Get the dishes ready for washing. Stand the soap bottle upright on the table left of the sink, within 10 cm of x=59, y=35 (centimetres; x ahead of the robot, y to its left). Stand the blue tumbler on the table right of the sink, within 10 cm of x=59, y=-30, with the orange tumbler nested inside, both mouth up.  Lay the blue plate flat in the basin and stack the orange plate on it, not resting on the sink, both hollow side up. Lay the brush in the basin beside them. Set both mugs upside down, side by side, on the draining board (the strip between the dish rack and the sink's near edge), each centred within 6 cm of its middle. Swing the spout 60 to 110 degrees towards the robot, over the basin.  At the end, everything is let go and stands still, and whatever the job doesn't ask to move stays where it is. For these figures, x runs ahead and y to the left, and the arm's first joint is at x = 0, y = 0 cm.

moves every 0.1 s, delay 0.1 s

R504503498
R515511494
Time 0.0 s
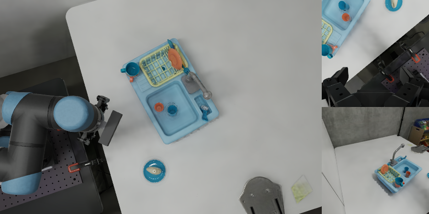C583 R455736269498600502460501408085

R531524486500499500500
R548540476500498500500
R564559466500496500500
R574577455500495500500
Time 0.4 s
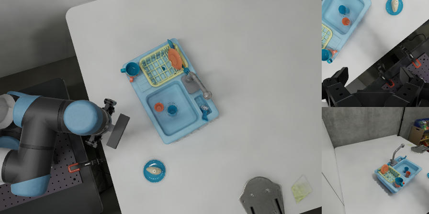C583 R464742266499600502461501408085

R579594445499495500500
R560578455499496500500
R556588449499496500500
R550597444500496500500
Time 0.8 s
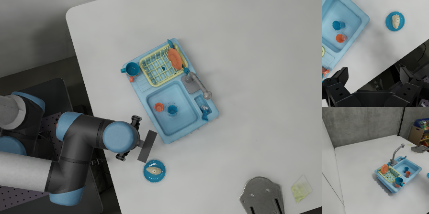C583 R482761254499600501465501406085

R546610438500495500500
R533590450500496500500
R526594449500496500500
R517594451499496500500
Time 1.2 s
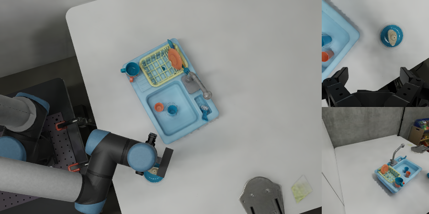C583 R493784241500600501468501405085

R511596451499496500500
R505592454499496500500
R499580462500496501500
R496561472500497501500
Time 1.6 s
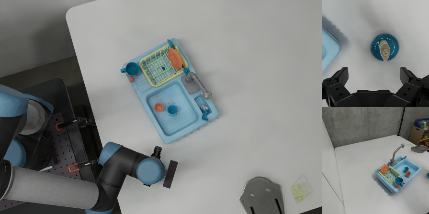C583 R496805230501600500472500404085

R495541482
R495525490
R496514495
R496508498
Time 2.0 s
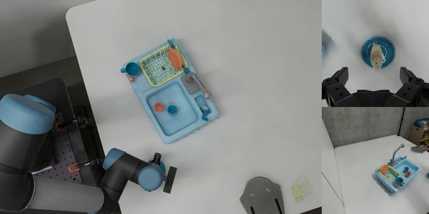C583 R496815225500600500473500404085

R497504500
R498501501
hold
R500498501
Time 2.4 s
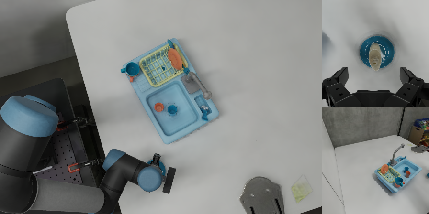C583 R495816225500600500473500404085

R500498501
R501498501
R501498500
R501498500
R501498500
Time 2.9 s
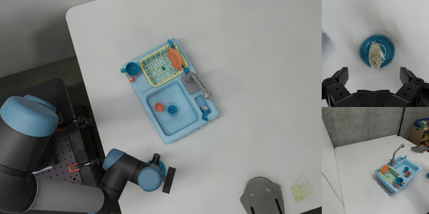C583 R495816225499600500473500404085

R501498500
hold
hold
hold
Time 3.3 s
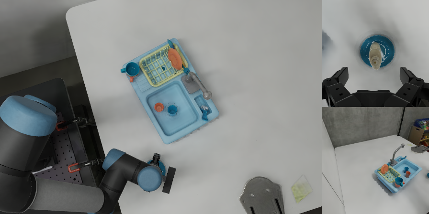C583 R495815225500600500473500404085

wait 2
R501507499500500500477
R501513499500499500477
R502518498500499500477
R502520498
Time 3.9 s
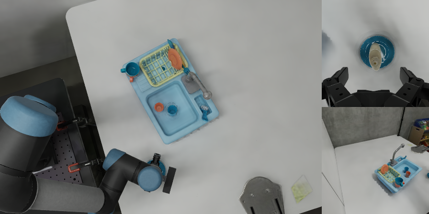C583 R495817225500600500474500404078

R501521498500499500484
R501520498
R500518498
R500517498
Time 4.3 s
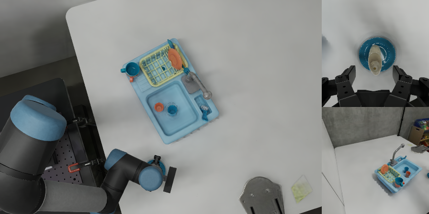C583 R496821225500600500474500403062

R499516498
R499515499
R498514499
R498513499
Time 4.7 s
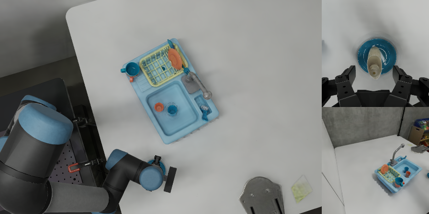C583 R496824224500600500475500403062

R498512500
R498511500
R498511500
R498510500
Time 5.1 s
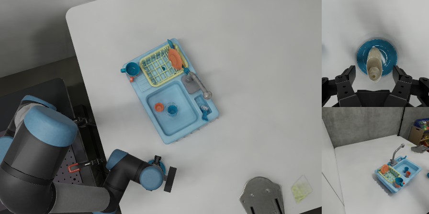C583 R496826224500600500475500403062

R498509500
R498508500
R497508500
R497507500
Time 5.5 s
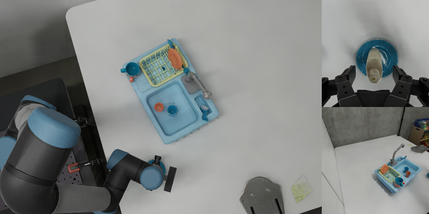C583 R496828224500600500475500403062

R497507500
R498507500
R498507500
R498507500
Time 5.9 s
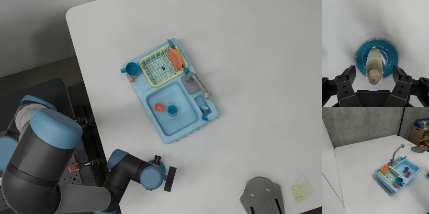C583 R496829224500600500475500403062

R498507500
R498507500
R498507500
R498507500
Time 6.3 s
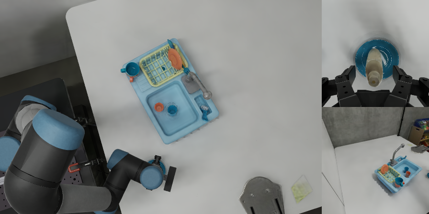C583 R496830224500600500475500403062

R498506500
R498505500
R498503500
R498503500
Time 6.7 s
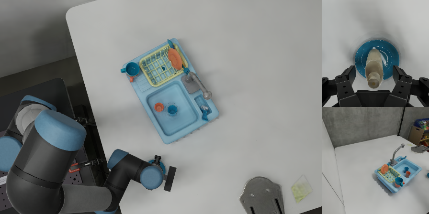C583 R496831224500600500475500403062

R498502500
R498502500
hold
hold
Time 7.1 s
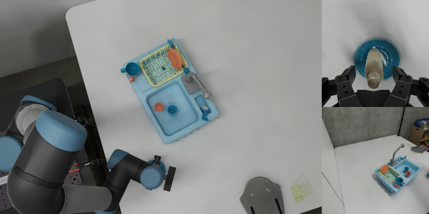C583 R496832224500600500474500403062

hold
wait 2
R501499500500499500460
R501499500500499500460
R501499500500499500460
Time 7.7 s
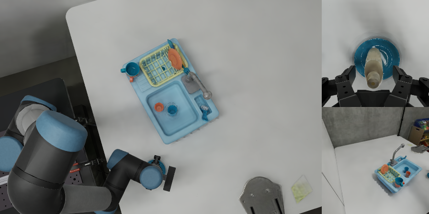C583 R496832224500600500475500403062

hold
R501499500500500500460
R501499500500500500460
R501499500500500500473
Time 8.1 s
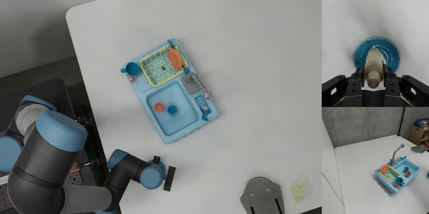C583 R496832224500600500475500403027

R500499500500500500474
R500499500500500500474
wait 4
R500483500
R500466500
R500449500
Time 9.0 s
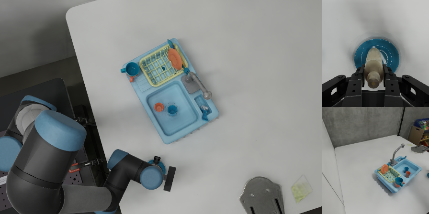C583 R496830224500600500475500403026

R500438500
R500432500
R500429500
R500446500
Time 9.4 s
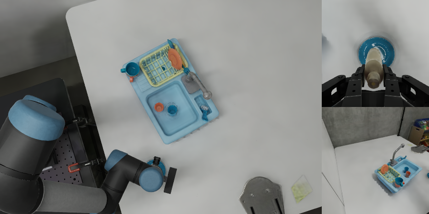C583 R496815224499600500475500403026

R500463500
R500479500
R500490500
R500495500
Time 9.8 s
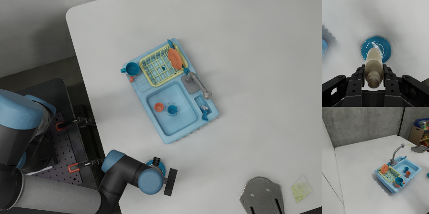C583 R496806224499600500475500403026

hold
hold
hold
hold
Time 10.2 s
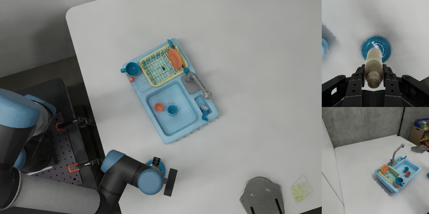C583 R496805224500600500475500403026

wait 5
R502501505
R510499518500496500490
R522496539500491500490
R535493566500485500490
R544490596500478500490
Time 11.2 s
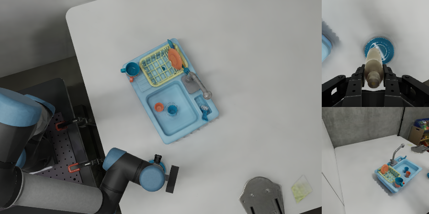C583 R499805230500600500479500402026

R548487626500473500490
R538490606500478500490
R533488627500475500490
R525487649500472500490
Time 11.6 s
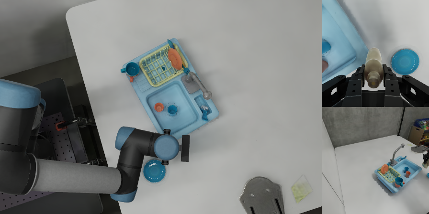C583 R510803256500600500499500400026

R517489623500477500490
R507488646500474500490
R501491609500481500490
R491489632500477500490
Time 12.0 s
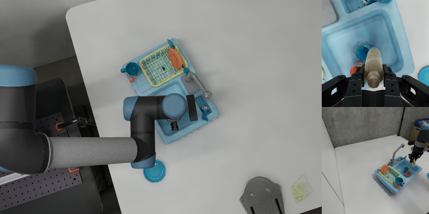C583 R514800289500600500520500402026

R490492601500483500490
R478490625500479500490
R465489640500476500490
R468491615500480501490
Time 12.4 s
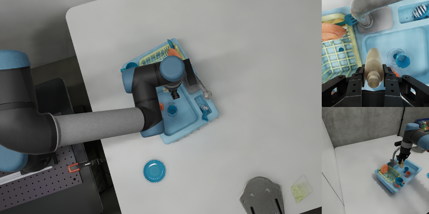C583 R511798317500600500536500407026

R458490622500479501490
R452490616500480501490
R450491607500481500490
R457493586500485500490
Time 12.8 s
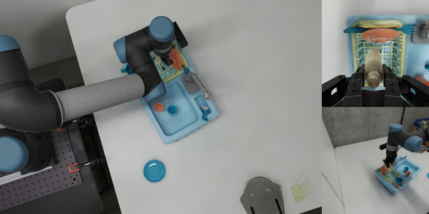C583 R501796346500600500552500415026

R469495558500490500490
R480497534500494500490
R489498518500497500490
R495498508
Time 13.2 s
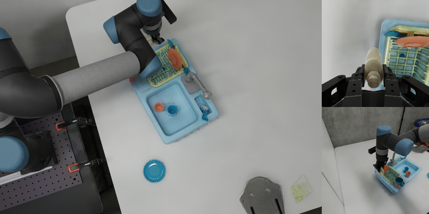C583 R493795360500600500559500419026

R498499504
R499499501
hold
hold
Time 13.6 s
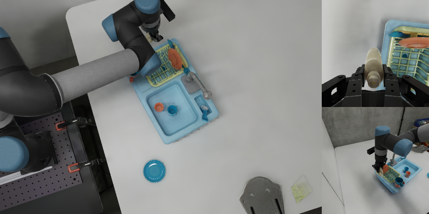C583 R493795361500600500560500420026

hold
R502508507500499500490
R504531526500495500490
R505561549500491500490
R503590569500487500490
R498605576500486500490
R497586561500489500490
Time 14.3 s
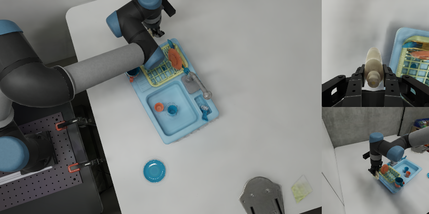C583 R494806370500600500564500423026

R494571548500491500490
R495546530500494500490
R497528518500496500490
R499515509
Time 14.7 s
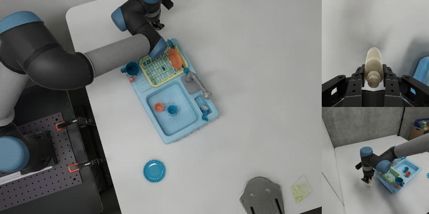C583 R492825383499600500571500429026

R500508505
R500504502
R500502501
hold
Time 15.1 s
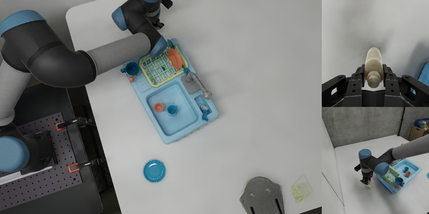C583 R492827384499600500571500430026

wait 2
R500502500
R500504499
R500505499
R500506499
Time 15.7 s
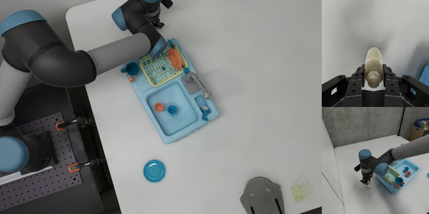C583 R492828385500600500572500430026

R500506499
R500506499
R500506499
R500505499
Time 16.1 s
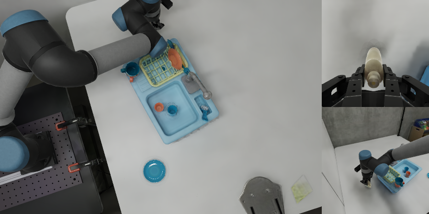C583 R492829385500600500572500430026

R500505499
R500504499
R500504499
R500504499
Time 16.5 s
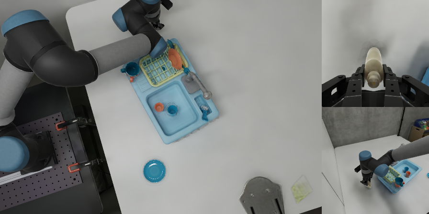C583 R492830385500600500572500430026

R500505499
R500505499
R500505499
R500504499
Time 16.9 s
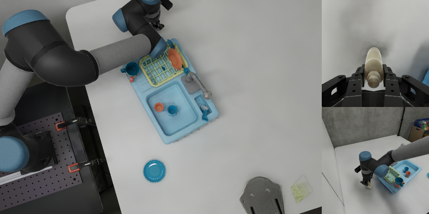C583 R492831385500600500572500430026

R500504499
R500503499
R500502499
hold
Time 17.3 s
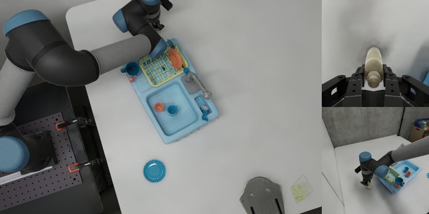C583 R492832385500600500572500430026

hold
hold
R500500499500500500540
R500500499500500500540
R500500499500500500540
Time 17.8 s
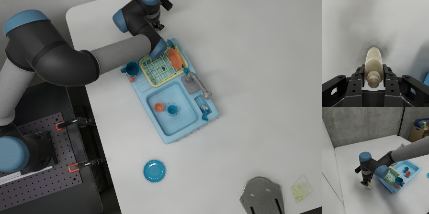C583 R492832385500600500572500430026

R500500500500500500540
R500500500500500500540
R500500500500500500536
R500499500500500500522
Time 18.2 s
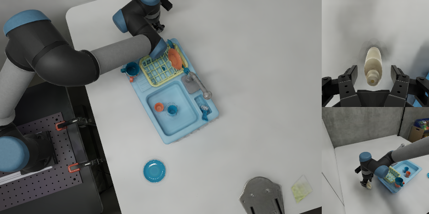C583 R492832385500600500572500430066

R500499500500500500512
R500500500500500500512
R500500500500500500506
hold
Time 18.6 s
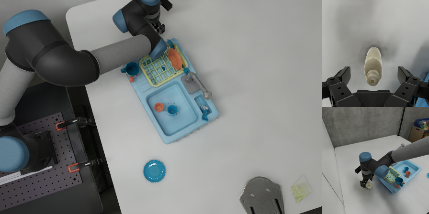C583 R492832385500600500572500430078

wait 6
R500487500
R500475500
R500462500
R500454500
R500462500
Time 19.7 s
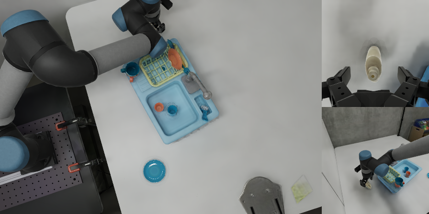C583 R492827384499600500572500430078

R500472501
R501482501
R501489501
R501493501
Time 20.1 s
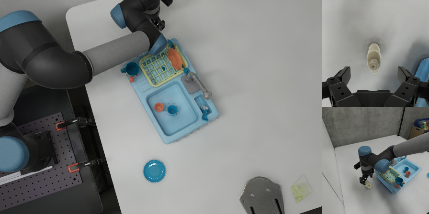C583 R492821384499600500572500430078

R501495501
R501496501
R501498501
hold
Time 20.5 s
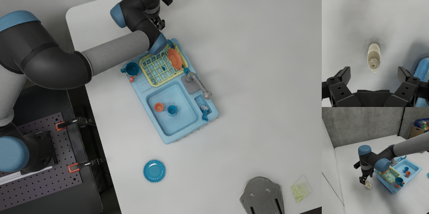C583 R492820384500600500572500430078

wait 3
R500497494
R499486476
R495471449
R489456419
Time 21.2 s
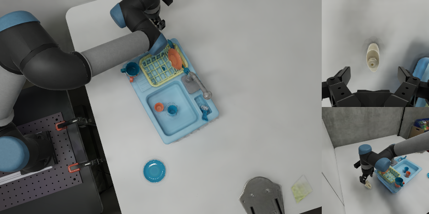C583 R492818382500600500572500430078

R479446393
R480456410
R469457400
R459461397
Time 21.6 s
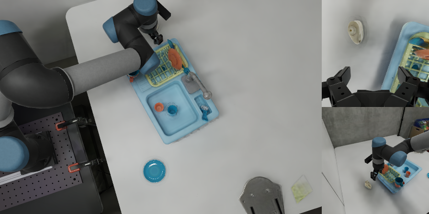C583 R489806359500600500572500430078

R450465393
R447471400
R454480421
R467489447
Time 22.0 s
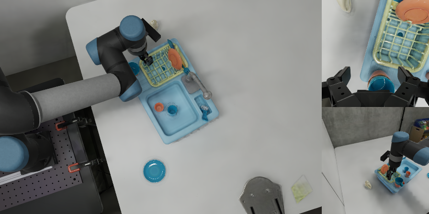C583 R478797335500600500572500430078

R479495469
R488498483
R494500492
R497501496
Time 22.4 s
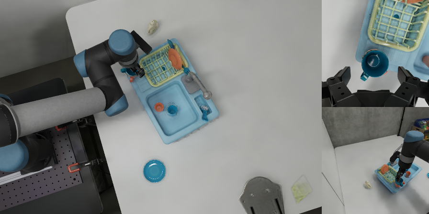C583 R473795328500600500572500430078

R498501498
hold
hold
hold
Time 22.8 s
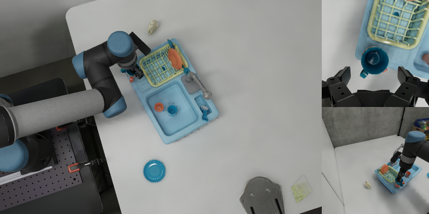C583 R472796327500600500572500430078

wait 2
R501506501
R502512502
R502518502
R501522503
R501523503
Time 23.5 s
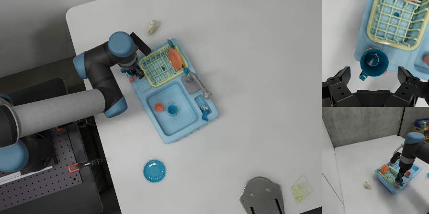C583 R473798327500600500572500430078

R500523502
R500521502
R499520501
R499518501
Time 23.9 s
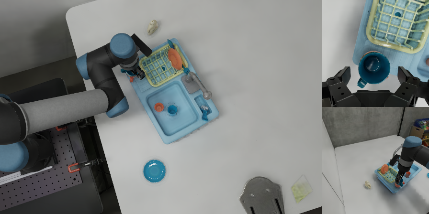C583 R474803328500600500572500430078

R498517501
R498515500
R498514500
R498513500
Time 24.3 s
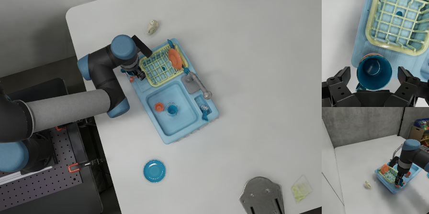C583 R474807328500600500572500430078

R498512500
R498511500
R498510500
R498509500
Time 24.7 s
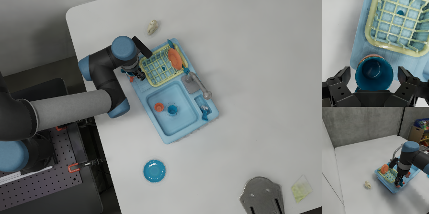C583 R474809328500600500572500430078

R498508500
R498508500
R498507500
R498507500
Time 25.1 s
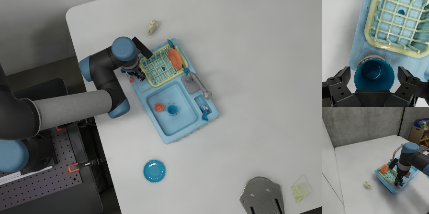C583 R474811328500600500572500430078

R498506500
R498506500
R498506500
R498506500
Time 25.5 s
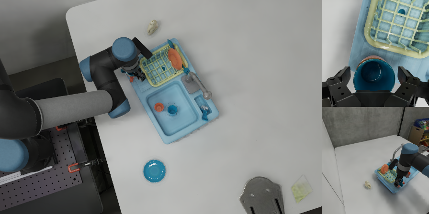C583 R474812328500600500572500430078

R498506500
R498506500
R498506500
R498506500
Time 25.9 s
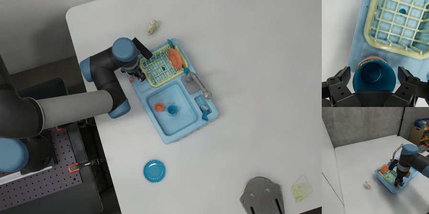C583 R474813328500600500572500430078

R498505500
R498504500
R498503500
R498502500
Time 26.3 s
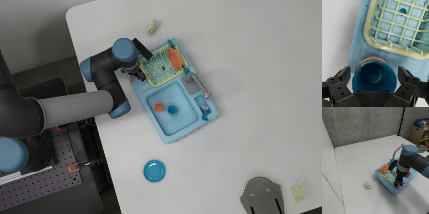C583 R473814328500600500572500430078

R499502500
hold
hold
hold
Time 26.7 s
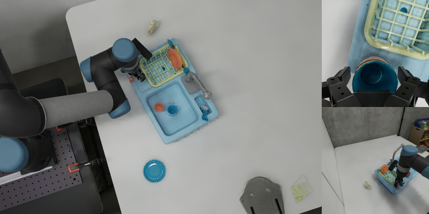C583 R473814328500600500572500430078

hold
hold
R500499500500500500460
R500499500500500500460
R500499500500500500460
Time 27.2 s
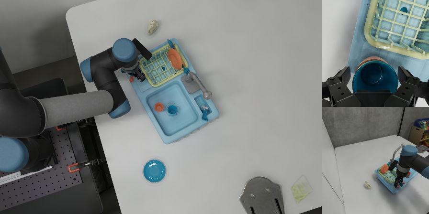C583 R473814328500600500572500430078

hold
R500499500500500500460
R500499500500500500460
R500499500500500500460
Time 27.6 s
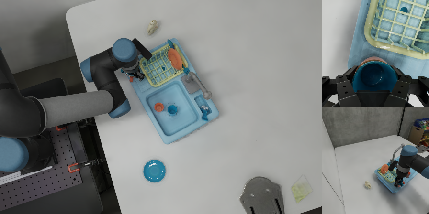C583 R473814328499600500572500430052

R500499500500500499460
R500499500500500499460
hold
hold
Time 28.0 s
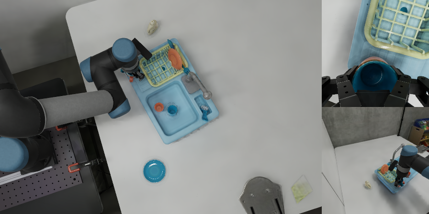C583 R473814328500600500572500430052

hold
hold
R501494498500497500490
R502487497500494500490
R504487493500487501490
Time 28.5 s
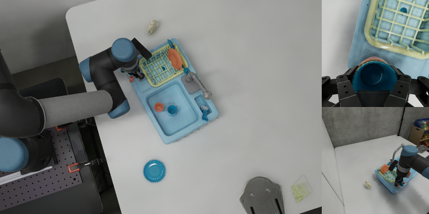C583 R473813328500600500572500431052

R507489490500480501490
R509493487500475501490
R510496486500472500490
R510498485500470500490
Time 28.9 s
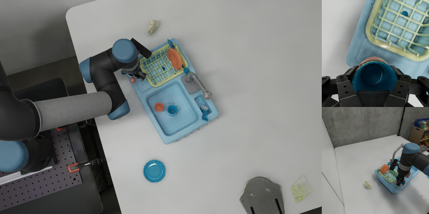C583 R474811326500600500583500444052

R510499484500469500490
R510500484500468500490
R510500484500468500490
R511500484500468500490
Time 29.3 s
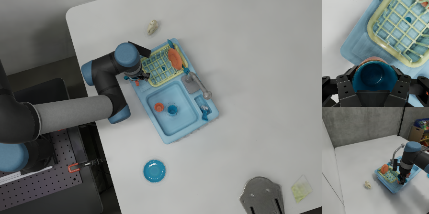C583 R477811322500600500595500467052

R510500484500469500490
R508500487500476501490
R508500488500478501490
R507500488500479501490
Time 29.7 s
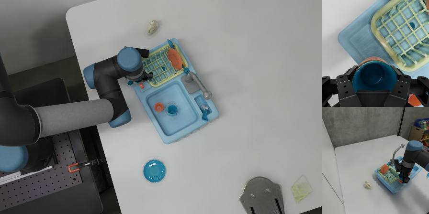C583 R479811319500600500600500491052

R507500489500481500490
R507500490500481500490
R506500490500481500490
R506500491500482500490
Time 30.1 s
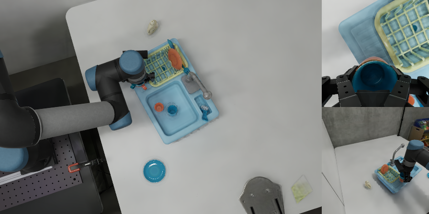C583 R480811316500600500600500507052

R505500491500484500490
R505501492500486500490
R505502492500487500490
R504502493500489500490
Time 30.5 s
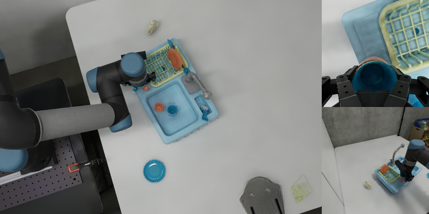C583 R481811315500600500598500520052

R504503494500490501490
R503503494500491501490
R502504496500494501490
R502505497500496501490
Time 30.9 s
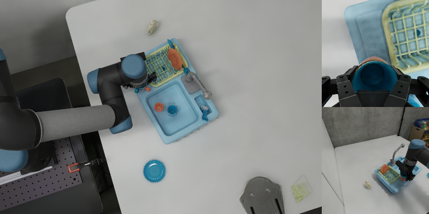C583 R482811313500600500596500528052

R501506498
R501506498
R501506499
R501506499500499500490
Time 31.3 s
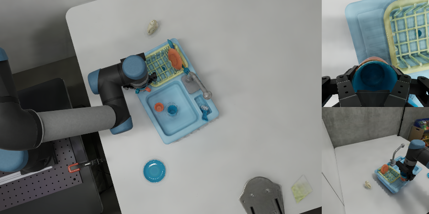C583 R483812313500600500595500530052

R500506499
R500506499
R500506499
R500506499
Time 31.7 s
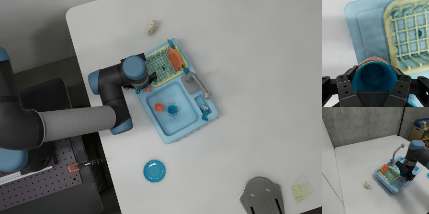C583 R483813313501600500595499531052

R500507499500499501490
R500506499
R500505499
R500504499
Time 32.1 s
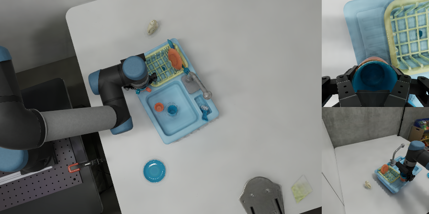C583 R483814313500600500595500531052

R500503499
R500502499
hold
hold
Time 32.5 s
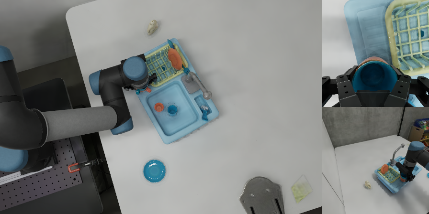C583 R483815313500600500595500532052

hold
hold
R500499500500500500524
R500499500500500500524
R500499500500500500524
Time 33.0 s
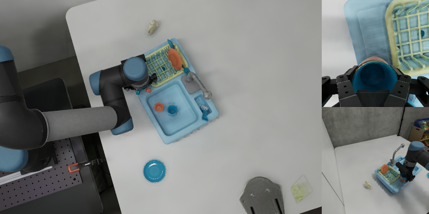C583 R483815313500600500595500532052

R500499500500500500524
R500499500500500500524
R500499500500500500512
hold
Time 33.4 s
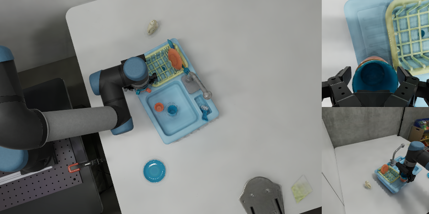C583 R483815313500600500595501532076

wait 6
R501494502508501501500
R501488504516502503500
R501483505524504504500
R500480505529504505500
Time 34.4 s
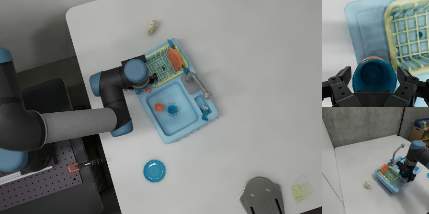C583 R483813313498600508595499531075

R500483505531505506500
R499486504532505506500
R499490504533505506500
R499493503533505506500
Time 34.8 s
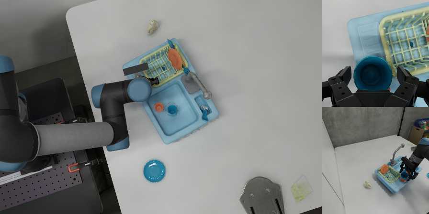C583 R483809314494594533596497526075

R499495503533505506500
R499496502533505506500
R498497502533506506500
R498498502533506506500
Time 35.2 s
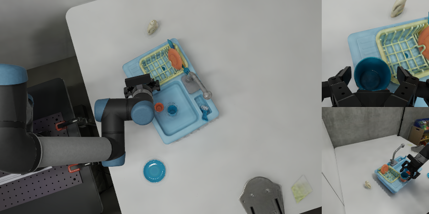C583 R483807315491581558598495521075

R498498502533506506500
R498498502533506507500
R498498501533505507500
R499497501534505507500
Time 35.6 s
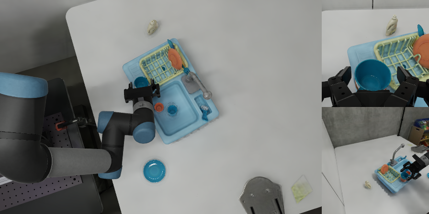C583 R483806316491562578599495515075

R499497501534506507500
R499497501534506506500
R500497501533506506500
R501497500533506506500
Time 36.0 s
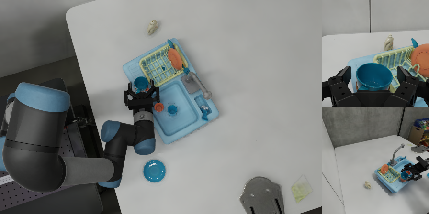C583 R483805316491537593599497511075

R501498500525505505500
R501499500517504504500
R501500500509503502500
R500501500505502501500
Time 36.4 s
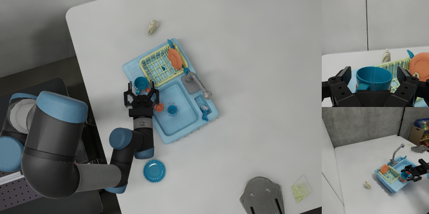C583 R483804316494517598600499507075

hold
hold
hold
hold
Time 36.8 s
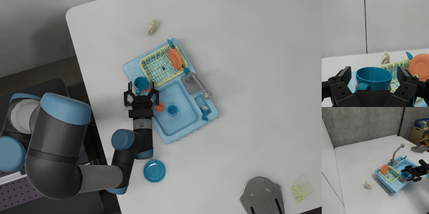C583 R483805316495515599600499506075

hold
hold
hold
R500500500499499500460
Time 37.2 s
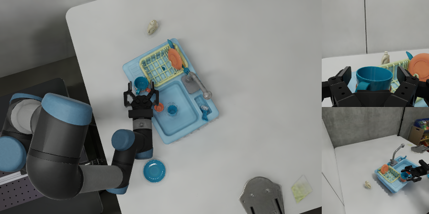C583 R483805316495515599600500505075

R500500500499499500460
R500500500499499500460
hold
R500499500500500500460
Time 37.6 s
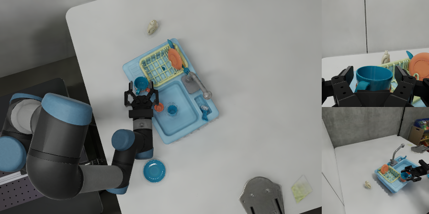C583 R483805316494516599600500506054

R500499500500500500460
R500499500500500500460
R500499500500500500460
R500499500500500500460
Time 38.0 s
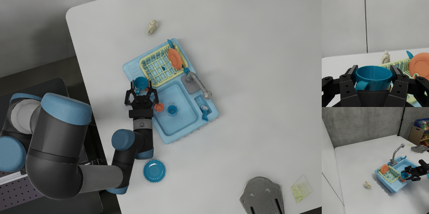C583 R483805316494516599600500506053

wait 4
R500484501497500500490
R499467502493500500490
R498468503485500499490
R497474504478500499490
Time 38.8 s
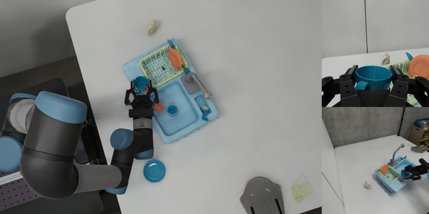C583 R483800316494519598600500506053

R496484505473500498490
R496491505470501498490
R496496505468501498490
R497498505467501498490
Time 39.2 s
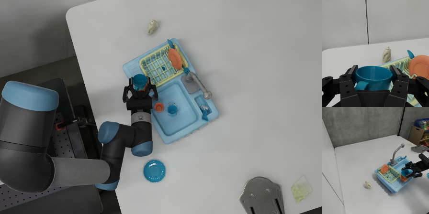C583 R482796318493541591600500507053

R497499505467501498490
R497500505467501497490
R497500504467501497490
R497501504467501497490
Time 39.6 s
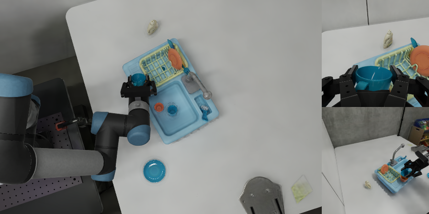C583 R481796319494562578600501507053

R498500504467501497490
R498500504467501497490
R499500504467501497490
R499500504467501497490
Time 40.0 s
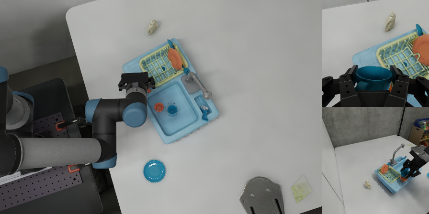C583 R480797320496583556600501507053

R499500504467500497490
R498499504467500497490
R498499504467500498490
R497499504467500498490
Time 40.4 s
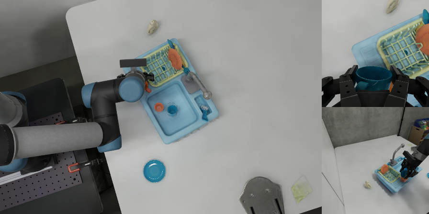C583 R479797321498595531600500506053

R497499504467500498490
R497500504467500498490
R497500504467500498490
R497500504467500498490
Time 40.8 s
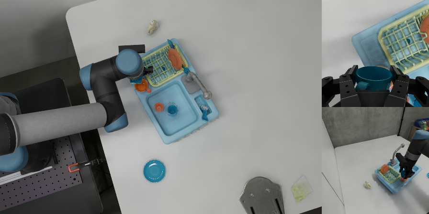C583 R478797322499600504600501506053

R497500504467500498490
R497500504466500498490
R497500504466500498490
R497500504466500498490
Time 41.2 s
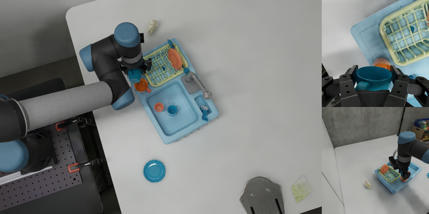C583 R477797323501597476600501506053

R497500504467500498490
R497500504467500498490
R497501505467499498490
R496503505467499498490
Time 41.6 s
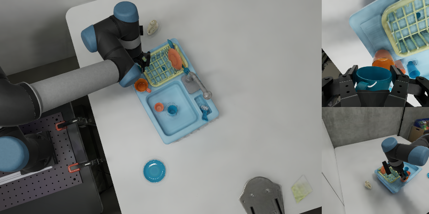C583 R476796323502587450600501505053

R496506505467499498490
R497508505467499498490
R498508504474500498490
R498509504477500498490
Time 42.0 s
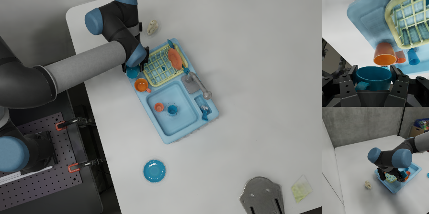C583 R475797324504570429600501506053

R498510504480500498490
R498510503482500499490
R498510503484500499490
R499510502485500499490
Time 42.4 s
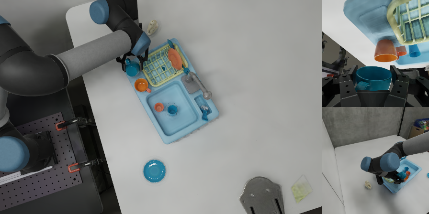C583 R475799325504558419600500506053

R499510502486499500490
R499509502487499500490
R499509502488499500490
R499508502489500500490
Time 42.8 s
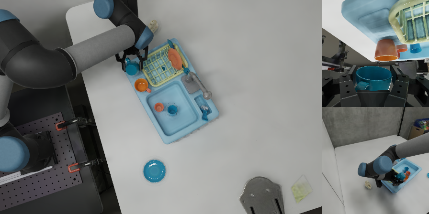C583 R475801326505549413600500506053

R499508502490500499490
R499507501492500499490
R499507501493500500490
R499506501493500500490
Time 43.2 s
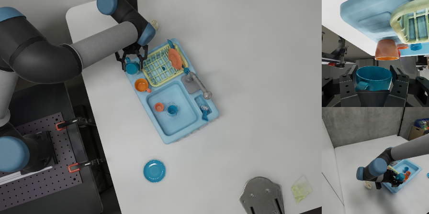C583 R474802326505541409600500506053

R499506501493500500490
R500506501493500500490
R500506501493500500490
R500506501494500500490
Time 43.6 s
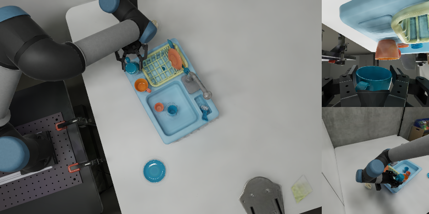C583 R474803327505537407600500506053

R499506501494500500490
R499506501494500500490
R499506501494500500490
R499506501493500500490
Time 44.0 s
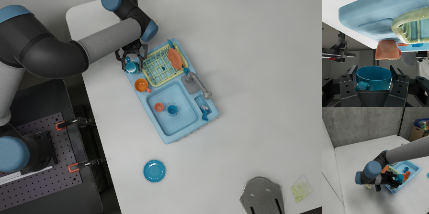C583 R474804327505532405600500506053

R499506501494500500490
R500505500495500500490
R500504500497500500490
R500504500
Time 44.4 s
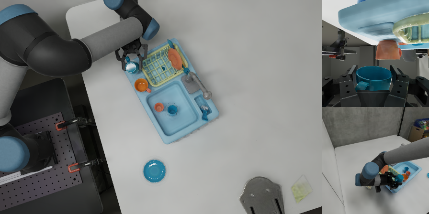C583 R474804327505528404600500506053

R500503500
R500503500
R500502500
hold
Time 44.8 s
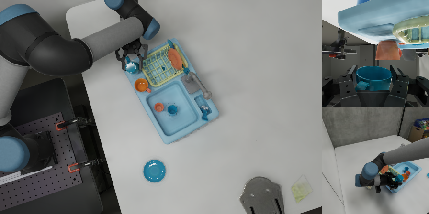C583 R474805327505527404600501506053

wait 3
R500504500
R500507500
R500510500
R500511500
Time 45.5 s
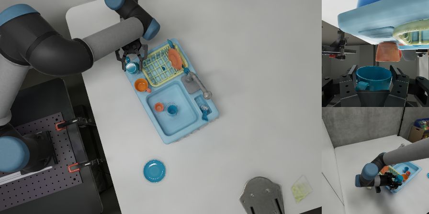C583 R474806327505527404600501506053

R500511500
R500511500
R500510500
R500509500
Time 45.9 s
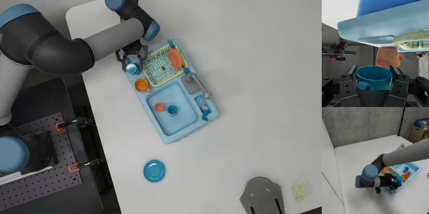C583 R474809327505527404600501506053

R500508500
R500507500
R500507500
R500506500
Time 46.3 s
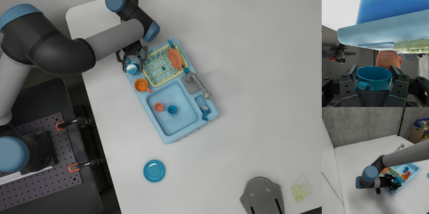C583 R474811327505527404600501506053

R500506500
R500505500
R500505500
R500505500
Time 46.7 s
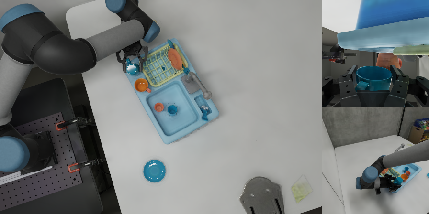C583 R474812327505527404600501506053

R500505500
R500504500
R500504500
R500504500
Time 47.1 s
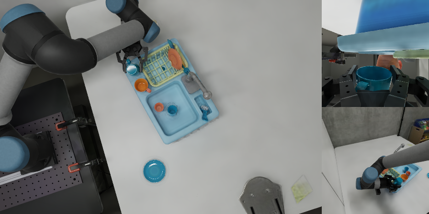C583 R474813327505527404600501506053

R500504500
R500505500
R500504500
R500503500
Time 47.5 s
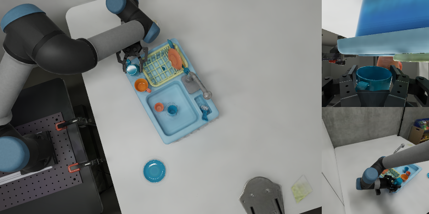C583 R474814327505527404600501506053

hold
hold
hold
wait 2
R500500500500500500514
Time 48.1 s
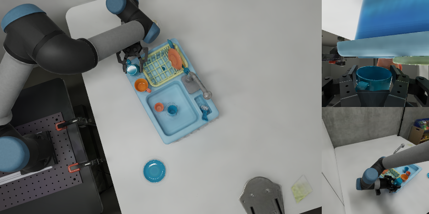C583 R474814327505527404600500506053

R500500500500500500510
R500500500500500500510
R500500500500500500510
R500500500500500500510
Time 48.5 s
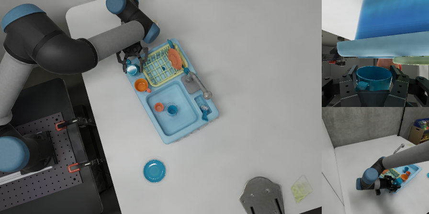C583 R474814327505527404600500506063

hold
hold
hold
hold
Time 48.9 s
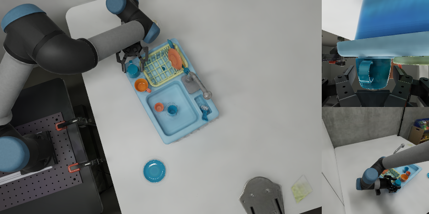C583 R474814327505527404600501506063

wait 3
R500482499503499500500
R501464499506498501500
R502462497514496501500
R503466496521495502500
R504476495527494503500
R505483494530493503500
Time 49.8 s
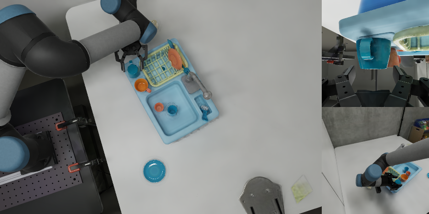C583 R474806326508539408600501509063

R505488494532493503500
R505490494532493503500
R505492495533493504500
R505493495533493505500
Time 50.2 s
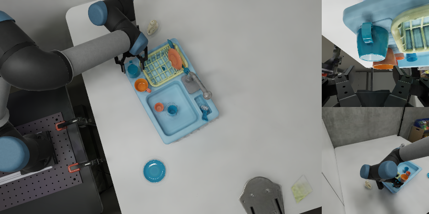C583 R475804325511561422599502515063

R505494495533492505500
R505496495533492506500
R505497495533492506500
R504497495533492507500
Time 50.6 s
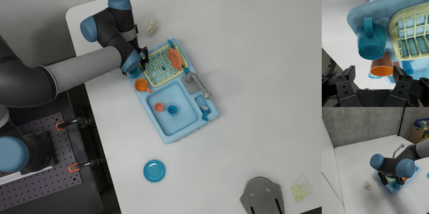C583 R476804324511581442598502521063

R504498495532493507500
R504498496532493507500
R504498496532493508500
R504498496532493508500
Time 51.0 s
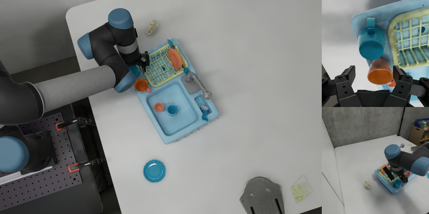C583 R477804323508594466596502528063

R504497496532492509500
R504497496532492509500
R504497496532493510500
R504497495532493510500
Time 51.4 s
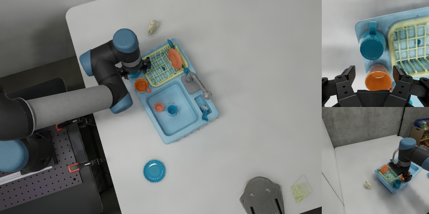C583 R477804322501600492594502534063

R504497495531493511500
R504496495531493511500
R504496495531493512500
R504496495531493512500
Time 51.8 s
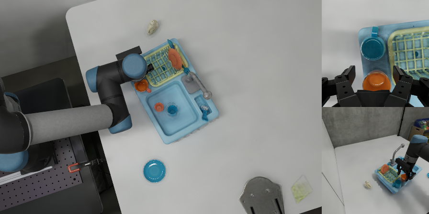C583 R478804321490598517591502540063

R504496495531493513500
R504496495530493514500
R503497495530493515500
R504496494530493515500
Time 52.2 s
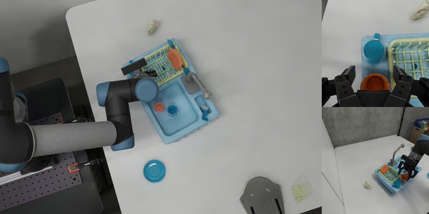C583 R479804320479590537589501546063

R504497494529494515500
R504497494529494515500
R504497495522496512500
R504497495521496512500
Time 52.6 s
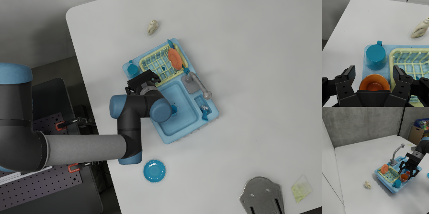C583 R479803318464573558585501552063

R504498496520496512500
R504498496518496511500
R504499496517496511500
R504499496516497510500
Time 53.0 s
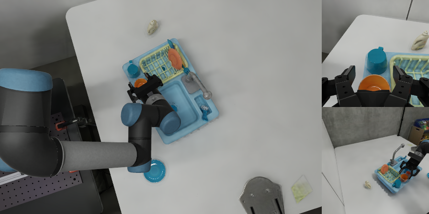C583 R480803317455560566583501555063

R503499496515497510500
R503499496514497509500
R503499496513497509500
R503499496512497508500
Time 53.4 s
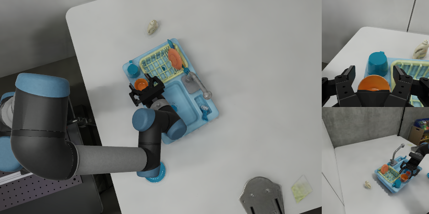C583 R480803317448547571581501558063

R503499496512497509500
R503499496512497509500
R503499497511498507500
R503500497511498507500
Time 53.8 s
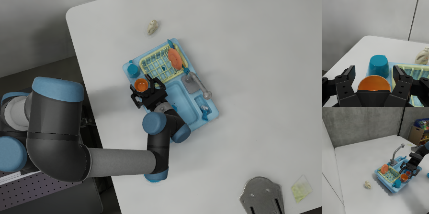C583 R480803316443536574580501561063

R503500497511498507500
R503500497511497508500
R503500496512497509500
R503499497510498507500
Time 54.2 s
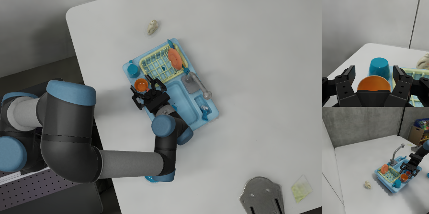C583 R481803315440526575578500563063

R502499497507499505500
R502499498505499503500
R502499499
R502499499
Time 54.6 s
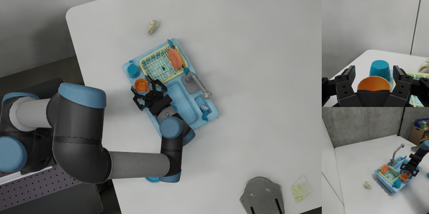C583 R481803315438519576577500564063

hold
hold
hold
hold
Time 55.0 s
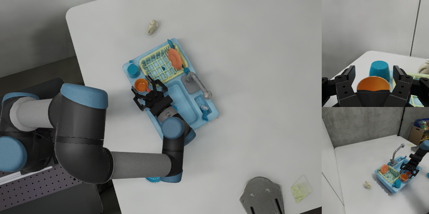C583 R481803315437518576577499564063

hold
hold
R499505500499500500511
R499508500499500500511
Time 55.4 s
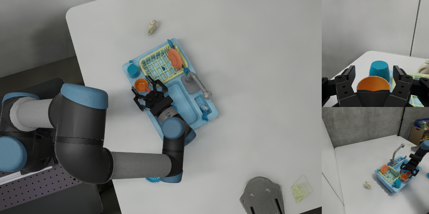C583 R481803315437518576577499564063

R499511500499500500511
R499513500500500500511
R499513500500500500507
R499513500
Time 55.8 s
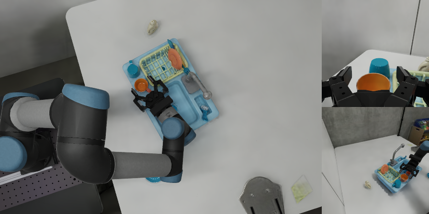C583 R481805315437518576577500564074

R499512500
R499511500
R499510500
R500509500
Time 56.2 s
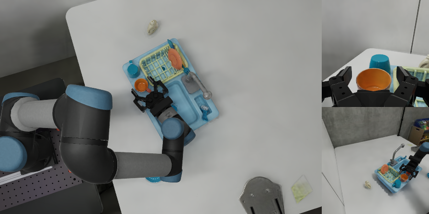C583 R481808315437518576577500564074

R500508501
R500507501
R500506501
R500506501
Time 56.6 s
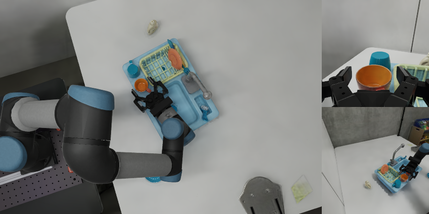C583 R481810315437518576577500564074

R500506500
R500505500
R500505500
R500505501
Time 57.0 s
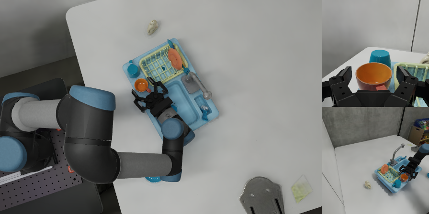C583 R481811315437518576577500564074

R500505501
R500505501
R500505501
R500505500
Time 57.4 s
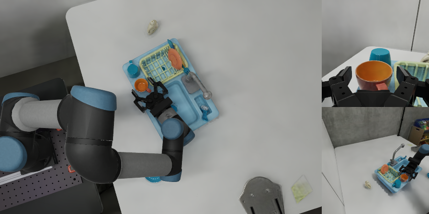C583 R481812315437518576577500564074

R500505500
R500504500
R500503501
hold
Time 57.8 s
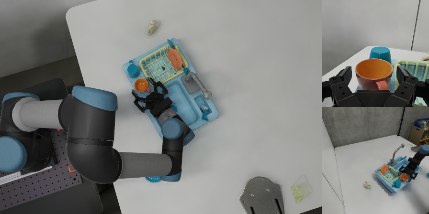C583 R481813315437518576577500564074

hold
hold
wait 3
R500500500500500500460
R500500500500500500460
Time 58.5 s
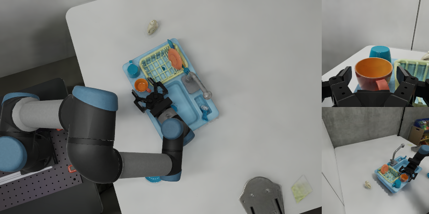C583 R481813315437518576577500564074

R500500500500500500460
hold
R500500500500500500460
R500500500500500500460
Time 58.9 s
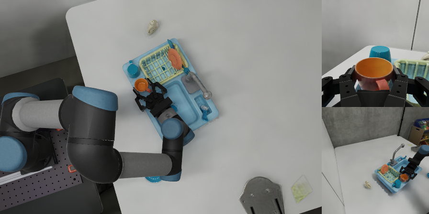C583 R481813315437518576577500564053

R500500500500500500460
R500500500500500500460
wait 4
R500483500498504499490
R500466500497507499490
R501461501494514497490
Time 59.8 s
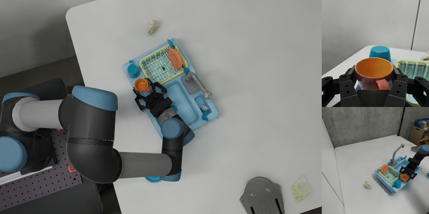C583 R481812315438519577578500563053

R501462501492519496490
R502468502490524495490
R502473502489526494490
R502476502488528494490
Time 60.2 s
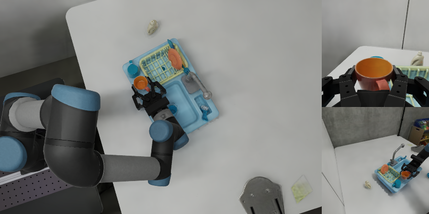C583 R482803315452527584587501549053

R502478502488528494490
R501483501485528511490
R501487500483528529490
R500492499481530550490
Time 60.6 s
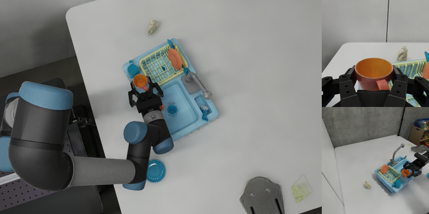C583 R482799316472536589596507528053

R500495499479532566490
R500497499478534576490
R500498499477536582490
R500498499477537586490
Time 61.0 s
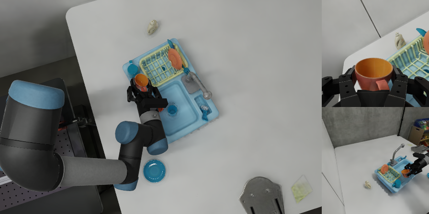C583 R482798316475538589586551503053

R500498499476538589490
R500498499475539592490
R500499499474540595490
R500499499474541598490
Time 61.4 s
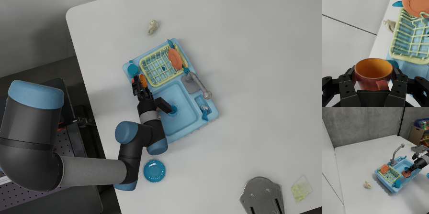C583 R482798316475538589528591470053

R500499499473543601490
R500499499472543603490
R500499499472544605490
R500499499473543601490
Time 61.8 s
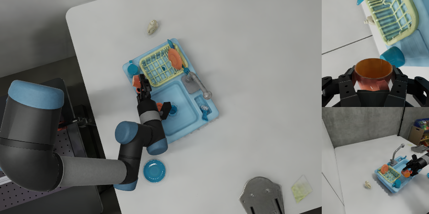C583 R482798316475537589461581455053

R500499499474541597490
R500499499477536584490
R500499499481530572490
R500499499486523554490
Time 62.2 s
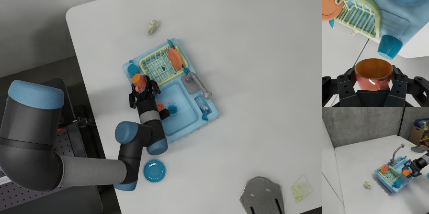C583 R482798316475537589413532462052

R500499499490515536490
R500499499494509520490
R500499499497504510490
R500499499499502504490
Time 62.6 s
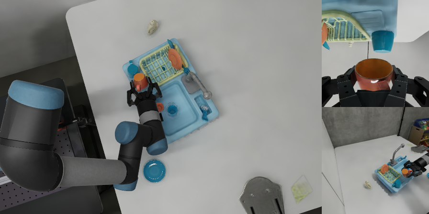C583 R482798316475537589404502473052

hold
hold
hold
hold
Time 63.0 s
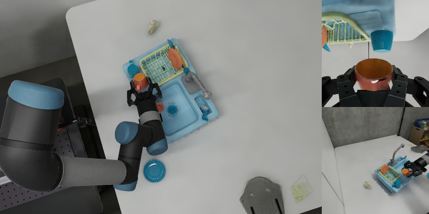C583 R482798316475537589404500473052

hold
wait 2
R500506501
R500512501
R500516501
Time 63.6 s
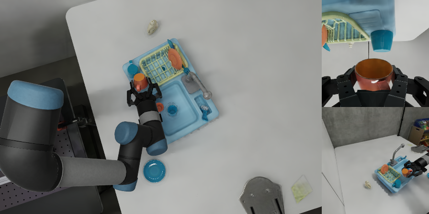C583 R482798316476537590404501473052

R500519501
R500520501
R500519500
R500517500
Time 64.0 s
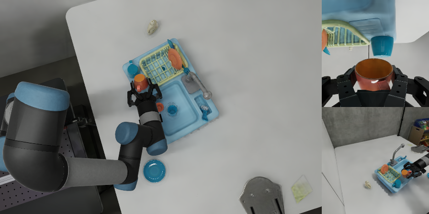C583 R482802316476537590404501473052

R499515501
R499514501
R499514501
R499513501
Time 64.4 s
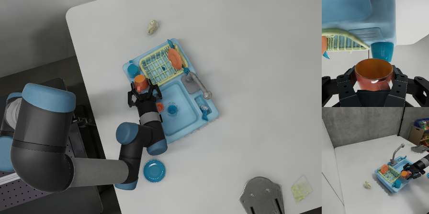C583 R482805316476537590404501473052

R500512500
R500511500
R500510500
R500509501
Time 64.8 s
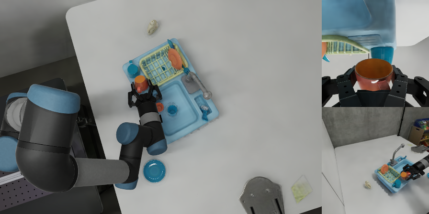C583 R482808316476537590404501473052

R500509501
R500508500
R500507500
R500507500
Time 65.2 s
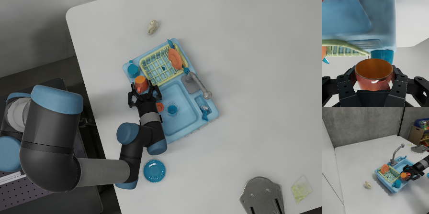C583 R482809316476537590404501473052

R500507500
R500506500
R500506500
R500506500
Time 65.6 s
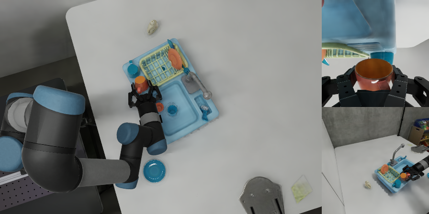C583 R482810316476537590404501473052

R500506500
R500506500
R500506500
R500506500
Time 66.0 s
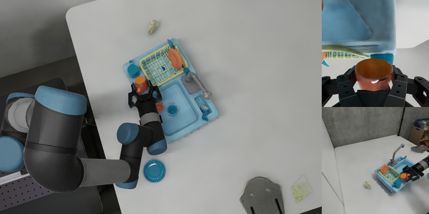C583 R482811316476537590404501473052

R500506500
R500505500
R500504500
R500503500
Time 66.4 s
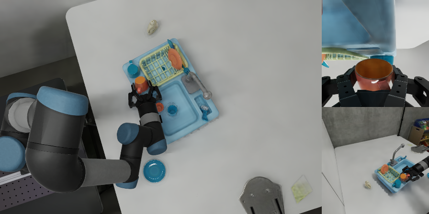C583 R482812316476537590404501473052

R500503500
R501502500
hold
hold
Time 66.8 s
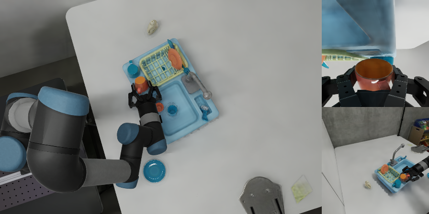C583 R482813316476537590404501473052

hold
hold
hold
R500500501500500500514
R499500501500500500510
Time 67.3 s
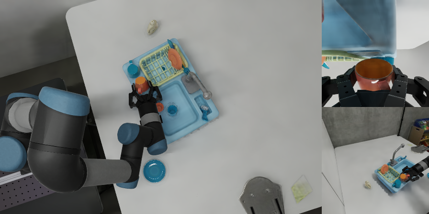C583 R482813316475537590404500473052

R499500501500500500510
R499500501500500500510
R499500500500500500510
hold
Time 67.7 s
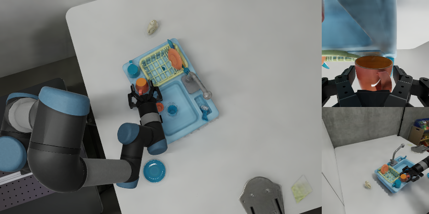C583 R482813316475537589404500473062

hold
hold
hold
hold
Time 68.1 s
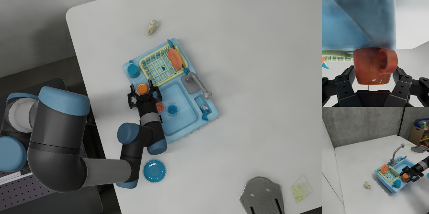C583 R482813316475537589404500473062

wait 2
R501478499498496497500
R501456499496491493500
R503455496494486489500
R505460493492481485500
R506473491490478482500
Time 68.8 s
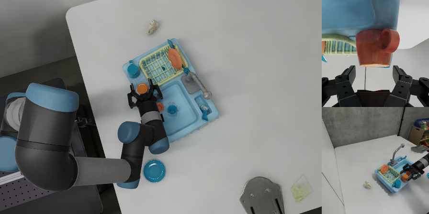C583 R482805315471542586406505466062

R508484489490477481500
R509492488489476480500
R510496487489475480500
R510499486489475480500
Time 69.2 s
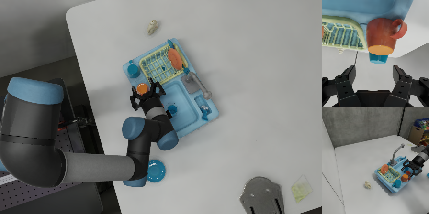C583 R484801312463554576416516448062

R511499486489475480500
R511500486489475480500
R512500486489475480500
R512500486489475479500
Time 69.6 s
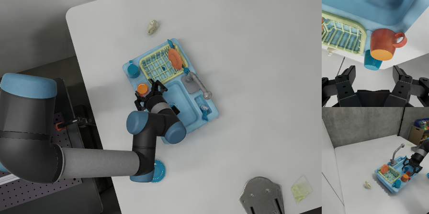C583 R486801309459567562432523430062

R512500486489475479500
R512500486489475479500
R513500486489475479500
R513501486489475480500
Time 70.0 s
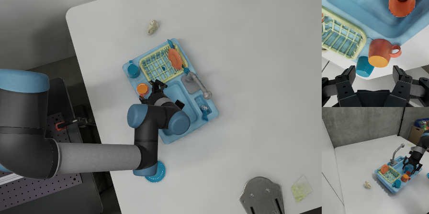C583 R488802306460577549450526417062

R514502486489475480500
R514504485489475480500
R515505485489475479500
R515507485490475479500
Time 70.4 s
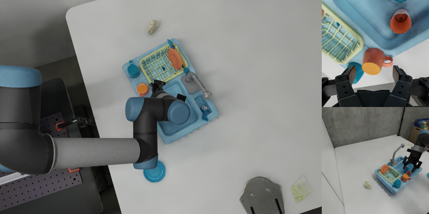C583 R491803302466589532475524406062

R514508485490476480500
R511507488492481484500
R510507489493483486500
R509507490493484488500
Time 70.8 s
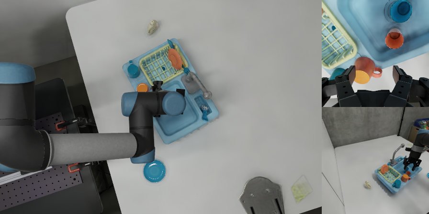C583 R494805298475595519497519402062

R509507490493485488500
R507506492494488490500
R507506492495489491500
R506506493496490492500
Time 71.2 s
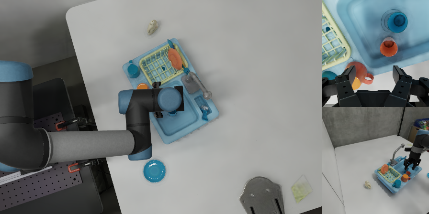C583 R496806296483598512510514401062

R506506494496490492500
R506506494496491493500
R505506494496492493500
R504506495497492494500
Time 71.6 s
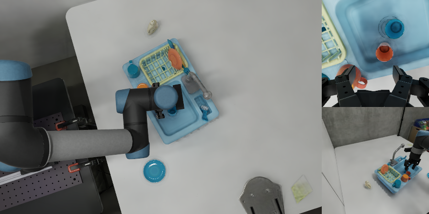C583 R498808294488599508518510402062

R503506496497494496500
R502506497498495496500
R502506497498496497500
R502506497498496497500
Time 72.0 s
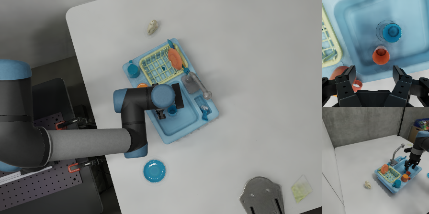C583 R499809293492600505523507403062

R502506497498496497500
R502505498498496497500
R502505498498496497500
R502505498498496498500
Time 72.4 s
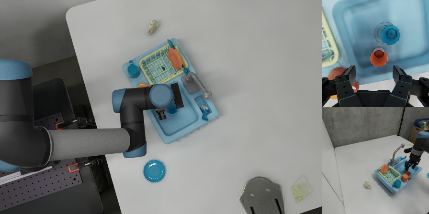C583 R500809293495600503526505404062

R501505498498496498500
R501505498499497498500
R501505498499497498500
R501505498499497498500
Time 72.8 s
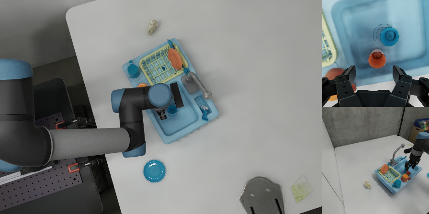C583 R500810292497600502529503404062

R501505498498497498500
R502505498498497498500
R502505498498497498500
R501504498499497498500
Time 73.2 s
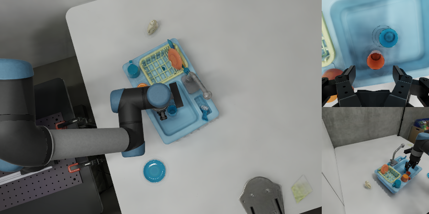C583 R501811291499600501531501405062

R501504499499498498500
R500503500
R500503500
R499502500
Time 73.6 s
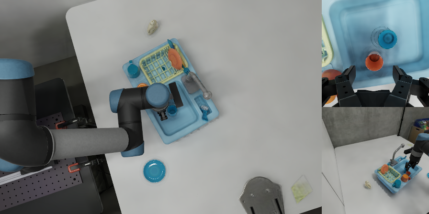C583 R501811291500600500533500406062

R499502500
hold
hold
hold
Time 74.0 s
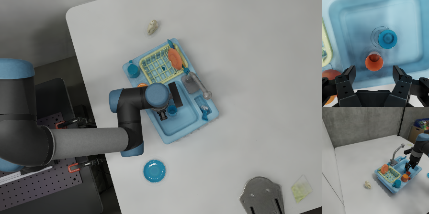C583 R501812291500600500533500406062

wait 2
R500504500
R500509500
R500512500
R500514500
R500514500
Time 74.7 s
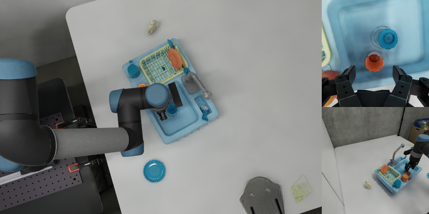C583 R501814291500600500533500406062

R500514500
R500513500
R500512500
R500510500
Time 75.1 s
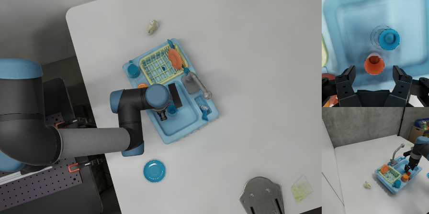C583 R501817291500600500533500406062

R500509500500501500500
R500508500
R500508500
R501507500
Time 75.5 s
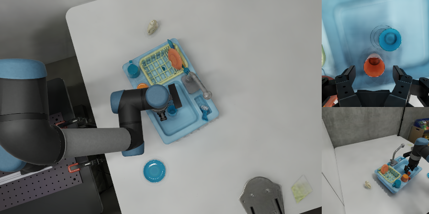C583 R501819291500600500533500405062

R501506500
R501506500
R500505500
R500505500
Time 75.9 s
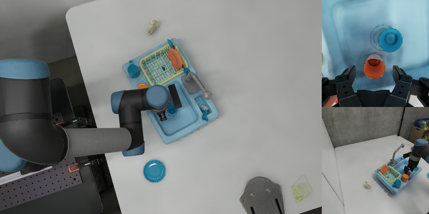C583 R501821291500600500532500405062

R500504500
R500504500
R500504500
R500504500
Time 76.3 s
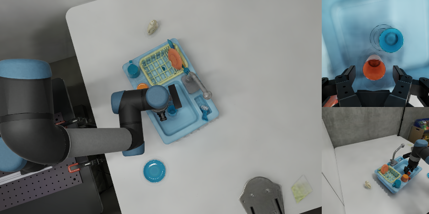C583 R501822291500600500532500405062

R501504500
R501504500
R501504500
R501504500
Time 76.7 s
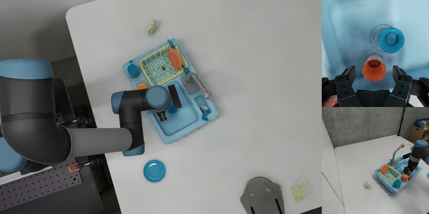C583 R501823291500600500532500405062

R501503500
hold
hold
hold
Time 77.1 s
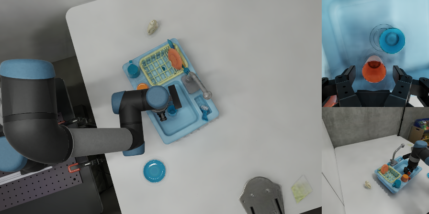C583 R501824291500600500532500405062

hold
hold
R500499500500501500460
R500499500500501500460
R500499500500501500460
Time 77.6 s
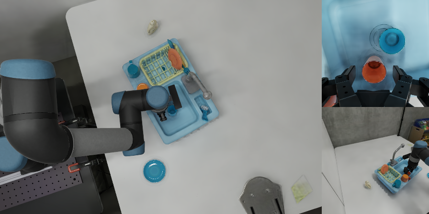C583 R501824291500600500532500405062

hold
R500499500500500500460
R500499500500500500460
R500499500500500500463
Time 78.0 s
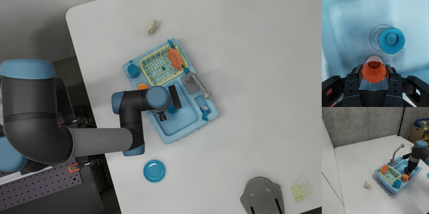C583 R501824291500600500531500405038

R500499500500500500463
R500500500500500500463
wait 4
R500480500
R500460500
R502450500
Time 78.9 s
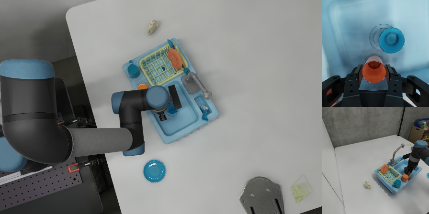C583 R501822291500600500531500405038

R503448499500501500490
R506460498500503500490
R509472497500505500490
R511483496500506500490
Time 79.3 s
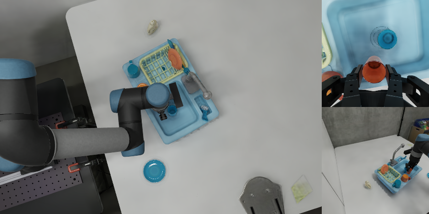C583 R501810291500600500530500405038

R512490496500507500490
R512494496500507500490
R512496496500506500490
R510498497500505500490
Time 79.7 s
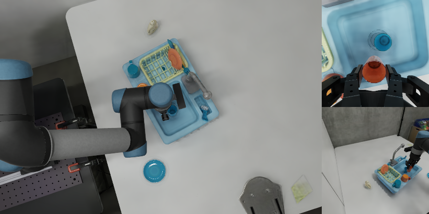C583 R504808290500600500525500403038

R509500497500505500490
R508501497500505500490
R507501497500504500490
R507502497500504501490
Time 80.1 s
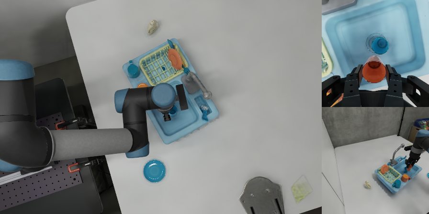C583 R506807290501600500521500402038

R506502497500504501490
R506502497500503501490
R505502497500503501490
R505502498
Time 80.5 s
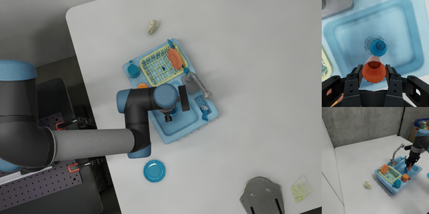C583 R508807289500600500519500402038

R504502498500503500490
R504502498
R504502498
R504502498500503500490
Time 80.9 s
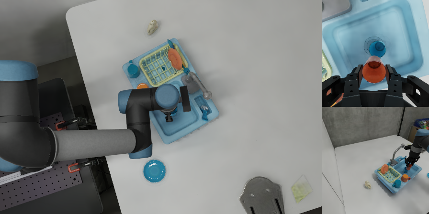C583 R509807289500600500517500401038

R505502498
R505502498
R505502498500503500490
R504502498
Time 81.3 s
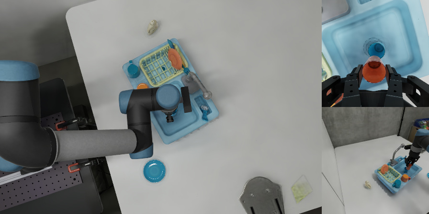C583 R510807289500600500515500401038

R503502498
R502502498
R502502498
R501501498
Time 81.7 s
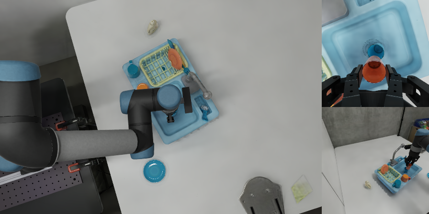C583 R510807289501600500514500401038

hold
hold
hold
hold
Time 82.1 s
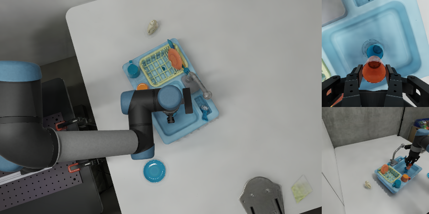C583 R511808288500600500513500401038

hold
R504502501
R508504502
R512505502
R513506502
R511505502
R508507501
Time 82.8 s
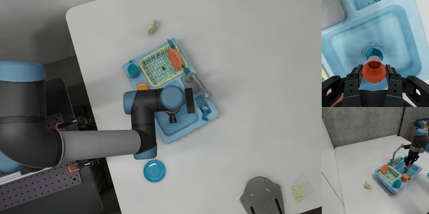C583 R513809288500600500513500401038

R505508501
R503509501
R502510501
R501509501
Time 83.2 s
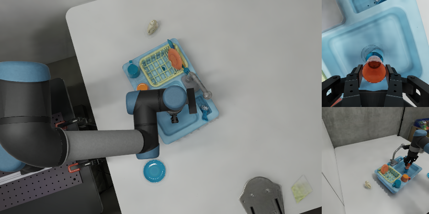C583 R514811289500600500513500401038

R501509501
R501508501
R500508501
R500507501
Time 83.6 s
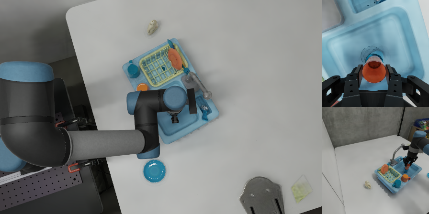C583 R515813289500600500513500401038

R500507501
R499506501
R499506501
R499506501
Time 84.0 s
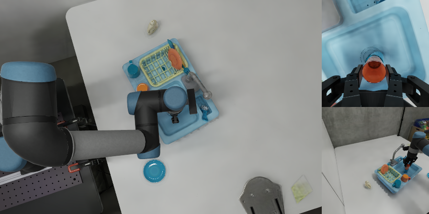C583 R515814289500600500513500401038

R499505501
R499505501
R499505501
R499505501
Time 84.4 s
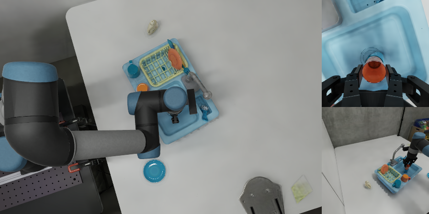C583 R515815289500600500513500401038

R499505501
R499505501
R499505501
R499505501
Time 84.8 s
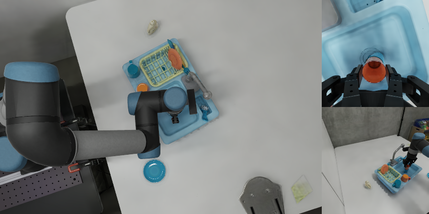C583 R515816289500600500513500401038

R499504501
R499503501
R499502501
R499502501
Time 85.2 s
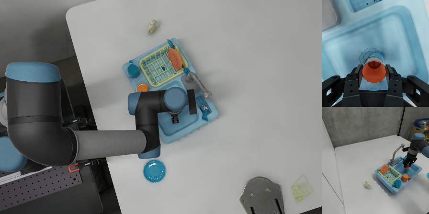C583 R515817289500600500513500401038

R499501501
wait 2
R499500500500500500519
R499500500500500500519
R500500500500500500519
R500500500500500500519
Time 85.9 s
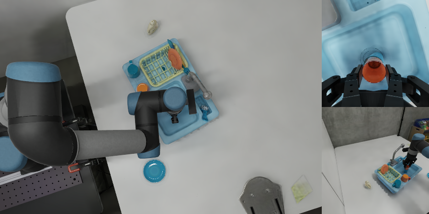C583 R515817289500600500513500401038

R501499500500500500519
R501499500500500500506
hold
hold
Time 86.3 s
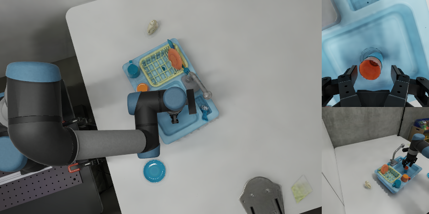C583 R515817289500600500513500401056

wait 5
R500503500
R500507500
R500509500
R500511500
R499511500
R499511499
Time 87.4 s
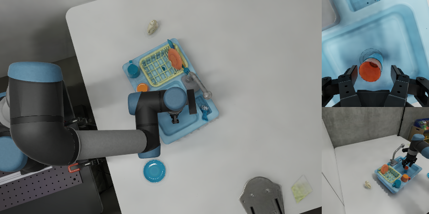C583 R515819289500600500513500401056

R499511499
R499510499
R498510500
R498509499
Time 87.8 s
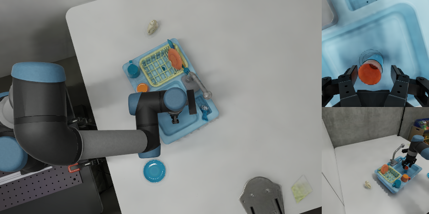C583 R515821289500600500513500401056

R498508499
R498508499
R498507499
R499507499
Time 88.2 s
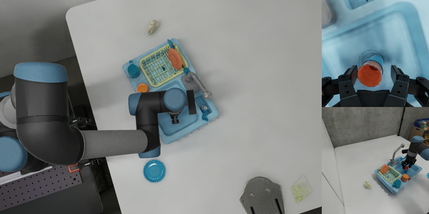C583 R515822289500600500513500401056

R499507499
R499507499
R499507499
R499506499
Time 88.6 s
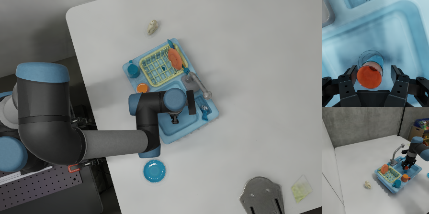C583 R515823289500600500513500401056

R499506499
R499506499
R499506499
R499506499
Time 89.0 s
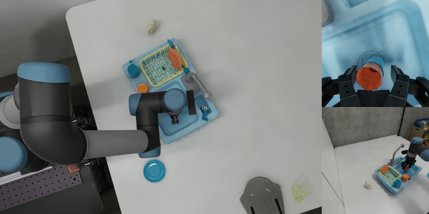C583 R515824289500600500513500401056

R498505499
R498504499
R498503499
R498503499
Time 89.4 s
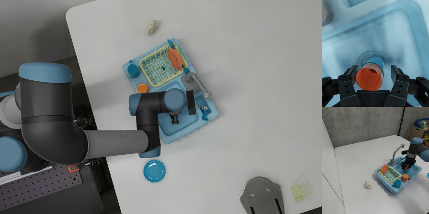C583 R515825289500600500513500401056

R499502499
R499502499
hold
hold
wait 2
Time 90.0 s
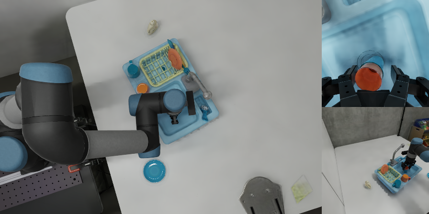C583 R515826289500600500513500401056

hold
R500500501500500500460
R500500501500500500460
R500500501500500500460
hold
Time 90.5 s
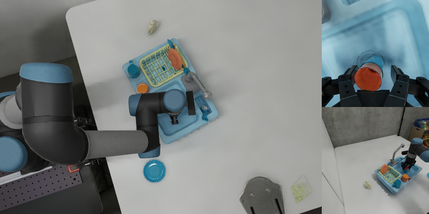C583 R515826289500600500513500401049

R500500500500500500460
R500500500500500500462
R500500500500500500462
R500500501500500500462
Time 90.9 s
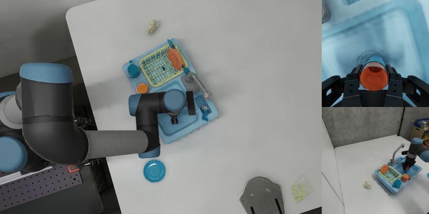C583 R515826289500600500513500401038

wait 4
R500478500
R500456500
R501435500
R501420500
R501412500
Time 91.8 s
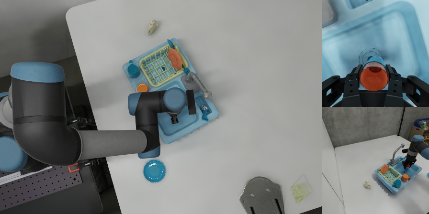C583 R515818289500600500513500401038

R501430500
R500428500
R500426500
R500419500
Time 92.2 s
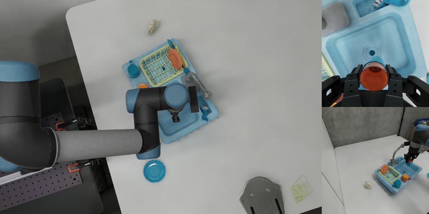C583 R515798289500600500513500401038

R500434500
R500452500
R500471500
R500484500
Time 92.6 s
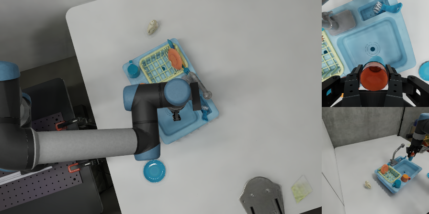C583 R515784289500600500513500401038

R501492500
hold
R501502500
R500505500
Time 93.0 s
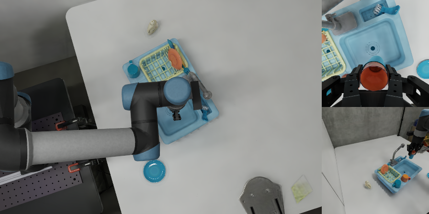C583 R515780289500600500513500401038

R500505500
R500505500
R500505500
R499504500
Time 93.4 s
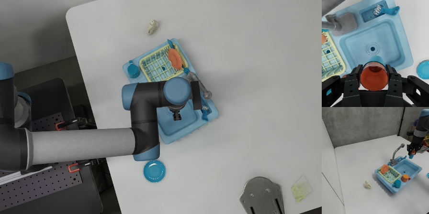C583 R515781289501600500513500401038

R499503500
hold
hold
hold
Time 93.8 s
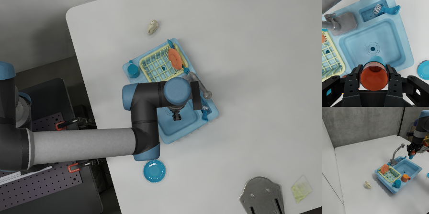C583 R515782289500600500513500401038

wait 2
R505504494500504500490
R519517479500513500490
R538536456500526500490
R556559428500541500490
R568580401500554500490
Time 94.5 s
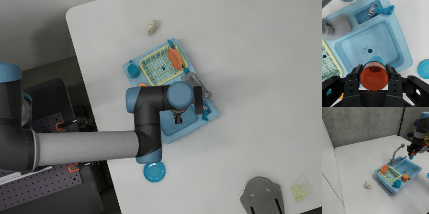C583 R520787283500600500500500400038

R556568415500546500490
R555579400500551499490
R538559425500538499490
R537570412500543499490
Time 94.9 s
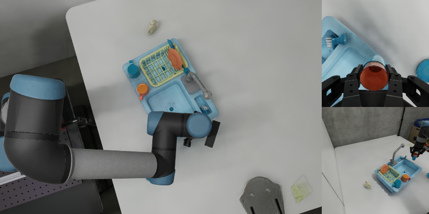C583 R534806261499600500460500408038

R532576405500546499490
R525562422500537499490
R520561424500536500490
R513548439500528500490
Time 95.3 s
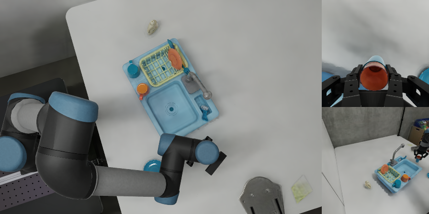C583 R541822241500600500432500427038

R509534457500520500490
R506521472500512499490
R504511484500507499490
R503505491500503499490
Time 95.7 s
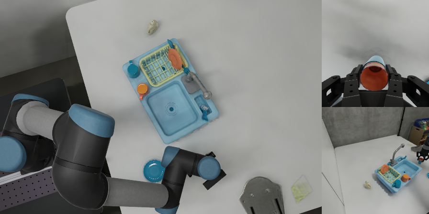C583 R543830232499600500421499438038

R502502495
R502500497
R502500498
R502499499
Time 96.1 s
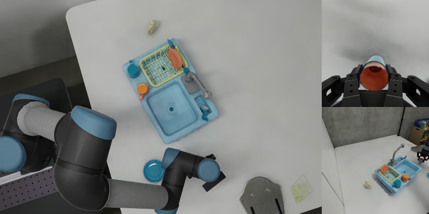C583 R543831231500600500421500439038

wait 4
R499502500
R499504500
R499506500
R499506500
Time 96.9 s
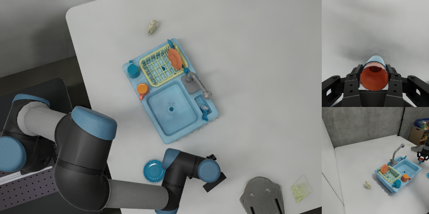C583 R544831231500600500420500439038

R499507500
R499506500
R499506500
R499506500
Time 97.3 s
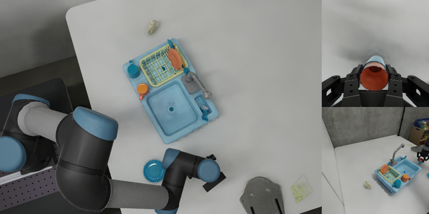C583 R544832231500600500420500439038

R499506500
R499505500
R499505500
R499505500
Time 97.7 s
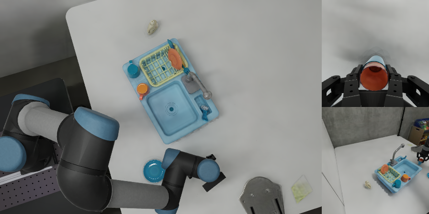C583 R543833231500600500420500439038

R499505500
R499505500
R499505500
R499505500
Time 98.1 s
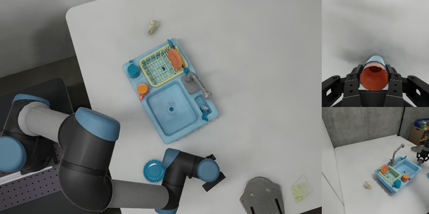C583 R543834231500600500420500439038

R499505500
R499504500
R500503500
hold
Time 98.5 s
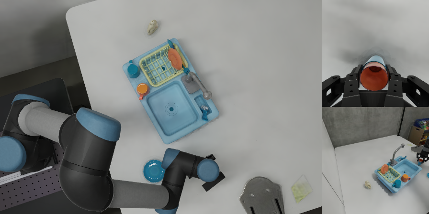C583 R543835231500600500420500439038

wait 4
R499501500
R498501500500500501514
R498501500500500501514
R498501500500500501514
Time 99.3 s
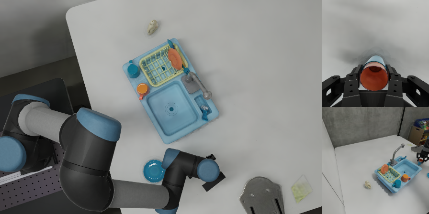C583 R544835230500600500420500439038

R498501501500500500514
R498502501500500500514
R499501500
hold
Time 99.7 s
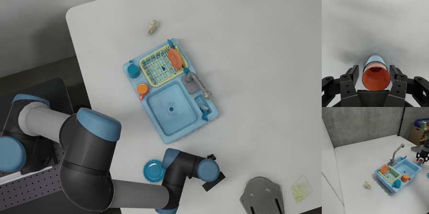C583 R543835231500600500420500439052

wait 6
R500479500
R500458500
R500438500
R500424500
R500417500
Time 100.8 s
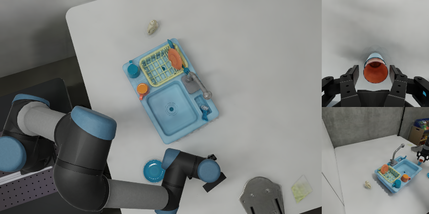C583 R543826231500600500420500439052

R500413500
R501432500
R501451500
R501470500
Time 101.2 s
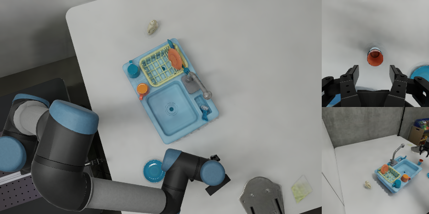C583 R543808231500600500420500439052

R501483500
R501490500
R501493500
R501495500
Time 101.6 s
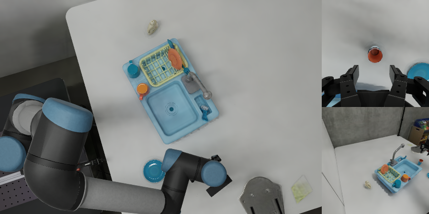C583 R543805231500600500420500439052

R501497500
hold
hold
hold
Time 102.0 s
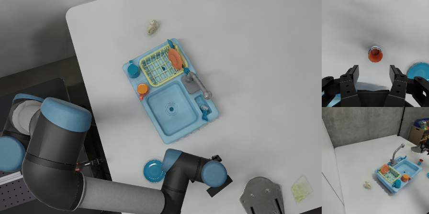C583 R543804231500600500420500439052

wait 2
R499504499500502502500
R494511495502507505500
R488522490503514511500
R479535485505523518500
R469546480506532525500
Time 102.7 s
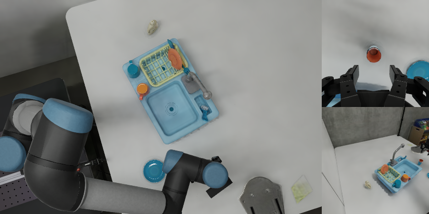C583 R542807229495600502416497445052

R460554477507540531500
R451558475506546537500
R444558475504550542500
R440555476502551545500
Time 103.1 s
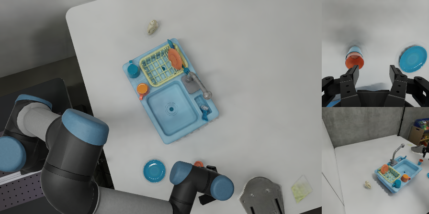C583 R532819223472595513406475475052

R438549479500550547500
R440541482498547548500
R444533485497542546500
R450525488496536542500
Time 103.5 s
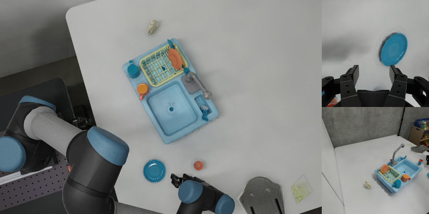C583 R518830218446579530420441512052

R459518491496529536500
R469512494497521527500
R480508496498514518500
R488505498499508511500
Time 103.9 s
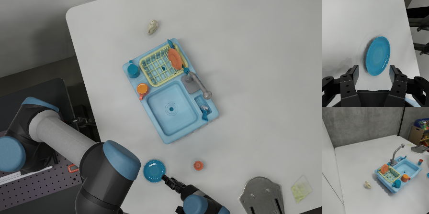C583 R510834216435565540442424529052

R493503499499504506500
R496503500500502503500
R498502500
R498502500
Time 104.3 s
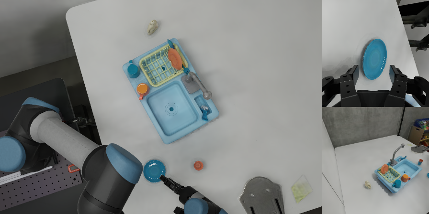C583 R508834216433561543449420532052

R499502500
hold
hold
hold
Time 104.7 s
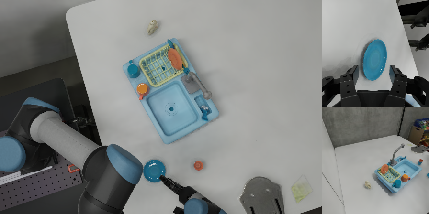C583 R507835216433560543449420532052

hold
hold
R500500500500500500473
R500501500500500500473
R500502500500500500473
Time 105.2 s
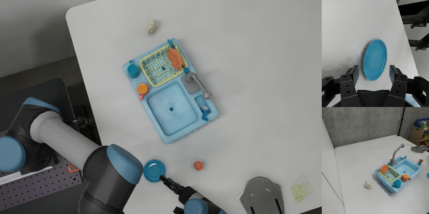C583 R507835216433560543449420532052

R500503500
R500504500500500500480
R500505500500500500495
R500505500
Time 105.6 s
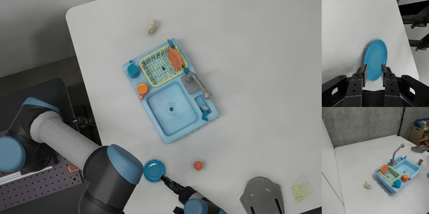C583 R507836216433560543450420532025

R500505500
R500505500
R501504500
R501504500
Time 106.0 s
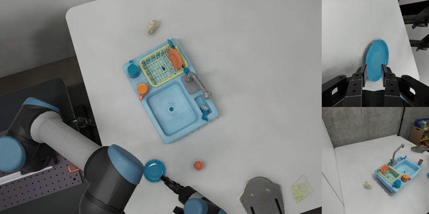C583 R507837216432560543450420532025

R501504500
R500504500
R500504500
R500504500
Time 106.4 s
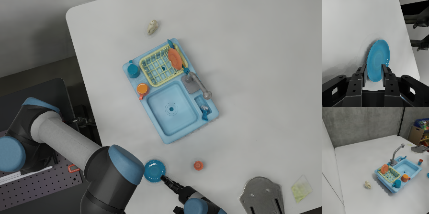C583 R507838216433560543450420532025

R500504500
R500504500
R500504500
R500504500
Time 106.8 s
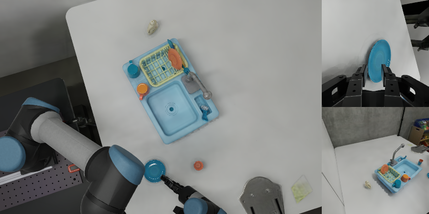C583 R507838216433560543450420532025

R500504500
R501504500
R501503500
R501504499
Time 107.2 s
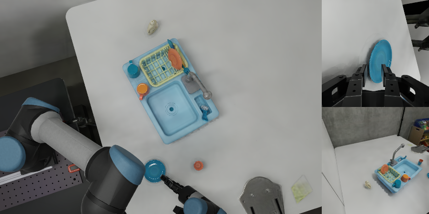C583 R507839216433560543450420532025

R500504500
R500504500
R500504500
R500503500
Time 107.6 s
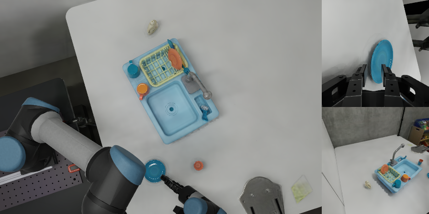C583 R507840216433560543450420532025

R500504500
R500500500
hold
hold
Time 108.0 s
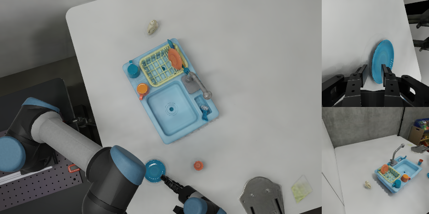C583 R507840216433560543449420532025

hold
R500499500
R499497501
R498498501
R497498502
R497498502
R496499502
R496499502
R496499503
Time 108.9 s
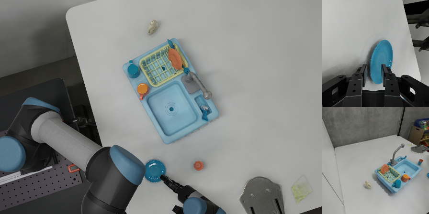C583 R506840216433560543450420532025

R497499503
R497500503
R497500502
R497500503
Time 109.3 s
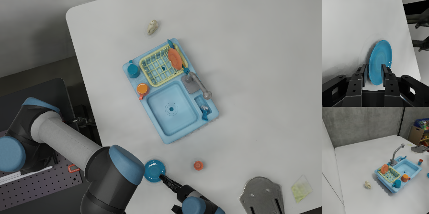C583 R506840217432560543450420532025

R497500503
R497499503
R497499502
R498499502
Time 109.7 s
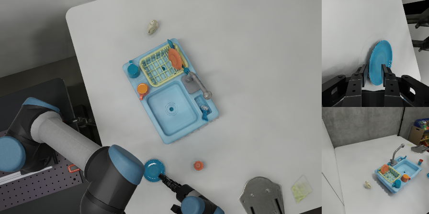C583 R505840217433560543450420532025

hold
hold
hold
hold
R500500501500500500475
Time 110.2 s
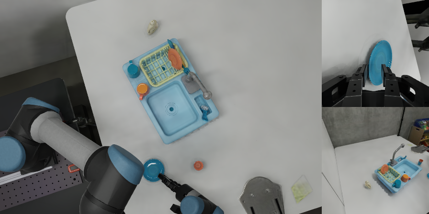C583 R504840217433560543450420532025

R501500500500500500475
R501500500500500500475
hold
R501500500500500500482
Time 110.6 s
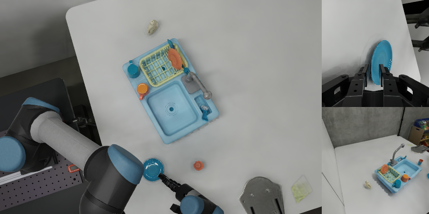C583 R504840218433560543450420532004

hold
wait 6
R499478500
R499456500
R499434500
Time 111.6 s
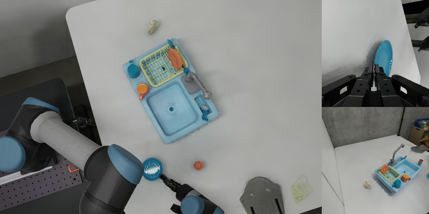C583 R505838218433560543450420532003

R499419500
R499411500
R499430500
R499428500
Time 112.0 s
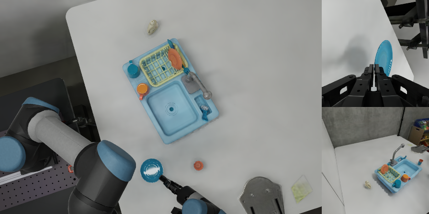C583 R505819218432559543450420532003

R500426500
R500418499
R500434499
R500452499
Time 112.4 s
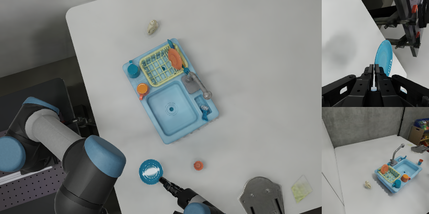C583 R505802218432559544450419532003

R500471499
R500484499
R500492499
hold
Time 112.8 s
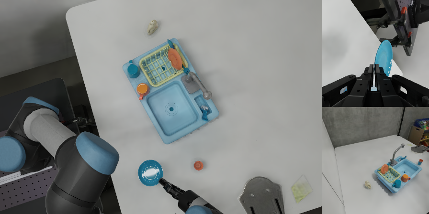C583 R504794218432560543450420532003

R500503499
R500505499
R500506500
R500505500
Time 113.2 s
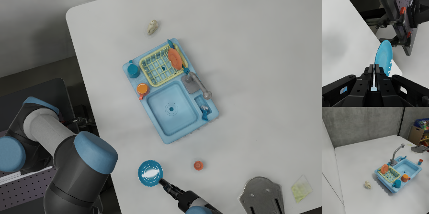C583 R505794217433560543449420532003

R500505500
R499504501
R499503501
hold
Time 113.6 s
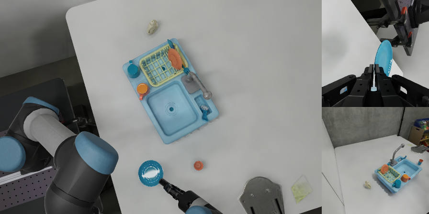C583 R505795217433560543449420532003

hold
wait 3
R502500503499501499497
R506504513496503498497
R512510527492507497497
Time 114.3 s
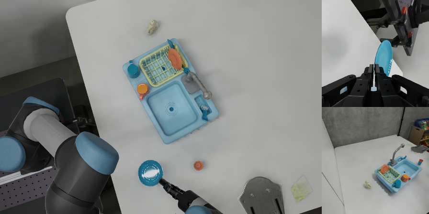C583 R505795218433560543450420532003

R519515545488512495497
R525520563485517492497
R530522580483522490497
R532522593483526489497
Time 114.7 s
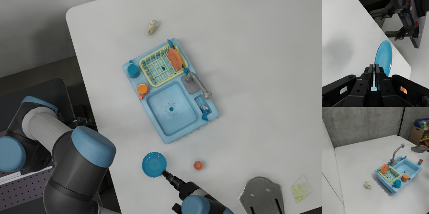C583 R509800229440567544450426546003

R531520604484529488497
R528515610487530488497
R523510613490530488497
R517504611494529489497
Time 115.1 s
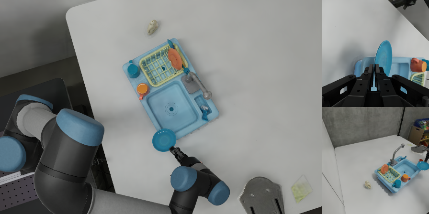C583 R515805251455577546456437564003

R510498605497527490497
R505494594500523492497
R501491578501519493497
R499491558502514495497
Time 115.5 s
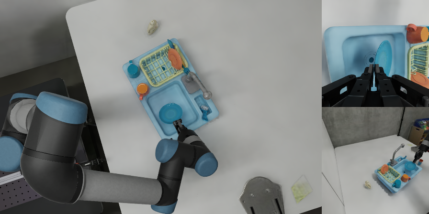C583 R518806278474582551468443576003

R499493538501509497497
R499494522501505498497
R500495512501503499497
R501496506
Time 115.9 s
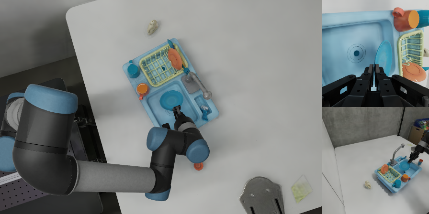C583 R518805287480582554473443577003

R501497503
R501497502
R501497501
R501498501
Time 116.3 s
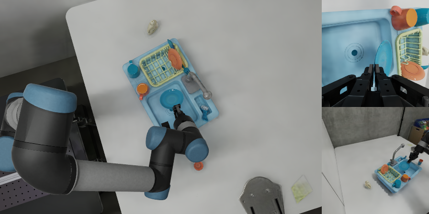C583 R518805288481582554473442577003

hold
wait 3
R500506499
R500512499
R500518499
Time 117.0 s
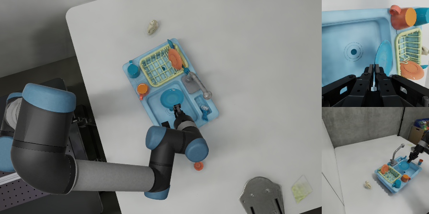C583 R518804288481582555473442577003

R499523499
R499525499
R499525499
R499523499
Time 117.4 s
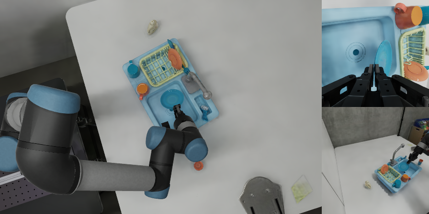C583 R518809288481582554473442577003

R499522499
R499520499
R499519499
R499517499
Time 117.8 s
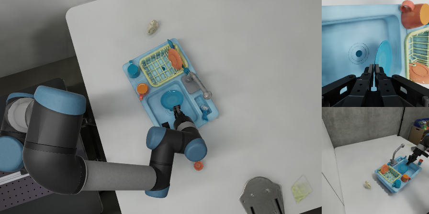C583 R518813288481582554473442577003

R498516499
R498515499501500501497
R498514499
R498512499
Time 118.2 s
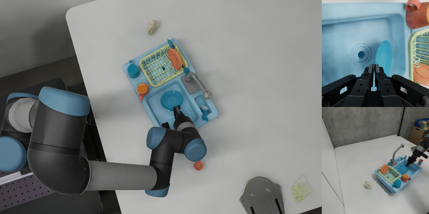C583 R518816288481582555473442577003

R499511499
R499510499
R499510499
R499509499
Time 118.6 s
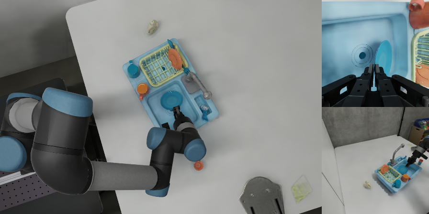C583 R518818288481581555473442577003

R499509499
R499508499
R499508499
R499507499
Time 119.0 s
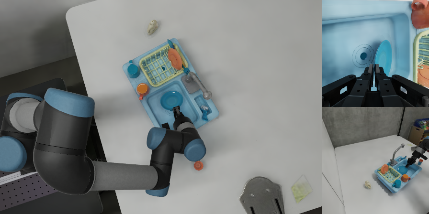C583 R518820288481581555473442577003

R499507499
R499507499
R499507499
R499507499
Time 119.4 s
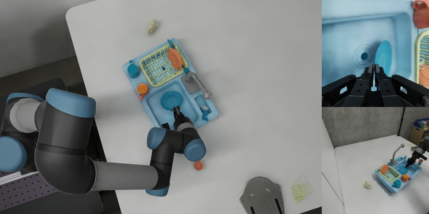C583 R518821288481581555473442577003

R499507499
R499508499
R498507499
R498506499
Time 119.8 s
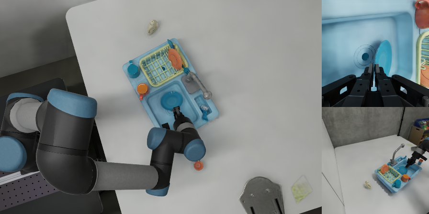C583 R518822288481581555473442577003

R498505499
R499504499
R499504499
R499503499
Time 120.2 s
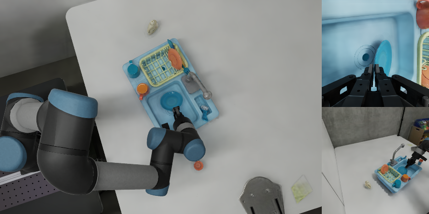C583 R518822288481581555473442577003

R499502499
hold
hold
hold
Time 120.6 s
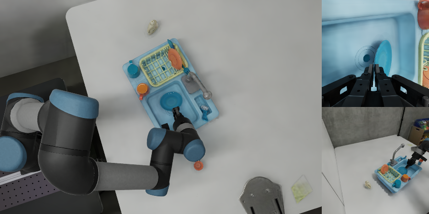C583 R518823288480581555474441577003

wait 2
R501499500500500500532
R501499500500500500532
R501499500500500500532
R501499500500500500532
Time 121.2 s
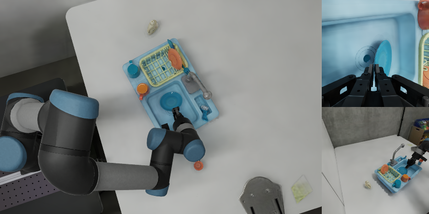C583 R518823288480581555474441577009

R501499500500500500526
R501500500500500500512
R500500500
hold
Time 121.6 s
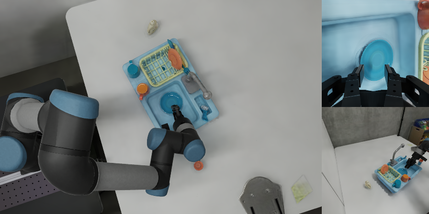C583 R518823288480581555474441577035

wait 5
R500485500
R500470500
R500456500
R500445500
R501455500
R501467500
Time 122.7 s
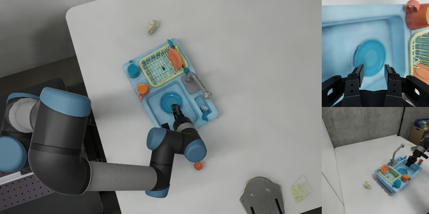C583 R518813288480581555474441577035

R501480500
R501489500
R501494500
R501496500
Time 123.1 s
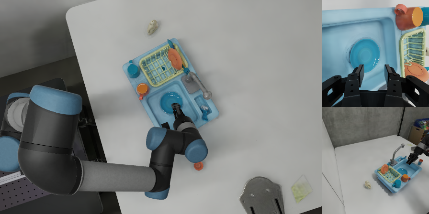C583 R518808288480581555474441577035

hold
hold
hold
hold
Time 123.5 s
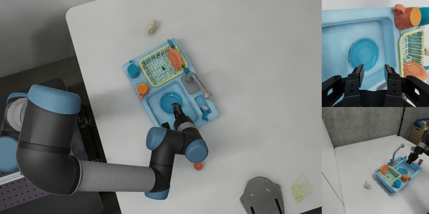C583 R518808288480581555474441577035

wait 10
R499500501
R499498504498501502500
R498495508495503504500
R496492512492506507500
R496487517488509509500
R495482520484512510500
R494478524481515511500
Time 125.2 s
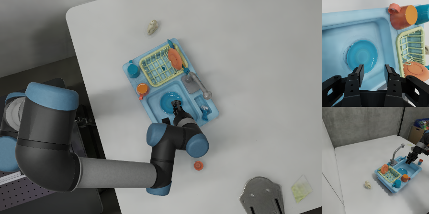C583 R517807291478584550482446582035

R493474527478517511500
R492470529477519510500
R491467530476521509500
R491465531475522508500
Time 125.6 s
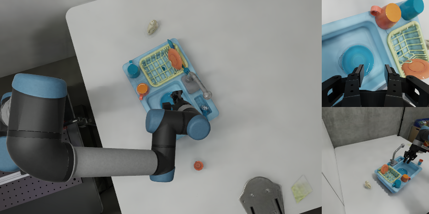C583 R515801297476589538499461592035

R491464530476523506500
R491464529476523504500
R492465527478522502500
R492467525480521500500
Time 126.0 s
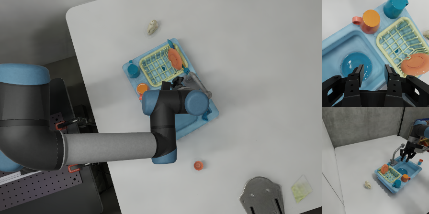C583 R512794304477594525516478596035

R493470522483518499500
R494474518487515498500
R496479513490511498500
R498485508494507499500
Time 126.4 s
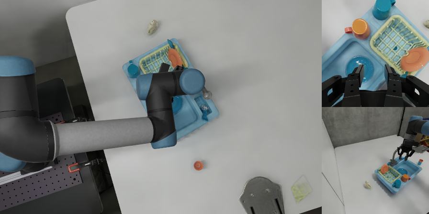C583 R510788310480597514532493594035

R499490504496504499500
R500493502
R500495501
R501495500
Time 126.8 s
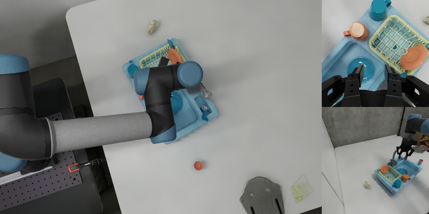C583 R510786311481597512535496593035

R501496500
R501497500
hold
hold
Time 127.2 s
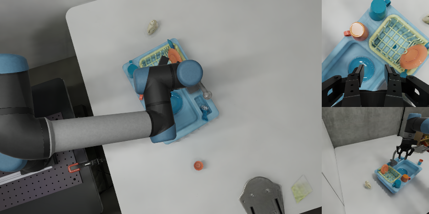C583 R510785311481598511536496593035

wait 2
R501501501500501501500
R504503505498504503500
R510505512495508505500
R515508521491513508500
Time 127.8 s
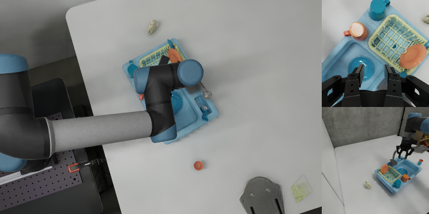C583 R511785312481598511537497593035

R520512529487517511500
R522516537483521513500
R523519544479524514500
R521523549476526513500
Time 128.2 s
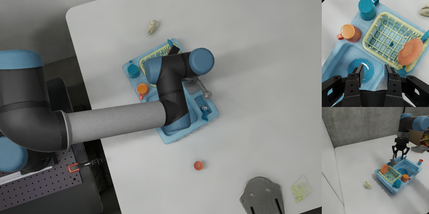C583 R515786318474596505548509587035

R517525552473527512500
R513527553471526511500
R507528552471525509500
R503528548472523507500
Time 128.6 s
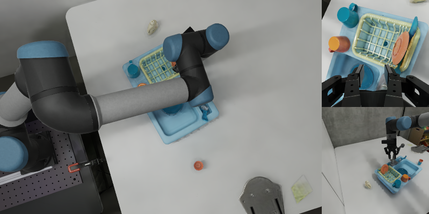C583 R520792331463592490565534568035

R499526542474520505500
R497523535478516503500
R496518525483511502500
R496513516489507501500
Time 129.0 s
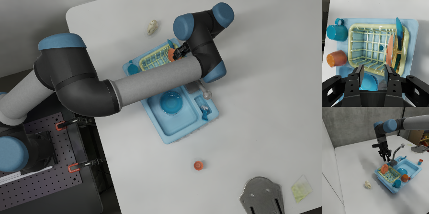C583 R520797341457587478573549548035

R497509509494504501500
R498506505497502501500
R499505502
R499504501
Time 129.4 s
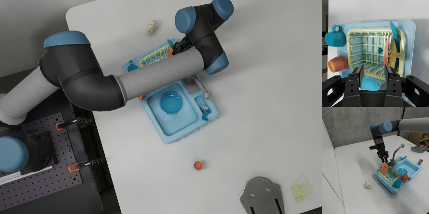C583 R520799343455586475574551543035

R499504500
R499504500
R499503500
hold
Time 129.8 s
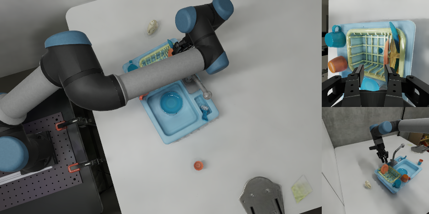C583 R520799344455586475574552543035

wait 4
R500503500
R501506500
R501508500
R500510500
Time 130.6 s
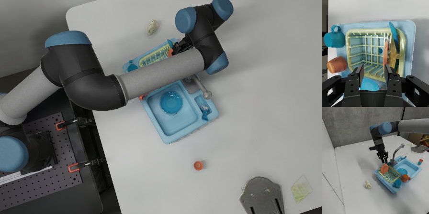C583 R519801344455586474574552543035

R500511500
R500510500
R500510500
R500509500
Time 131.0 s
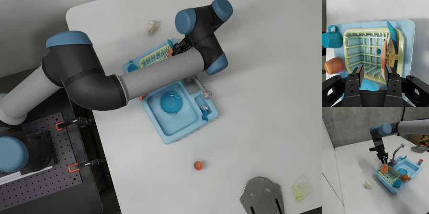C583 R520803344455586475574552543035

R500508500
R500508500
R500507500
R500506500
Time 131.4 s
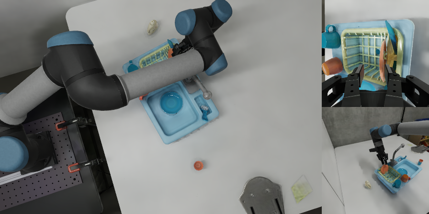C583 R520805344455586475574552543035

R500506500
R500505500
R500505500
R500505500
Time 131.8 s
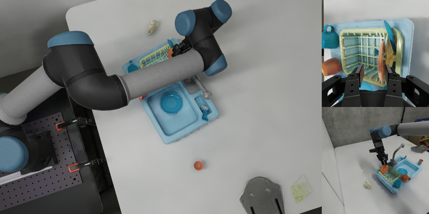C583 R520806344455586475574552543035

R500505500
R500505500
R500505500
R500504500
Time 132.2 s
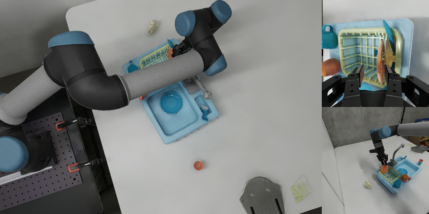C583 R520807344455586475574552543035

R500504500
R500504500
R500504500
R500503500
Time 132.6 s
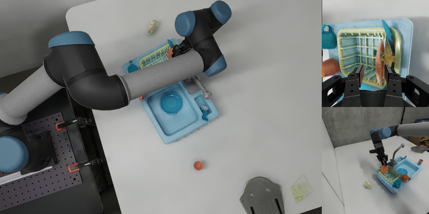C583 R520808344455586475574552543035

R500502500
hold
hold
hold
R500500500500500500465
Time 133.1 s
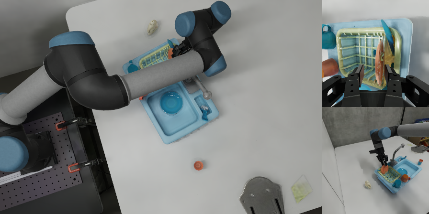C583 R520808344455586474574552543035

R500500500500500500465
R500500500500500500465
hold
R500500500500500500472
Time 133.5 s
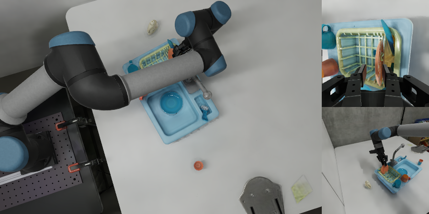C583 R520808344455586474574552543014

R500500500500500500486
hold
hold
hold
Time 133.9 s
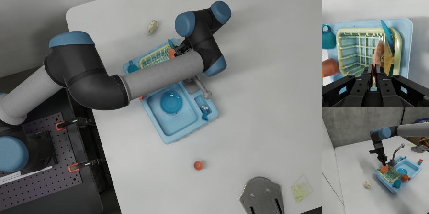C583 R520808344455586474574552543005

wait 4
R499481499
R498463499
R491447495
R485435491
R487446492
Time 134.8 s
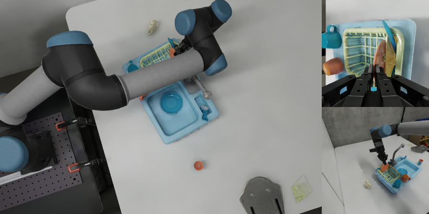C583 R518801343454585474574552543003

R490461493
R494476495
R497486497
R499491498
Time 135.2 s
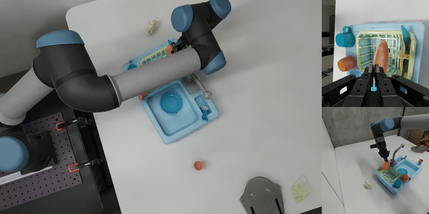C583 R516793342455585474574552543003

R500493498
R501495499
R501497499
hold
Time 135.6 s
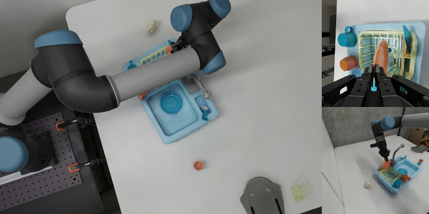C583 R515791341455585474574552543003

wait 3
R501500499
R502499493503498500497
R505497485507496500497
R507495474512494499497
R508493464517491499497
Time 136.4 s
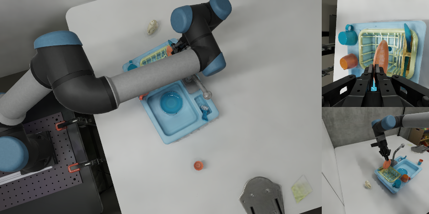C583 R516790339455586476573550546003

R507491454521488498497
R505490446525485496497
R502489439527483494497
R498489435528481492497
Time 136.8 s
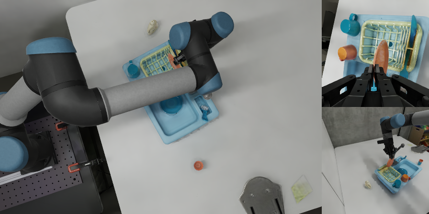C583 R518788328459590488568539562003

R493490432528479490497
R488491432528478487497
R483492434526477486497
R480493438524477484497
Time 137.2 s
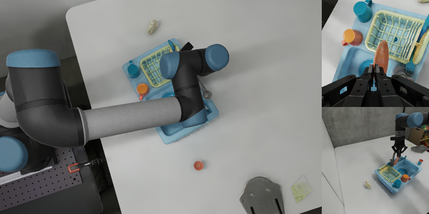C583 R517785311467594503558517579003

R477495443521478484497
R476496450518480484497
R476498458515483485497
R479499467512486487497
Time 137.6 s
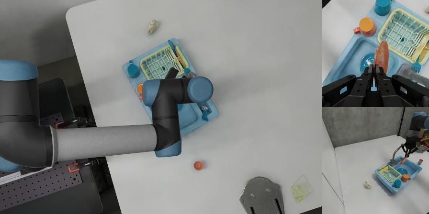C583 R512784297478596515544496590003

R484500476508490490497
R489500485505493493497
R493501492503496496497
R496501496502498498497
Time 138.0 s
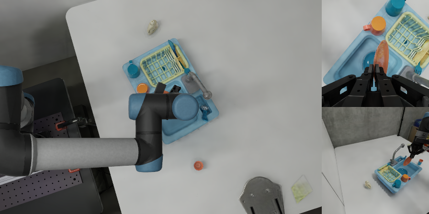C583 R508783292484597520536487592003

R498501499
hold
hold
hold
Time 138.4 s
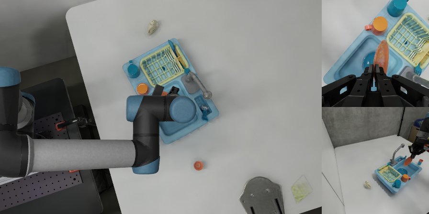C583 R508783291485597521535486593003

R500503501501499500497
R502509500504496500497
R506519500508491500497
R509531499513486499497
R512542499518481498497
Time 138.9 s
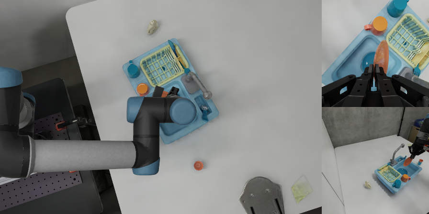C583 R509786292484596524530481593003

R514550498523477496497
R515555497527475493497
R515557496529474490497
R515556495529475488497
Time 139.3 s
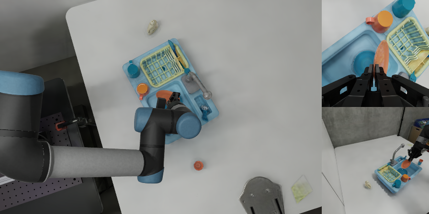C583 R512797291482590539511462592003

R514553494528477486497
R513547494526481486497
R510540494522485487497
R508530495516489489497
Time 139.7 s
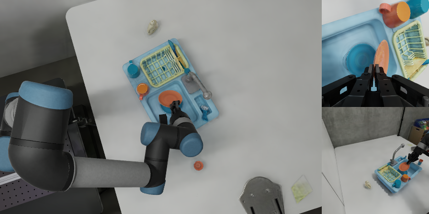C583 R515808290482582554492444582003

R505520497511493493497
R502512498506496496497
R501507499503498498497
R500505500
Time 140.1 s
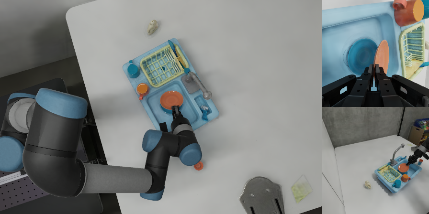C583 R517813289484577562481436575003

R499504500
R499503500
R499502500
hold
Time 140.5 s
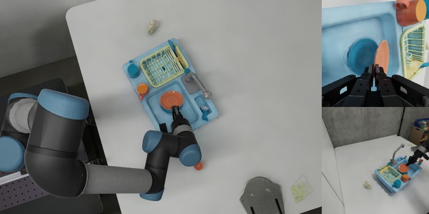C583 R517814289484577562481436574003

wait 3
R500502500
R500504500
R500506500
R500507499
R500508499
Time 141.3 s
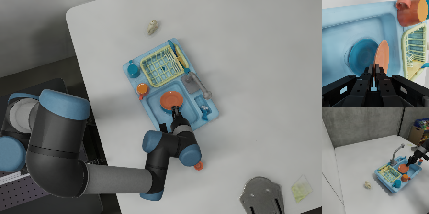C583 R517815289484577562481436574003

R500508499
R500507499
R500507499
R500506499
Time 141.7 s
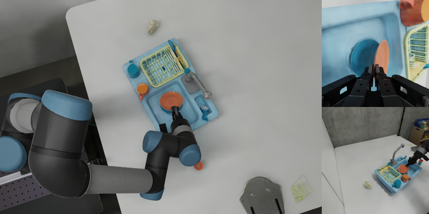C583 R517817289484577562481436574003

R500505499
R500505499
R501505500
R501504500
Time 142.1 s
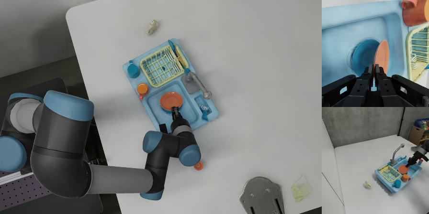C583 R517818289484577562481436574003

R501504500
R501504499
R501504499
R501504499
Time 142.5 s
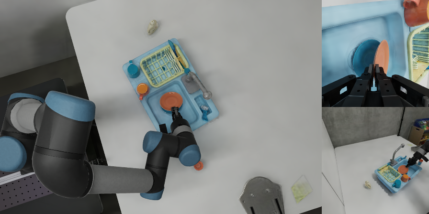C583 R516819289484577562481436574003

R501504499
R501504499
R501503499
R501502500
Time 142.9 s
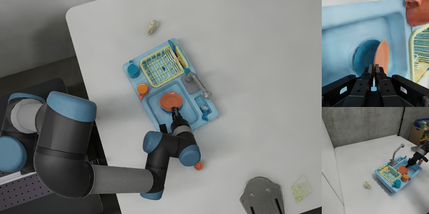C583 R516820289484577562481436574003

hold
hold
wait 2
R500500500500500500532
R500500500500500500532
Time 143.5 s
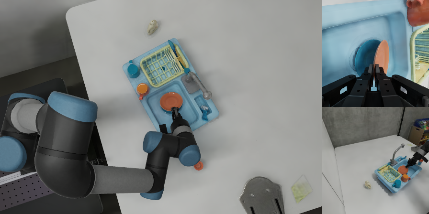C583 R517821289484577562481436574003

R500500500500500500532
R500500500500500500532
R500500500500500500527
R500500500500500500512
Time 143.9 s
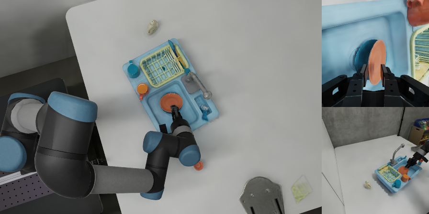C583 R517821289484577562481436574035

hold
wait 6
R501496495
R503493490
R503481490
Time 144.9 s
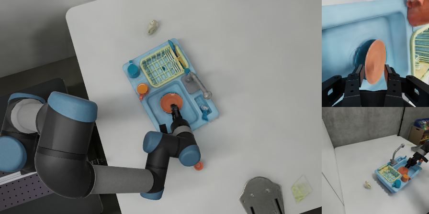C583 R517821288484577562481436574035

R502468492
R502457495
R501450497
R501459498
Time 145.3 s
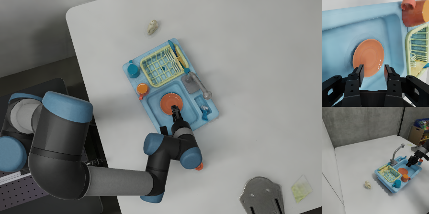C583 R517814286484577562481436574035

R500471499
R500482499
R500490499
R500494499
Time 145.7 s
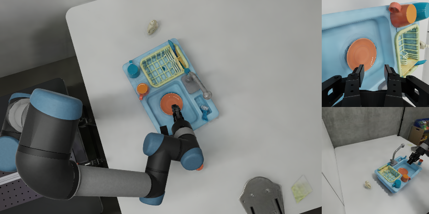C583 R517807286484577562481436574035

R500496499
R501497499
hold
hold
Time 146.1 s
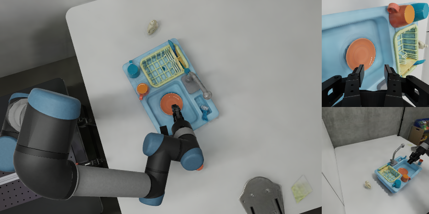C583 R517806286484577562481436574035

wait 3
R501502500499498499500
R504503498497493496500
R509505496494486491500
R515507494491478486500
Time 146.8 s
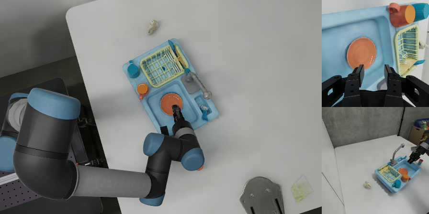C583 R518806285484578561477437575035

R522508491487469480500
R530507489484461476500
R537505487481455474500
R543502486479450473500
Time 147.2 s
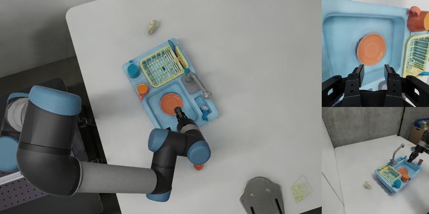C583 R524807283484587547448452571035

R548498486477447474500
R551494487477447475500
R552490488477448478500
R550487491478452480500
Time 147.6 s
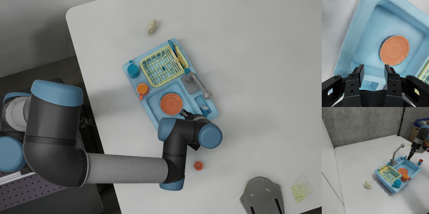C583 R535807279489597523414479547035

R545485493479457484500
R538486496482464487500
R528489498486474491500
R518493499491483495500
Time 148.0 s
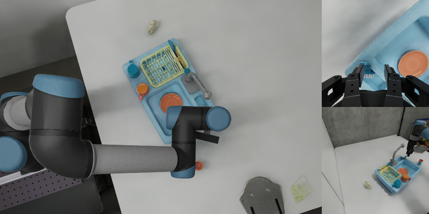C583 R545803277497600506402495519035

R510497500495490497500
R505500501498495499500
R502501501
R501502502
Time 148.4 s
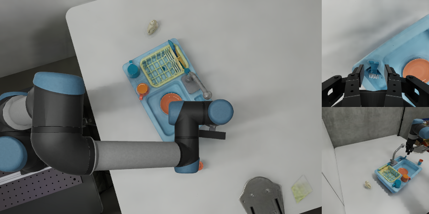C583 R548801277500600500400500509035

R500502502
R500503502
R500502501
hold
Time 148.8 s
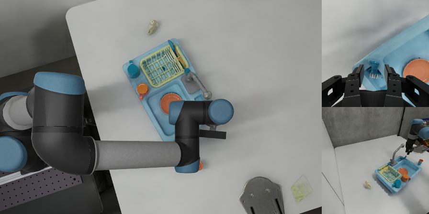C583 R548802277500600500400500508035

hold
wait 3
R500505502500501500510
R499510503500502500510
R499515504500503500510
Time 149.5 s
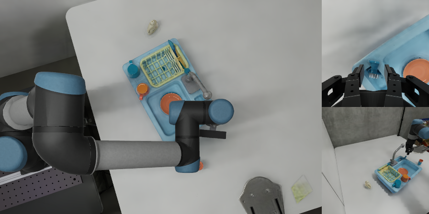C583 R548802277500600500400500508035

R499517504500503500510
R499518504500504500506
R499517504500503500500
R498515503
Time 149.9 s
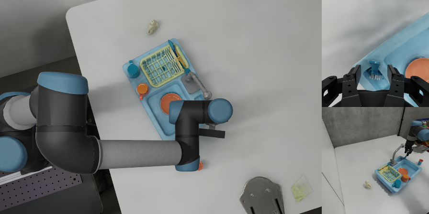C583 R549806278500600500401500511045

R498514503
R498513502
R498513501
R498512501
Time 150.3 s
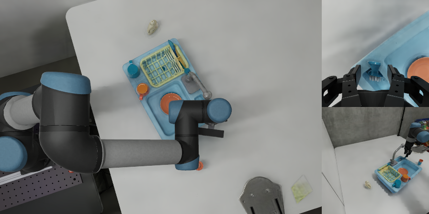C583 R549809279500600500401500512045

R498511501
R498510500
R498510500500501500500
R498509500
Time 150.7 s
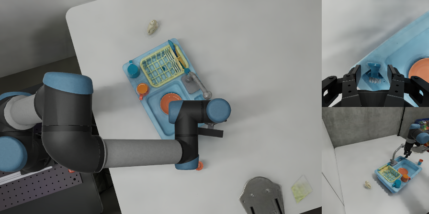C583 R549811279500600500401500512045

R498508500
R499508500
R499507500
R499506500
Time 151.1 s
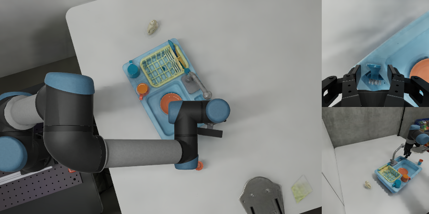C583 R549813279500600500401500513045

R498506500
R498506500
R498506500
R498506500
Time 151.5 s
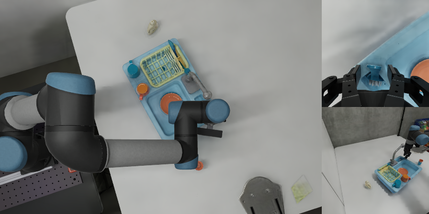C583 R549814279500600500401500513045

R498506500
R498506500
R498506500
R498506501
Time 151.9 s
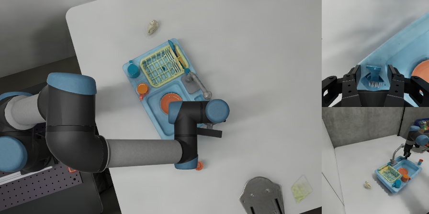C583 R548815279500600500401500513045

R498505500
R499504500
R499503500
R499502500
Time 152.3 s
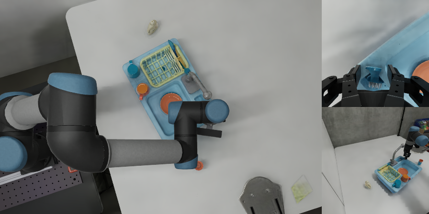C583 R548816279500600500401500513045

hold
hold
hold
R499500500500500500460
R499500500500500500460
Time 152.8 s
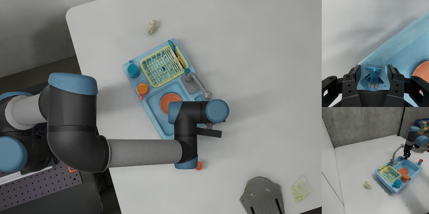C583 R548816279500600500401500513045

R499500500500500500460
hold
R500499500500500500462
R500499500500500500476
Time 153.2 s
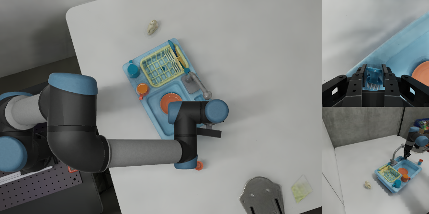C583 R548816279500600500401500513024

R500499500500500500476
R500499500500500500476
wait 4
R500483500
R500466500
R501451500
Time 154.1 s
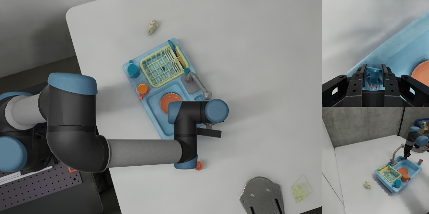C583 R548815279500600500401500513024

R501440500
R501434500
R501431500
R501447500
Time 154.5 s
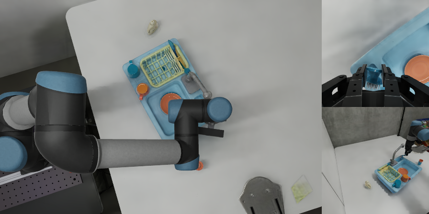C583 R548801279500600500401500513024

R502463500
R502478500
R502488500
R502494500
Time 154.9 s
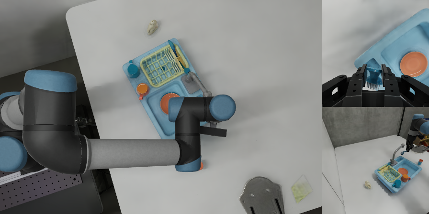C583 R548792279500600500401500513024

R502496500
R501498500
hold
hold
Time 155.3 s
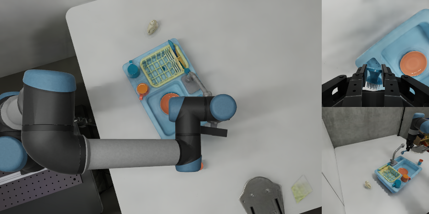C583 R548791279500600500401500513024

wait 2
R500502500500501500490
R499506500499504498490
R497511500499509496490
R494518500499515493490
R491524500499520490490
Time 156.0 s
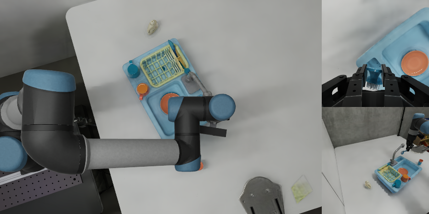C583 R548793279502600500402502517024

R487528500500525487490
R482531499501530485490
R476532499502534483490
R470531499504537482490
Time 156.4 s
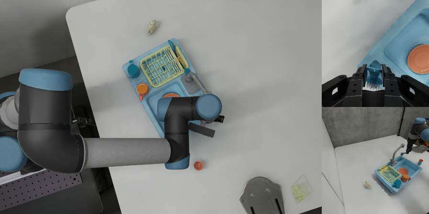C583 R546798279511599498407511535024

R465528499506538480490
R460524498507539480490
R457519498509538479490
R454513497510536480490
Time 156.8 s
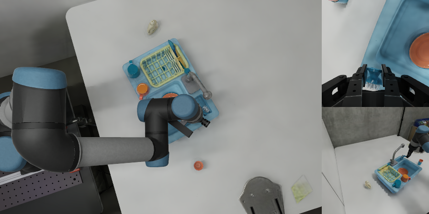C583 R537806279528596496429524566024

R454508497511534481490
R455504497511531483490
R459501498510527485490
R465500498509521488490
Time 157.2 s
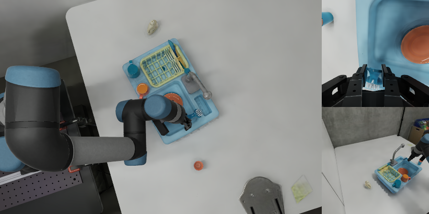C583 R527808278542591495454526585024

R473499498507515491490
R482499499504510494490
R489500499502506496490
R494500499501503498490
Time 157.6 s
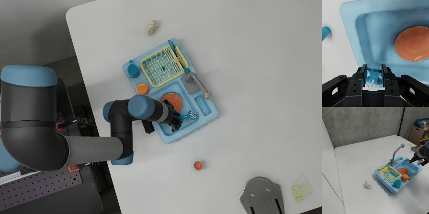C583 R521807278548588494466524591024

R496501499
R498501499
R498501499
hold
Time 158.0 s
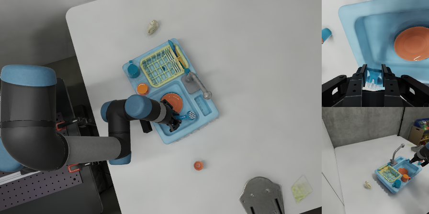C583 R520807278549587494468524591024

hold
R500507500
R500512500
R500518500
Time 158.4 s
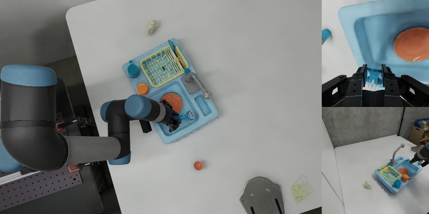C583 R520808278549587494468524591024

R500522500
R500524500
R500525500
R500524500
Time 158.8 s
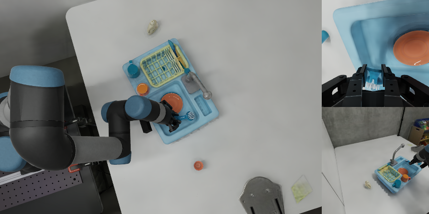C583 R520813278549587494468524591024

R500519500
R501517500
R501516500
R501515500
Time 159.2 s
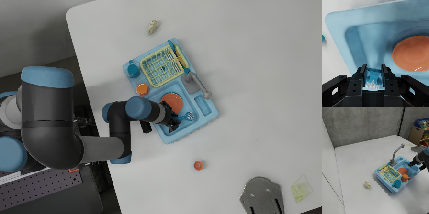C583 R520817278549587494468524591024

R501515500
R501514500
R501513500
R502512500
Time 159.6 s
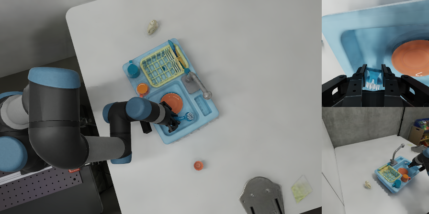C583 R519820278549587494468524591024

R502511500
R502510500
R501509500
R501508500
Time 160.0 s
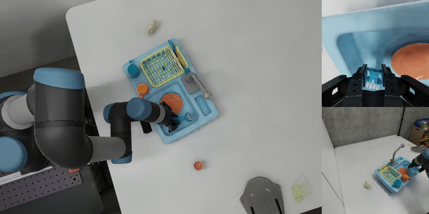C583 R520823278549587494468524591024

R501508500
R501507500
R502507500
R502506500
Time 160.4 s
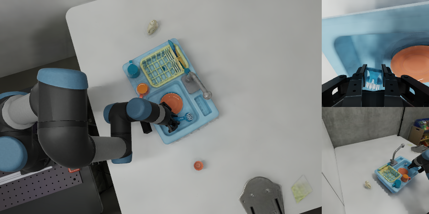C583 R519824278549587494468524591024

R502506500
R501505500
R501505500
R501505500
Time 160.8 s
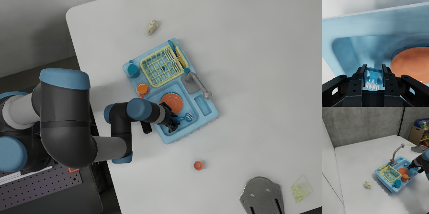C583 R520825278549587494468524591024

R501506500
R501506500
R502506500
R502506500
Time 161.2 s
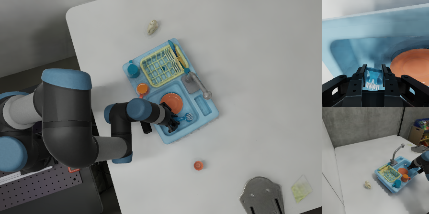C583 R519826278549587494468524591024

R502505500
R501503500
R501502500
R501502500
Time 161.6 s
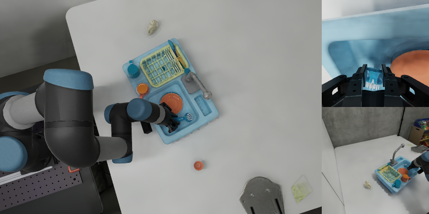C583 R520827278549587494468524591024

hold
hold
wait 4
R500499500500500500514
R500499500500500500514
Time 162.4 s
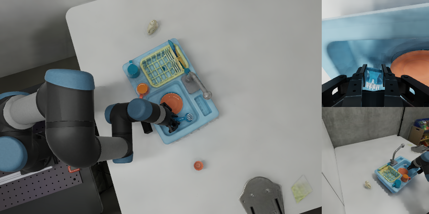C583 R520828278549587494468524591024

R500499500500500500514
R500499500500500500514
R500499500500500500514
hold
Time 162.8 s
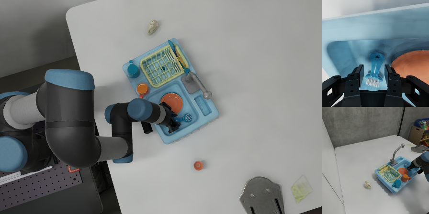C583 R520828278549587494468524591038

hold
hold
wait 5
R500483500
R500466500
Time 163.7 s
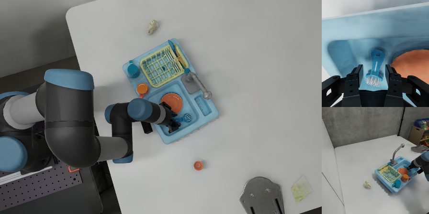C583 R520827278549587494468524591038

R500449500
R499438500
R499450500
R499465500
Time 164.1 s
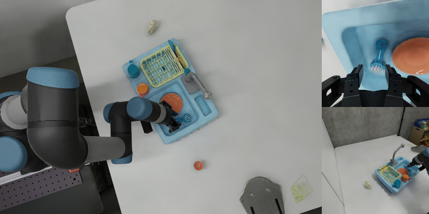C583 R520817278549587494468524591038

R499480500
R499490500
R499496500
hold
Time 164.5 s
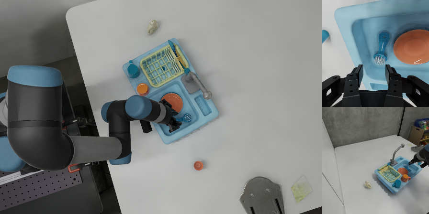C583 R520810278549587494468524591038

hold
hold
hold
hold
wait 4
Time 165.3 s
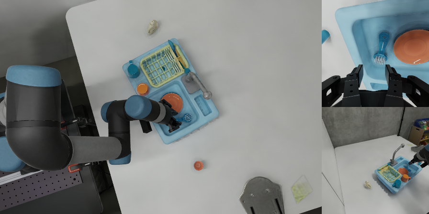C583 R520810278549587494468524591038

R502499500500499501500
R505496502499497502500
R509491505498493504500
R514484508496488505500
R519476512494483507500
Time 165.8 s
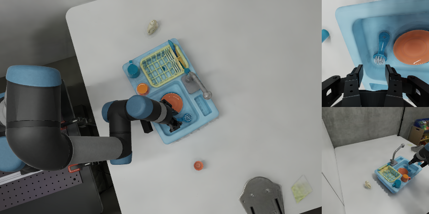C583 R521810278547588494464525590038

R522467516493479509500
R523458519492475511500
R522450522492471512500
R520441523492469513500
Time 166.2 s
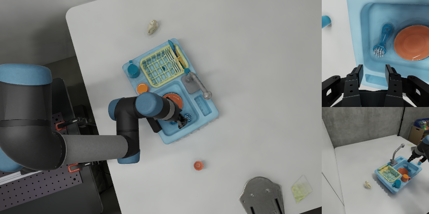C583 R525804281541591496449526582038

R516433524493467513500
R510427524494466513500
R504423524495466513500
R498421523495467512500
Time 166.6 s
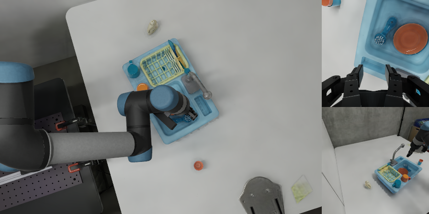C583 R530788287530595500424523561038

R493422521496469511500
R489426519497471510500
R487433517498475509500
R487443514499479507500
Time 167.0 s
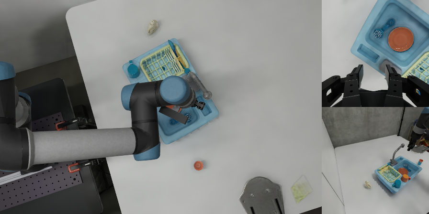C583 R528770292520598503410517539038

R489456510499485505500
R492470507500490503500
R495481504500494501500
R497488503500497500500
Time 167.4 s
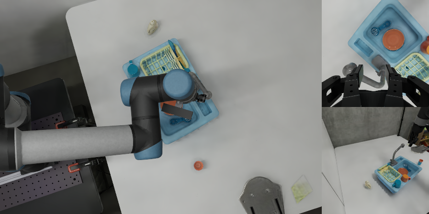C583 R526762294515599505405513528038

R498492502
R499494502
R499495502
R499495501
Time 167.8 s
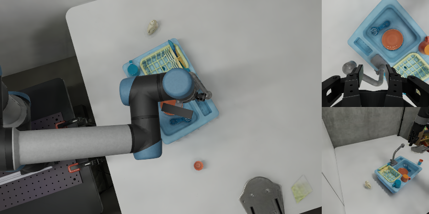C583 R525760294515599505405513527038

R500497501
R500498500
hold
hold
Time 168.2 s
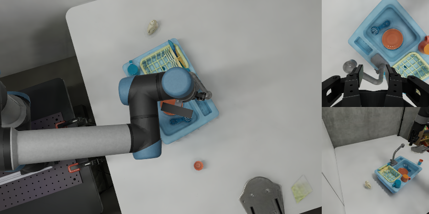C583 R525759295516599505405514527038

hold
R505503503499497502500
R519507511497489505500
R534514521495479509500
R547521531493470512500
R550527535493466513500
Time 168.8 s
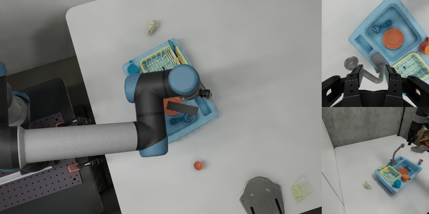C583 R530761298511599504402510516038

R543526532494469512500
R530521523496478509500
R518515514497486506500
R509510507498493503500
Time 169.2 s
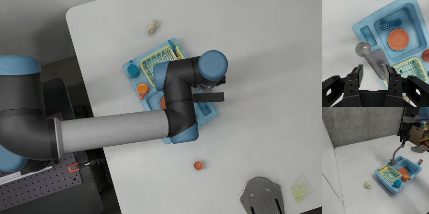C583 R540765305502600501400502492038

R504507503499496502500
R502505501
R501504501
R500504500
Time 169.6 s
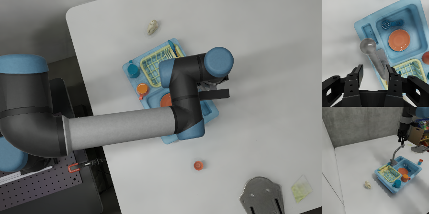C583 R541766306500600500401500489038

R500503500
hold
hold
hold
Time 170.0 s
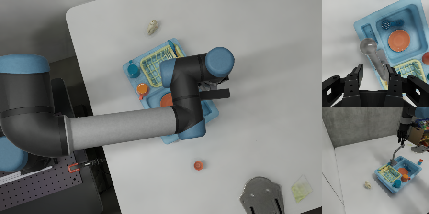C583 R541767306500600500401500488038

hold
hold
R499505499500502500517
R498511499500503500517
R497516499500504500517
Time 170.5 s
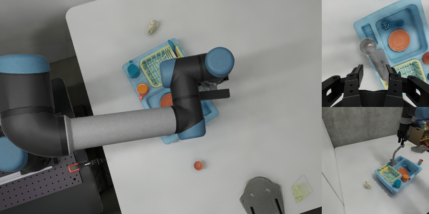C583 R541768306500600500401500489038

R497521498500505500517
R497523498500505500511
R497525498500505500500
R497525498500505500500
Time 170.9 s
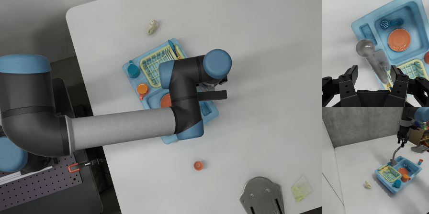C583 R540773306500600500400500493055

R497522498500504500500
R492516496500509500500
R487511495500513500500
R483507493500517500500
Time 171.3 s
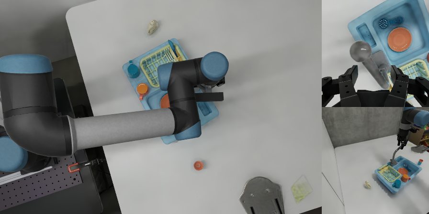C583 R539778305500600500400500498055

R485503494500515500500
R483501495500516500500
R481499496500517500500
R479499496500519500500
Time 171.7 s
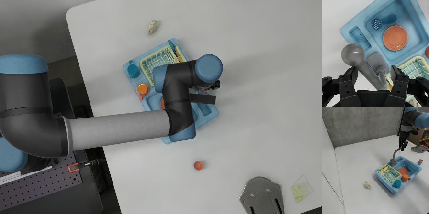C583 R535779304499600500401499512055

R482498497500516499500
R482498499500517499500
R481498501500517499500
R479498503500519499500
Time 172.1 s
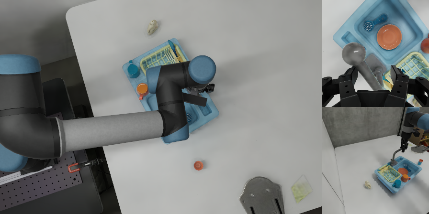C583 R530779304500600500403500526055

R482498504500515500500
R482498506500516500500
R482498508500517500500
R481498510500519500500
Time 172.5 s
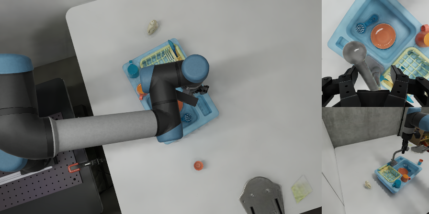C583 R526779304500600500407500538055

R484498509500516500500
R484497511500516499500
R484497512500517499500
R483497515500519499500
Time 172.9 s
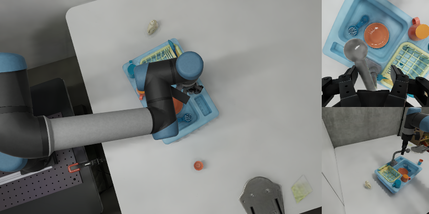C583 R522779307499600500415500552055

R487498512500516499500
R487498514500516500500
R488498516500517500500
R488498518500518500500
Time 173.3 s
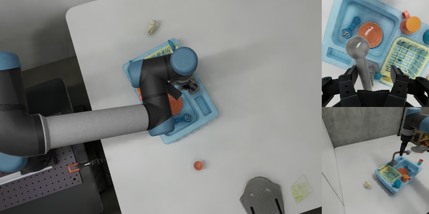C583 R519779310500600500423500564055

R490498516500515500500
R491497516500515500500
R492496517500515500500
R494482513500512500500
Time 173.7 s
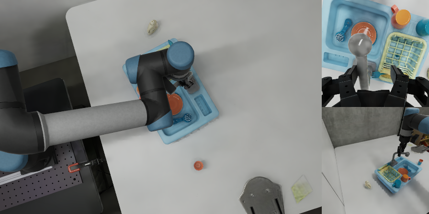C583 R516779314499600500432500573055

R495468510500508500500
R498449505500503499500
R499434502500499499500
R500444500
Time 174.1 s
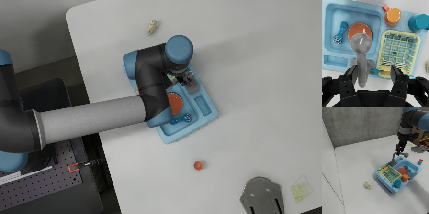C583 R515773316499600500437500578055

R500458500
R500474500
R500485500
R500493500
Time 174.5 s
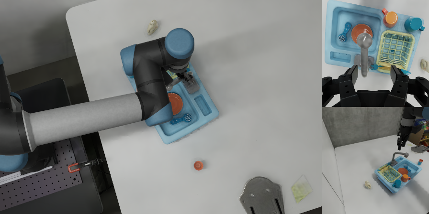C583 R515761316500600499436500576055

hold
hold
R500504500
R500504500
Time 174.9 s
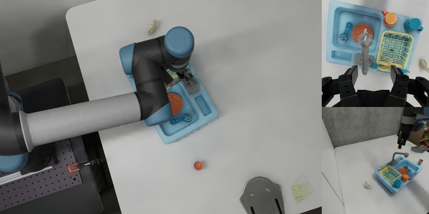C583 R515760316500600500435500576055

R500504500
R500504500
R500504500
R500503500
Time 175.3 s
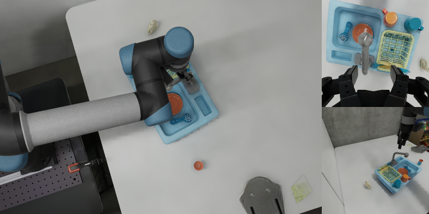C583 R515760316501600500435501576055

R500502500
hold
hold
hold
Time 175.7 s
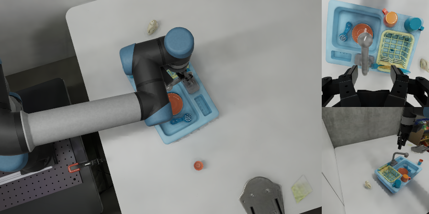C583 R515761316500600500435500576055

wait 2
R494500497501499500500
R480503490501497500500
R460508481502494499500
R440513472503491498500
R426518467503489498500
R423521466503489497500
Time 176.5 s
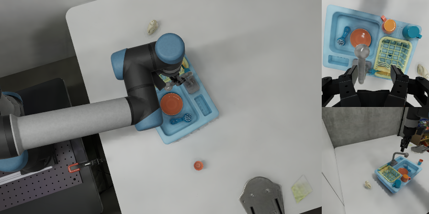C583 R505764312500600501431499573055

R434519472503491498500
R453514480502493498500
R472508488501496499500
R485504494
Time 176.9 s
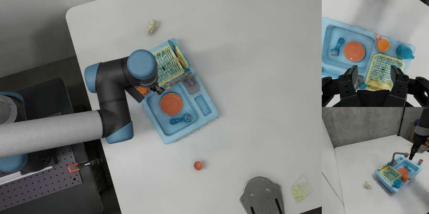C583 R490768305501600503426499567055

R493501497
R497500498
hold
hold
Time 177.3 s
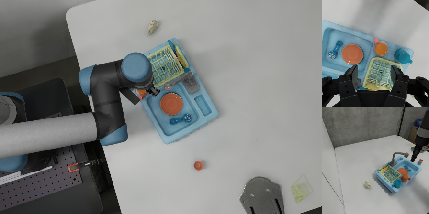C583 R488769305501600503426499567055

hold
hold
R502508502501498499500
R502529506502493499500
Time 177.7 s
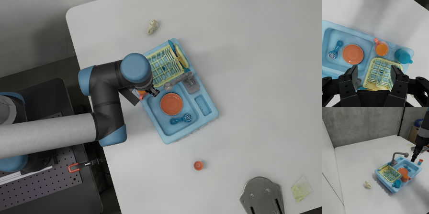C583 R488768304502600503426499567055

R501558511504486497500
R496584515506480497500
R489600517506475496500
R483599516506475495500
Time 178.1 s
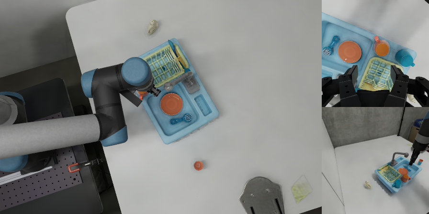C583 R489782307504600507418499557055

R481582513505478496500
R484557509504485497500
R488535506502491499500
R493519504501495500500
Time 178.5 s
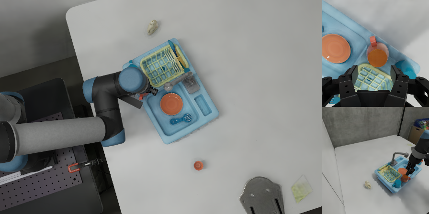C583 R485801309506599512410500543055

R496510502
R497506502
R498504501
R498502501
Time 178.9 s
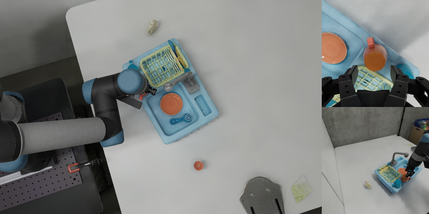C583 R484803310506599513409500541055

R499501501
hold
hold
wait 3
R501504500500500499511
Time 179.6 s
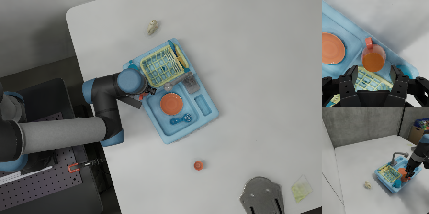C583 R484803310505599512409500541055

R501509500500500499511
R501513500500500499511
R500515499500500500511
R500516499500500500506
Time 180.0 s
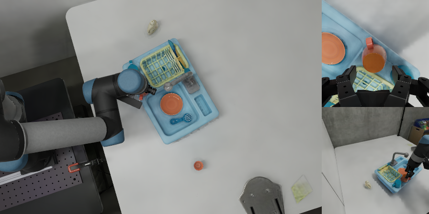C583 R484805310506599513409500541066

R500515499
R500513499
R500512499
R500511499
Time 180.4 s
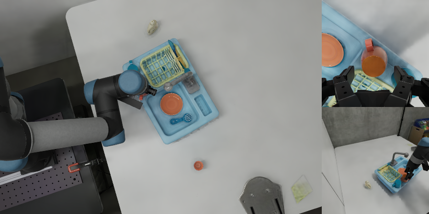C583 R484808310505599513409500541066

R499510499
R499510499
R499509499
R500509499
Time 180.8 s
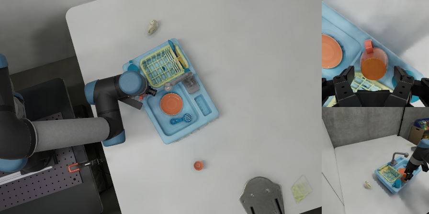C583 R484811310505599513409500541066

R500508499
R500507499
R500506499
R499506499
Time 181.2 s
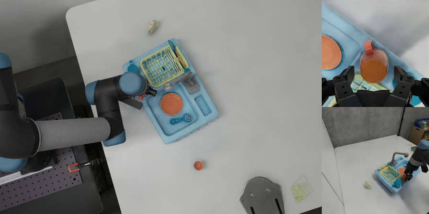C583 R484812310505599513409500541066

R499505499
R499505499
R500505499
R500505499
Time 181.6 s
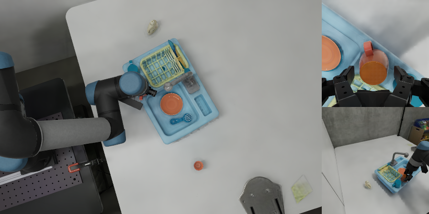C583 R484813310505599513409500541066

R500505499
R500505499
R499505499
R499505499
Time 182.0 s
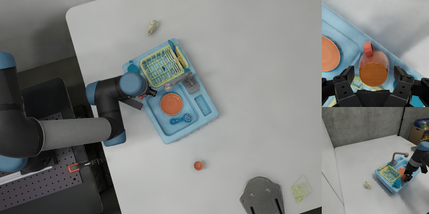C583 R484814310505599513409500541066

R499505499
R500504499
R500503499
R500502499
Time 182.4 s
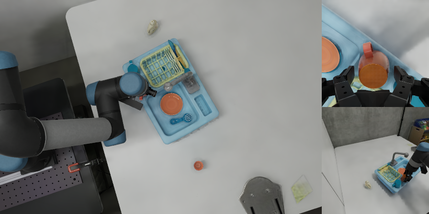C583 R484815310505599513409500541066

R500502499
hold
hold
hold
R500500499500500500460
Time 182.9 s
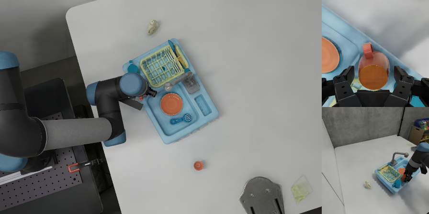C583 R484816310506599513409500541066

R500500499500500500460
R500500500500500500460
hold
R500499500500500500460
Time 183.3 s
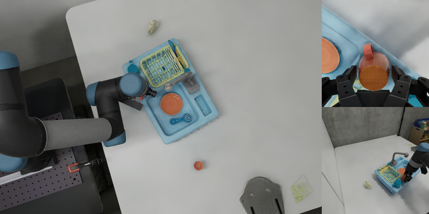C583 R484816310506599513409500541050

R500499500500500500460
R500500500500500500460
R500500500500500500460
R500500500
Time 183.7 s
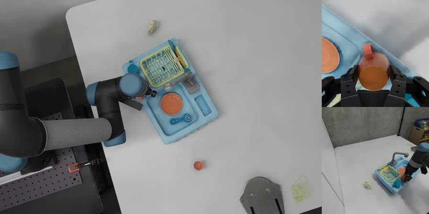C583 R484815310506599513409500541050

R499499500
R499500500
hold
R499497502
R499493504
R498494506
R498494507
R498496508
R499497508
R499497508
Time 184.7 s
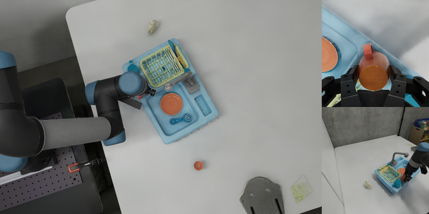C583 R483815311505599513409500541050

R499498508
R499498507
R500498506
R500498506
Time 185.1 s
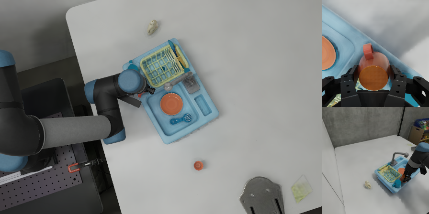C583 R482814313505599513409500541050

R500498505
R500499505
R500499505
R500500504
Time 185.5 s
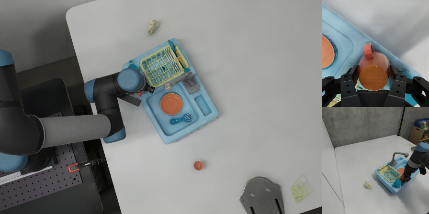C583 R482814314505599513409500541050

R501501504
R501502503
R501503503
R501503503
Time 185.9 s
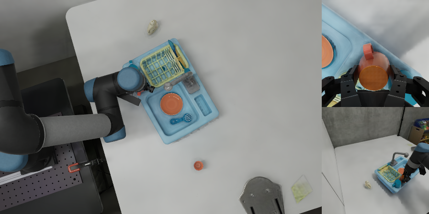C583 R482815314505599513409500541050

R501503502
R501502502
R501502502
R501501501
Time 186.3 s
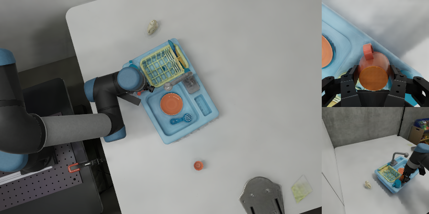C583 R482815314506599513409500541050

hold
hold
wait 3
R501501501500500500514
R501501501500500500511
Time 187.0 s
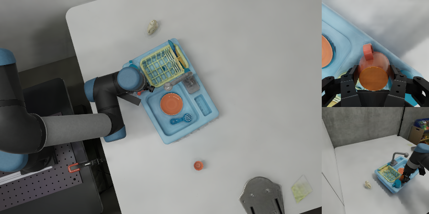C583 R482815315506599513409500541050

R501501501500500500511
R501501501500500500511
R500501501500500500511
hold
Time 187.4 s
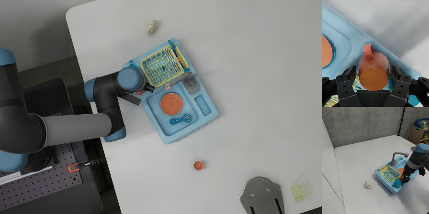C583 R482815315505599513409500541061

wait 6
R501483500
R500466500
R500450500
R500439500
R500434500
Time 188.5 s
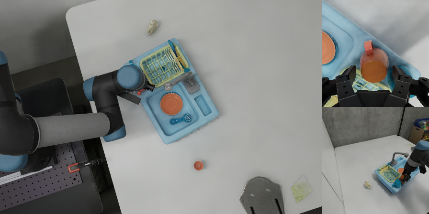C583 R482808315506599513409500541061

R499431499
R499447499
R499463499
R499478499
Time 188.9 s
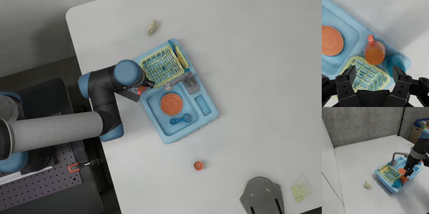C583 R482793315506599513409500541061

R499489499
R500494499
R500497500
hold
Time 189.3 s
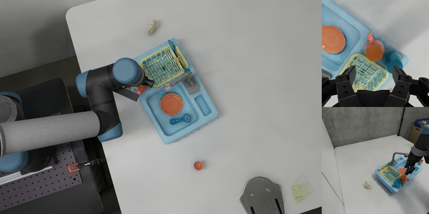C583 R482790315506599513409500541061

hold
hold
hold
hold
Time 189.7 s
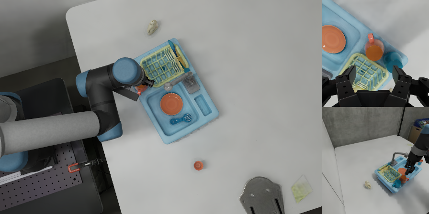C583 R482790315506599513409500541061

hold
hold
hold
hold
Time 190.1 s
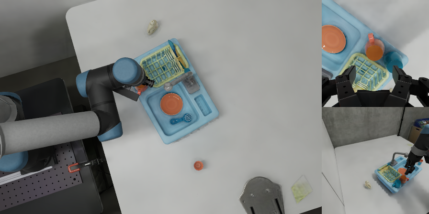C583 R482790315506599513409500541061

hold
hold
hold
hold
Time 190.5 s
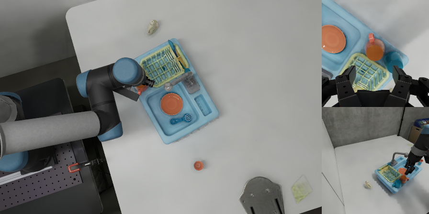C583 R482790315506599513409500541061

hold
hold
hold
hold
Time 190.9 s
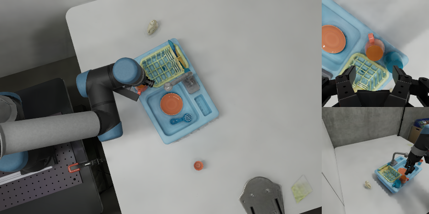C583 R482790315506599513409500541061

done
